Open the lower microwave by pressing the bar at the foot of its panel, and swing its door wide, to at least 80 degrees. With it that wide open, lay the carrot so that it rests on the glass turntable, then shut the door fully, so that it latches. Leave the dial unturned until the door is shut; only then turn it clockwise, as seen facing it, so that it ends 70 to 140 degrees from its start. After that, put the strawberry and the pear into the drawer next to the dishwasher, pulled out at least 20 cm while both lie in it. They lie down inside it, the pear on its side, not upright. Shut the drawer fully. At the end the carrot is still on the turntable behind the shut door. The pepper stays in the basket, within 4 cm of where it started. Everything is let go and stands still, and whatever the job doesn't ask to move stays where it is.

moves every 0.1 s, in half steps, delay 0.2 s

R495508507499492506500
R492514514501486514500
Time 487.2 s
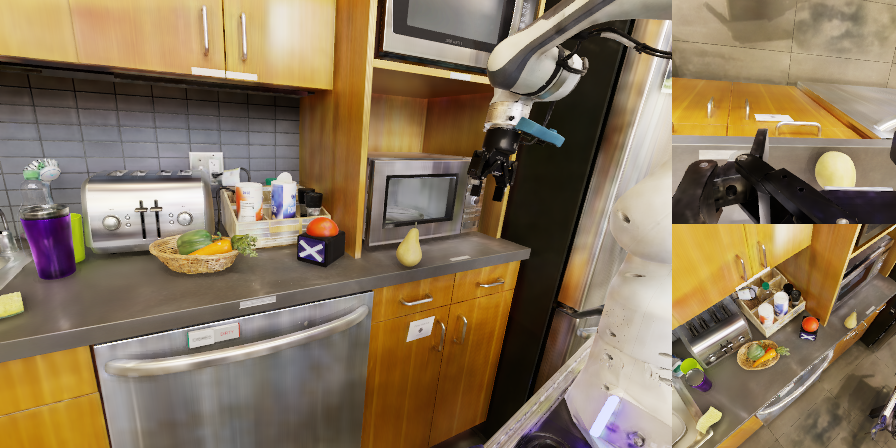C516 R591538442485598487416481450087e632442339

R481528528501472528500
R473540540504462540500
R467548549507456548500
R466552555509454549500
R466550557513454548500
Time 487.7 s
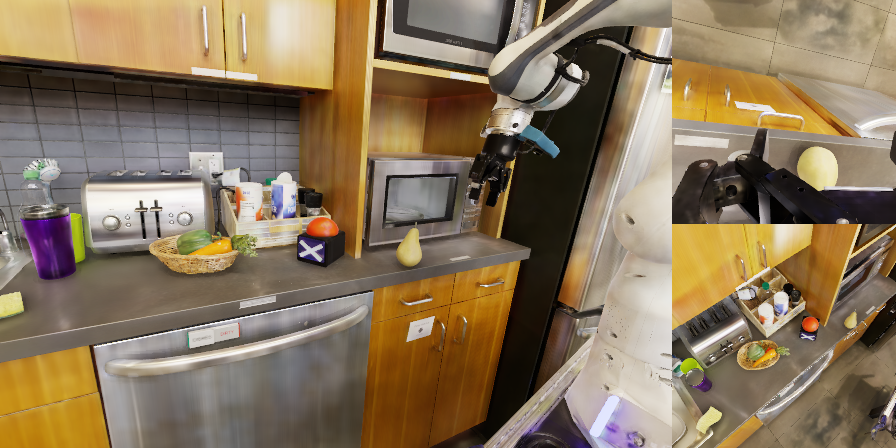C516 R589542444474595485427470438087e632441343

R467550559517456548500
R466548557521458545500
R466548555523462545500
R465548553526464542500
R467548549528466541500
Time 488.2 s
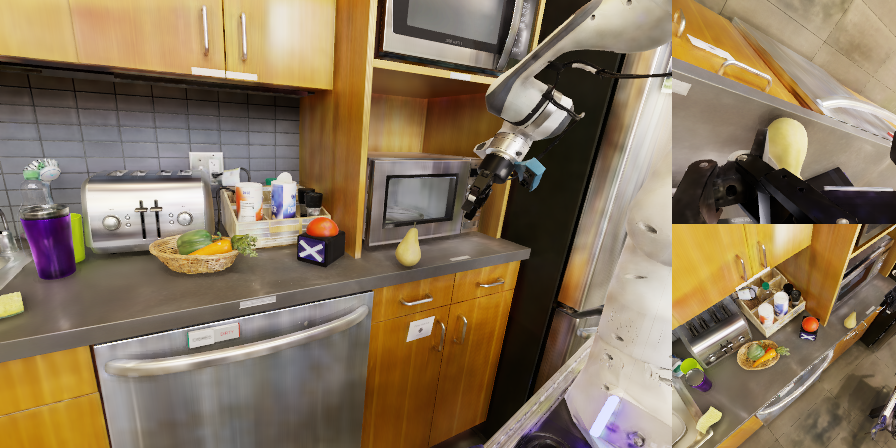C516 R582552452447583481463458417087e626440359

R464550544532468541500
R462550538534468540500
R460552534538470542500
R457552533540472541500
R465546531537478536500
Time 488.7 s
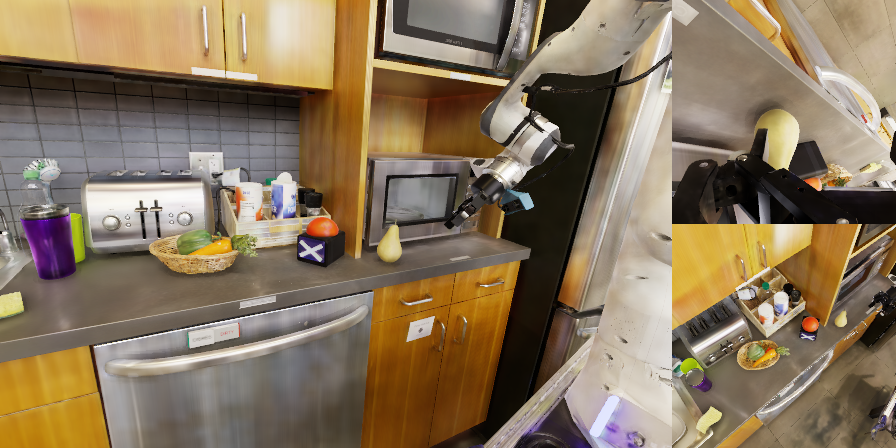C516 R575561457429568484492469405087e614442373

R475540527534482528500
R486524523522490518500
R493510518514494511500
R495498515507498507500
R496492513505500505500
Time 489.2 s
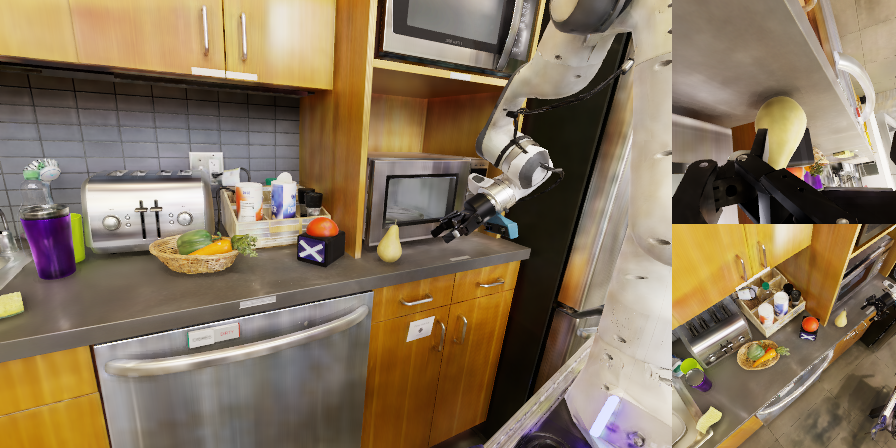C516 R570569460420559487505485401087e604446383

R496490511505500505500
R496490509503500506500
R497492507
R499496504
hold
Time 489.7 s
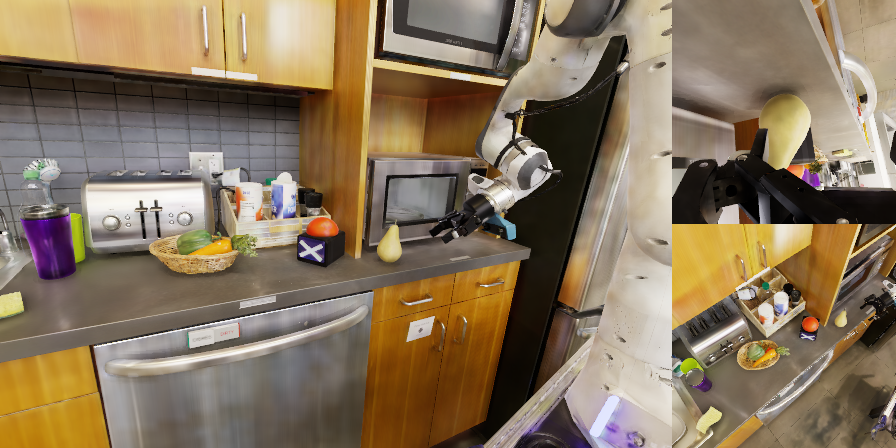C516 R569568461419558487506487401087e604447385

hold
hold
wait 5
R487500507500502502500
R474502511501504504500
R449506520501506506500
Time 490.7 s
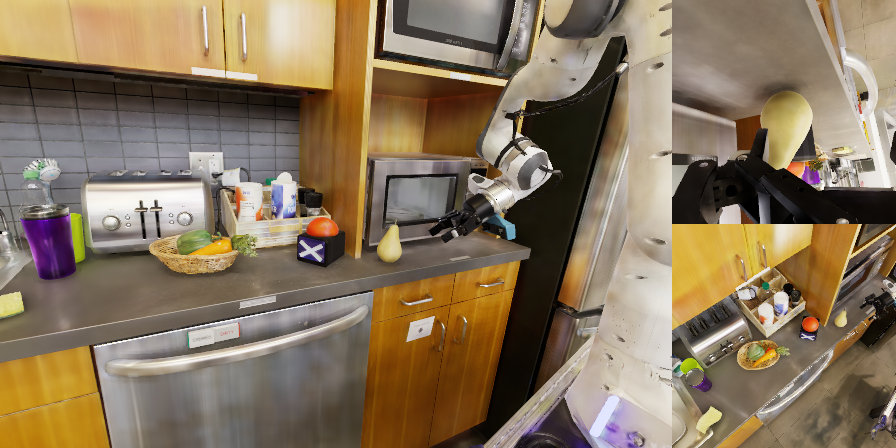C516 R569568462419557488506487401087e603447385

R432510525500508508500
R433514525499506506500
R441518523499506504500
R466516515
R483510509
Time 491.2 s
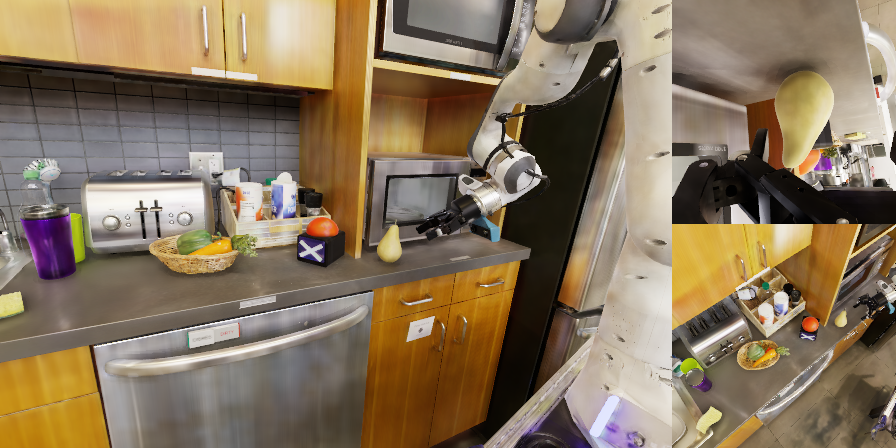C516 R559568465415552491503488401087e600449387

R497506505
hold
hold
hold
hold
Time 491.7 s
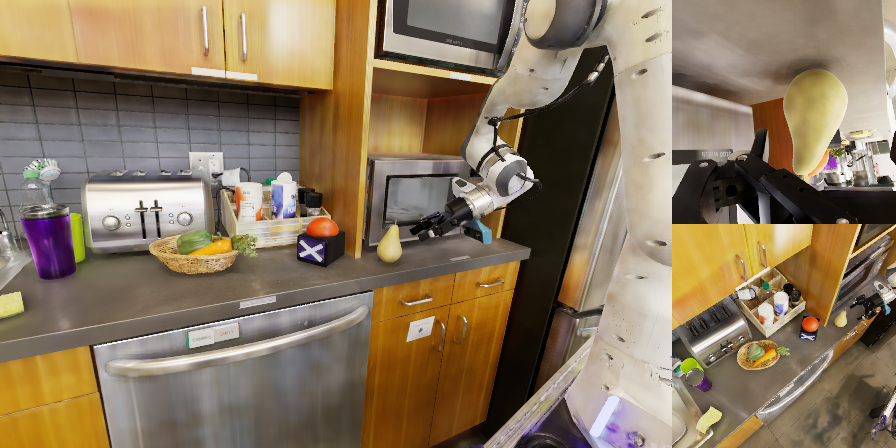C516 R556569467414551492502487401087e598450389

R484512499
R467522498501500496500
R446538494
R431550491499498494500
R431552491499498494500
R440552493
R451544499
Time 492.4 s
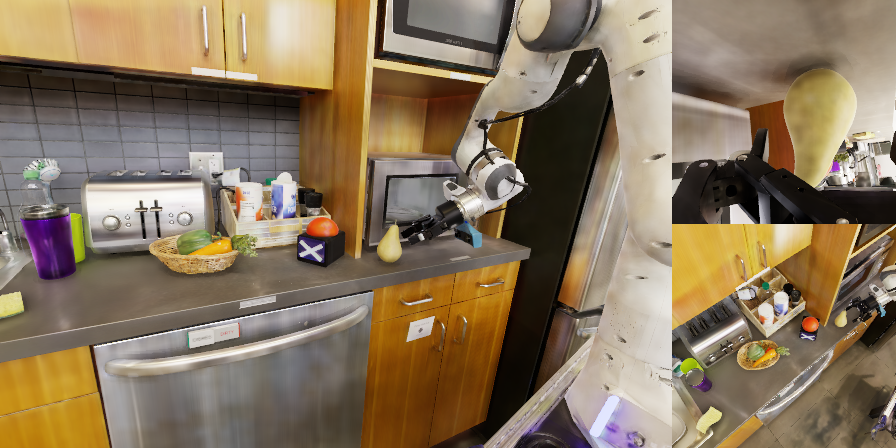C516 R548573466415551492501487401087e595451390

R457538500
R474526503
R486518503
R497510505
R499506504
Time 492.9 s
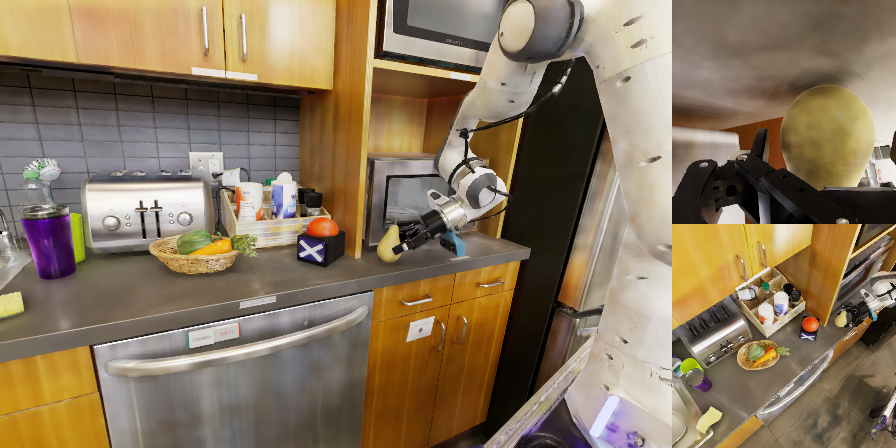C516 R539580465415552491502486401087e589455392

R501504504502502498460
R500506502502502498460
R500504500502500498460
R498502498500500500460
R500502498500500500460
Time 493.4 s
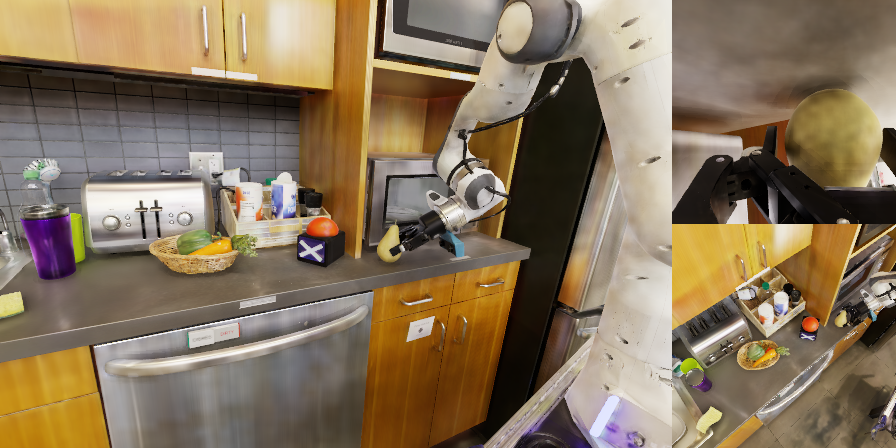C516 R539580466416553492501487401065e588455392

R500502498500500500460
R500502498500500500460
R500502498500500500460
hold
hold
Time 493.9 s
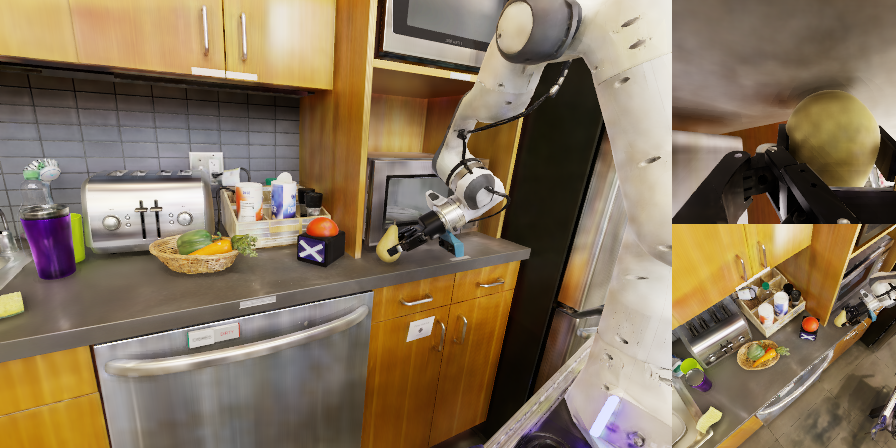C516 R538580466416553492501487401060e589454391

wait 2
R502482498
R502464498
R504436489
R506410478
R507398464
R509396453498500502490
R510422457
R511448463
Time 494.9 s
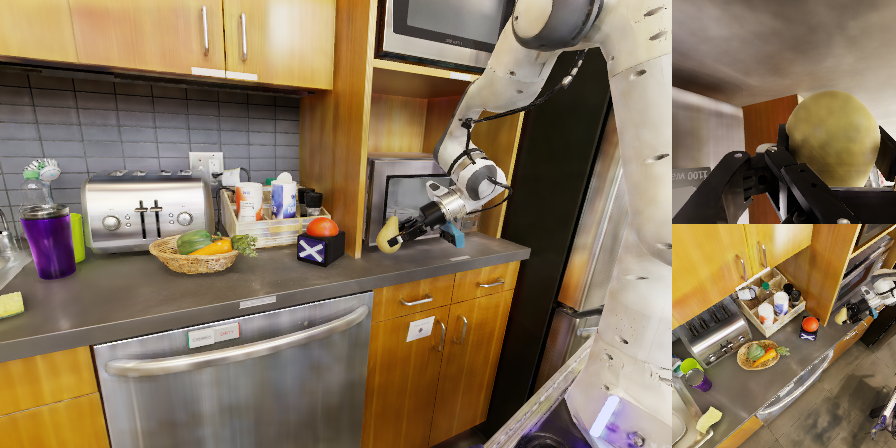C516 R538570465416553493501489401060e593450387

R513472471
R512486475494500499490
R508490480493498497490
R507488484
R506484489
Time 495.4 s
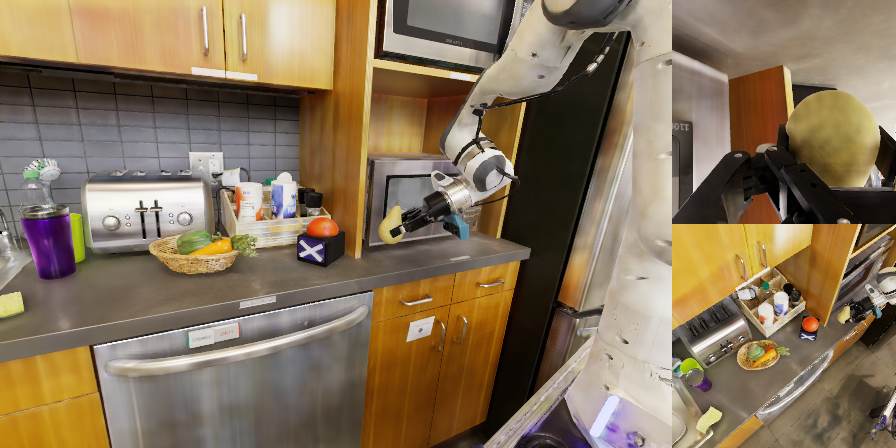C516 R539566463415552494500489401060e599447382

R505486493
R503490495
R501496496
hold
hold
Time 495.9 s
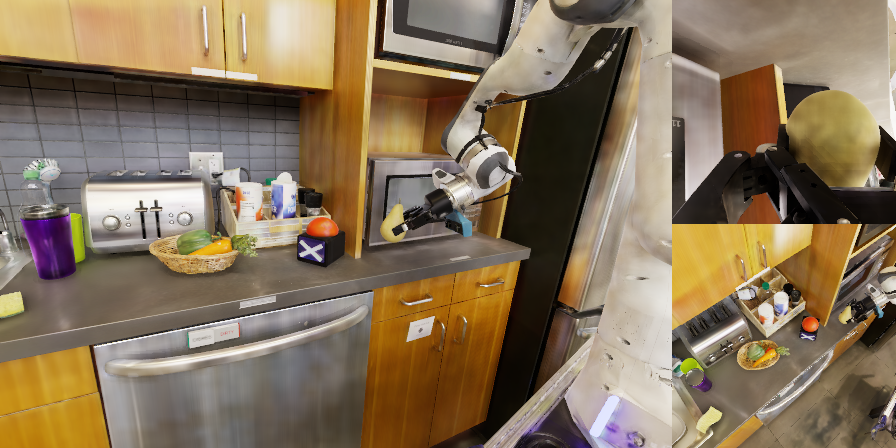C516 R540564461415553492501487401060e600446380

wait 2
R501502504
R501502504
R501502504
R501502504
R501502504
R489490494502502502490
R477480486502506502490
R457494467502512500490
R440508450500518500490
R431542440500520498490
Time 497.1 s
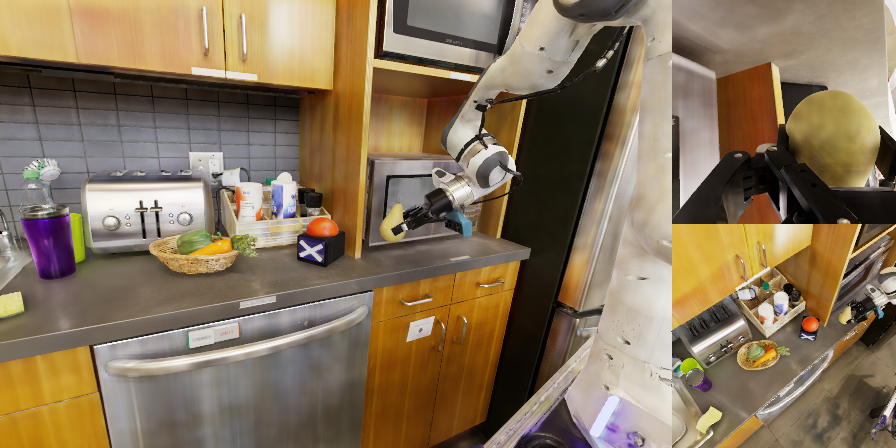C516 R538563460416553493500488401060e600445379

R433572437497518496490
R452576452499512496490
R468574470502510498490
R484564491504508497490
R492556502506506499490
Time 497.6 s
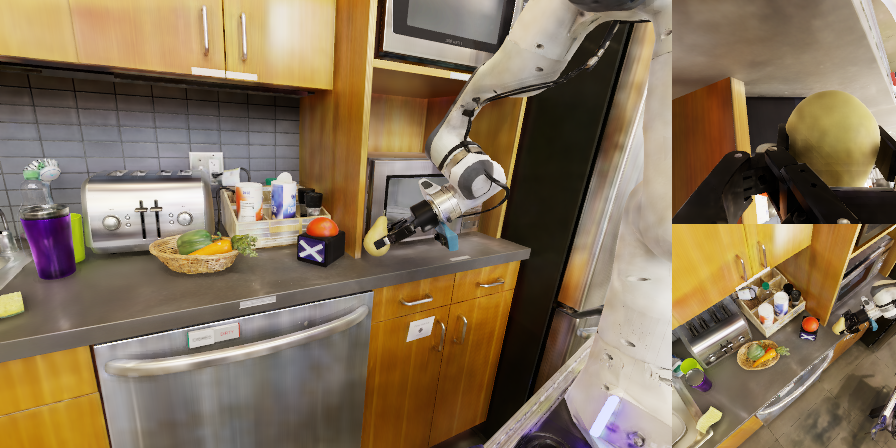C516 R527571450416555498492485401060e598445376

R497540505506504499490
R495524507
R494512509
R490504510
R490502510505502503527
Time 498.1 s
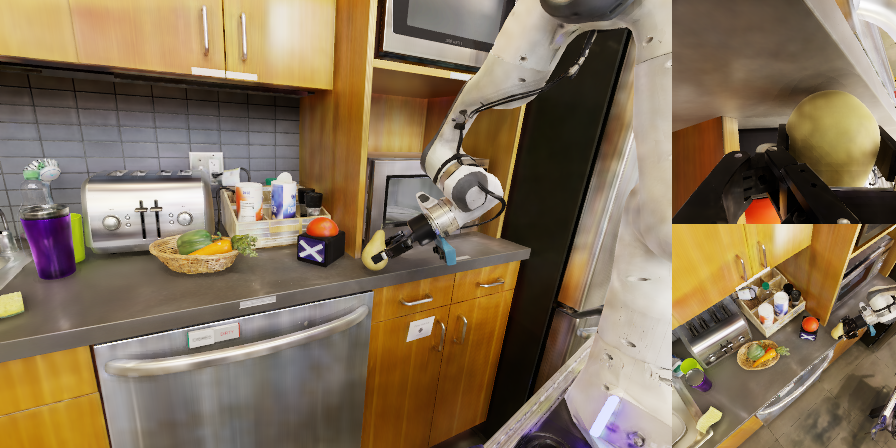C516 R527579448417556500490485402060e593447379

R490502510505502503527
R492504510502502502527
R495506507502502502521
R499506506502502500511
R503504504
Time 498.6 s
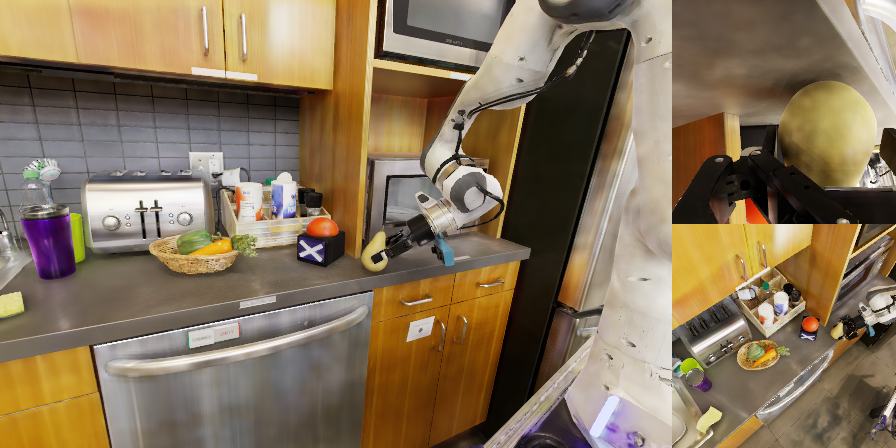C516 R526579449417555501490487401080e593447379

R503502504
hold
hold
hold
hold
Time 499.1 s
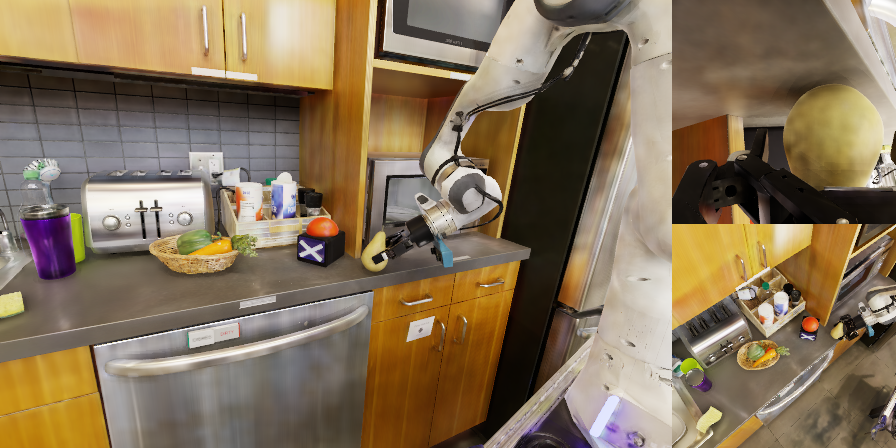C516 R525580449417555502489488401087e592447380

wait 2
R518486499
R534476498
R567452497
R595432494
R625412503494504503500
R641398512493512505500
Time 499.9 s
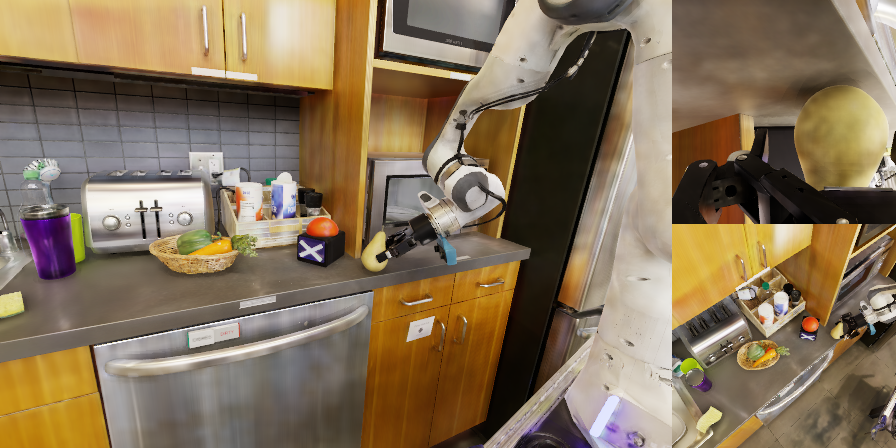C516 R530578452418557503489489401087e595446379

R650408526482530501500
R650424537471544497500
R647448545460562495460
R642468552454574493460
R635486556450584495460
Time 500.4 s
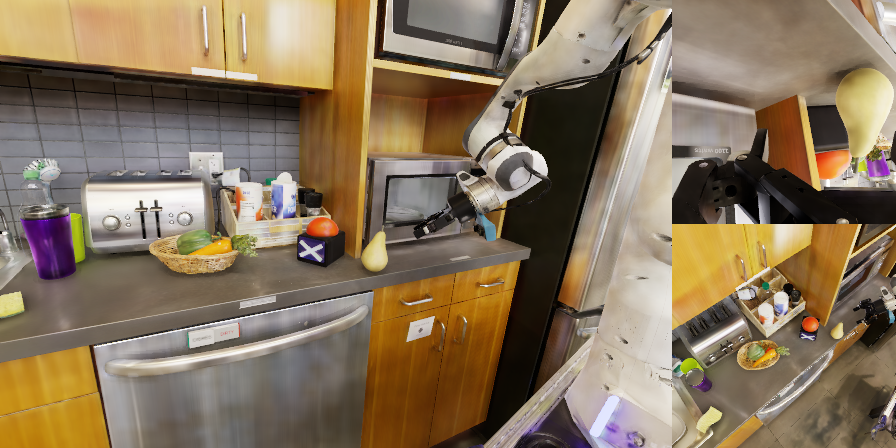C516 R557565462420559514471483406086e612442371

R629498559451588499460
R626506563456592506460
R627508569459594512460
R630510585467596519460
R633516597470598522465
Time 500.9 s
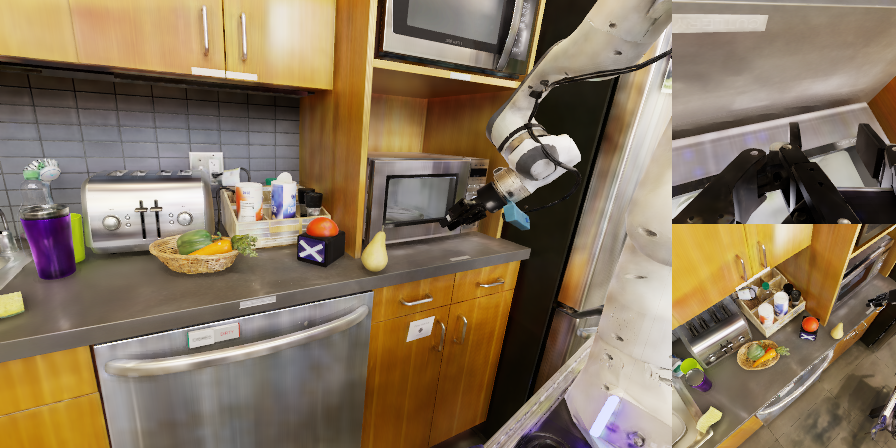C516 R586563478439568540423462449036e618441368

R635528609474594525475
R636536616479590526485
R634546627483582526495
R633552633484574523500
R619552630488562523500
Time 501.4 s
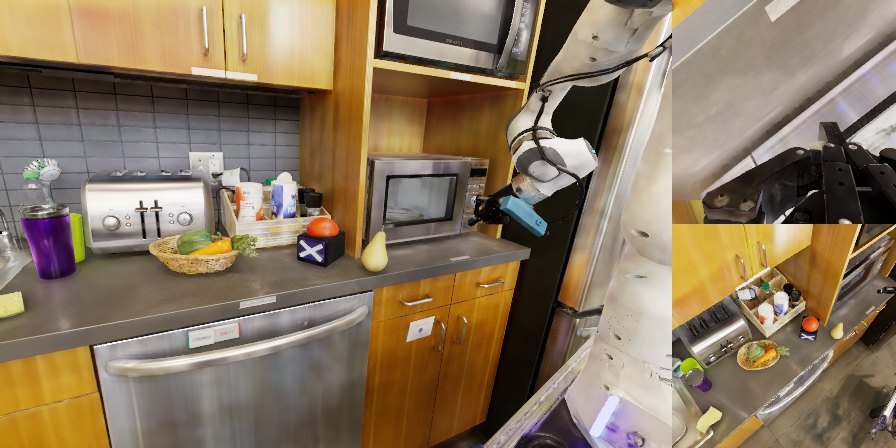C516 R609564494457567561416446501000e614443376

R607550624492554522500
R582542600495540517500
R560534580497530515500
R533522553498518511500
R513510534500508508500
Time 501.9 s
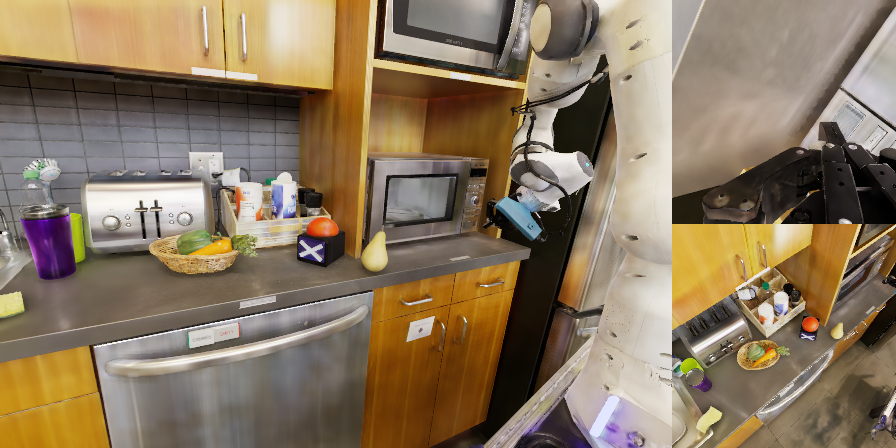C516 R631572514475566571431436535000e604452395

R502502520501504506500
R496496513
R496496509
R496496509
R497496507
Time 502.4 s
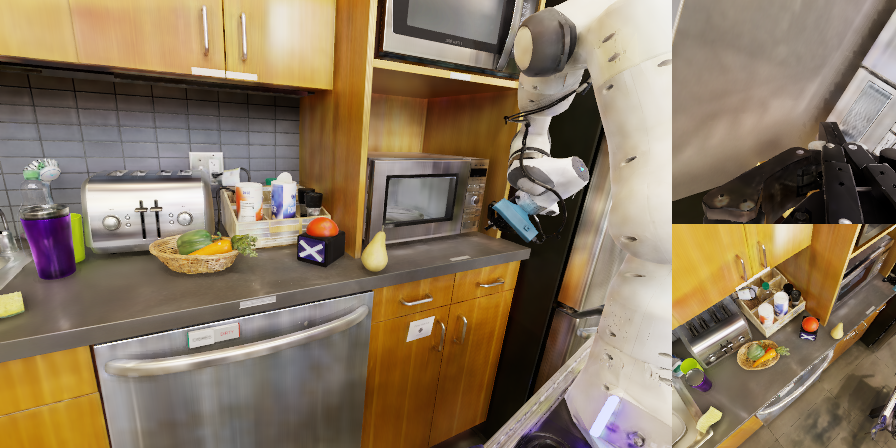C516 R633574518477566572434435538000e602456399

R499498504
hold
hold
hold
hold
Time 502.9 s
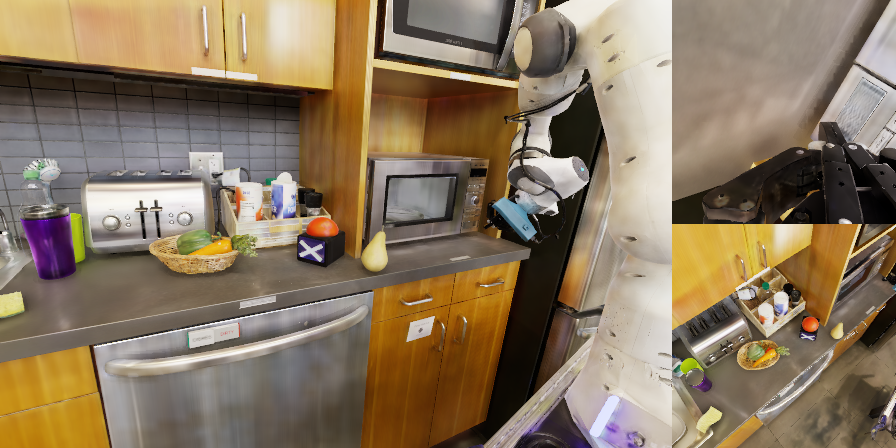C516 R632573519476565572435434538000e602457400

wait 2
R497506517
R495514536498500502500
R492520552
R489528559496502503500
R485530558
R482528556
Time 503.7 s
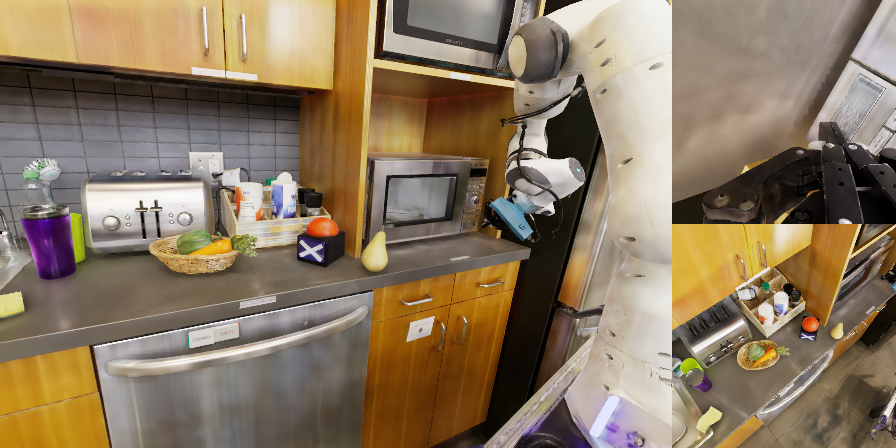C516 R631574524475565572436433538000e600459403

R483520550
R485514548
R486508543
R487504541
R488500535
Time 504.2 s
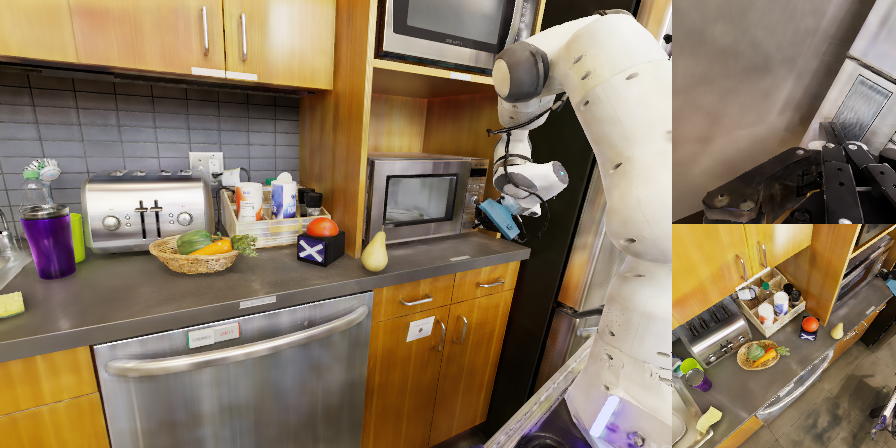C516 R628578532474565571437433539000e598465409

R484496532
R490490512
R497486493
R511476459501496496500
R525466426503492493500
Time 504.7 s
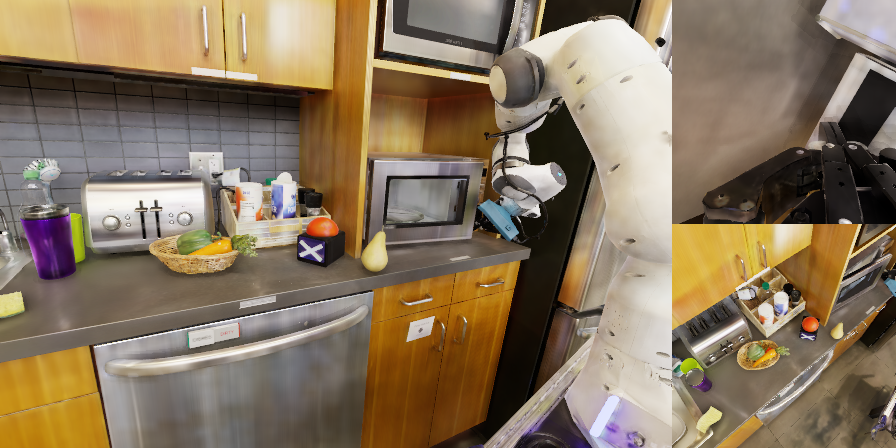C516 R629579533476566571437433540000e598466409

R518428415504478481500
R507394411505464471500
R487350419507450462500
R472326426510442455500
R462314440510440455500
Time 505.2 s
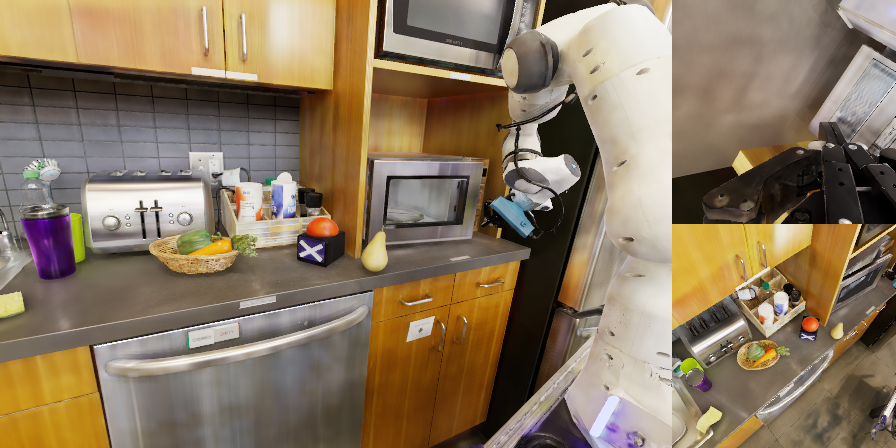C516 R634572526475568569427440533000e601460403

R460314451511442459500
R461318465512448465500
R465322476512452469500
R452334483508452470500
R437340488507452470500
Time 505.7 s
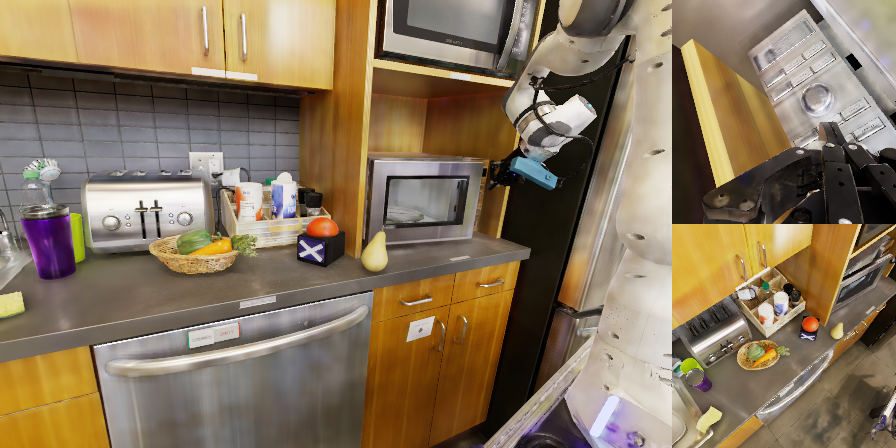C516 R630534522470571563407464496000e611445382

R407384483499456474500
R388424477495462476500
R391466474492470481500
R406490475491478483500
R441500481494486489500
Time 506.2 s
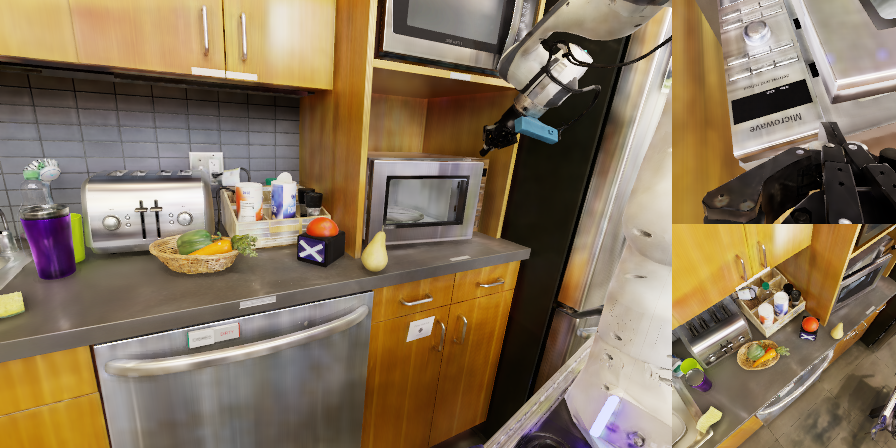C516 R615512521467576556406480471000e618441371

R471500485495492495500
R490498488497494496500
R498498488
R498498488
R498498488
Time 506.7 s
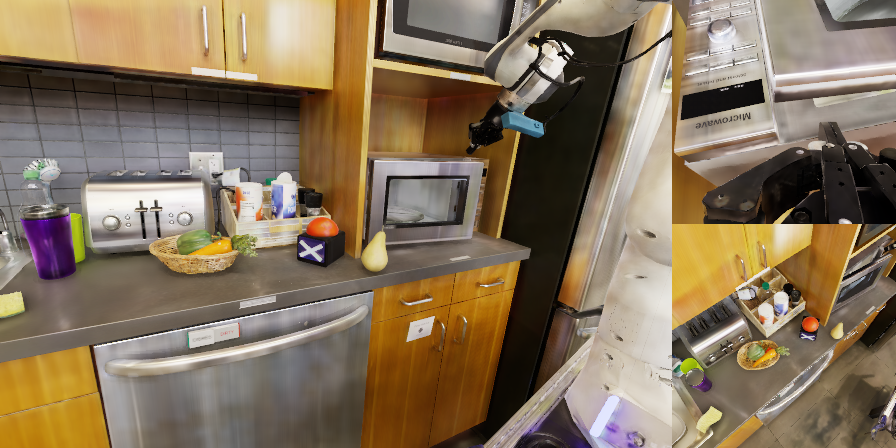C516 R608512520467579552407483467000e617441370

R498496490
R497496493
R497498494
R497500496
R497502496
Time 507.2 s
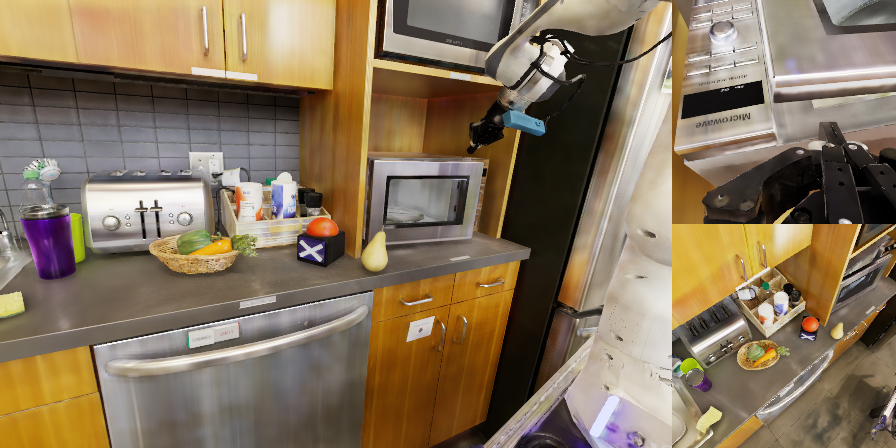C516 R608511519467579551407484466000e618441370

R498504498
R500504498
R500504498
R502504498
hold
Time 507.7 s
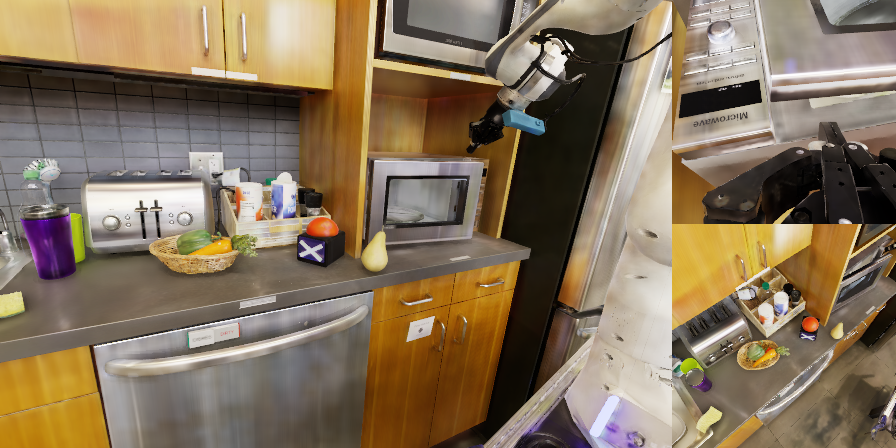C516 R608511519467579551407484466000e618441369

hold
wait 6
R496508513
R494518523501502496500
R490530534503502493500
R488542545502502491500
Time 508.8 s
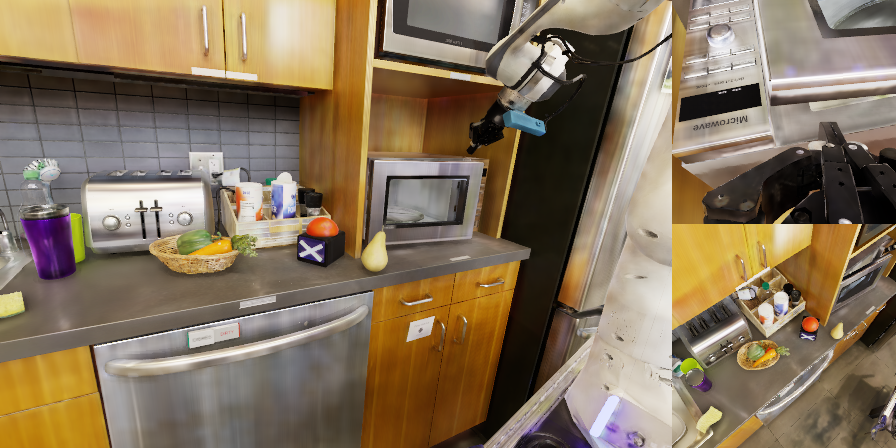C516 R608512518467580551407483466000e618441370

R490548543503502493500
R493550540
R498546533
R501542528
R502528522
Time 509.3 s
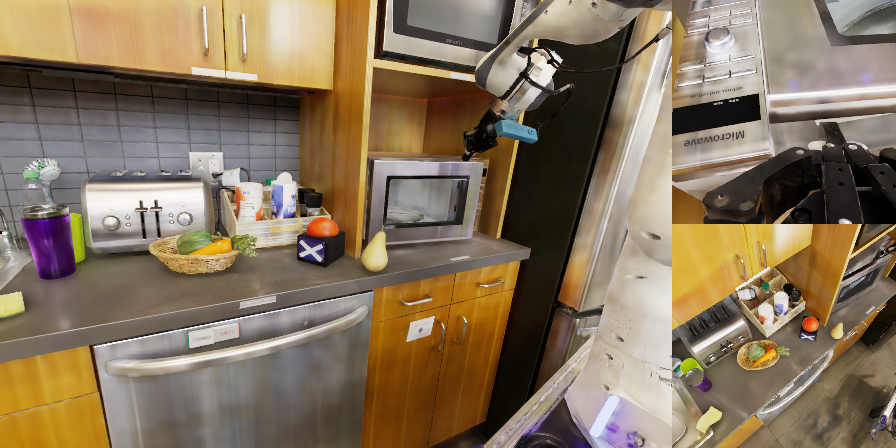C516 R606520522470581551407487467000e614442374

R502518520
R503510518
R503506516
R504504497502496498500
R506502478501492496500
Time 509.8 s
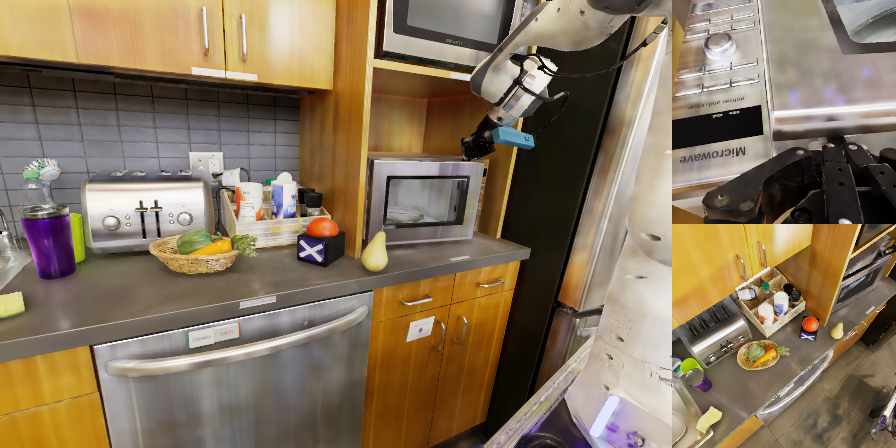C516 R605523522471581551407487467000e612443376

R507502454500488492500
R509500431498486490500
R504496416498484490500
R496492407496484491500
R487492390496482489500
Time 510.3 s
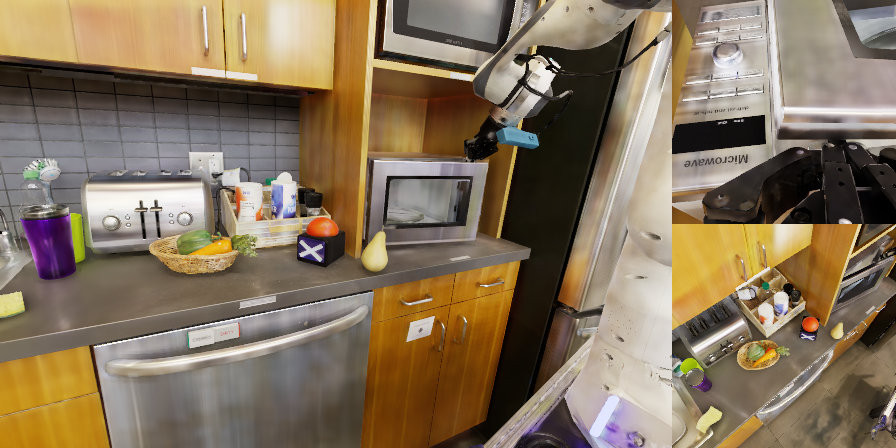C516 R608524517473583549408493461000e616442371

R482492375495480485500
R475494358492476481500
R472494344490474480500
R463494336487474476500
R458496333487472474500
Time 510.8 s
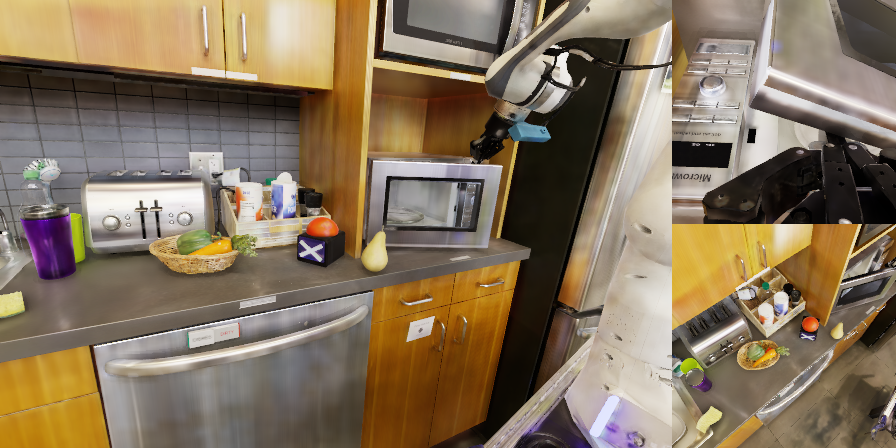C516 R605523500476587543414501450000e626440358

R446498335487472472500
R441500340484472470500
R433502352484472468500
R429502363484472468500
R425502382484472468500
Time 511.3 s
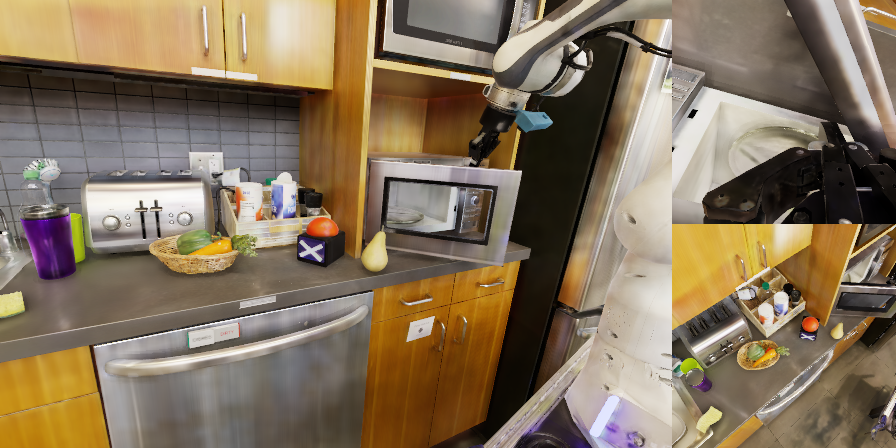C516 R592523472483594531428510432000e634442339

R417502398484472468500
R424502421485476472500
R434502441485480476500
R443498460488484480500
R446494476488486480500
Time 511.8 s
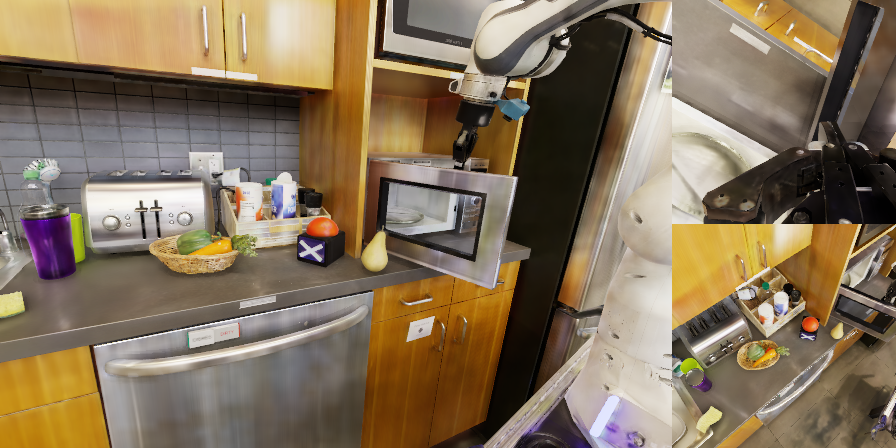C516 R573523449495598519448514416000e634443333

R455480488488490482500
R462468495489492484500
R474436505491494487500
R486408511492496491500
R456422506493488495500
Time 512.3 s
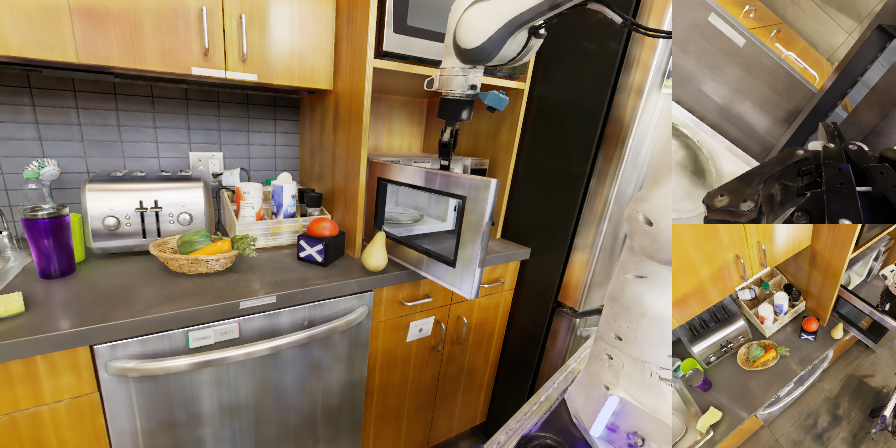C516 R565521444501599515457514411000e632442336

R425446500491480498500
R374488490487472498500
R340518484483466497500
R320538487481468497500
R312546497484470499500
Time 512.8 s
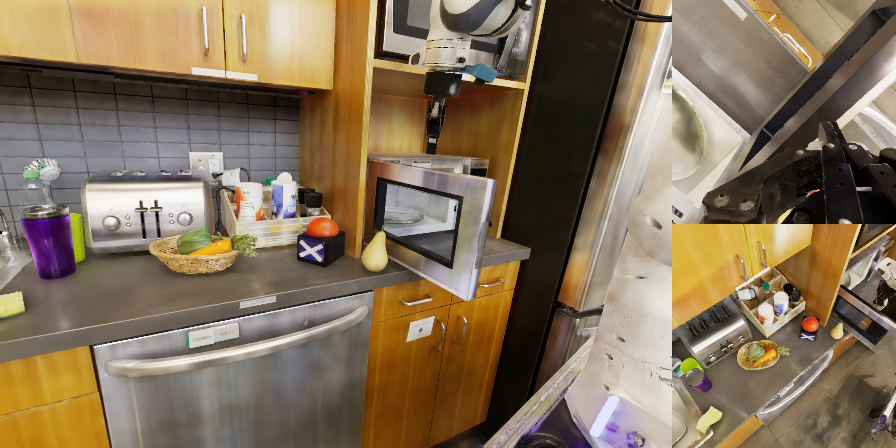C516 R550511442500599514470513405000e627441343

R310550508486474501540
R309550512486476503540
R307550514487480505540
R305552515487482505540
R306554517489484504540
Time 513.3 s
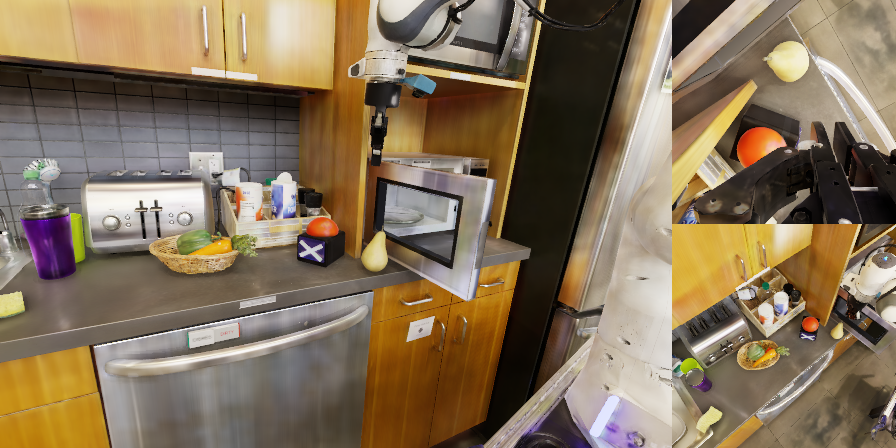C516 R517519439497600507488507401021e609440357

R304556517489484504531
R303558515489484506521
R301560516489484506512
R302564518487486507500
R302568518487486507500
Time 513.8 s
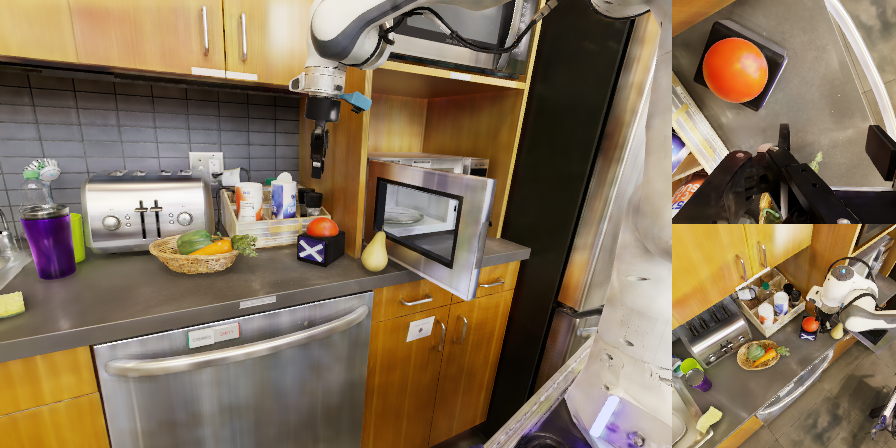C516 R487527439494600504498504400060e589446369

R304574519487486507500
R310580516487486505500
R332590516484486503500
R350598516482488503500
R390598519482490503500
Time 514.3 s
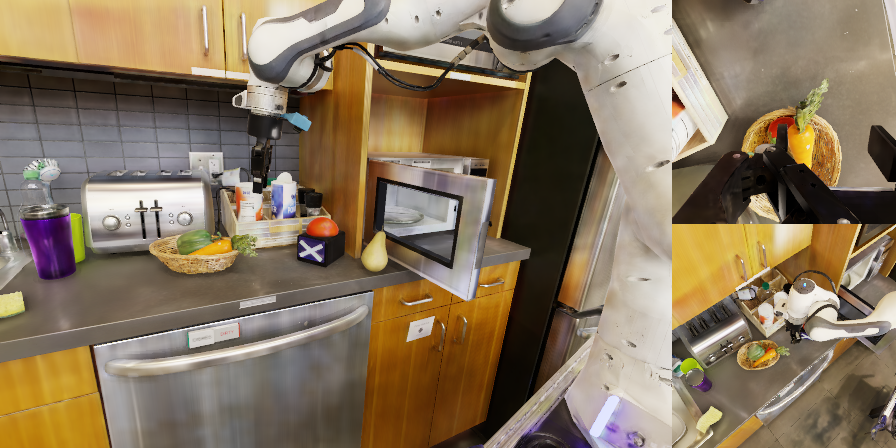C516 R451539439489599500509501400061e565465381

R420592519485494505500
R454566517487496505500
R476536511488498502500
R491514506490500500500
R496506503492500500500
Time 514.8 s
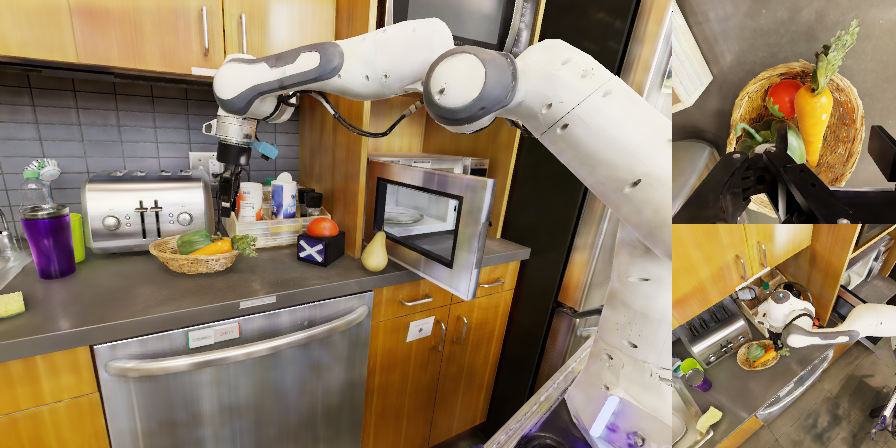C516 R436554441487599495514497401061e551485388

R500508500492500500500
R502514500492500500500
R502516502492500500500
R503514504
R503506504
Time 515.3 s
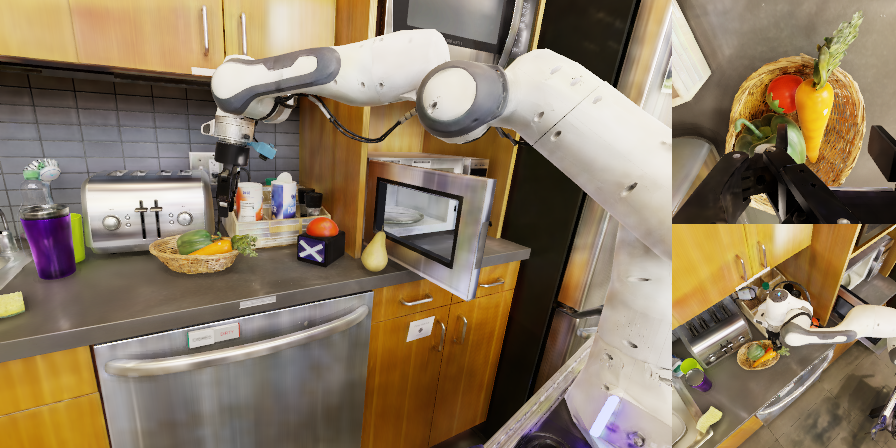C516 R436553441487599492514494401061e550489389

hold
R502496498
R501496496
R501498496
hold
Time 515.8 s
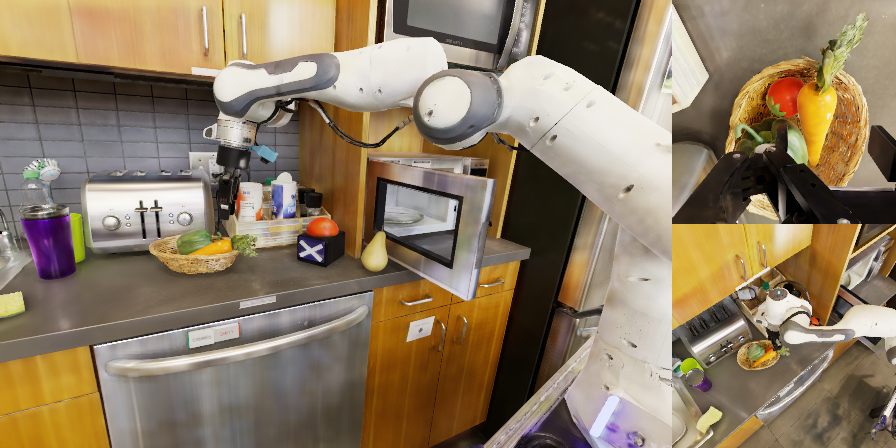C516 R436555442486599490514492401061e549491390

R504498499
R504498499
R504498499
R504498499
R504498499
R500520498
R497542494502504500500
R493568493
R486586492502506502500
R486586492502506502500
R485580495502506502500
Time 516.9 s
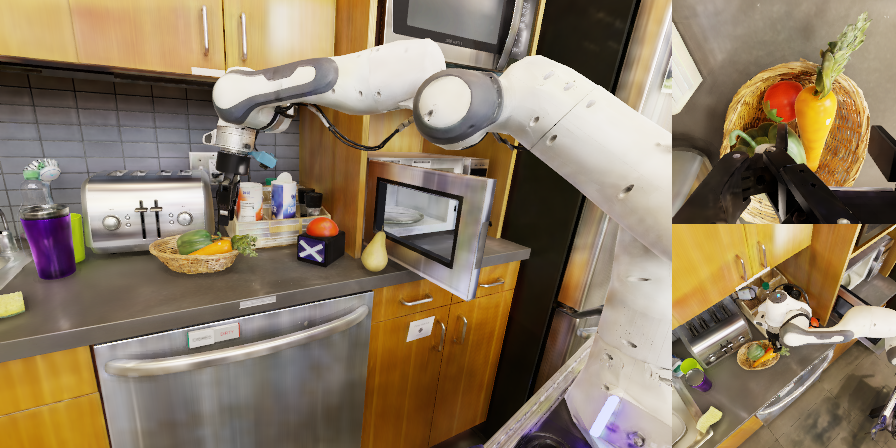C516 R435560441487599490514492401061e549491390

R483572497502506502500
R483564497502506502500
R484546501503506504500
R486528503503506504500
R486516503503504504500
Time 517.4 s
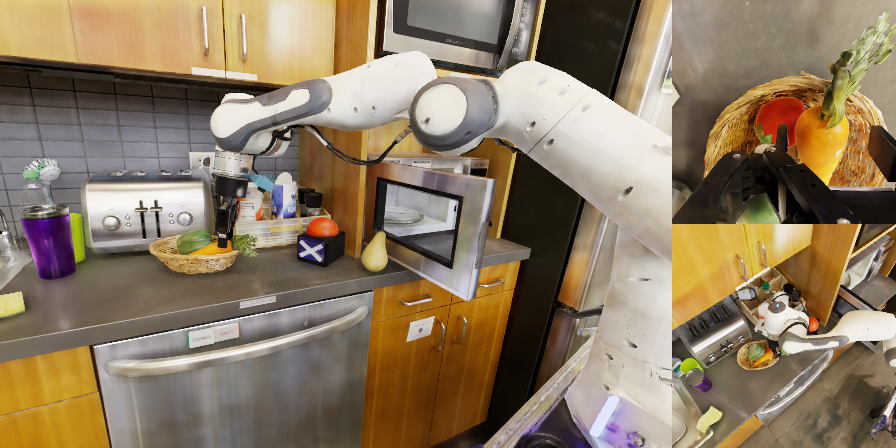C516 R434573439488599490513491401061e548494390

R488508502503504504500
R488508502503504504460
R488508502503504504460
R492508502502504502460
R496508501502502500460
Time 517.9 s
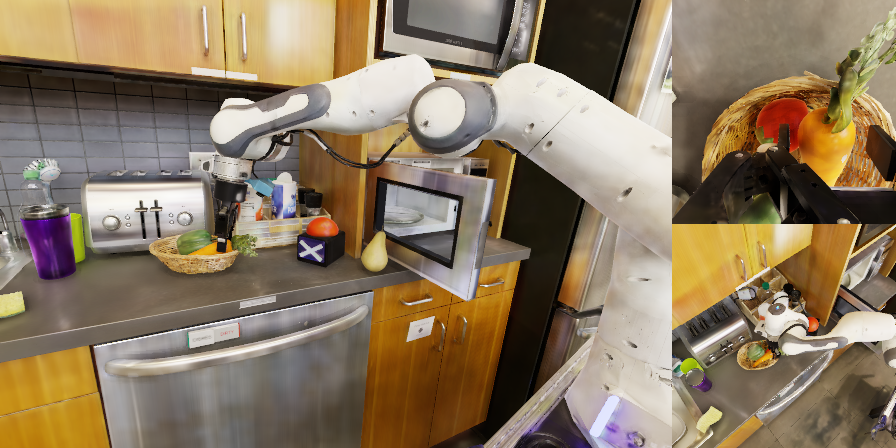C516 R433574439486599490512492401049e548495390

R498506502502502500461
R498506502502502500464
R500506502502500500464
R500504502500500500464
R500504502
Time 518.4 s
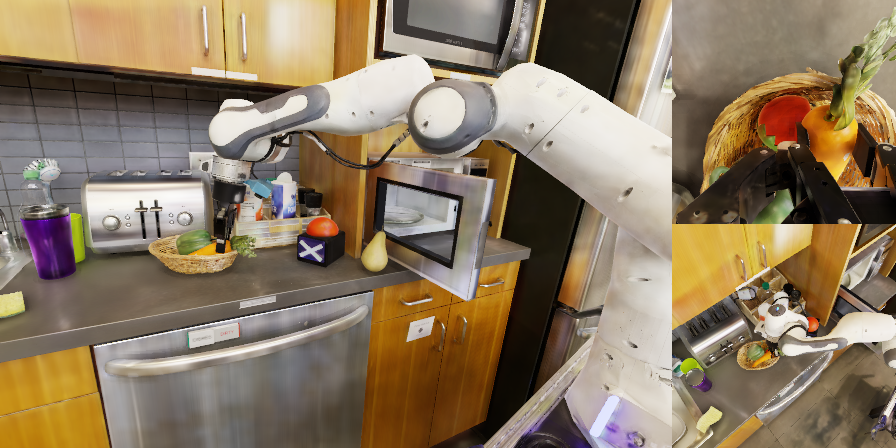C516 R433574439486599491511493401036e547495390

R500504502
R500504502
R500504502
R502490498
R501474496
R502454489
R505434483
R511406471
R521384459
R528388456497502496490
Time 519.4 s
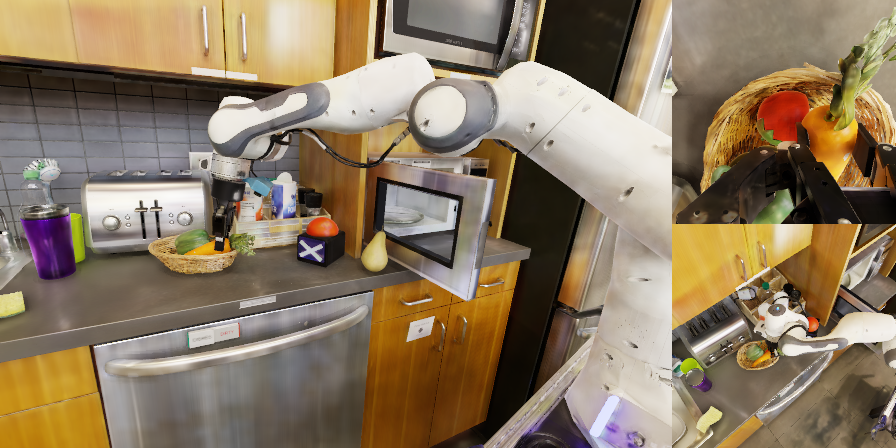C516 R431571438484598492511494401036e548492389

R534400457
R534432465
R530458476
R525476481
R522482486
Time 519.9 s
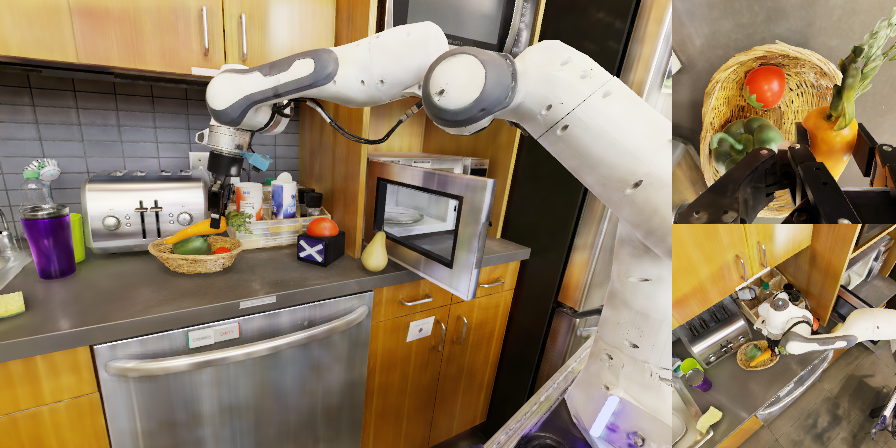C516 R433557434484598492510494401036e550485386

R520482486
R518478488
R516476489
R513480491
R507490495
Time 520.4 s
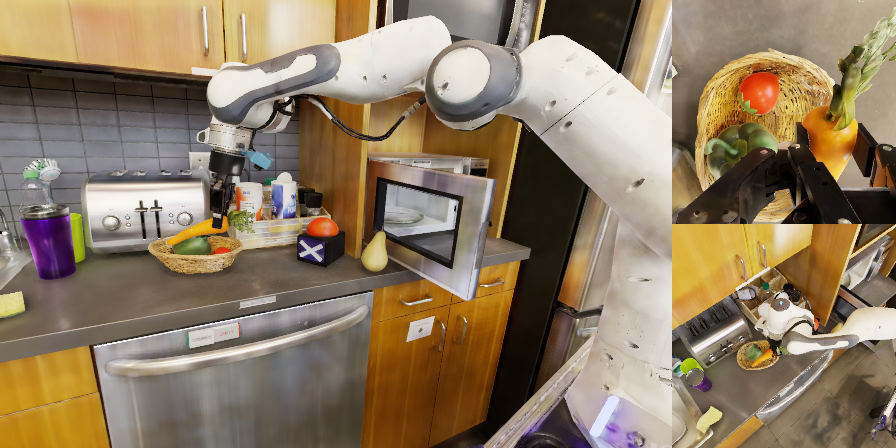C516 R434556433485599492510493401036e551482386

hold
R500506500
R498506502
R496504503
R494500503
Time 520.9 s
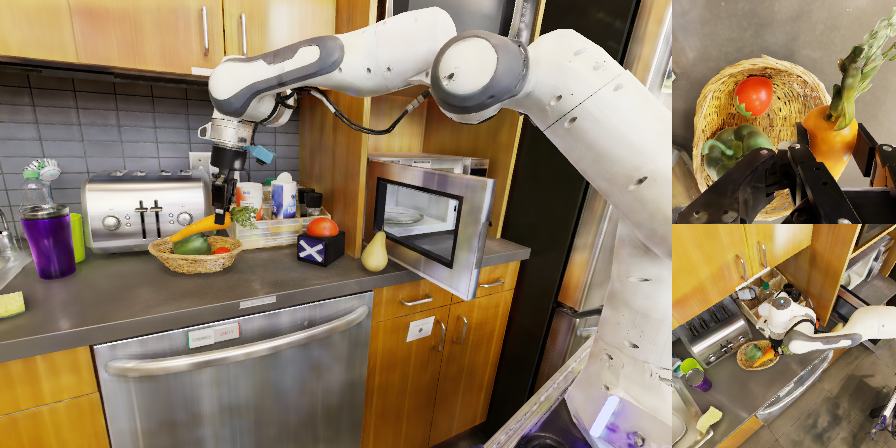C516 R436555432486599491510492401036e552480385

R493500503
R492500502
R492500502
R492500502
R492500502
R511492504502504502490
R527482505502506500490
R573462508503514495490
R616444508505520493490
R654426507508524490490
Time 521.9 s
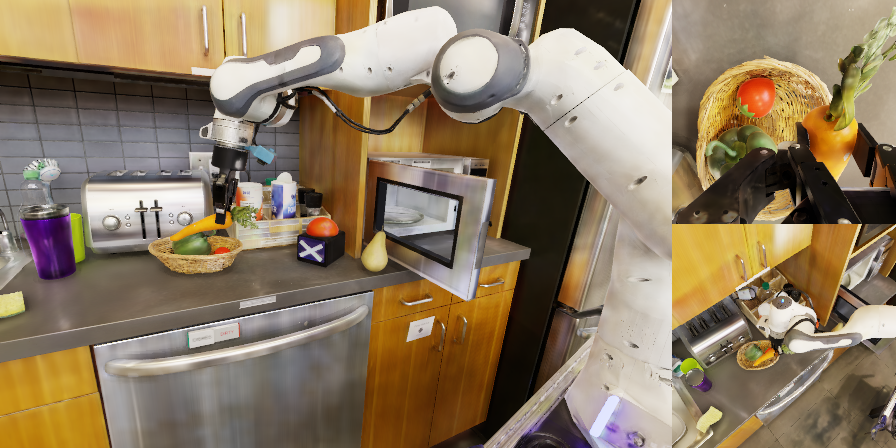C516 R437553433486599491508492401036e555476384

R682416506510528488490
R698414503510530486490
R706418501511530486490
R706422501513530485490
R706426503513530485490
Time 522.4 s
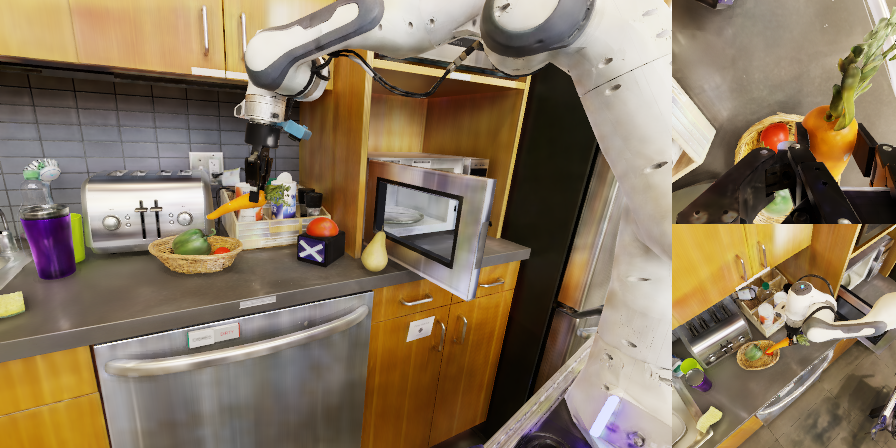C516 R459540436489599495493494400036e569460380

R704426502513530485490
R704426502513530485490
R700426504514530487490
R699426507514530489490
R695428509515532491490
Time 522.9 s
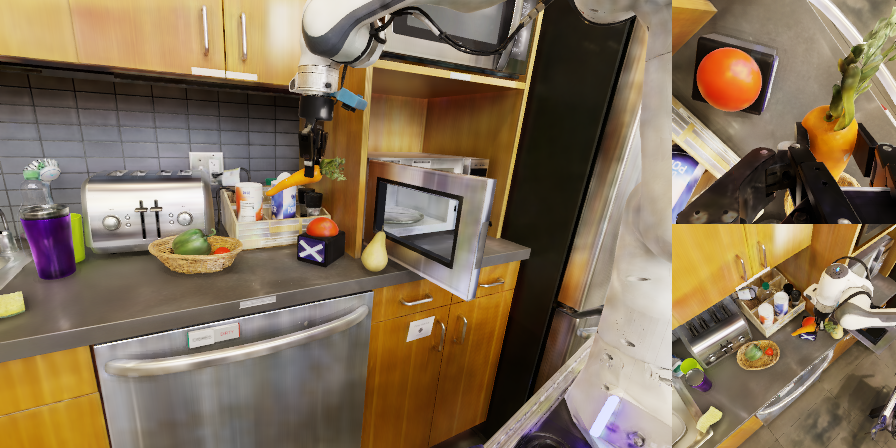C516 R491524439496600502473501404036e590445369

R694428512515534491490
R692432516515536493490
R691434520515536495490
R689442529514540497490
R688446537513542502490
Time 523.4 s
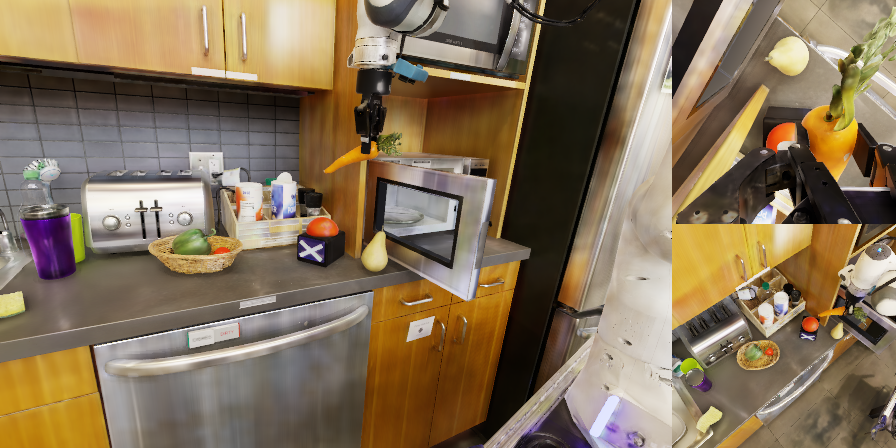C516 R523510443501600509454508412036e611439357

R680466555510548508490
R672484571509554513490
R654520591504564522490
R634550607504572530490
R609586610499580539490
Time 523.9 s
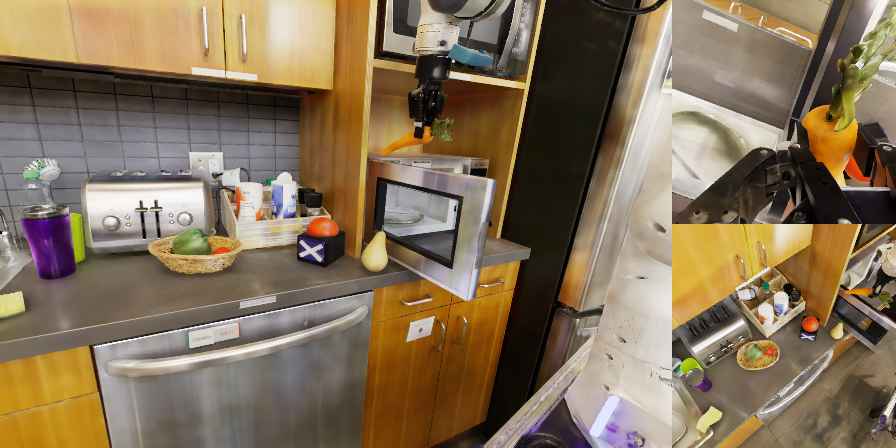C516 R555502453499599513429508430036e624440347

R589608605495584546490
R572624602489588549490
R562634600485588550490
R548640603485586548490
R539642609484582544490
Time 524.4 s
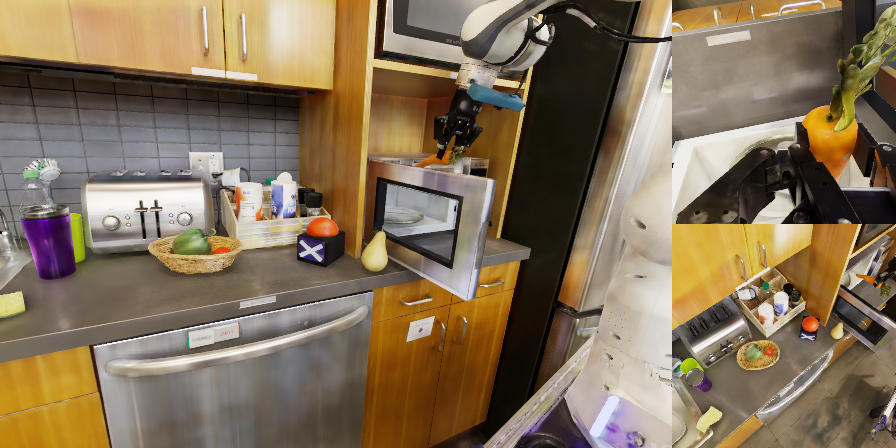C516 R576520475476596516404479481036e625440352

R521634612491574538490
R508624617496566533490
R484610619509552525490
R468600620516540517490
R453584619523530512490
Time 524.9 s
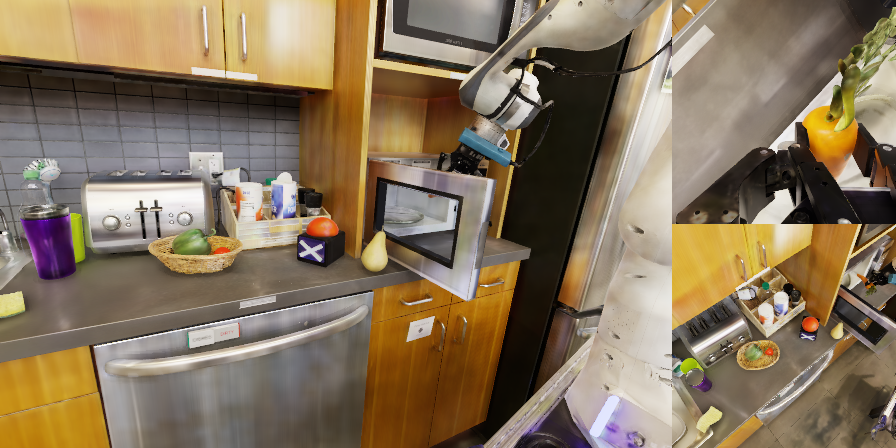C516 R581543491460588524415454526036e616441367

R446572620526526509490
R441560617526522509490
R442552613524522510490
R444542611521522514490
R446532610518522519490
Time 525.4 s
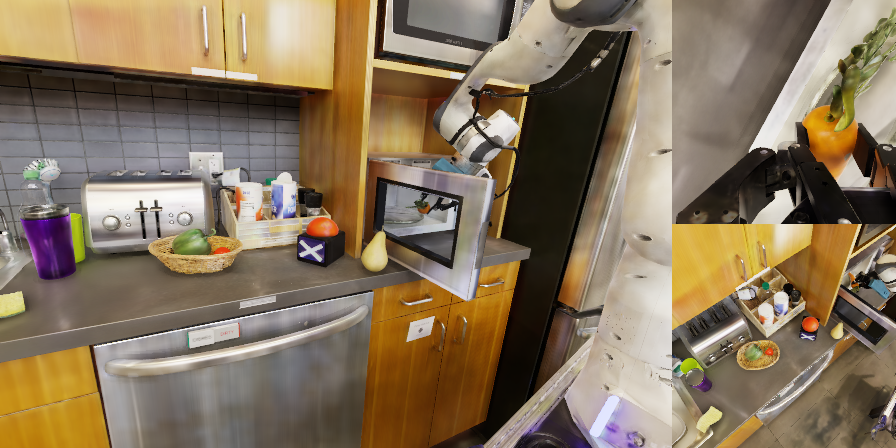C516 R571560510457578546430439538036e600448385

R450524603514520520490
R454518598512518520490
R461518583510510512490
R464520570507504507490
R475514552506500501490
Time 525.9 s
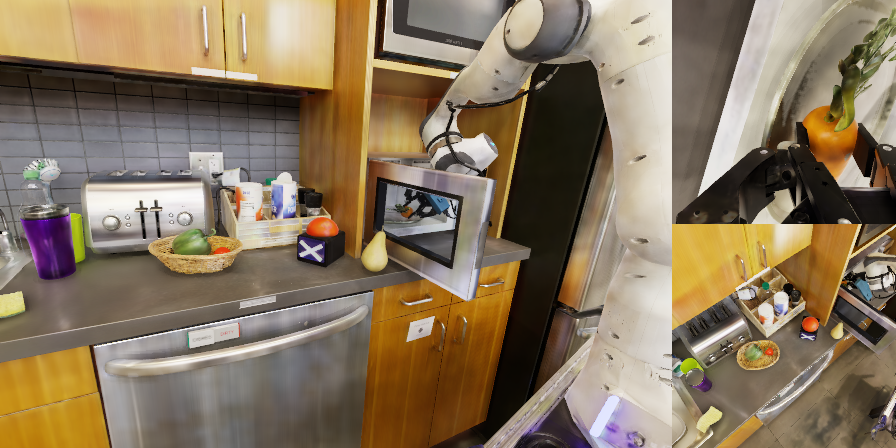C516 R562565523454569556445429543036e592456395

R483504538506498499490
R488502525504496499516
R491500518504496499516
R492500514504498499516
R494502511504498499511
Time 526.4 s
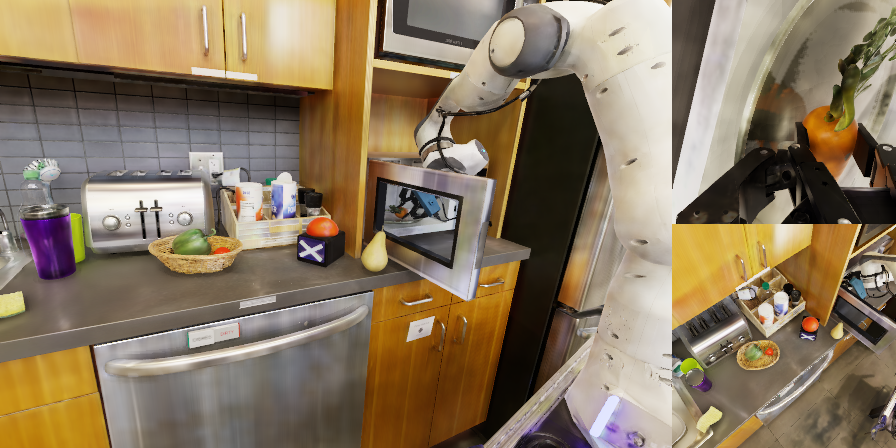C516 R560567529454567558447427543042e589460400

R495508507
R497508507
R497508507
R497508505
R498508502
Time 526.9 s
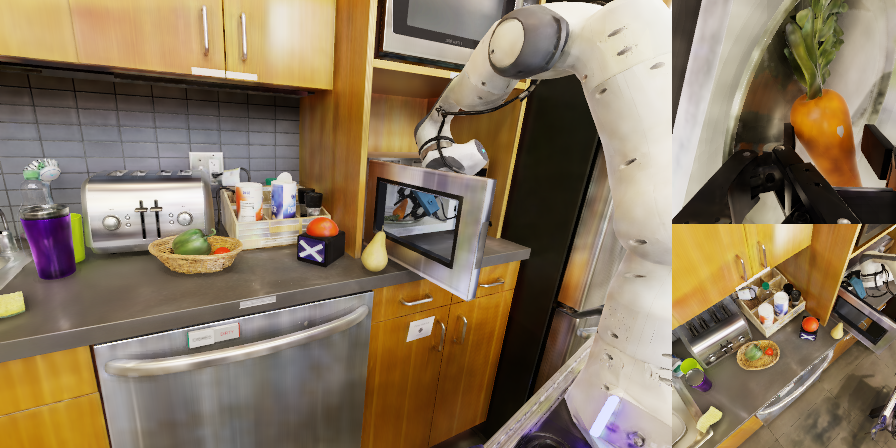C516 R559566531454566559447426541053e589460400

R498508500
R500508500
R500508498
R510494486
R519482472
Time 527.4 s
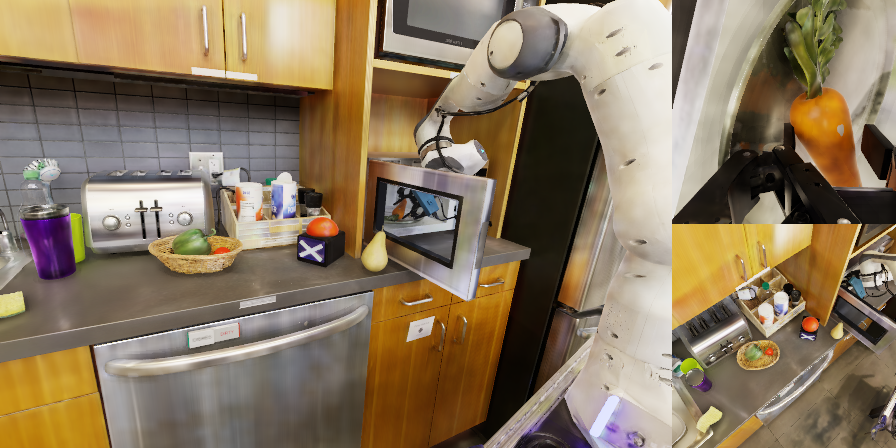C516 R559566531454566559447426541053e590460400

R535470438
R549456405
R562438366494500501500
R567422341491502506500
R564398335483504509500
R562386335476506511500
R556382345472508513500
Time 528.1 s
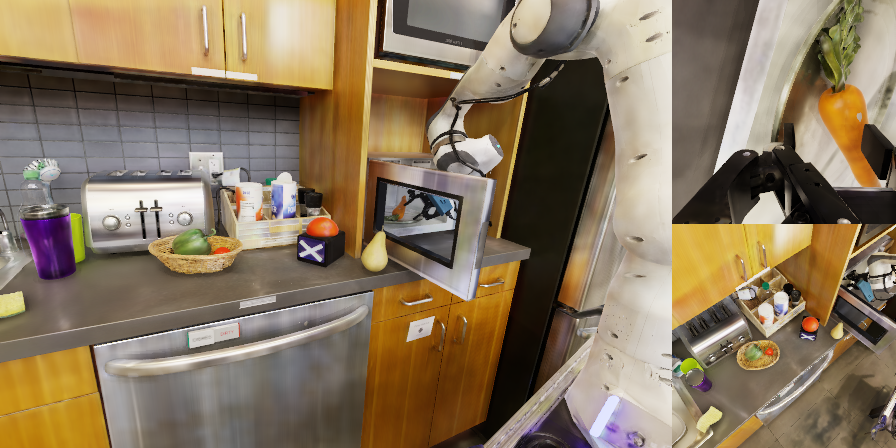C516 R569562516456569558446428545053e597451389

R551388354472510515500
R542406370476510515500
R535424385478510512500
R520452413484506511500
R508472435489504508500
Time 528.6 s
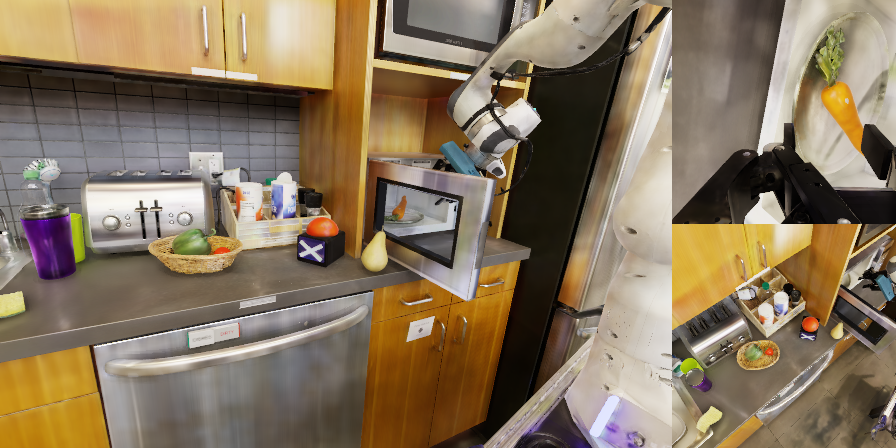C516 R578544498456575550452433557053e612441369

R501486453493502507500
R499492464495500505500
R498492470494500503500
R497488474495500505500
R498486478
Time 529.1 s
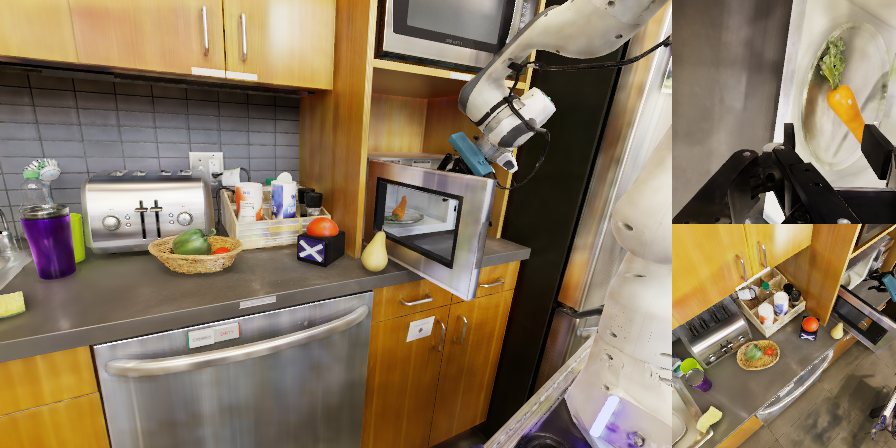C516 R580542493455575549455434560053e617440362

R499488482
R502492489
R503498495
hold
R503504504
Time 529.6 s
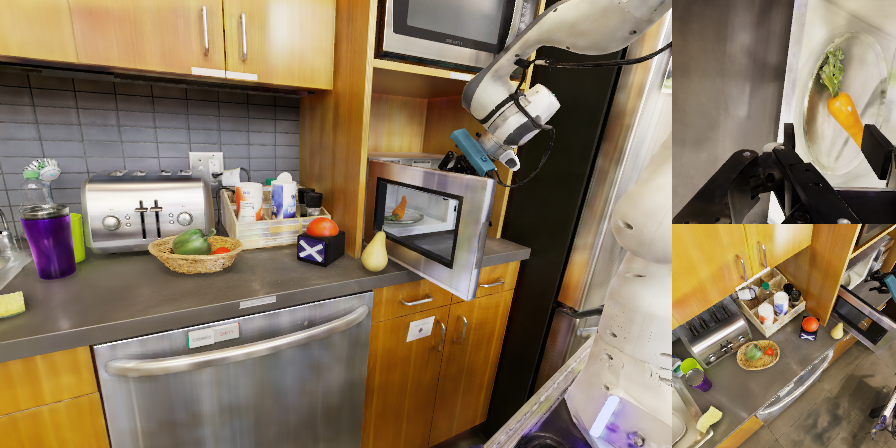C516 R579540490453575547456434561053e619439359

R501504506
R499504506
R499502506
R499502506
R499502506
R499502506
R499502506
R499500506
R497500507
R497498505
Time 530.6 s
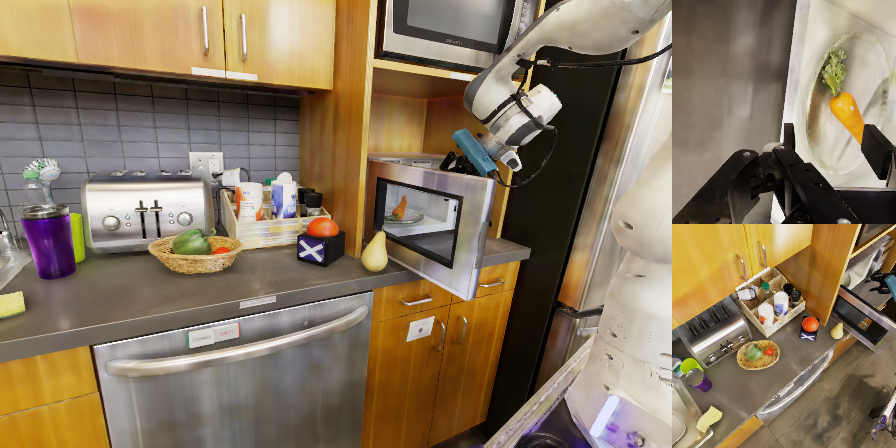C516 R580541489453575547456435562053e619439359

R499498504
hold
hold
hold
hold
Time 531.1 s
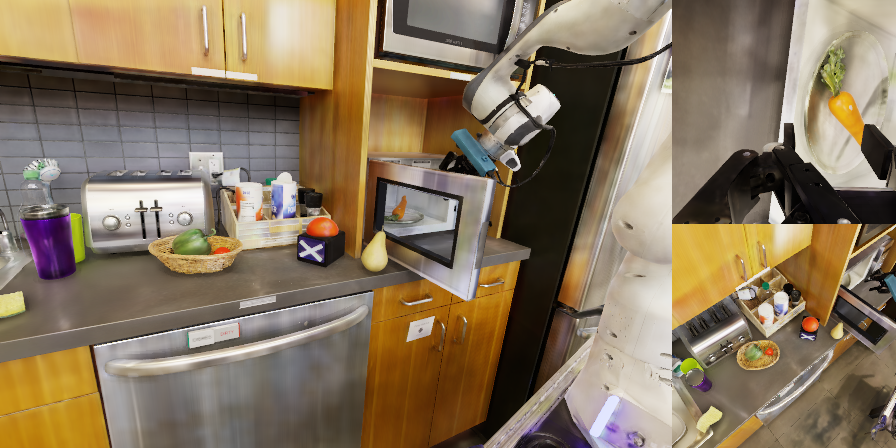C516 R579541490454575547456434562053e619439359

hold
R495486487499500496460
R491470475498500492460
R482440450495500485460
R476412425494502481460
R464388389492504477470
R459374361489506474480
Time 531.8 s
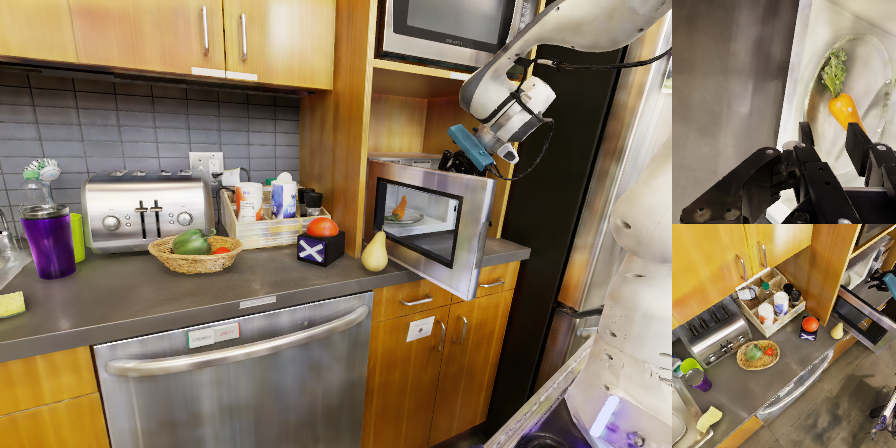C516 R578537489458579545451439562026e620439355

R445382339488508470490
R435398329489508465500
R422426328491510465500
R413446333493510465500
R414464349494512469500
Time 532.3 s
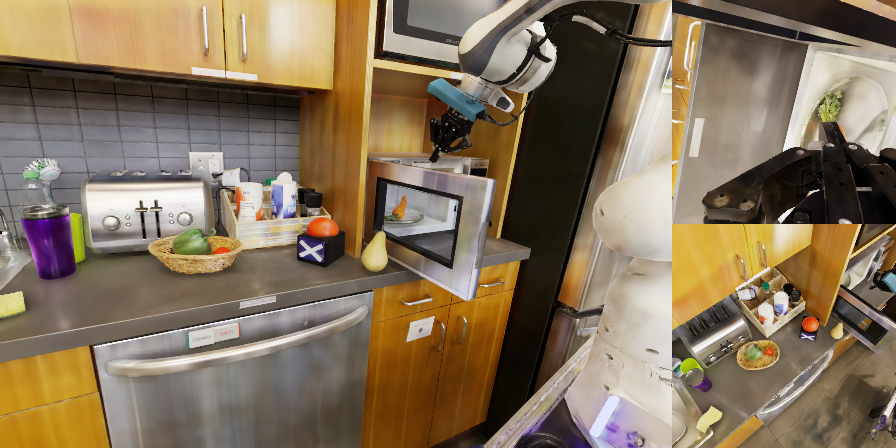C516 R561513462474589537441455567000e620442329

R415474366494512471500
R441512403495510476500
R461548434496508480500
R492588471497506486500
R515614495498506490500
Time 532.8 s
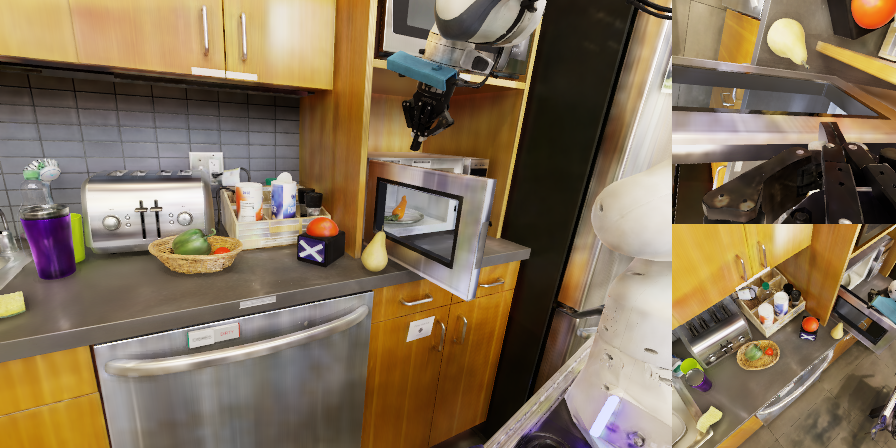C516 R543509437490593534437467570000e618447316

R547598520501506494500
R568574536504504497500
R598542542505508493500
R618524543508510490500
R640516542512514488500
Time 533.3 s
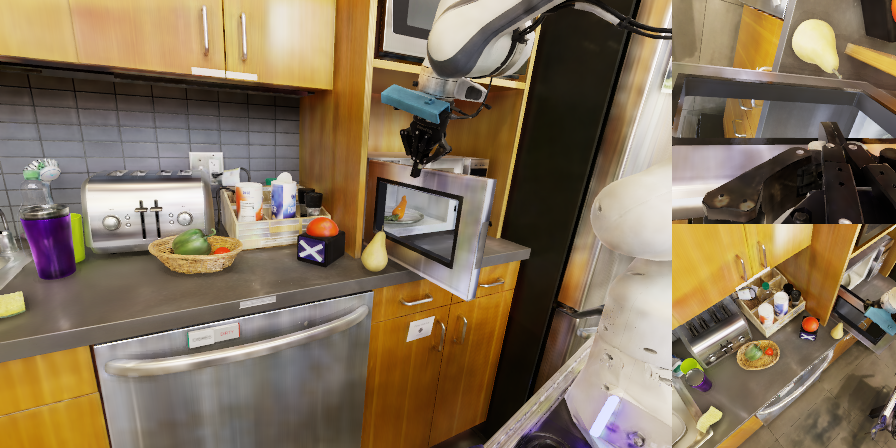C516 R550524439495595532438472573000e616447316

R659516541515518485500
R667514554520514496500
R667514566524508508500
R662512589525500524500
R654512605525494534500
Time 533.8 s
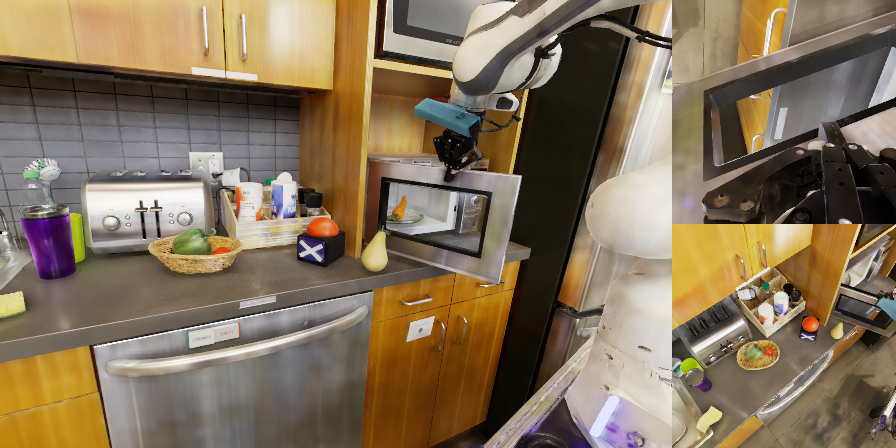C516 R575526449500592538445468577000e617447315

R635512623516488544500
R614514637509484549500
R584514653507482549500
R565510671511484547500
R546506678518488539500
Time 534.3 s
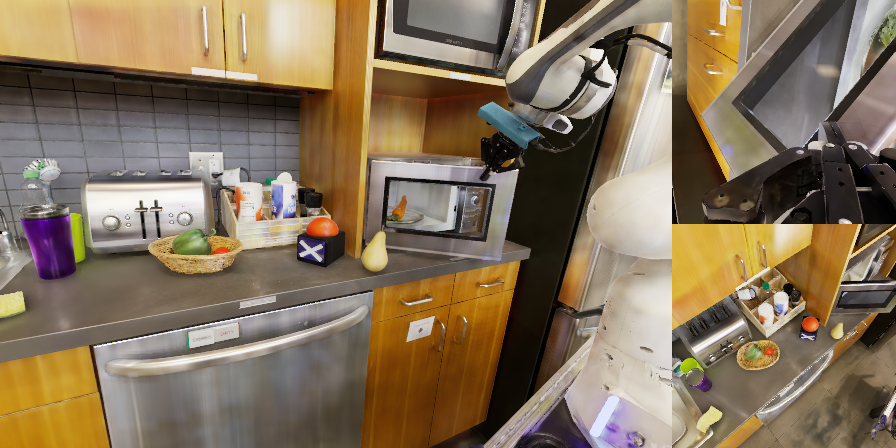C516 R602527470472584546453446570000e626444327

R535504681523492534500
R524502670528494527500
R519500661529496525500
R511496634526498517500
R508494615520498510500
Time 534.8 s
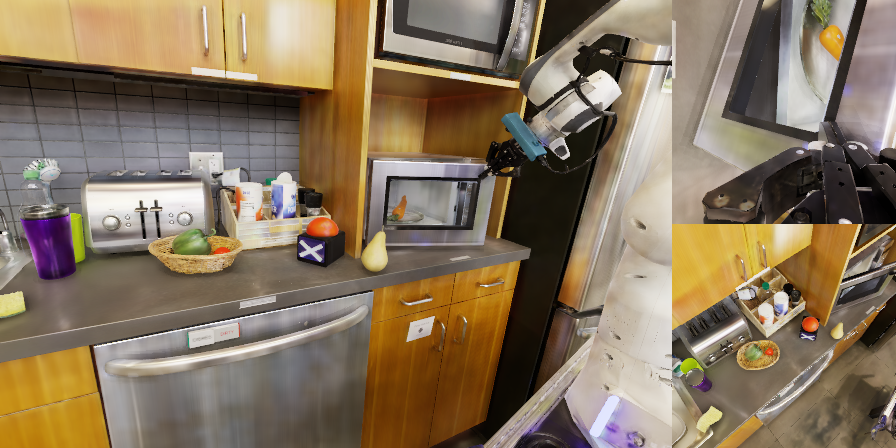C516 R610529498448567553467427560000e631441355

R500494594515500503500
R493496579511500502500
R488498567508500500500
R487500560
R486500556
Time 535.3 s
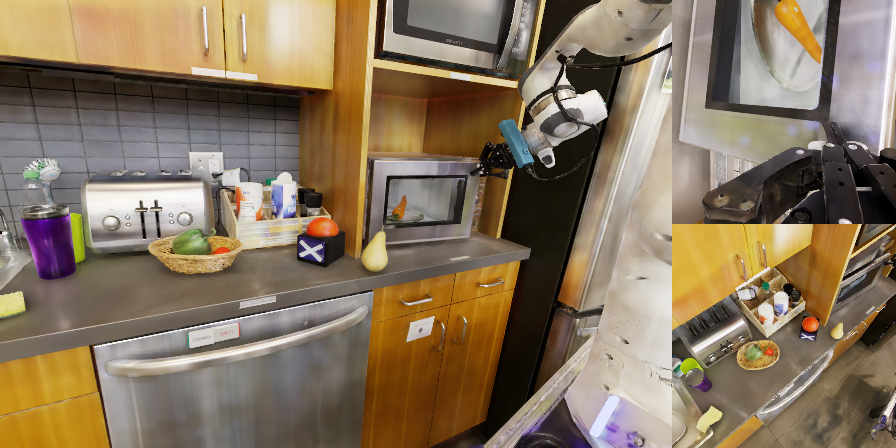C516 R609528513444559558471420553000e618442372

R484500556
R483498560
R478496565
R477496570
R475496572
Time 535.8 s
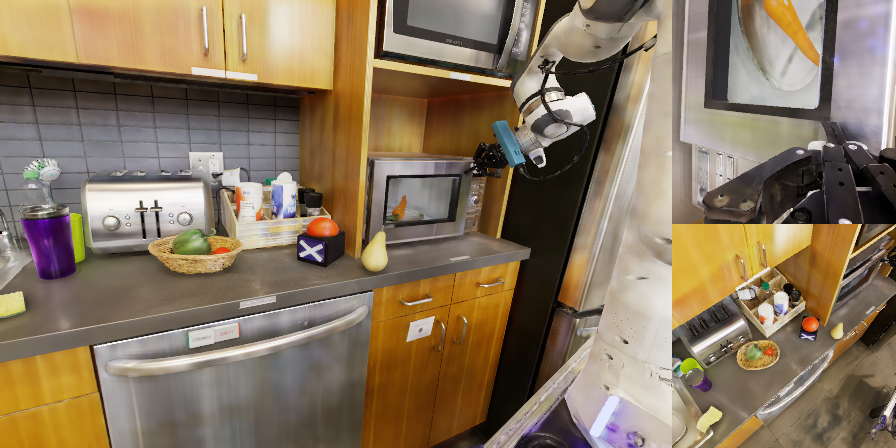C516 R607529519443559557470420553000e611444379

R481496559
R481494550504504501500
R500500500500500500500
R500500500
hold
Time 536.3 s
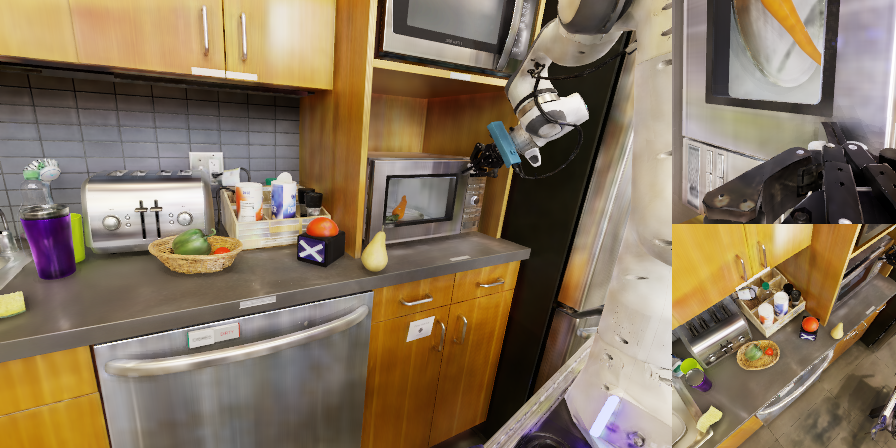C516 R607529522443560557469421552000e608445382

hold
R510500486
R521502472502502502500
R537520471510506512500
R550538472519510523500
R556556483531514533500
R562570496539518535500
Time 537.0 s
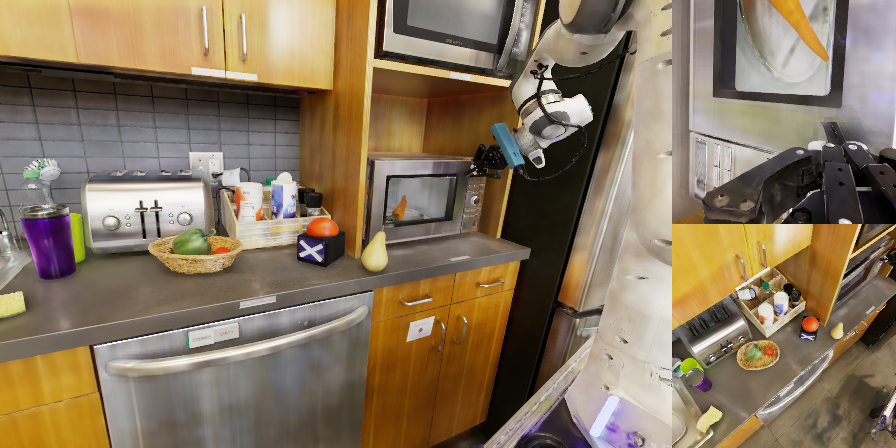C516 R611531520443557559472419551000e608446384

R563582508550524527540
R560588517555528520540
R557590522560530513540
R557588522561532511540
R552574518552528506534
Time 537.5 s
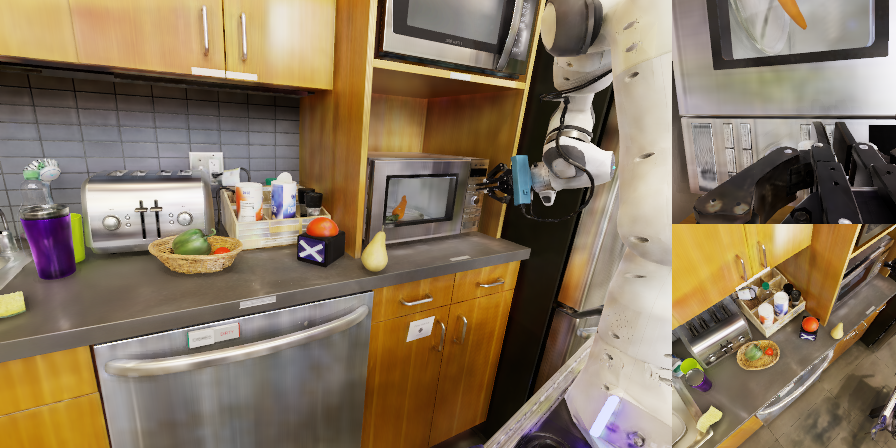C516 R622543521443524579494403525021e607452394

R547562513542524504524
R534538510525516501515
R523516506515512501506
R517500505508510500500
R515492505508508500500
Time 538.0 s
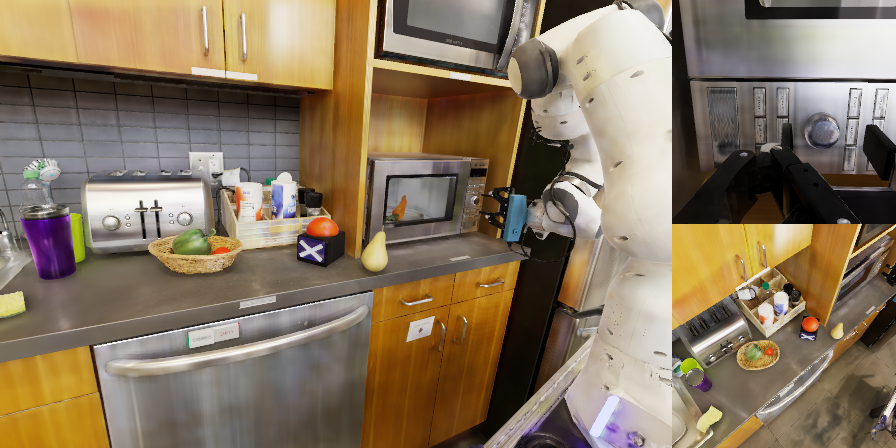C516 R627555523451503587499400503055e604462407

R513492506507508503500
R513494504507508503500
R513496502504506501500
R508496498
R504496499
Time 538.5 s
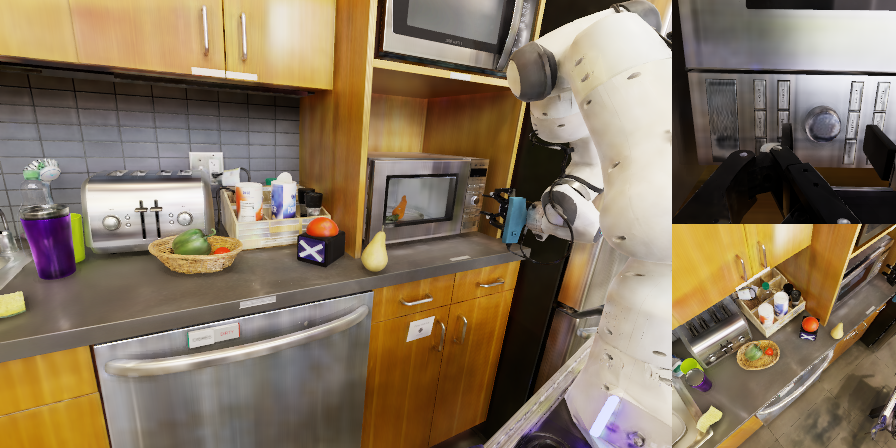C516 R628554524453501588499400501055e604463408

R500494498
R498496498
hold
hold
R499502496
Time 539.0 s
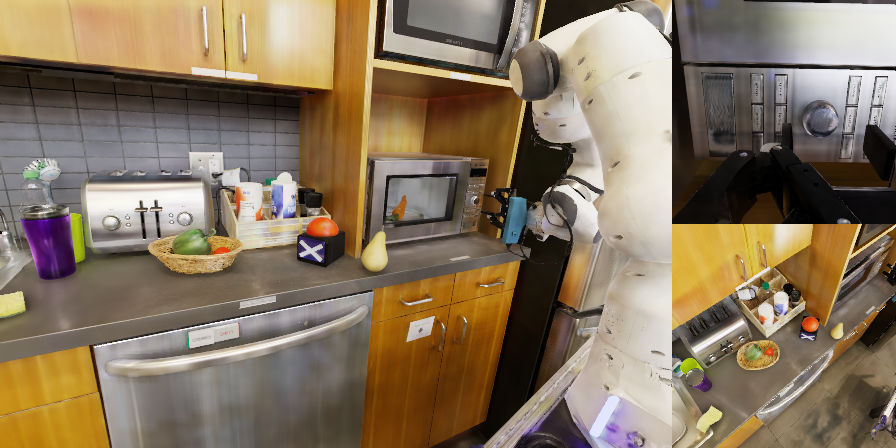C516 R629553524454500589499400500055e605463408

R499504496
R499504496
R499504496
hold
hold
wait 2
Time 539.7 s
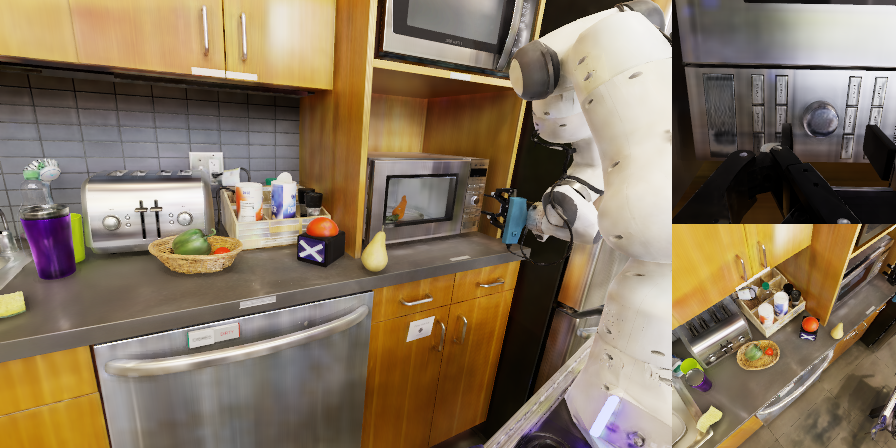C516 R629554524454500589499400500055e605463408

hold
R491500518
R482500534
R478500547502500498500
R476500555
R480502555
R483508552
R491512540
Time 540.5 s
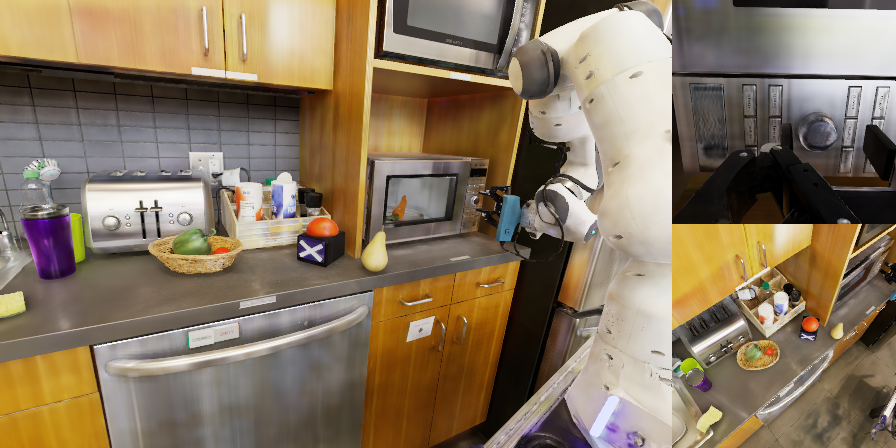C516 R625552528455499589500400499055e605463408

R498516531
R500518522
R502518520
R503518518498500498460
R501518518498500498460
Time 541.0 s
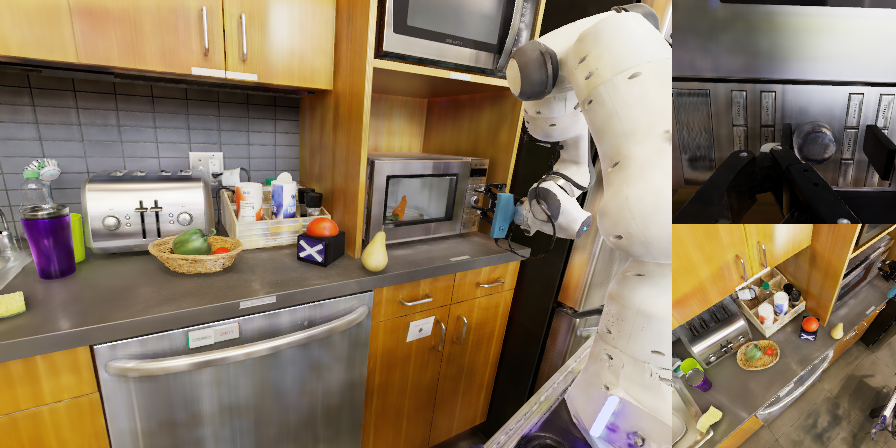C516 R624551531455499589499400498055e604463409

R501516516498500498460
R500512512498498498460
R498502509498498500467
R499500506498498500469
R499500506498498500469
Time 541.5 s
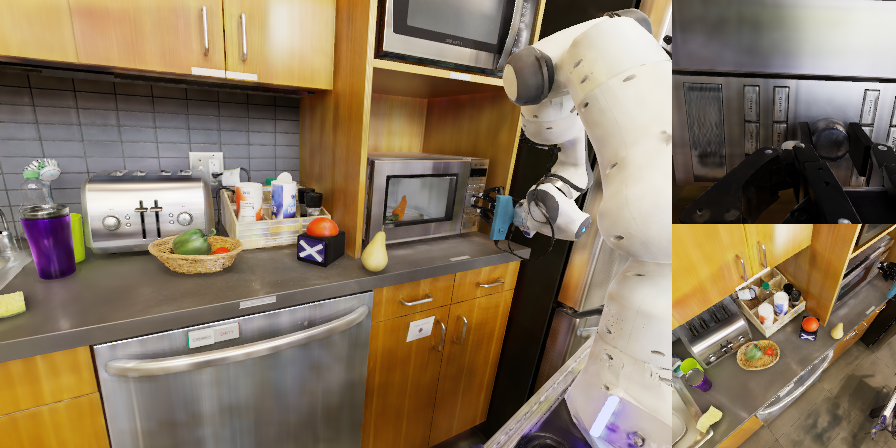C516 R624553532455500589498400499032e604465410

R499500506498498500469
R499500506
R499500506
R499500506
R499500506
R499500506494498511490
R499500506490498520490
R499500506478498543490
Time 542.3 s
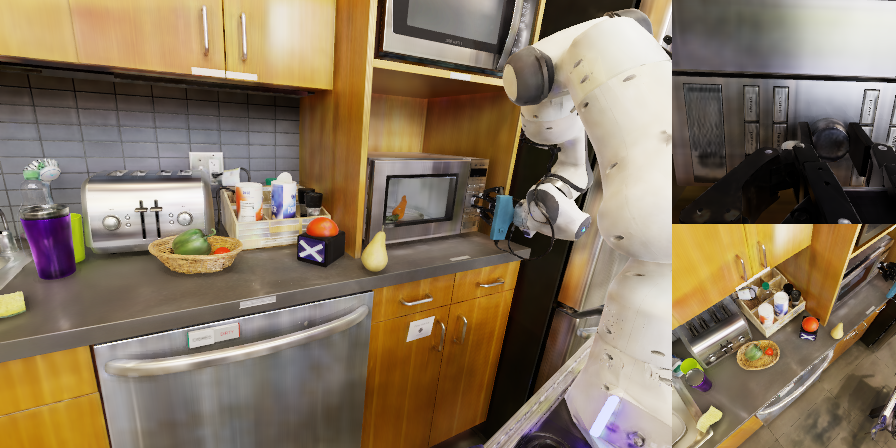C516 R624553532455500589499400500032e604465410

R499500506469498561490
R499500506460498577490
R499500506455498584490
R499500506452498589490
R499502506450498591490
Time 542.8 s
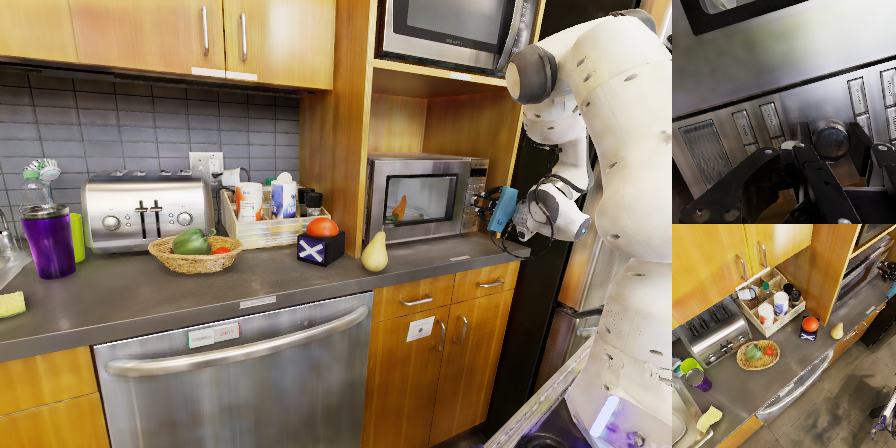C516 R624553532455499589537409518032e606464410

R497502507450498591490
R497502507450498591490
R497502507448498591490
R497502507448498591490
R497504505450496589490
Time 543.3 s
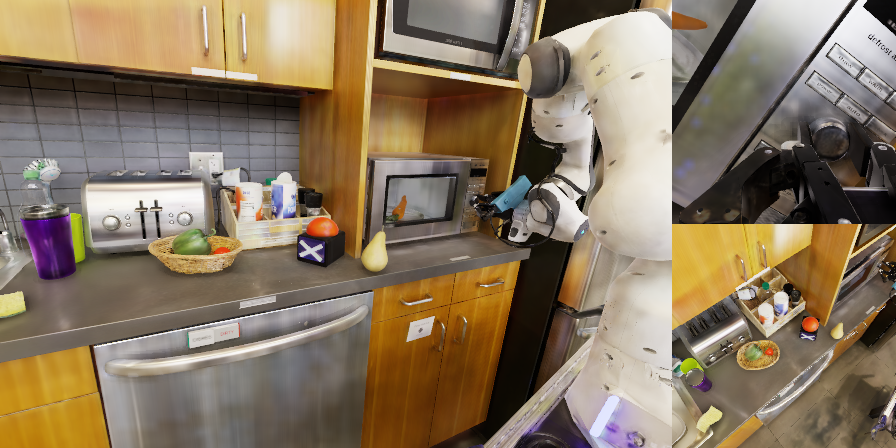C516 R624553532455499589577448537032e611463409

R497504505451496587490
R495504505460496569490
R495504505467496553490
R495504505478496533490
R495504505485496517490
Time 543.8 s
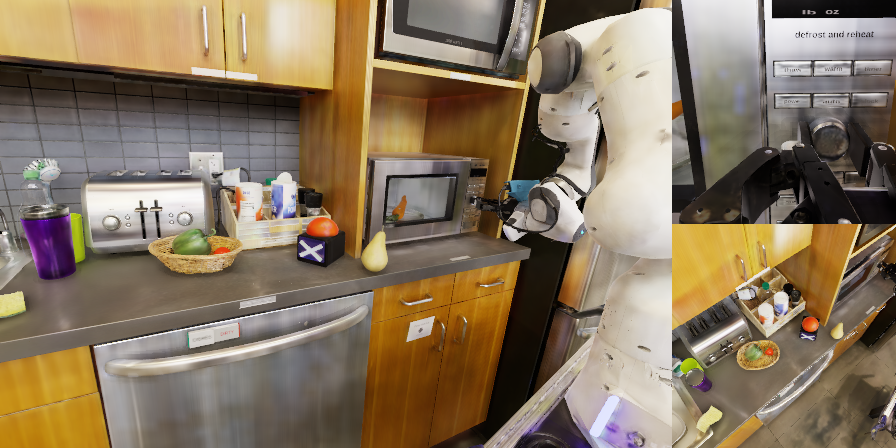C516 R625553533456498590589510544032e615462408

R495504505491496506490
R495504505492496502490
R495504505494496501490
R495504505494496499490
R495504505494496499490
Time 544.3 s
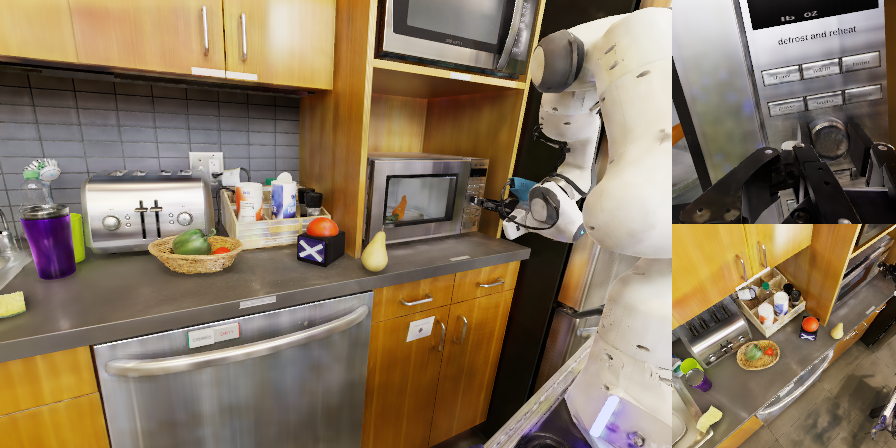C516 R625553533455498590588518544032e615462408

R495504505496498499490
R495504505496498499490
R495504505496498499490
R495504505496498499490
R495504505496498499490
R495504505496498499490
R495504505496498499514
R495504505496498499512
R495504505496498499512
R492502502496496499507
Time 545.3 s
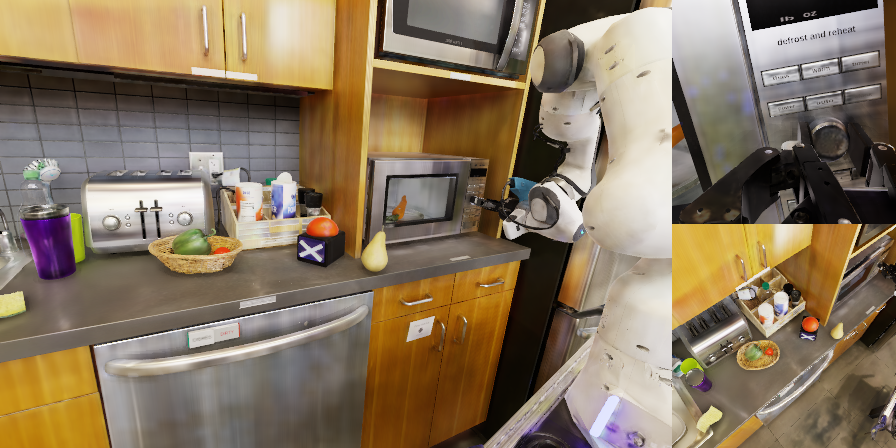C516 R625553533456499590588519544034e615462408

R487500498
R487498498
R487498498
R487498498
R487498498
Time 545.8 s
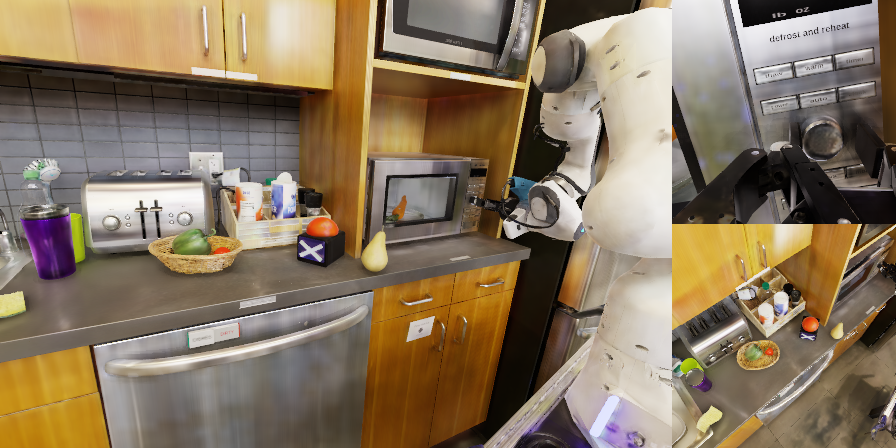C516 R626554534455500590588519544044e616462408

R487498498
R487498498
R498498478
R507498460
R504506426501494485500
R502512392503492473500
R489522347509486449500
R473524316514480432500
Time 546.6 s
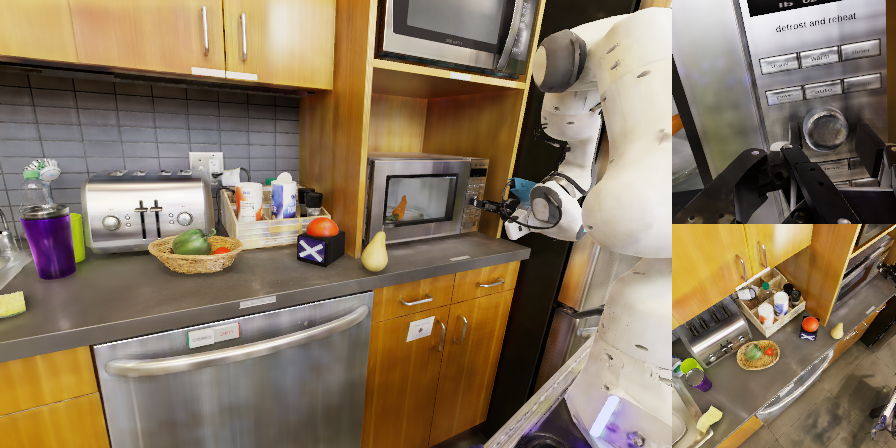C516 R625557530453504588587514546044e617460406

R459528298518472423500
R446530290519468421500
R432536295522462423500
R423544301524458424500
R411554313527454430491
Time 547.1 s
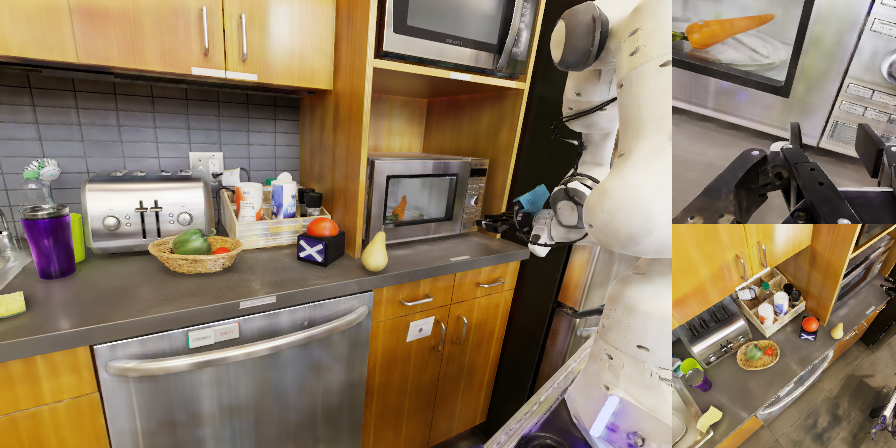C516 R620566504444521580576474560044e618454398

R405564323528450434491
R399574336527448440493
R395582347528446442500
R391590358527444448500
R387596367527442450500
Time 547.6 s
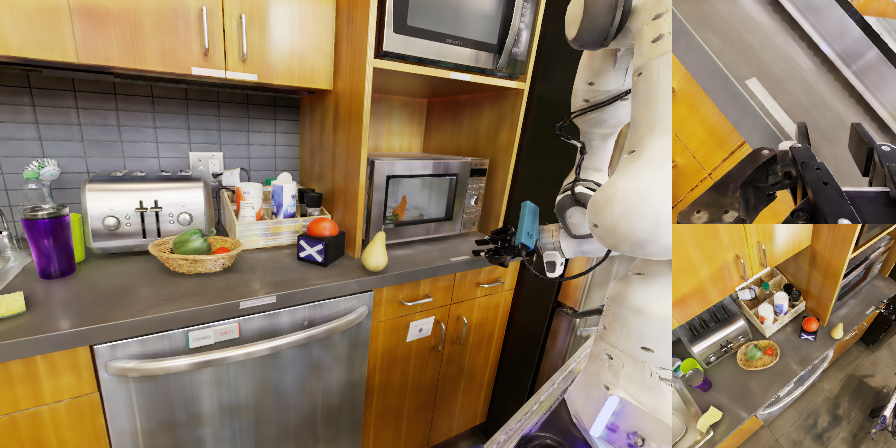C516 R605581476435539566534438571035e616449390

R386602383524444457500
R389606401523448463500
R397598442519464472500
R406592475516476477500
R425576502511488484500
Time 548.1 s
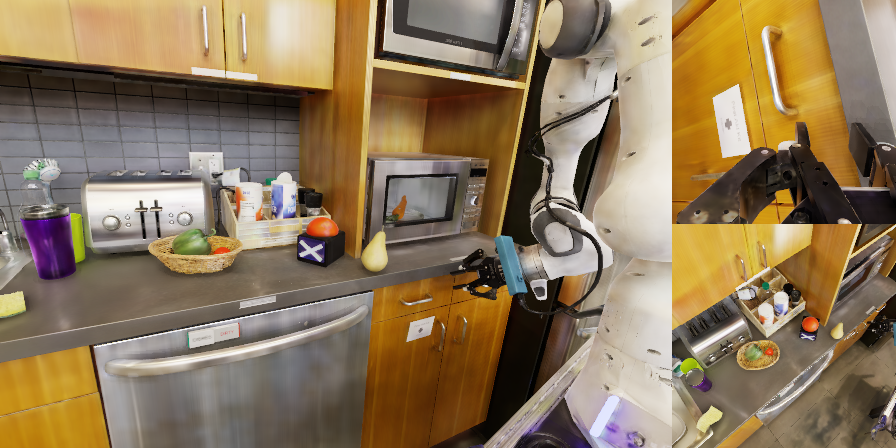C516 R582600455428551546486423563035e607454397

R442562515508494490500
R459548520505498493500
R471540520505502495500
R486526513504502497500
R496514503
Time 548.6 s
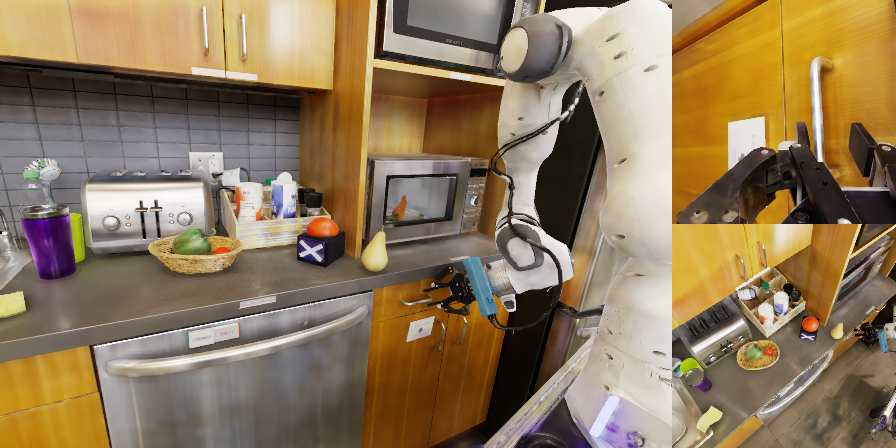C516 R568612458428554543477423559035e597461404

R504504501
R508498498504504499500
R507494497504504499500
R507494497504504499500
R507494495
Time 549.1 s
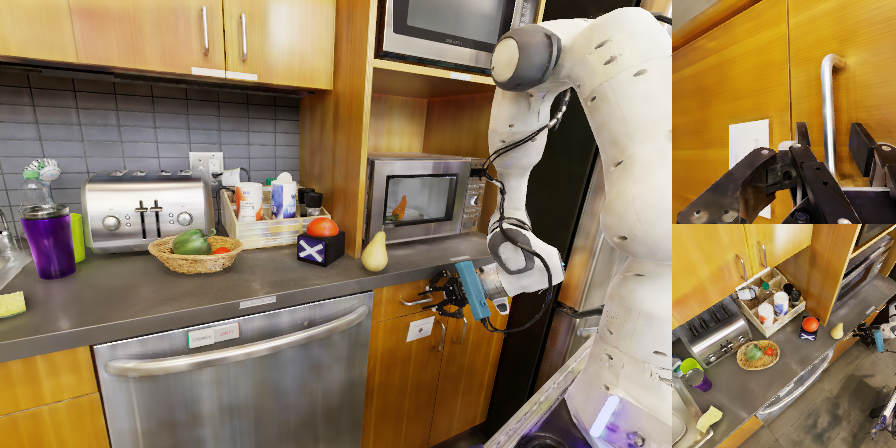C516 R567614458428555542476423559035e595464407

R505494495
R505492493
R505492493
R503492493
R501492496
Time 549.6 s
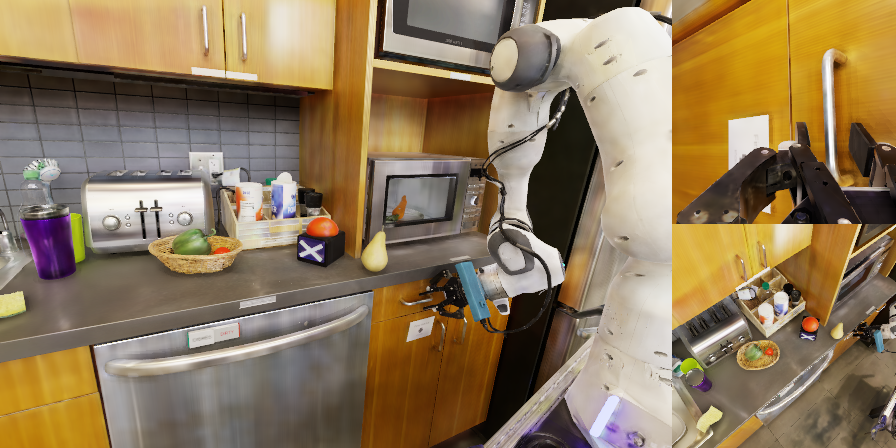C516 R568615459429555544476422558035e594464406

R500492498
R498494498
R498494500
hold
hold
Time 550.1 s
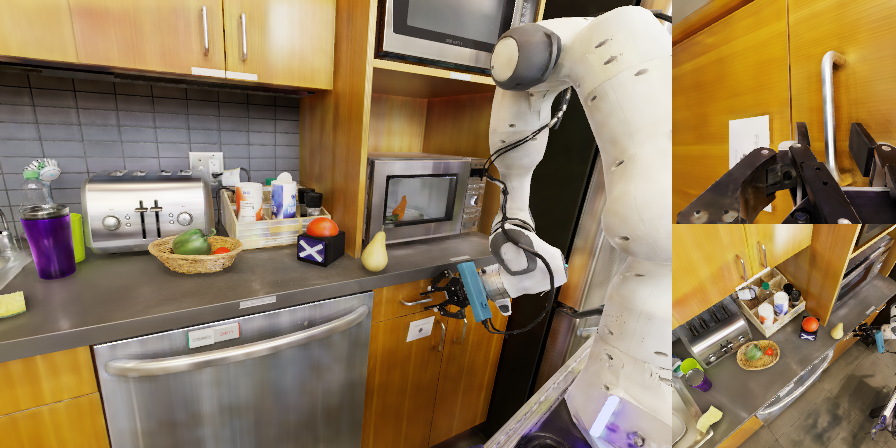C516 R568614458429554545477422558035e594464406

hold
hold
hold
R500502498500500500465
R500502498500500500465
R500502500500500500467
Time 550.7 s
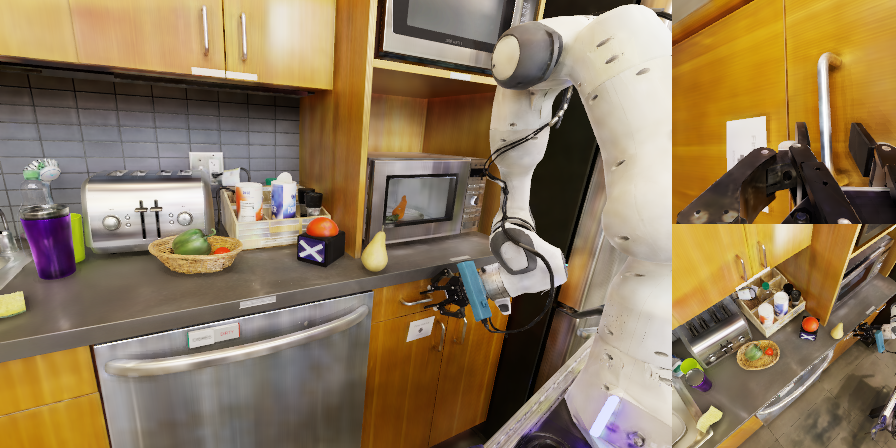C516 R568613458429554545477422558034e595463406

R500502500500500500477
R500502500500500500487
R500502502500500500492
R500502502500500500492
R500502502500500500492
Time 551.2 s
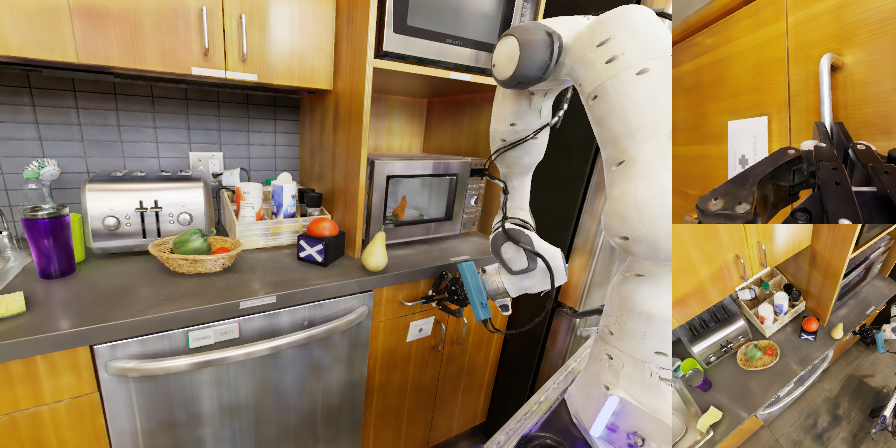C516 R568613458429554545476422558009e595463405

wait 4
R507502484498500498492
R514502469493498497492
R529502439489496494492
R544502410484492491492
R555502384477490488492
R562504368473488487492
R564504366471490487492
R562504368471490489492
R561504372471488489492
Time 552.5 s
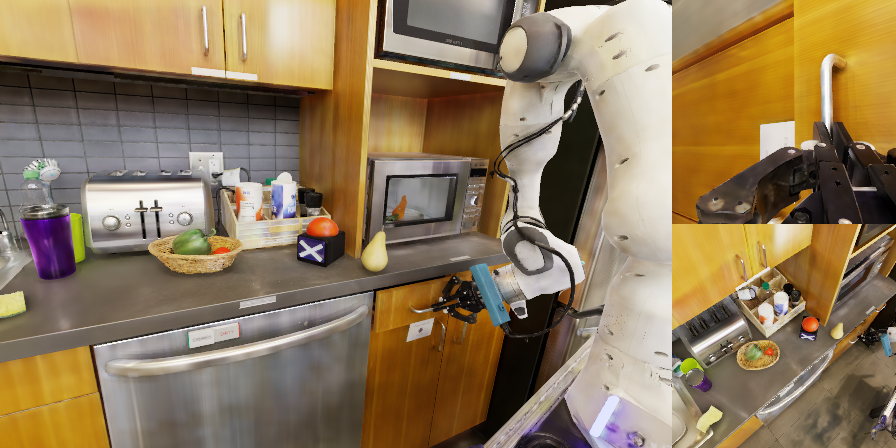C516 R573614446429559538471427561009e597460403

R558504375470488492492
R556504377470488492492
R556504379470488492492
R556504379470488493492
R554504380468488494492
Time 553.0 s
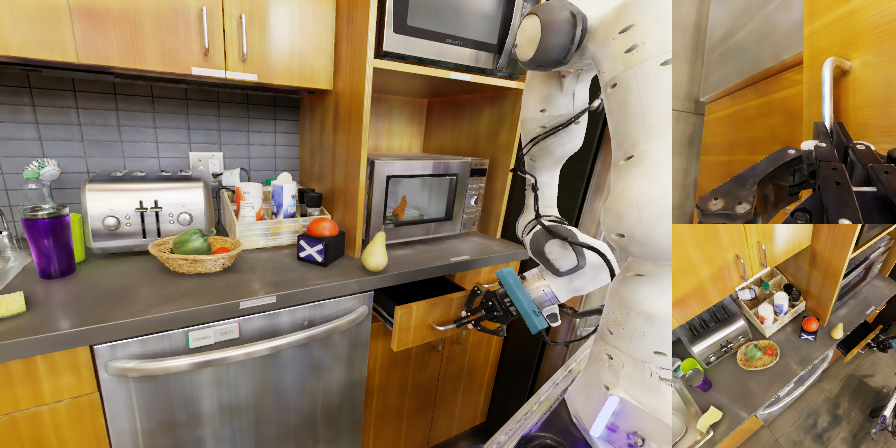C516 R582613428429566525465436569009e602456399

R550504391470488493492
R544504402474488493492
R531504429480490494492
R521504451487492494492
R514504465491494494516
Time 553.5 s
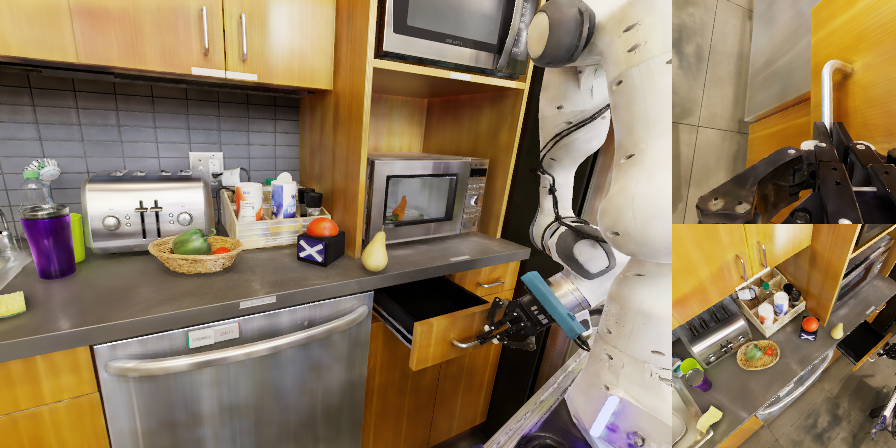C516 R590613411429569512461447575009e606454398

R511504471491494494516
R511504471491494494516
R508502480493496495507
R506500487495496497500
R504500489
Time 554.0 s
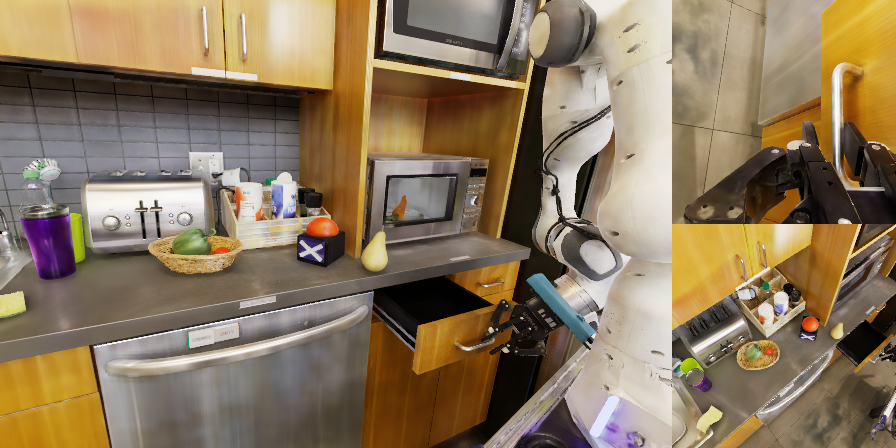C516 R591614408430571509459450576025e607454397

R502500491
R501500496
hold
hold
hold
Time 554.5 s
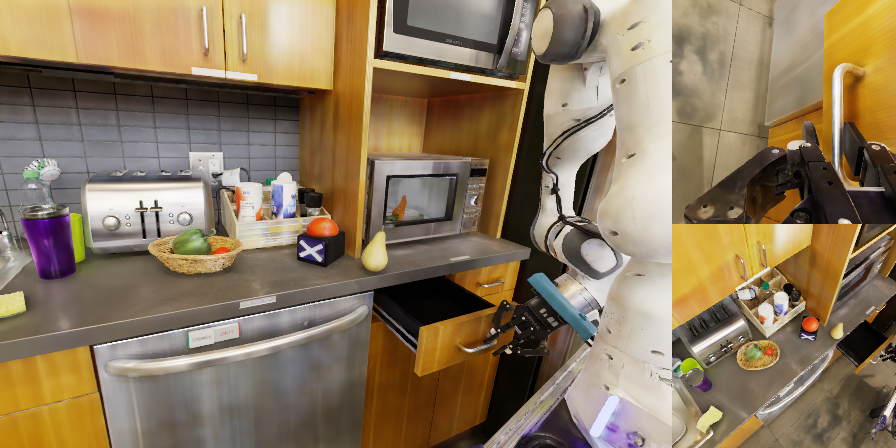C516 R592614407431572507457451576025e607453396

R514486497
R528470497
R527438501491500508500
R520408508486502513500
R495380529481504520500
R471362548478506525500
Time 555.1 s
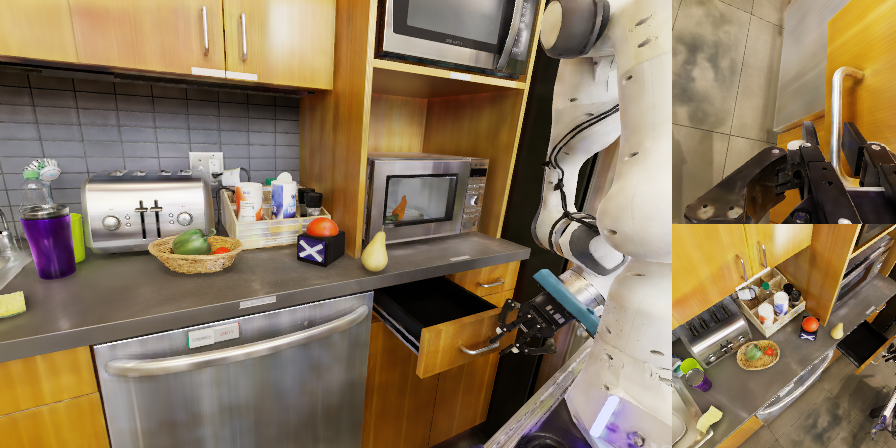C516 R595609404430571498454456577025e611449389

R439350577480508524540
R419346597482512522540
R406352618485512519540
R396358626485512515540
R389372631480510514540
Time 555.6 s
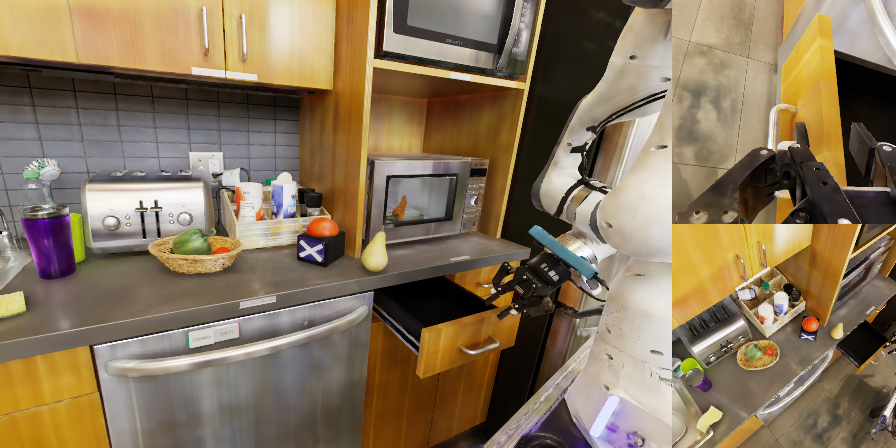C516 R588587415423563492461463584046e621441369

R387386632476510513532
R380412637466512515523
R371434643456512516514
R361478626452510517505
R352516610452506515500
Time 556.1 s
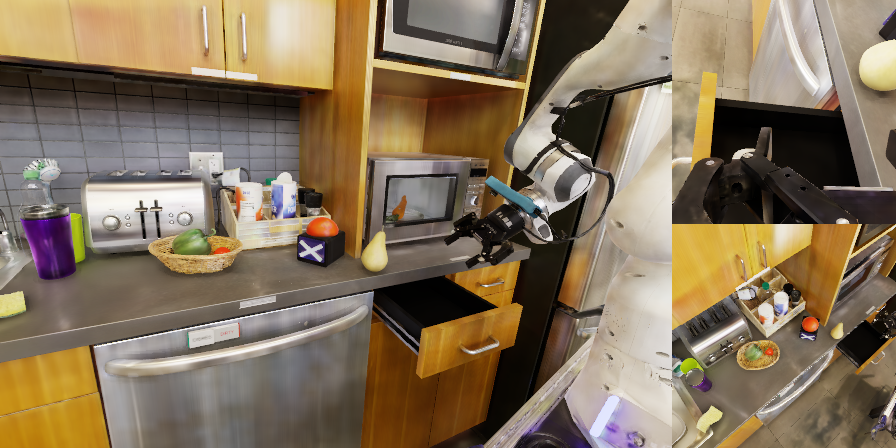C516 R569566437419557490470474592087e619441365

R369542580459502512500
R387550558467500510500
R425536543479500508500
R453516533487502509500
R473500528494502509500
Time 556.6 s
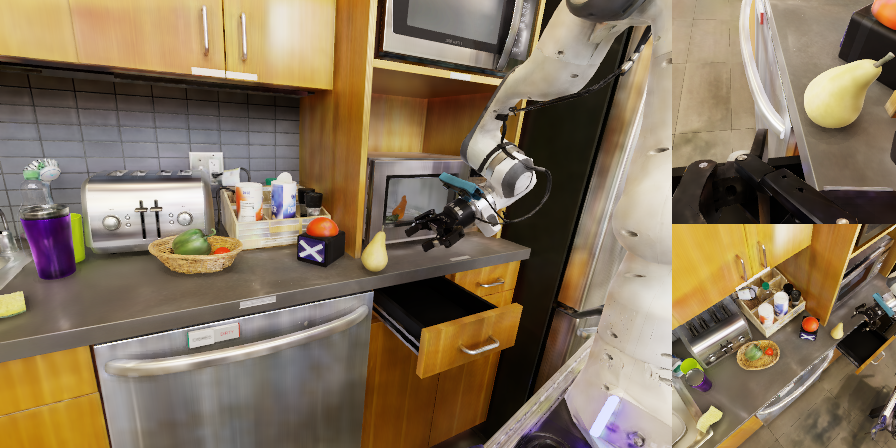C516 R549570449417552480473494596087e606445381

R478490523496502511500
R479486520496502511500
R479488518496502511500
R485494515498502509500
R492500510
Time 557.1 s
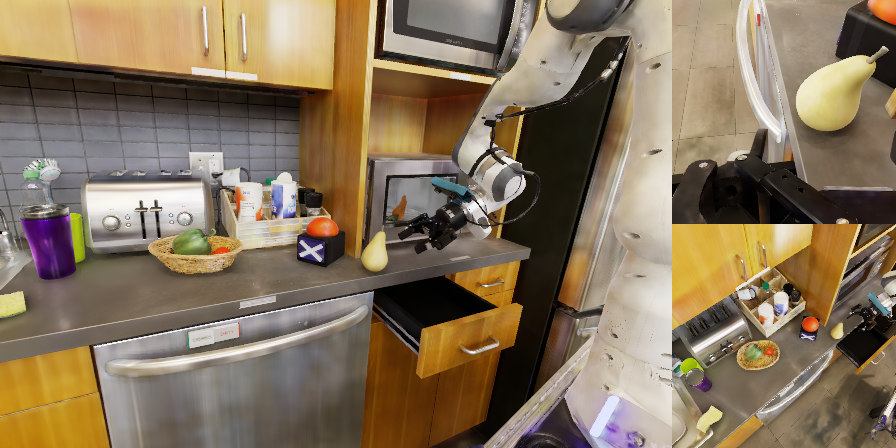C516 R546570451416550479473495596087e603447385

R497504505
hold
hold
hold
hold
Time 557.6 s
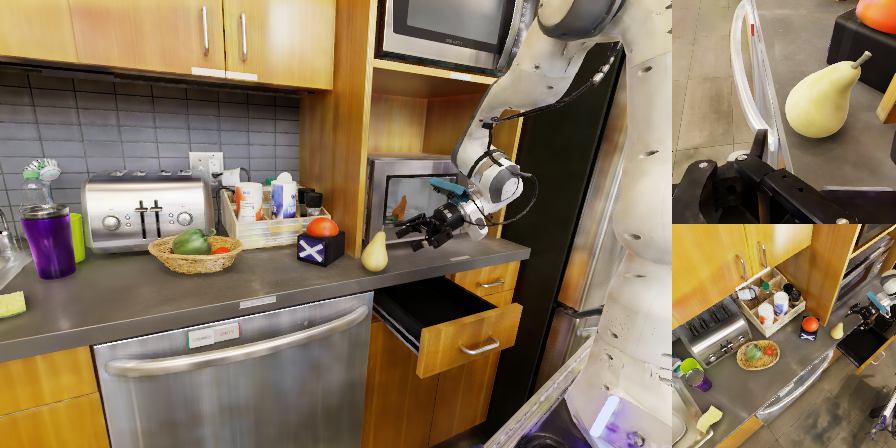C516 R546570452414547479474496597087e602449387

hold
hold
hold
hold
R485508495498500500500
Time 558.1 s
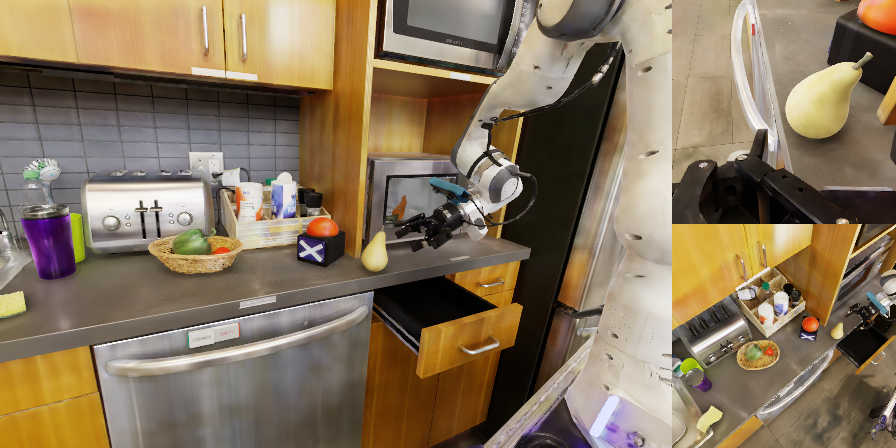C516 R545570452415547479473495596087e601449387

R468518494494500501500
R443534489491498504500
R424550484489496504500
R422554484488496502500
R426554488492496502500
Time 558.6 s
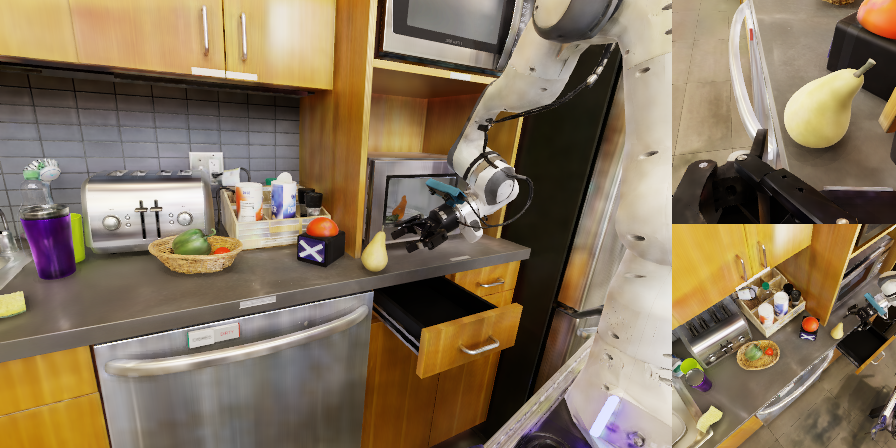C516 R539572451413545478474497597087e599450389

R437544492494496501500
R448538494
R465526499
R480518502
R491512504
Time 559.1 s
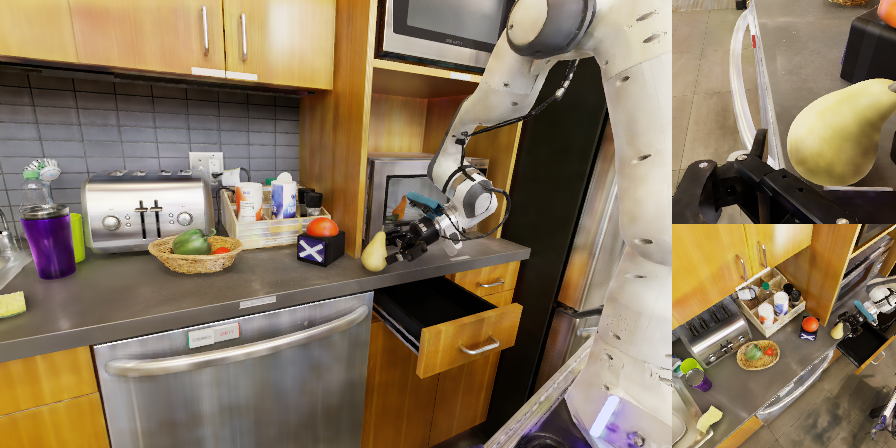C516 R528579448413543475472501596087e592454393

R497508505
R497506505502500498460
R499506504502502498460
R500504502500502498460
R502502502500500500460
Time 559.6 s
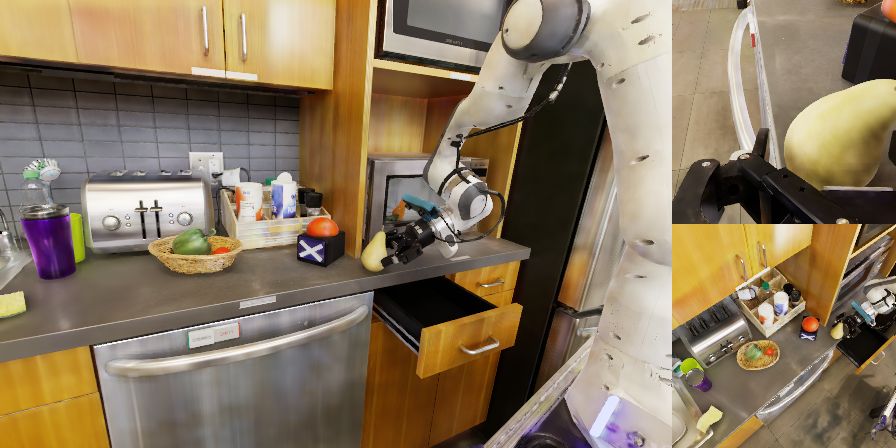C516 R527580448414543474472500596080e591455394

R502500502500500500460
R502500500500500500460
R502500498500500500460
R502500498500500500460
hold
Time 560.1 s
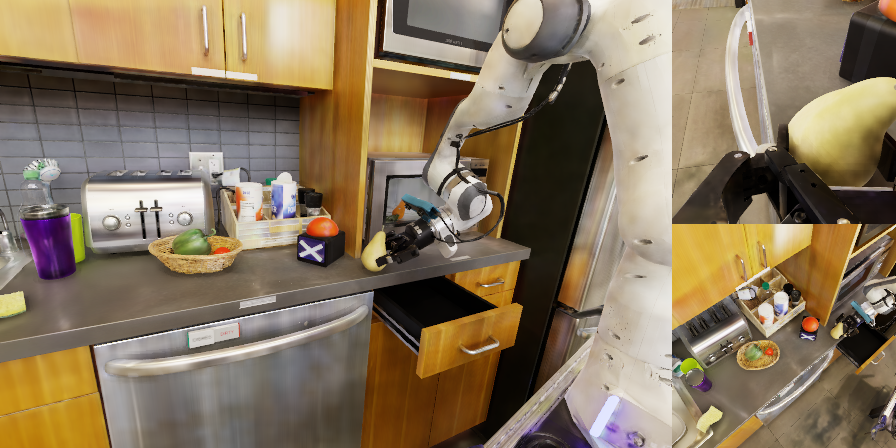C516 R527580448413543475472500596060e591455394

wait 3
R502482498
R502462498
R506434491500500498490
R513406481499498496490
R521398470497498493490
R525398461497498493490
R523426463497500494490
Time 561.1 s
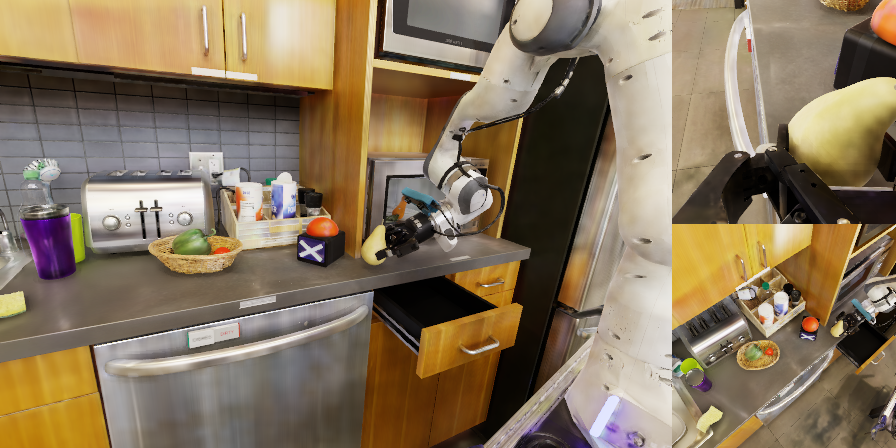C516 R526574449414544475472500596060e593453391

R518452468
R515476473
R512490475495498495490
R510494480495498495490
R509492482495498497490
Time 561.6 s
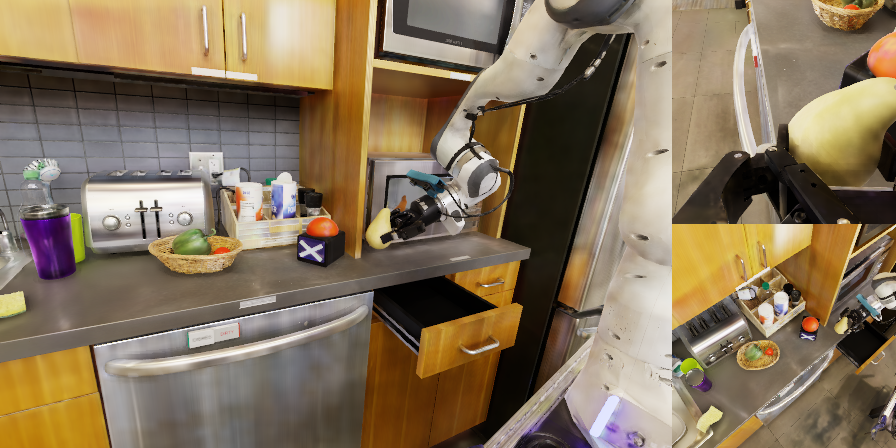C516 R528564447414545476473500596060e600447383

R506490487
R502490489
R501492494
R499496496
R500500500
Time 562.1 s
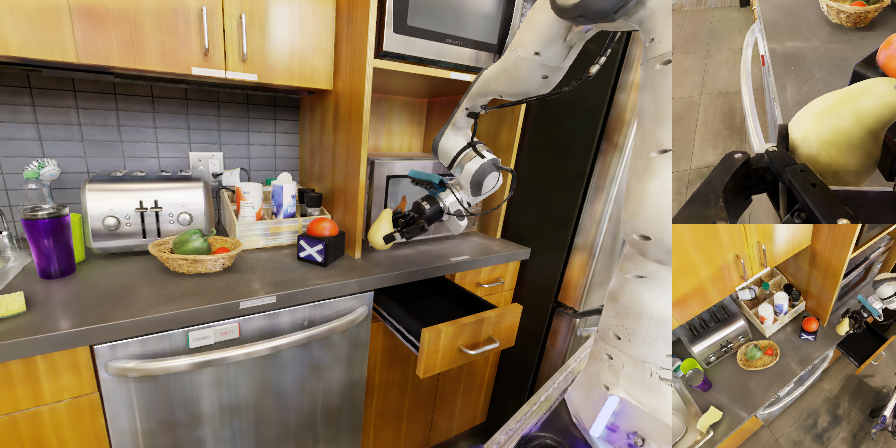C516 R529563444415546474472502596060e601446382

hold
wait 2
R512502500504498489490
R524504497506498480490
R548500495513496461490
R567494489518494448490
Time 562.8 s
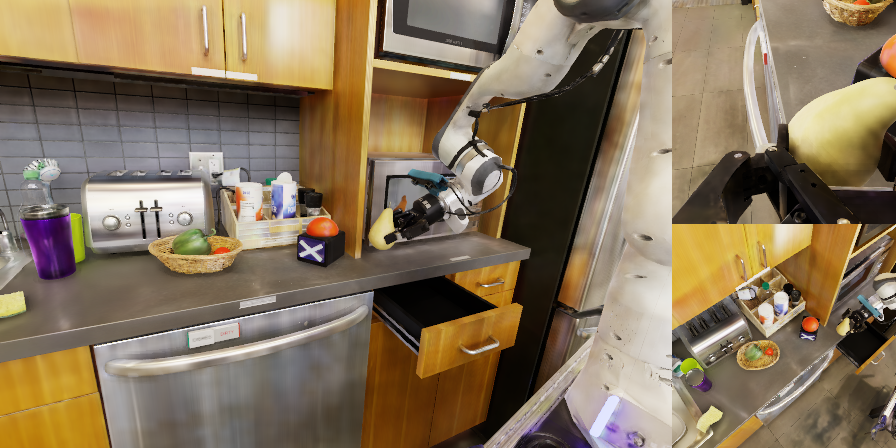C516 R531564444417550474471502596060e603445379

R583488484521492437490
R588484481524492432490
R590490481524492432490
R588500481524492432490
R588516483524492432490
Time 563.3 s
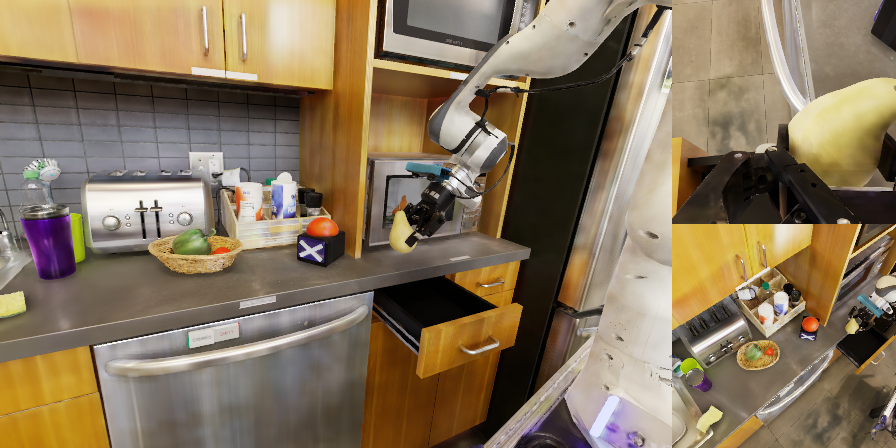C516 R546566444443579476466504594060e609441369

R591528487524492432490
R594542492526492432490
R597552498525490430490
R596564502524490432490
R594572504524490434490
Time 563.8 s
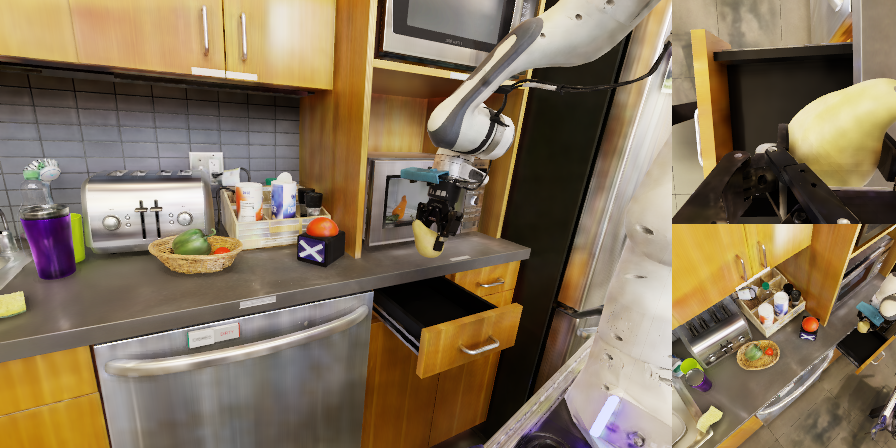C516 R565570442492599490462506592060e615439360

R591586509522490435490
R589596509521492437490
R579612509518492444490
R571626509515492448490
R554634506511494463490
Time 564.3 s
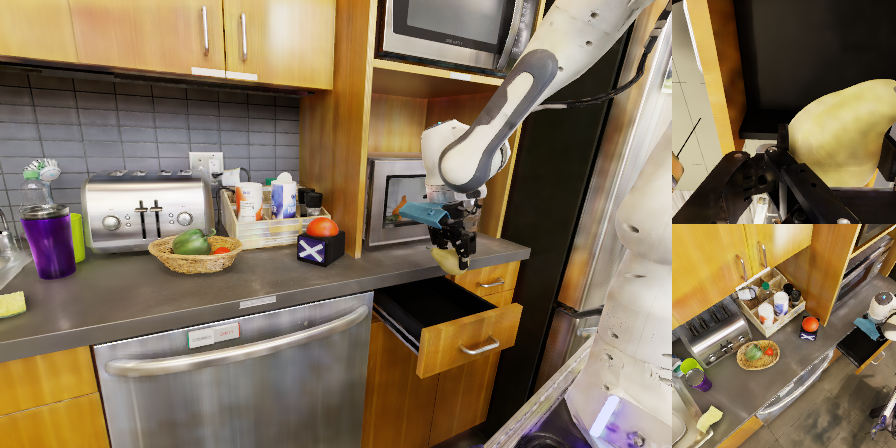C516 R582581442531595507459507591060e609440364

R539640503509496474490
R523622506505498485490
R514602510502500489490
R507580515499500494490
R503568518
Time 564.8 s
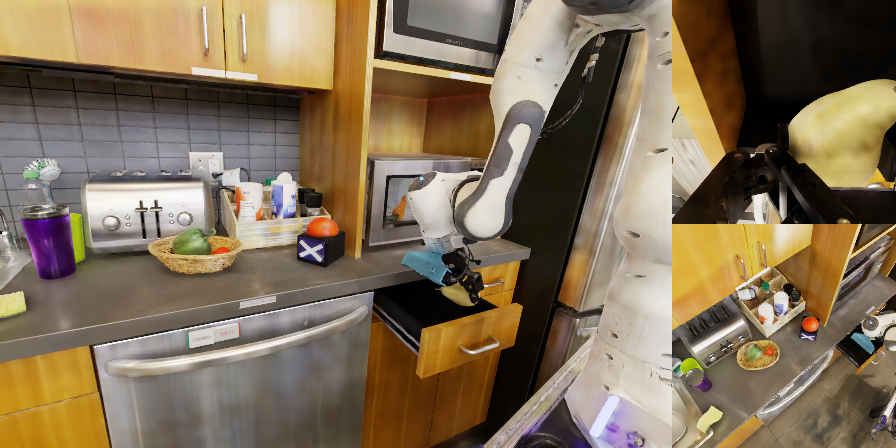C516 R591604441550585517458506591060e597447381

R503548518
R503534514
R502522512497498496523
R502516510497498496523
R504514509497498496523
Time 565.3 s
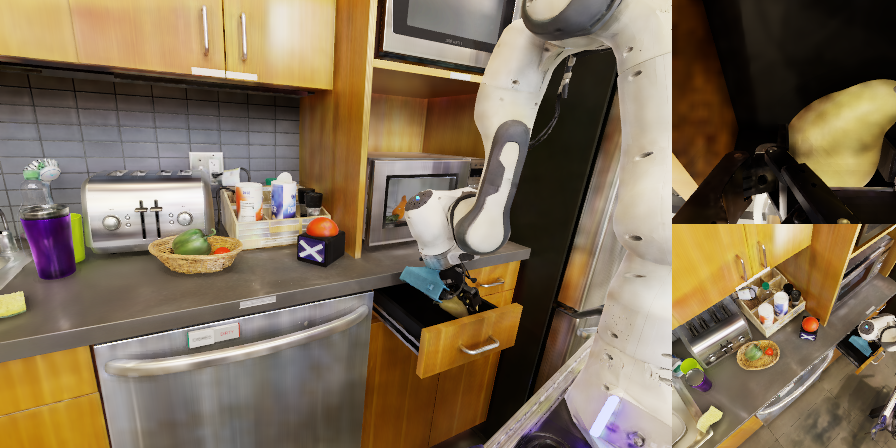C516 R591610442550585517459507591060e593451388

R503514507497498496516
R505514507497498496507
R505510505
R503506504
hold
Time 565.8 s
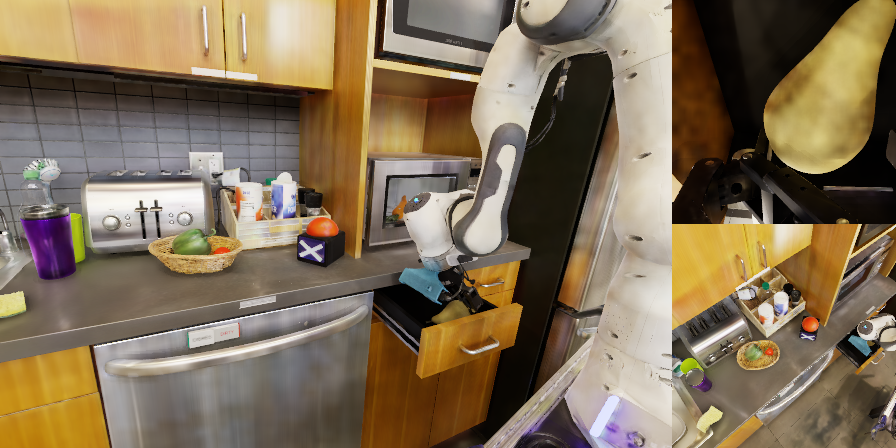C516 R591612443551584517458507591083e592452390

hold
R502496500
R502496500
R502496500
R493478497
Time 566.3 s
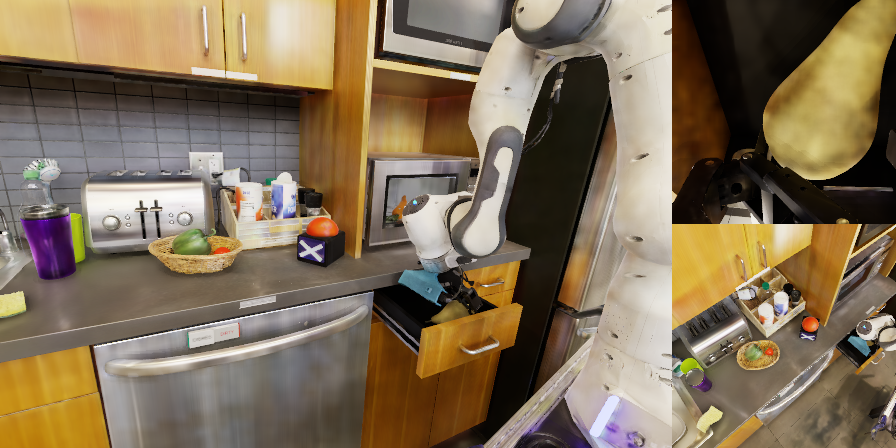C516 R591613443551584516458508590083e591453391

R487458494
R478420490
R470388481
R459354469501504504500
R455334456500504508500
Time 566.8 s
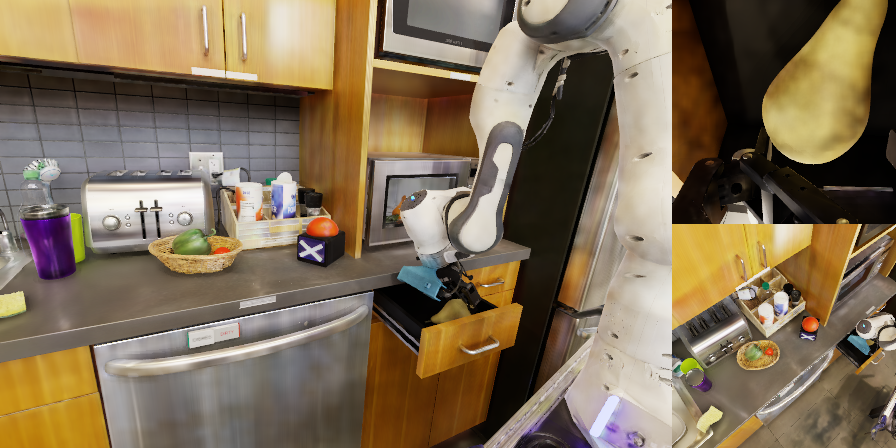C516 R589606445552584517457508590083e594450385

R433338435497504515480
R412348423496504519480
R389372417494504523482
R373394420492504524492
R360418437492504524500
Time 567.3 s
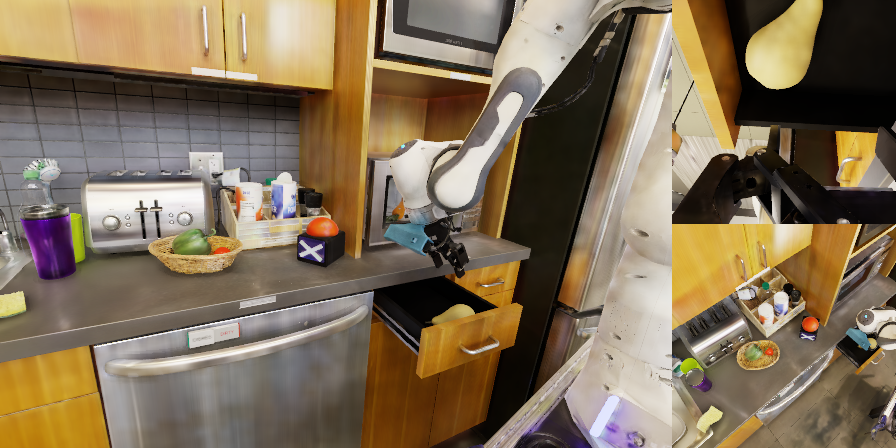C516 R573579439546587516458505591062e603441367

R347434458492504522500
R337448478492504520500
R329456490490506520500
R323468499489506518500
R320476504487506517500
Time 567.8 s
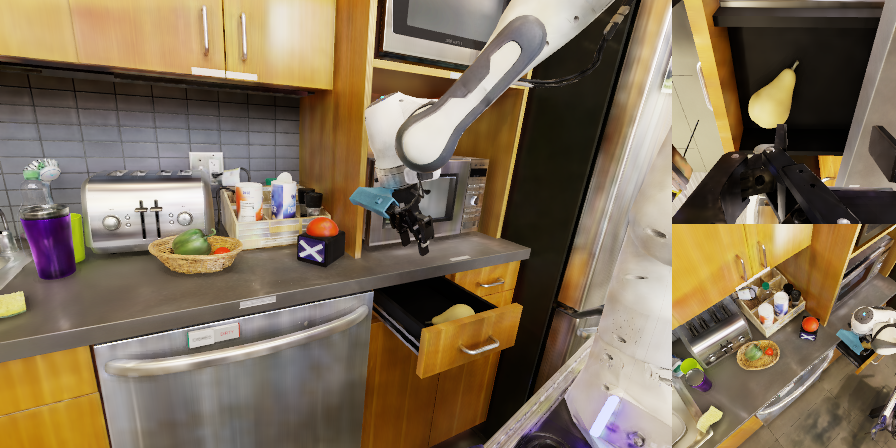C516 R545564432532593516457500590063e604440360

R316482509487506515500
R313486511487506515500
R311488514489506514500
R310490516489508514500
R307492514489508516500
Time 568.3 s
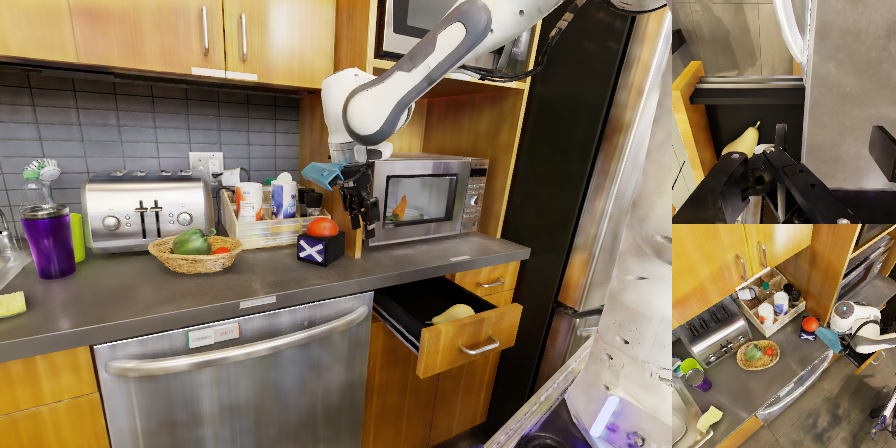C516 R513558435521597513457497590063e592444368

R305492515487508517500
R305494515487510517500
R306496517487510517500
R304500517487510517500
R302504518485510517500
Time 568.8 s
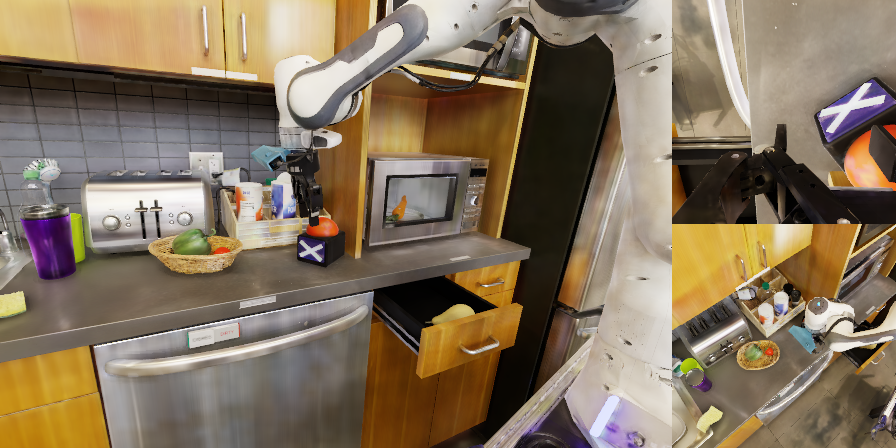C516 R484554439511599511457495590063e578453377

R308512518485510517500
R316518519485508519500
R334538517485508519500
R352556516485508519500
R383566514485508517500
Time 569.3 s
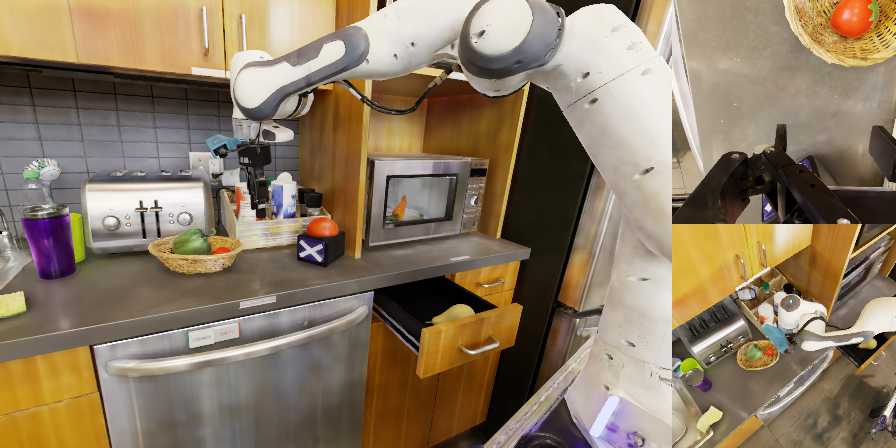C516 R450553444501600508459493591063e558474385

R409568511485508517500
R438550506486508513500
R461528499487506509500
R477510494489506506500
R484502489489504506500e493526505
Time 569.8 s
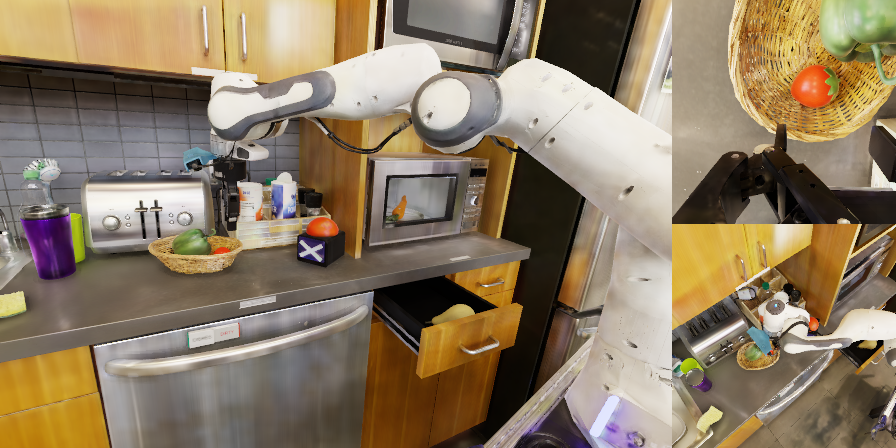C516 R436562447495600506461492592063e548493389

R489502486489504506500
R493504485489504504500
R496506491492502502500
R499506496
R498506500e501502504
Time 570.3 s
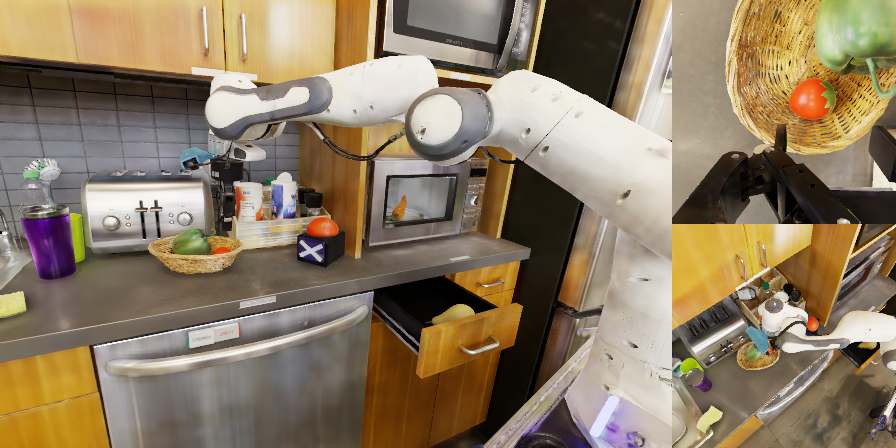C516 R433562446493600503462495592063e546498389

R500504500
Re504492501
hold
hold
hold
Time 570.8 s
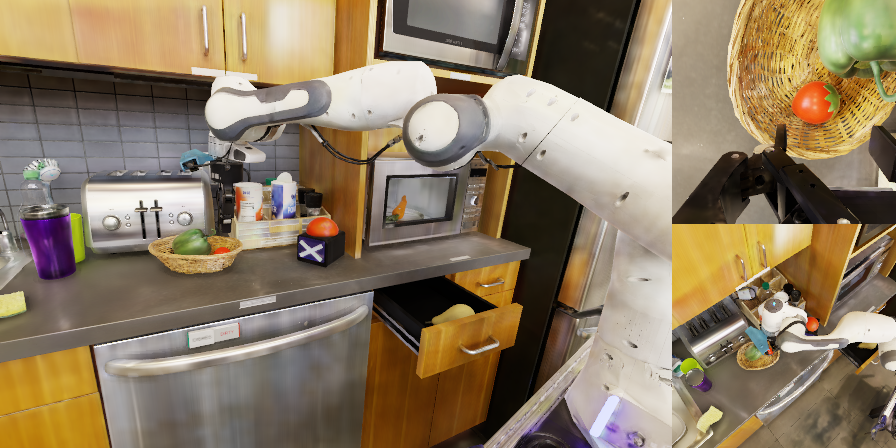C516 R433563446492600502463496593063e546500390

hold
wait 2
R500516500499502504500
R496536501496502509500
R494564499491504516500
R497584494488506521500
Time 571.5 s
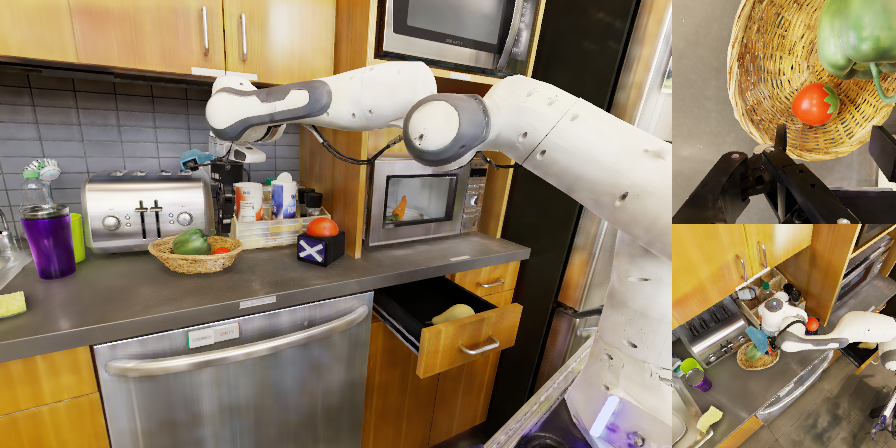C516 R432564446491600501463496593063e546500390

R500584492489506516500
R506576489492504512500
R504560487495502505500
R499550486
R498532488
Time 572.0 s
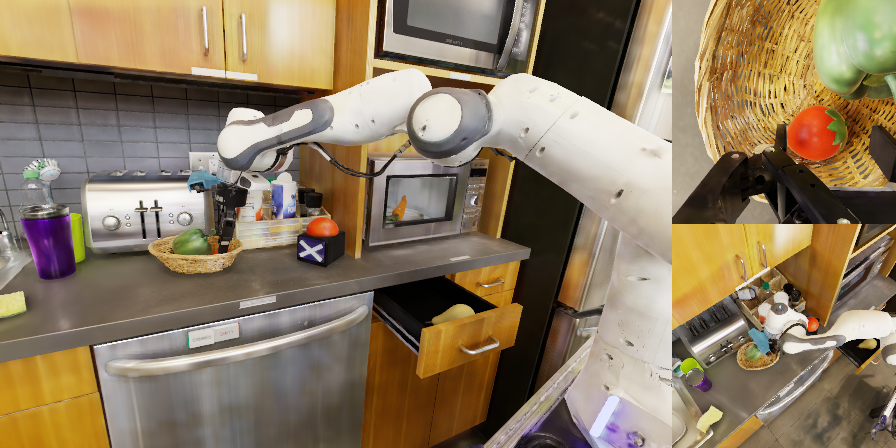C516 R430579447481598496466497594063e548498393

R495522495
R495514497
R496510499
R496510499501500504460
R496510499501500504460
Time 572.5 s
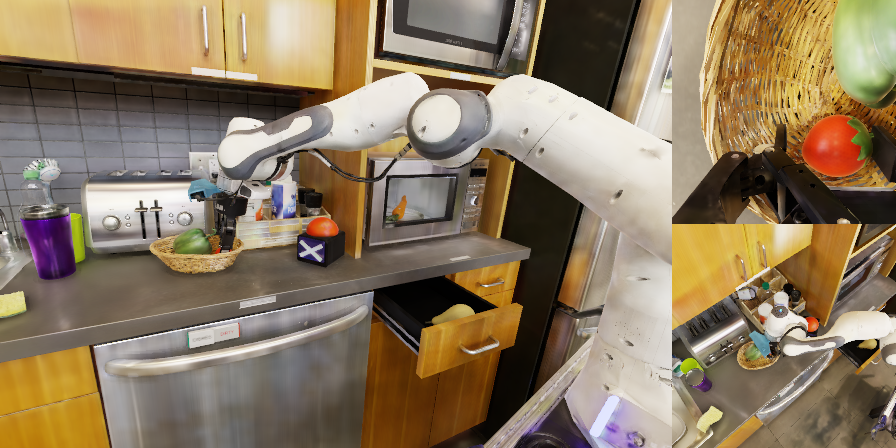C516 R430583446481598495466498594063e548499394

R500508498500500502460
R502506500500500500460
R504502499500500500460
R504502499500500500460
R504502501500500500460
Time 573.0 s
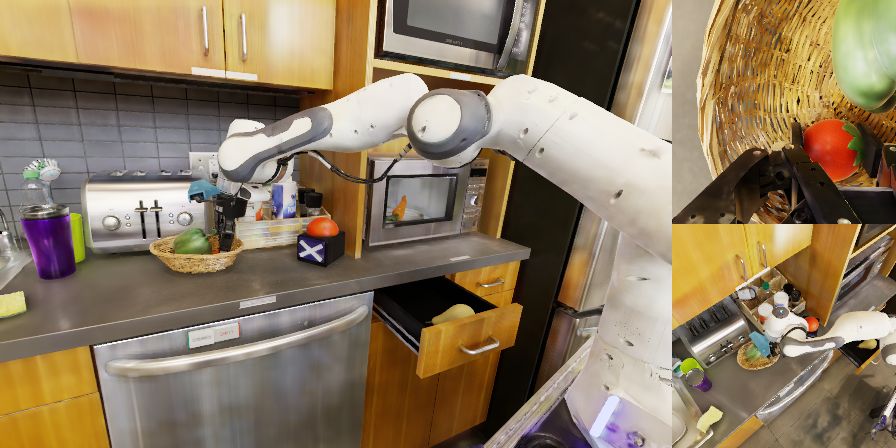C516 R429584446479598495466498594043e549499394

R506502501
R506502501
R506502501
R506502501
R506482501
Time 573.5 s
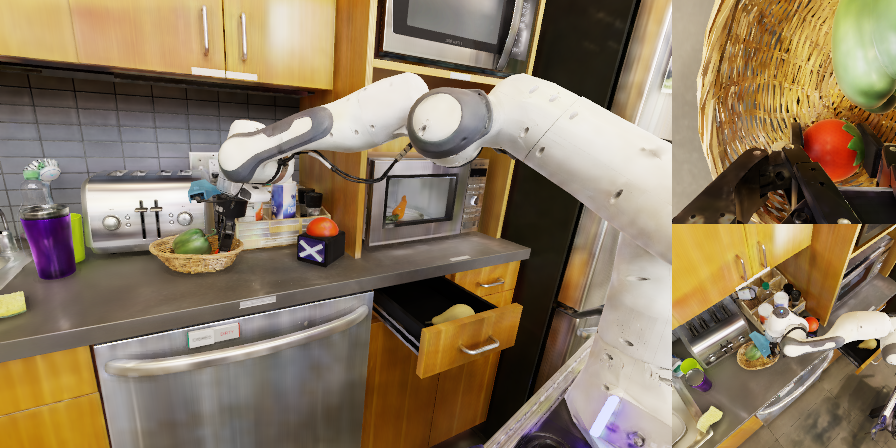C516 R429584446478598495466497594043e549498394

R506462499
R511432492
R517406482
R523396473
R529398468
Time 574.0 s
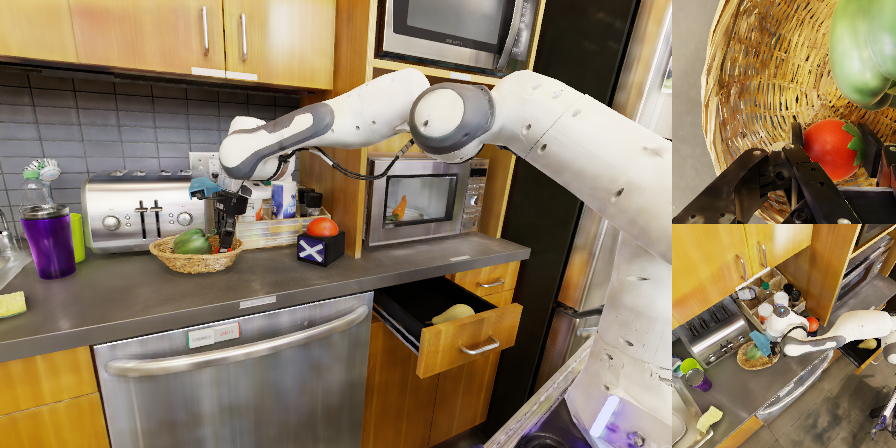C516 R430580445478598495466497594043e550495393

R525426473
R521456480
R512478488
R506488491
R499488494
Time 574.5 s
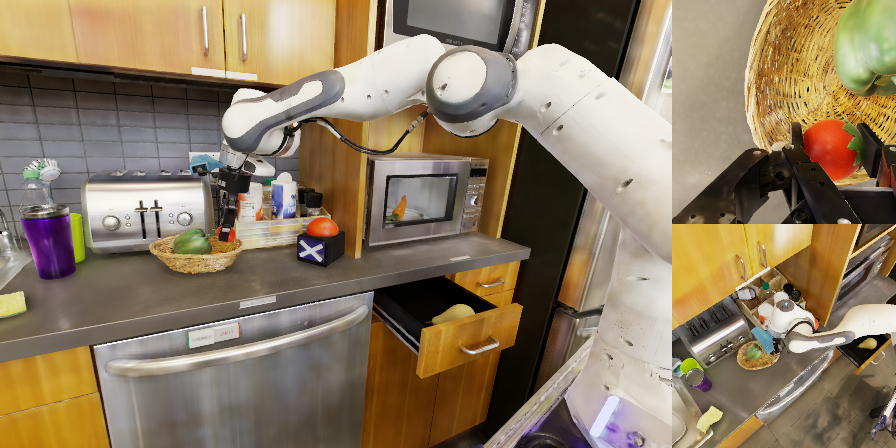C516 R433567442479598496465497594043e553484391

R495484495
R495482495
R495486495
R495492497
R498496498
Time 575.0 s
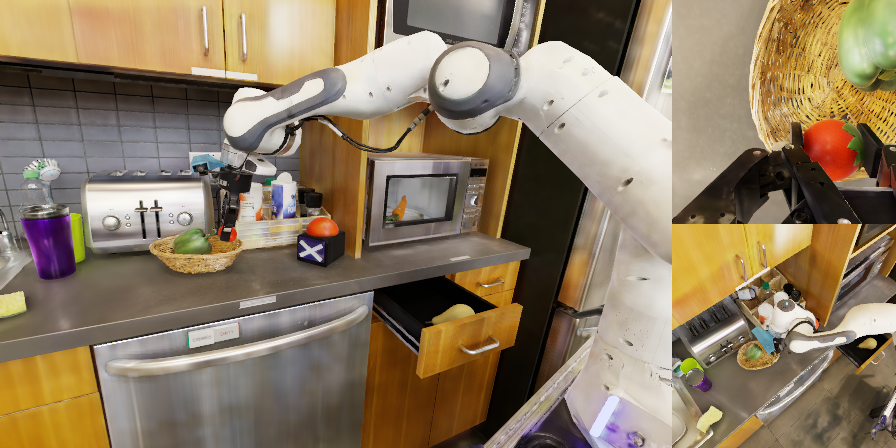C516 R434566442479598495466497594043e554483391

hold
R496502503
R497502505
R497502505
R496502503
R496502503
R496502503
R496502503
R496502503
R496504503
R496504503
R498504502
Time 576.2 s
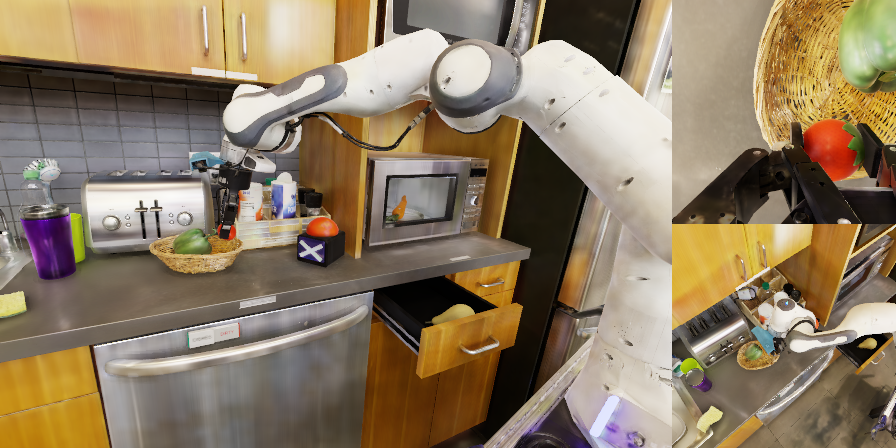C516 R434566441479598495467498594043e554483391

hold
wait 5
R520498496502496500490
R539498491
R582496480500492498490
R621492473498490498490
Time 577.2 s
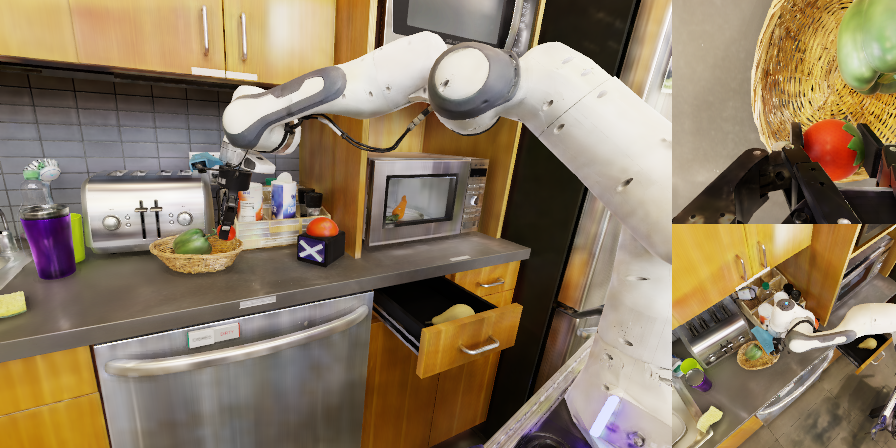C516 R434566441479598494466498594043e556481391

R662488463498488498490
R688484452496488499490
R707486442496490499490
R716490438496490499490
R719498440498490498490
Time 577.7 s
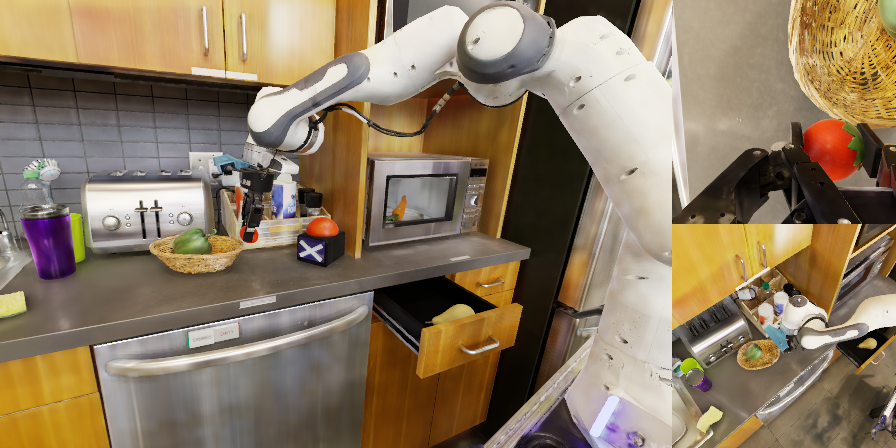C516 R454566439482598491459501591043e567467389

R717506442498492500490
R714518449498492500490
R709526454500492502490
R704534461501494504490
R699540466501494504490
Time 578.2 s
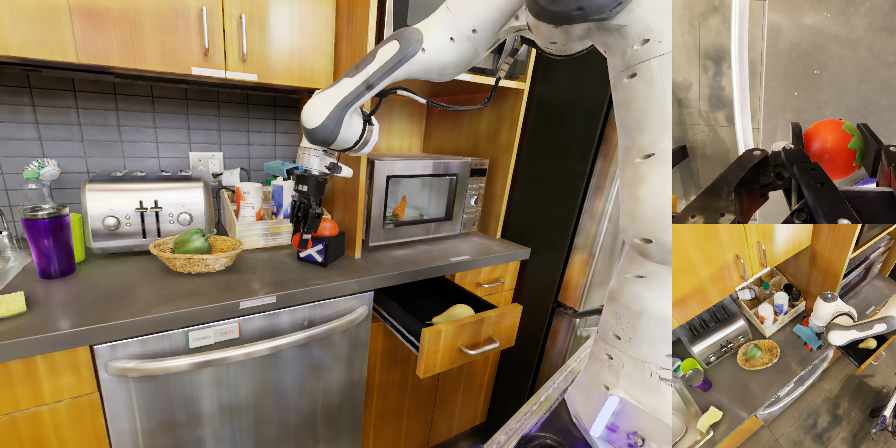C516 R488569432486598486452506587043e585451381

R694546471503496504490
R689552478503496506490
R684558483505496505490
R681562486505496505490
R670564486505496505490
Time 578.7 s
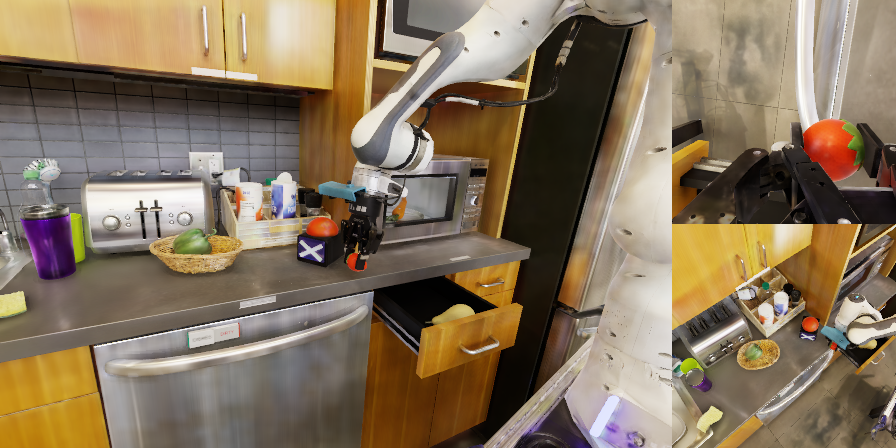C516 R521580428487598483446508584043e596444373

R660568486505498503490
R640574487505498503490
R624578488505500503490
R596590492505500503490
R574602494505502503490
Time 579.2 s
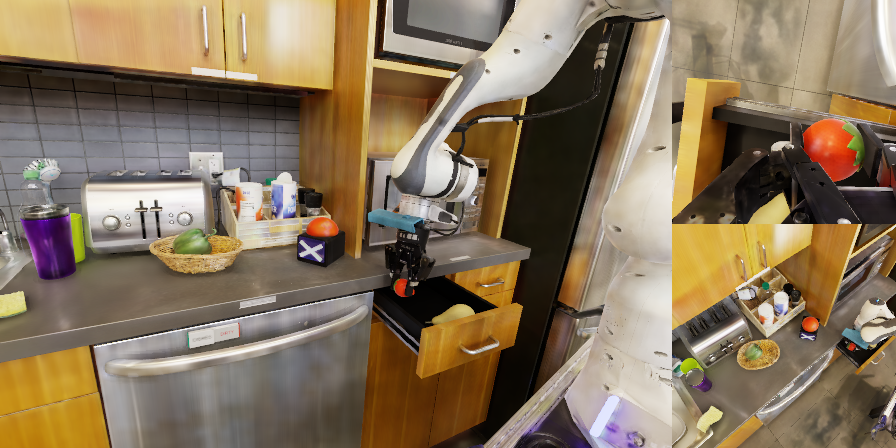C516 R546593426487597482443508582043e599444373

R550594497
R536582499
R525566503
R516552507504504501490
R508532511504504501490
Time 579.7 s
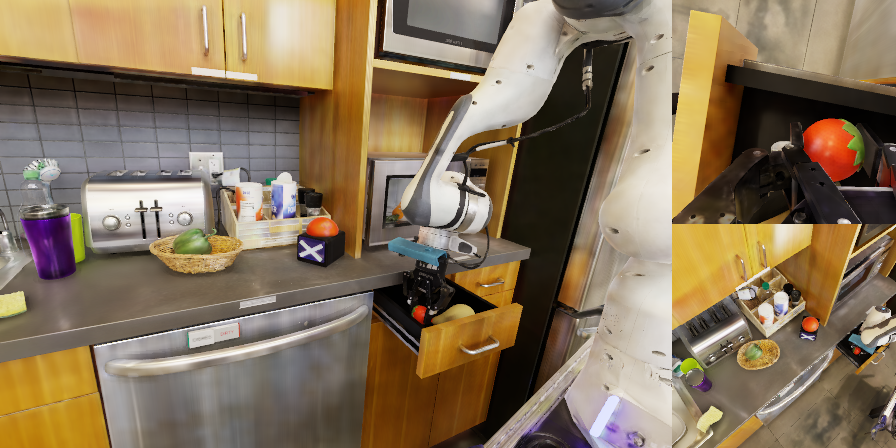C516 R557610423487597482441507581043e595448384

R507518513504504501490e486510513
R509506513506504501516
R509500513506504501516
R510498510506504499516
R512498510506504499510
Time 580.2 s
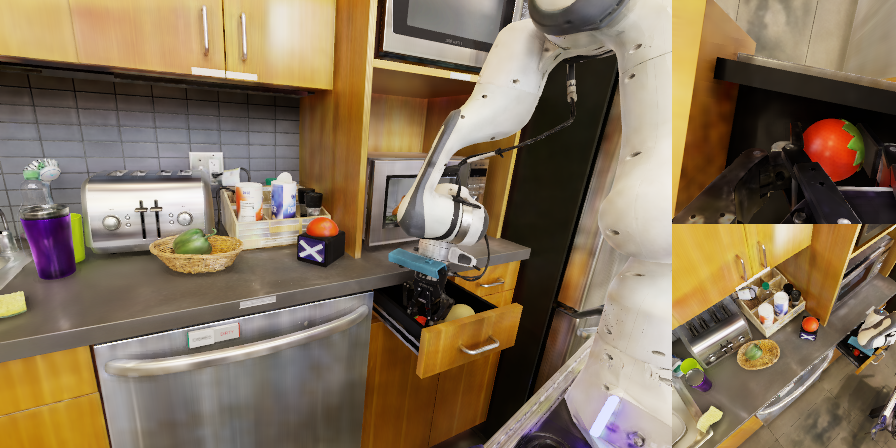C516 R556615423486597481441507581046e593451389

R512498508
R511498502
R508498498
R505498495
R505498495
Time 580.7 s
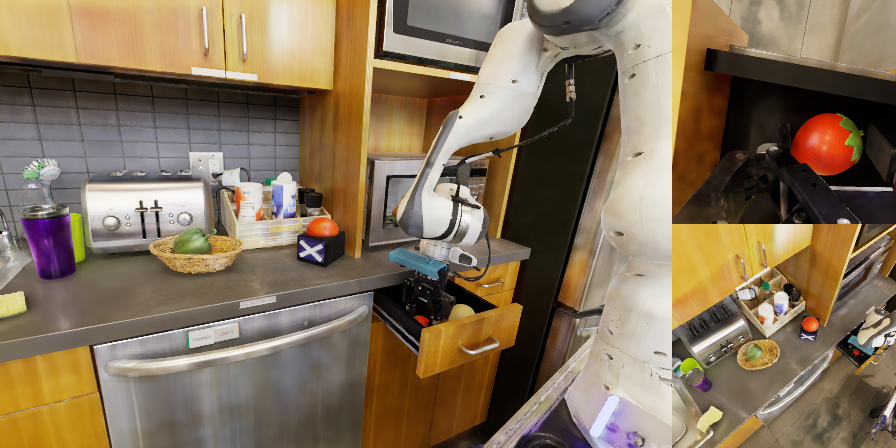C516 R557615425486598484443505582059e592452389

R503498495
R504496497
R502496498
R502474502
R505450505
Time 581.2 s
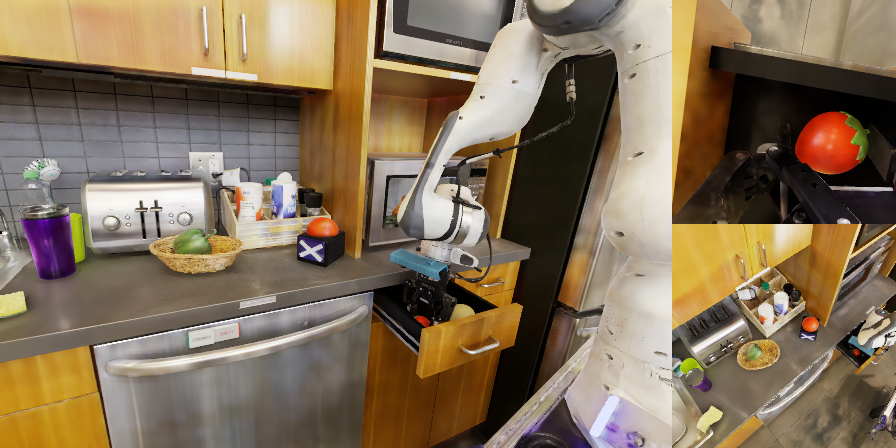C516 R558615425486598484443505582059e593451387

R515414503499496506500
R526384497496492513500
R535384491497490517500
R542394488497488519500
R536430487498492513500
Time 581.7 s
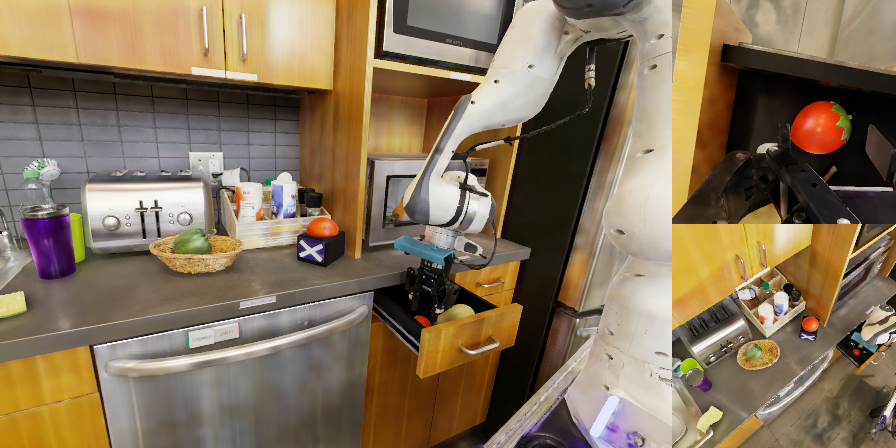C516 R559605426483597484441502581059e597447381

R524460487497494507500
R512484490
R506496491
R505498495
R504498497
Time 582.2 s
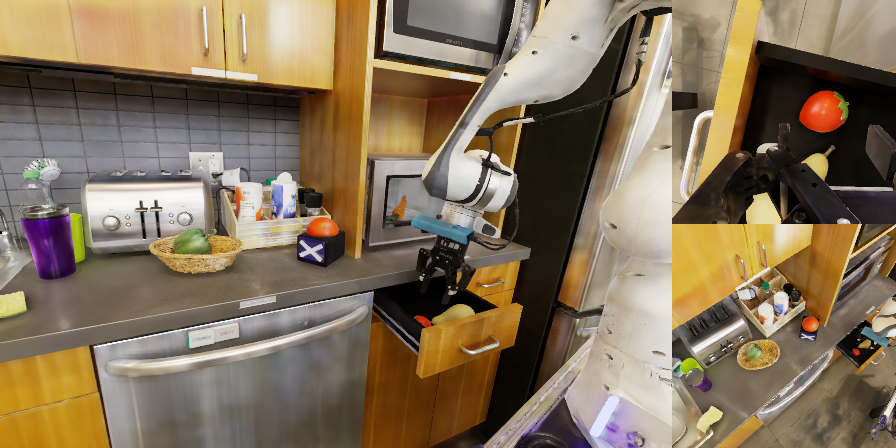C516 R563594425477596484438498579059e605441368

R504498499
R505498503
R501498504
R499498504
R496498503
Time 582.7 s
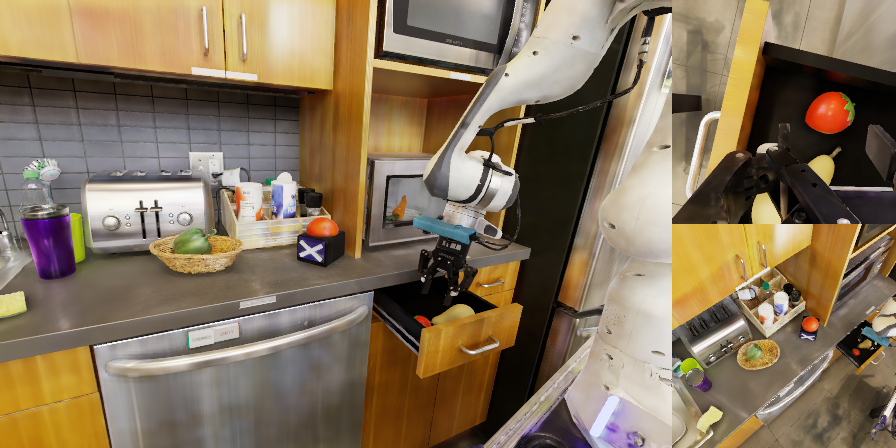C516 R564595424477596482438499579059e605441368

R496498503
R496498503
hold
hold
hold
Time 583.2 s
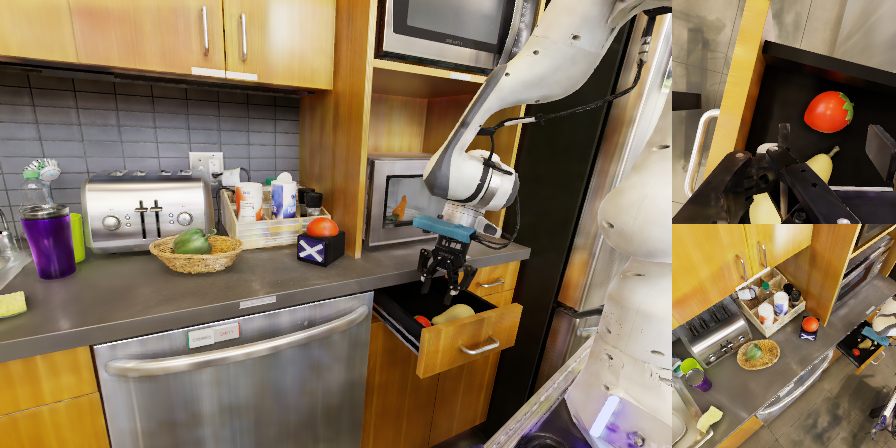C516 R564594425477596482437499578059e605441368

hold
hold
R516500497503496506460
R531498494504492511460
R557496489510484519460
R579494485511478526460
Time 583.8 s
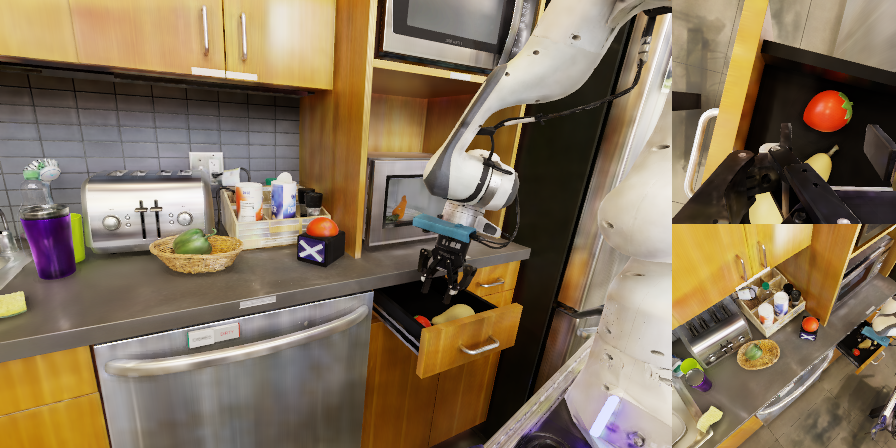C516 R564594425477596483437499577051e606441368

R594490480517474533464
R601486477519472537474
R605484476524470538484
R605484474526470540493
R603488474530470539500
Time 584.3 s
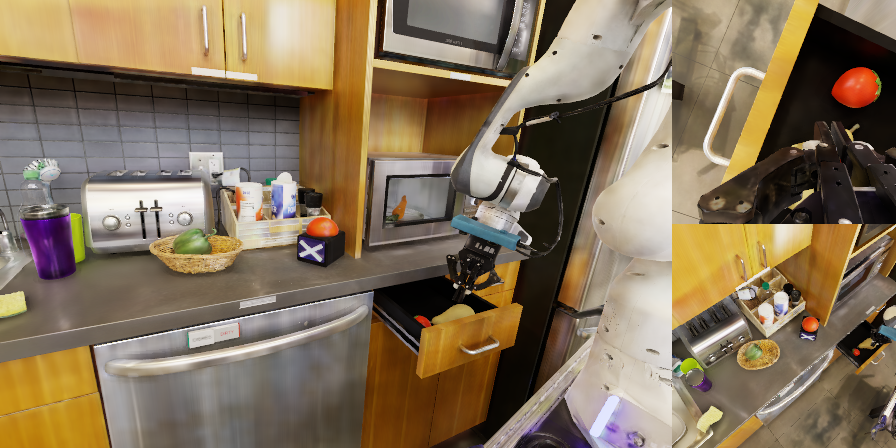C516 R581594423463591484426481565000e612440365

R601492477534470538500
R596502478537472536500
R592512478541474531500
R578530481541480523500
R566550481541486514500
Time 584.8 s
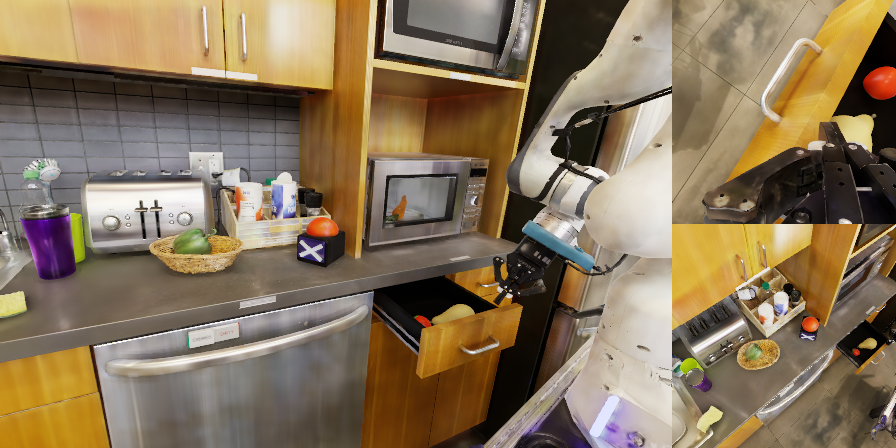C516 R600592419446584490423456546000e619440363

R544570484539492503500
R527586483536498495500
R521594484532502486500
R519598480529502480500
R514588487521500480500
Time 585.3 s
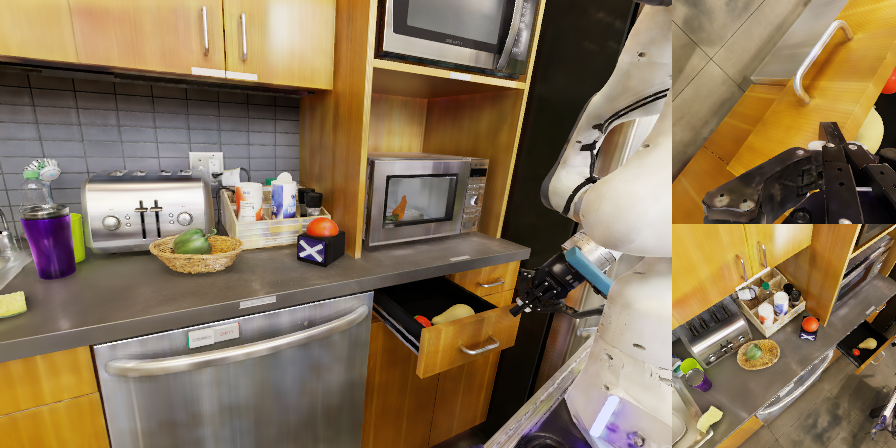C516 R607599418438578508426439528000e621442370

R511576494513498481500
R510558510507498482500
R507544525503500485500
R500532541504502487500
R495528548504506489500
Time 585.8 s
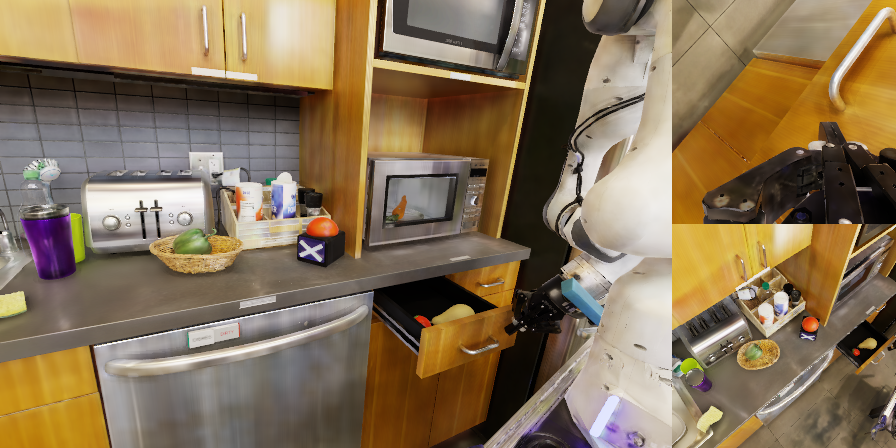C516 R606609418441579518425438522000e618446384

R483522570509512492500
R475520590511516494500
R467520602512518498500
R464520609515520501500
R462520611518520507500
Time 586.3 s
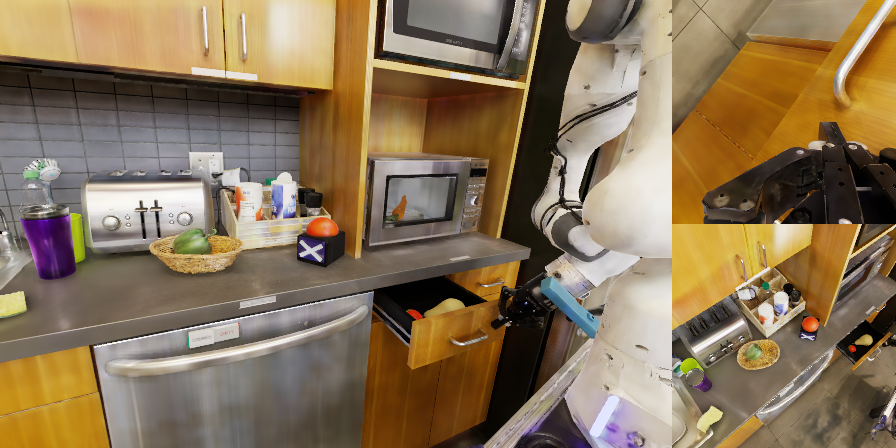C516 R600611429443578525426437526000e615449390

R462520611522520510500
R462522611525518516500
R462524611530516517500
R464526609532516520500
R468528608535516522500
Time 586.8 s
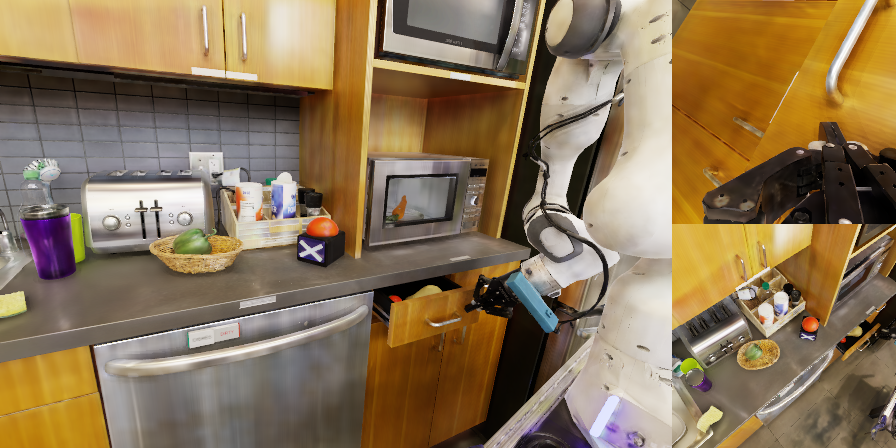C516 R590610448437566542439425525000e612454398

R477530592530512517500
R486534578522510510500
R495534560515508503500
R499532549509508496500
R502532540505506493500
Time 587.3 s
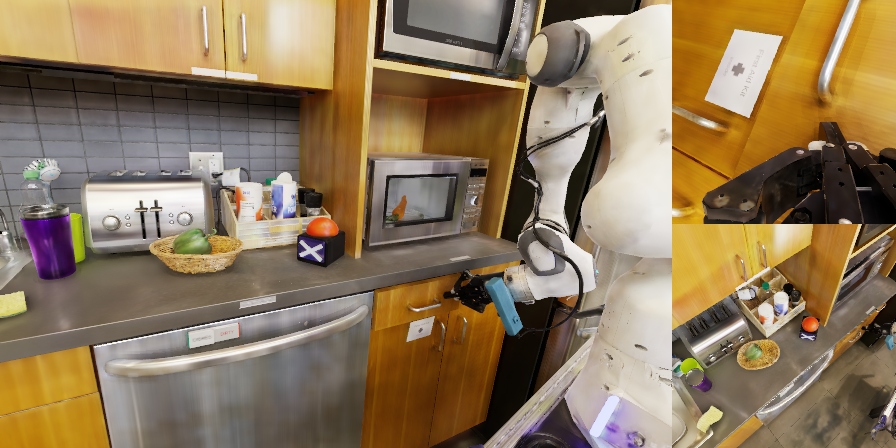C516 R583610463430546555454413515000e612462408

R503530538502506491500
R503528536502506491500
R503528536500506490500
R503528536500506490500
R503528538498506490500
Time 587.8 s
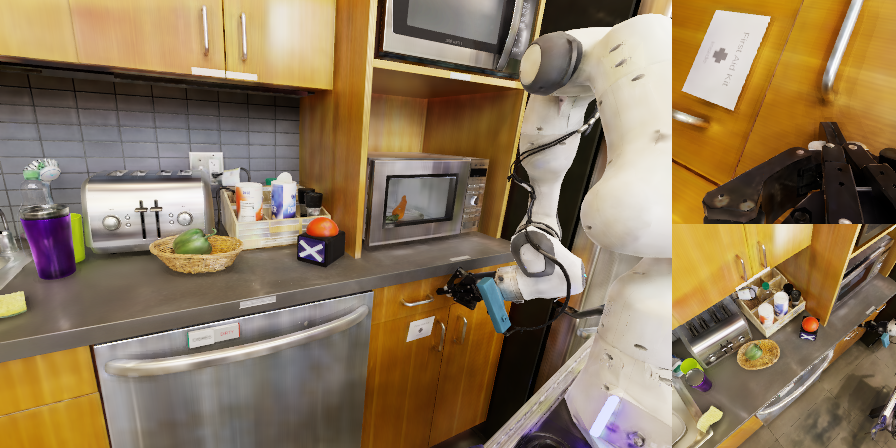C516 R580611469430544556455412512000e612465411

R503528536498506490500
R503528536498506490500
R512526518498506490500
R520522500498506490500
R535518469500506490500
R549512438498506490500
R567490402500506490540
R578466373500504490540
R571454381500504490540
R560448397502504491540
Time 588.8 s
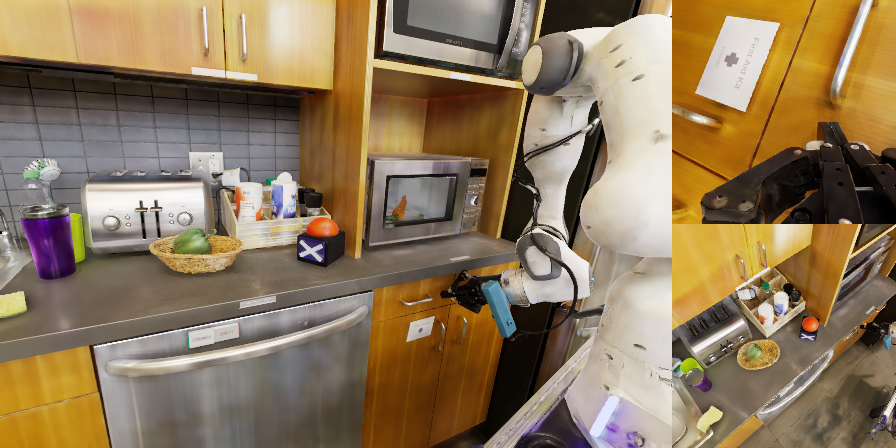C516 R584611463431544557455412514007e613464410

R537460430502502491540
R524478453502500491540
R515492471500500490540
R514502477500500490538
R516508479500500490529
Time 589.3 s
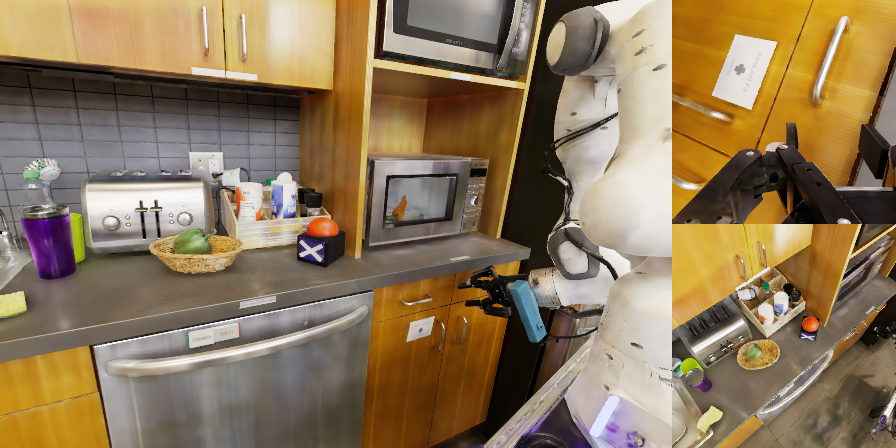C516 R591603450431544558455412514058e618457402

R516512479498500490519
R515510481498500490510
R512508488498500492500
R505504495
hold
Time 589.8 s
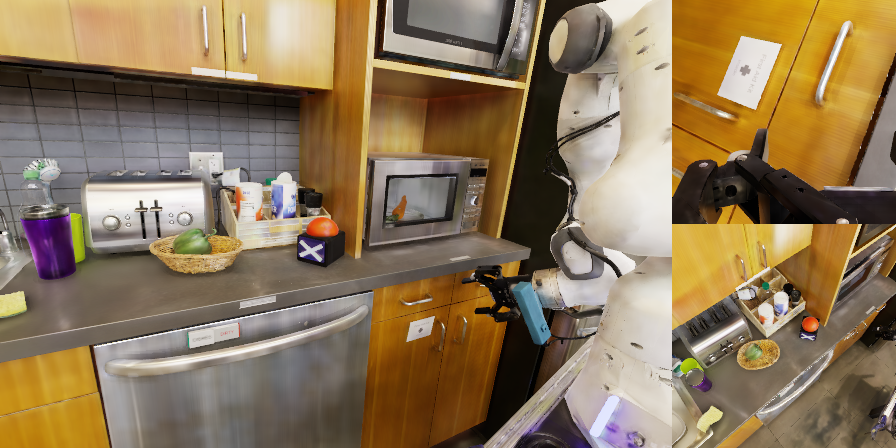C516 R592604448433545558453413514087e618456401

hold
hold
hold
hold
hold
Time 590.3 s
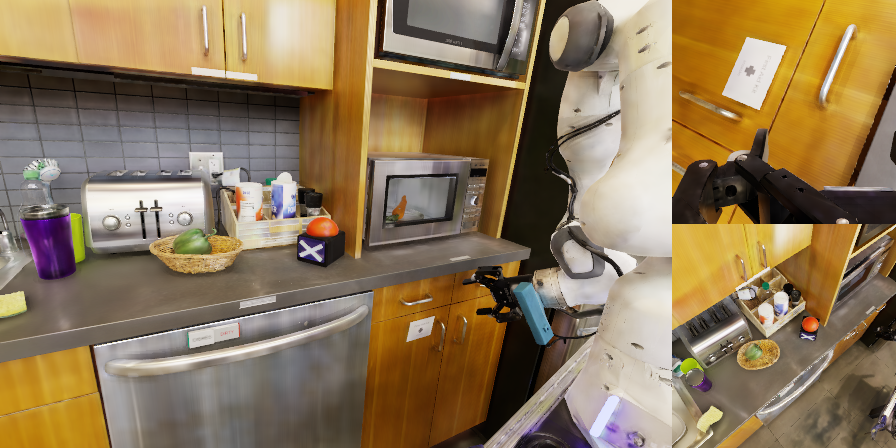C516 R593604447433547558451414514087e618455400

hold
hold
hold
hold
hold
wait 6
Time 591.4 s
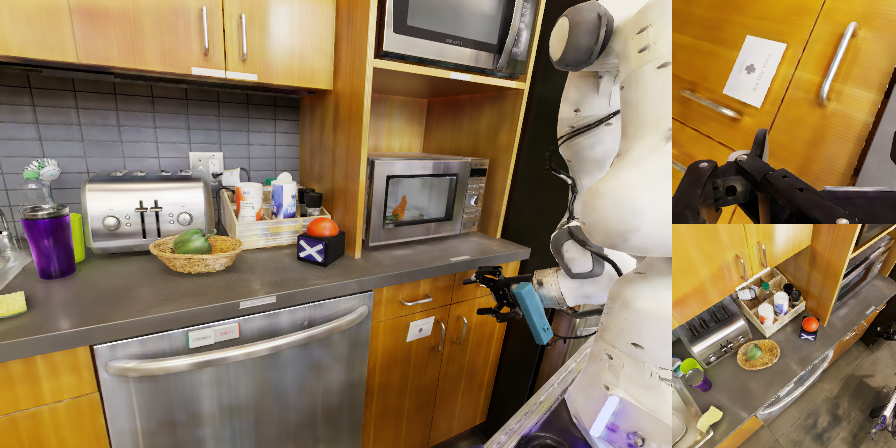C516 R593604448433547558451414514087e618455400

done
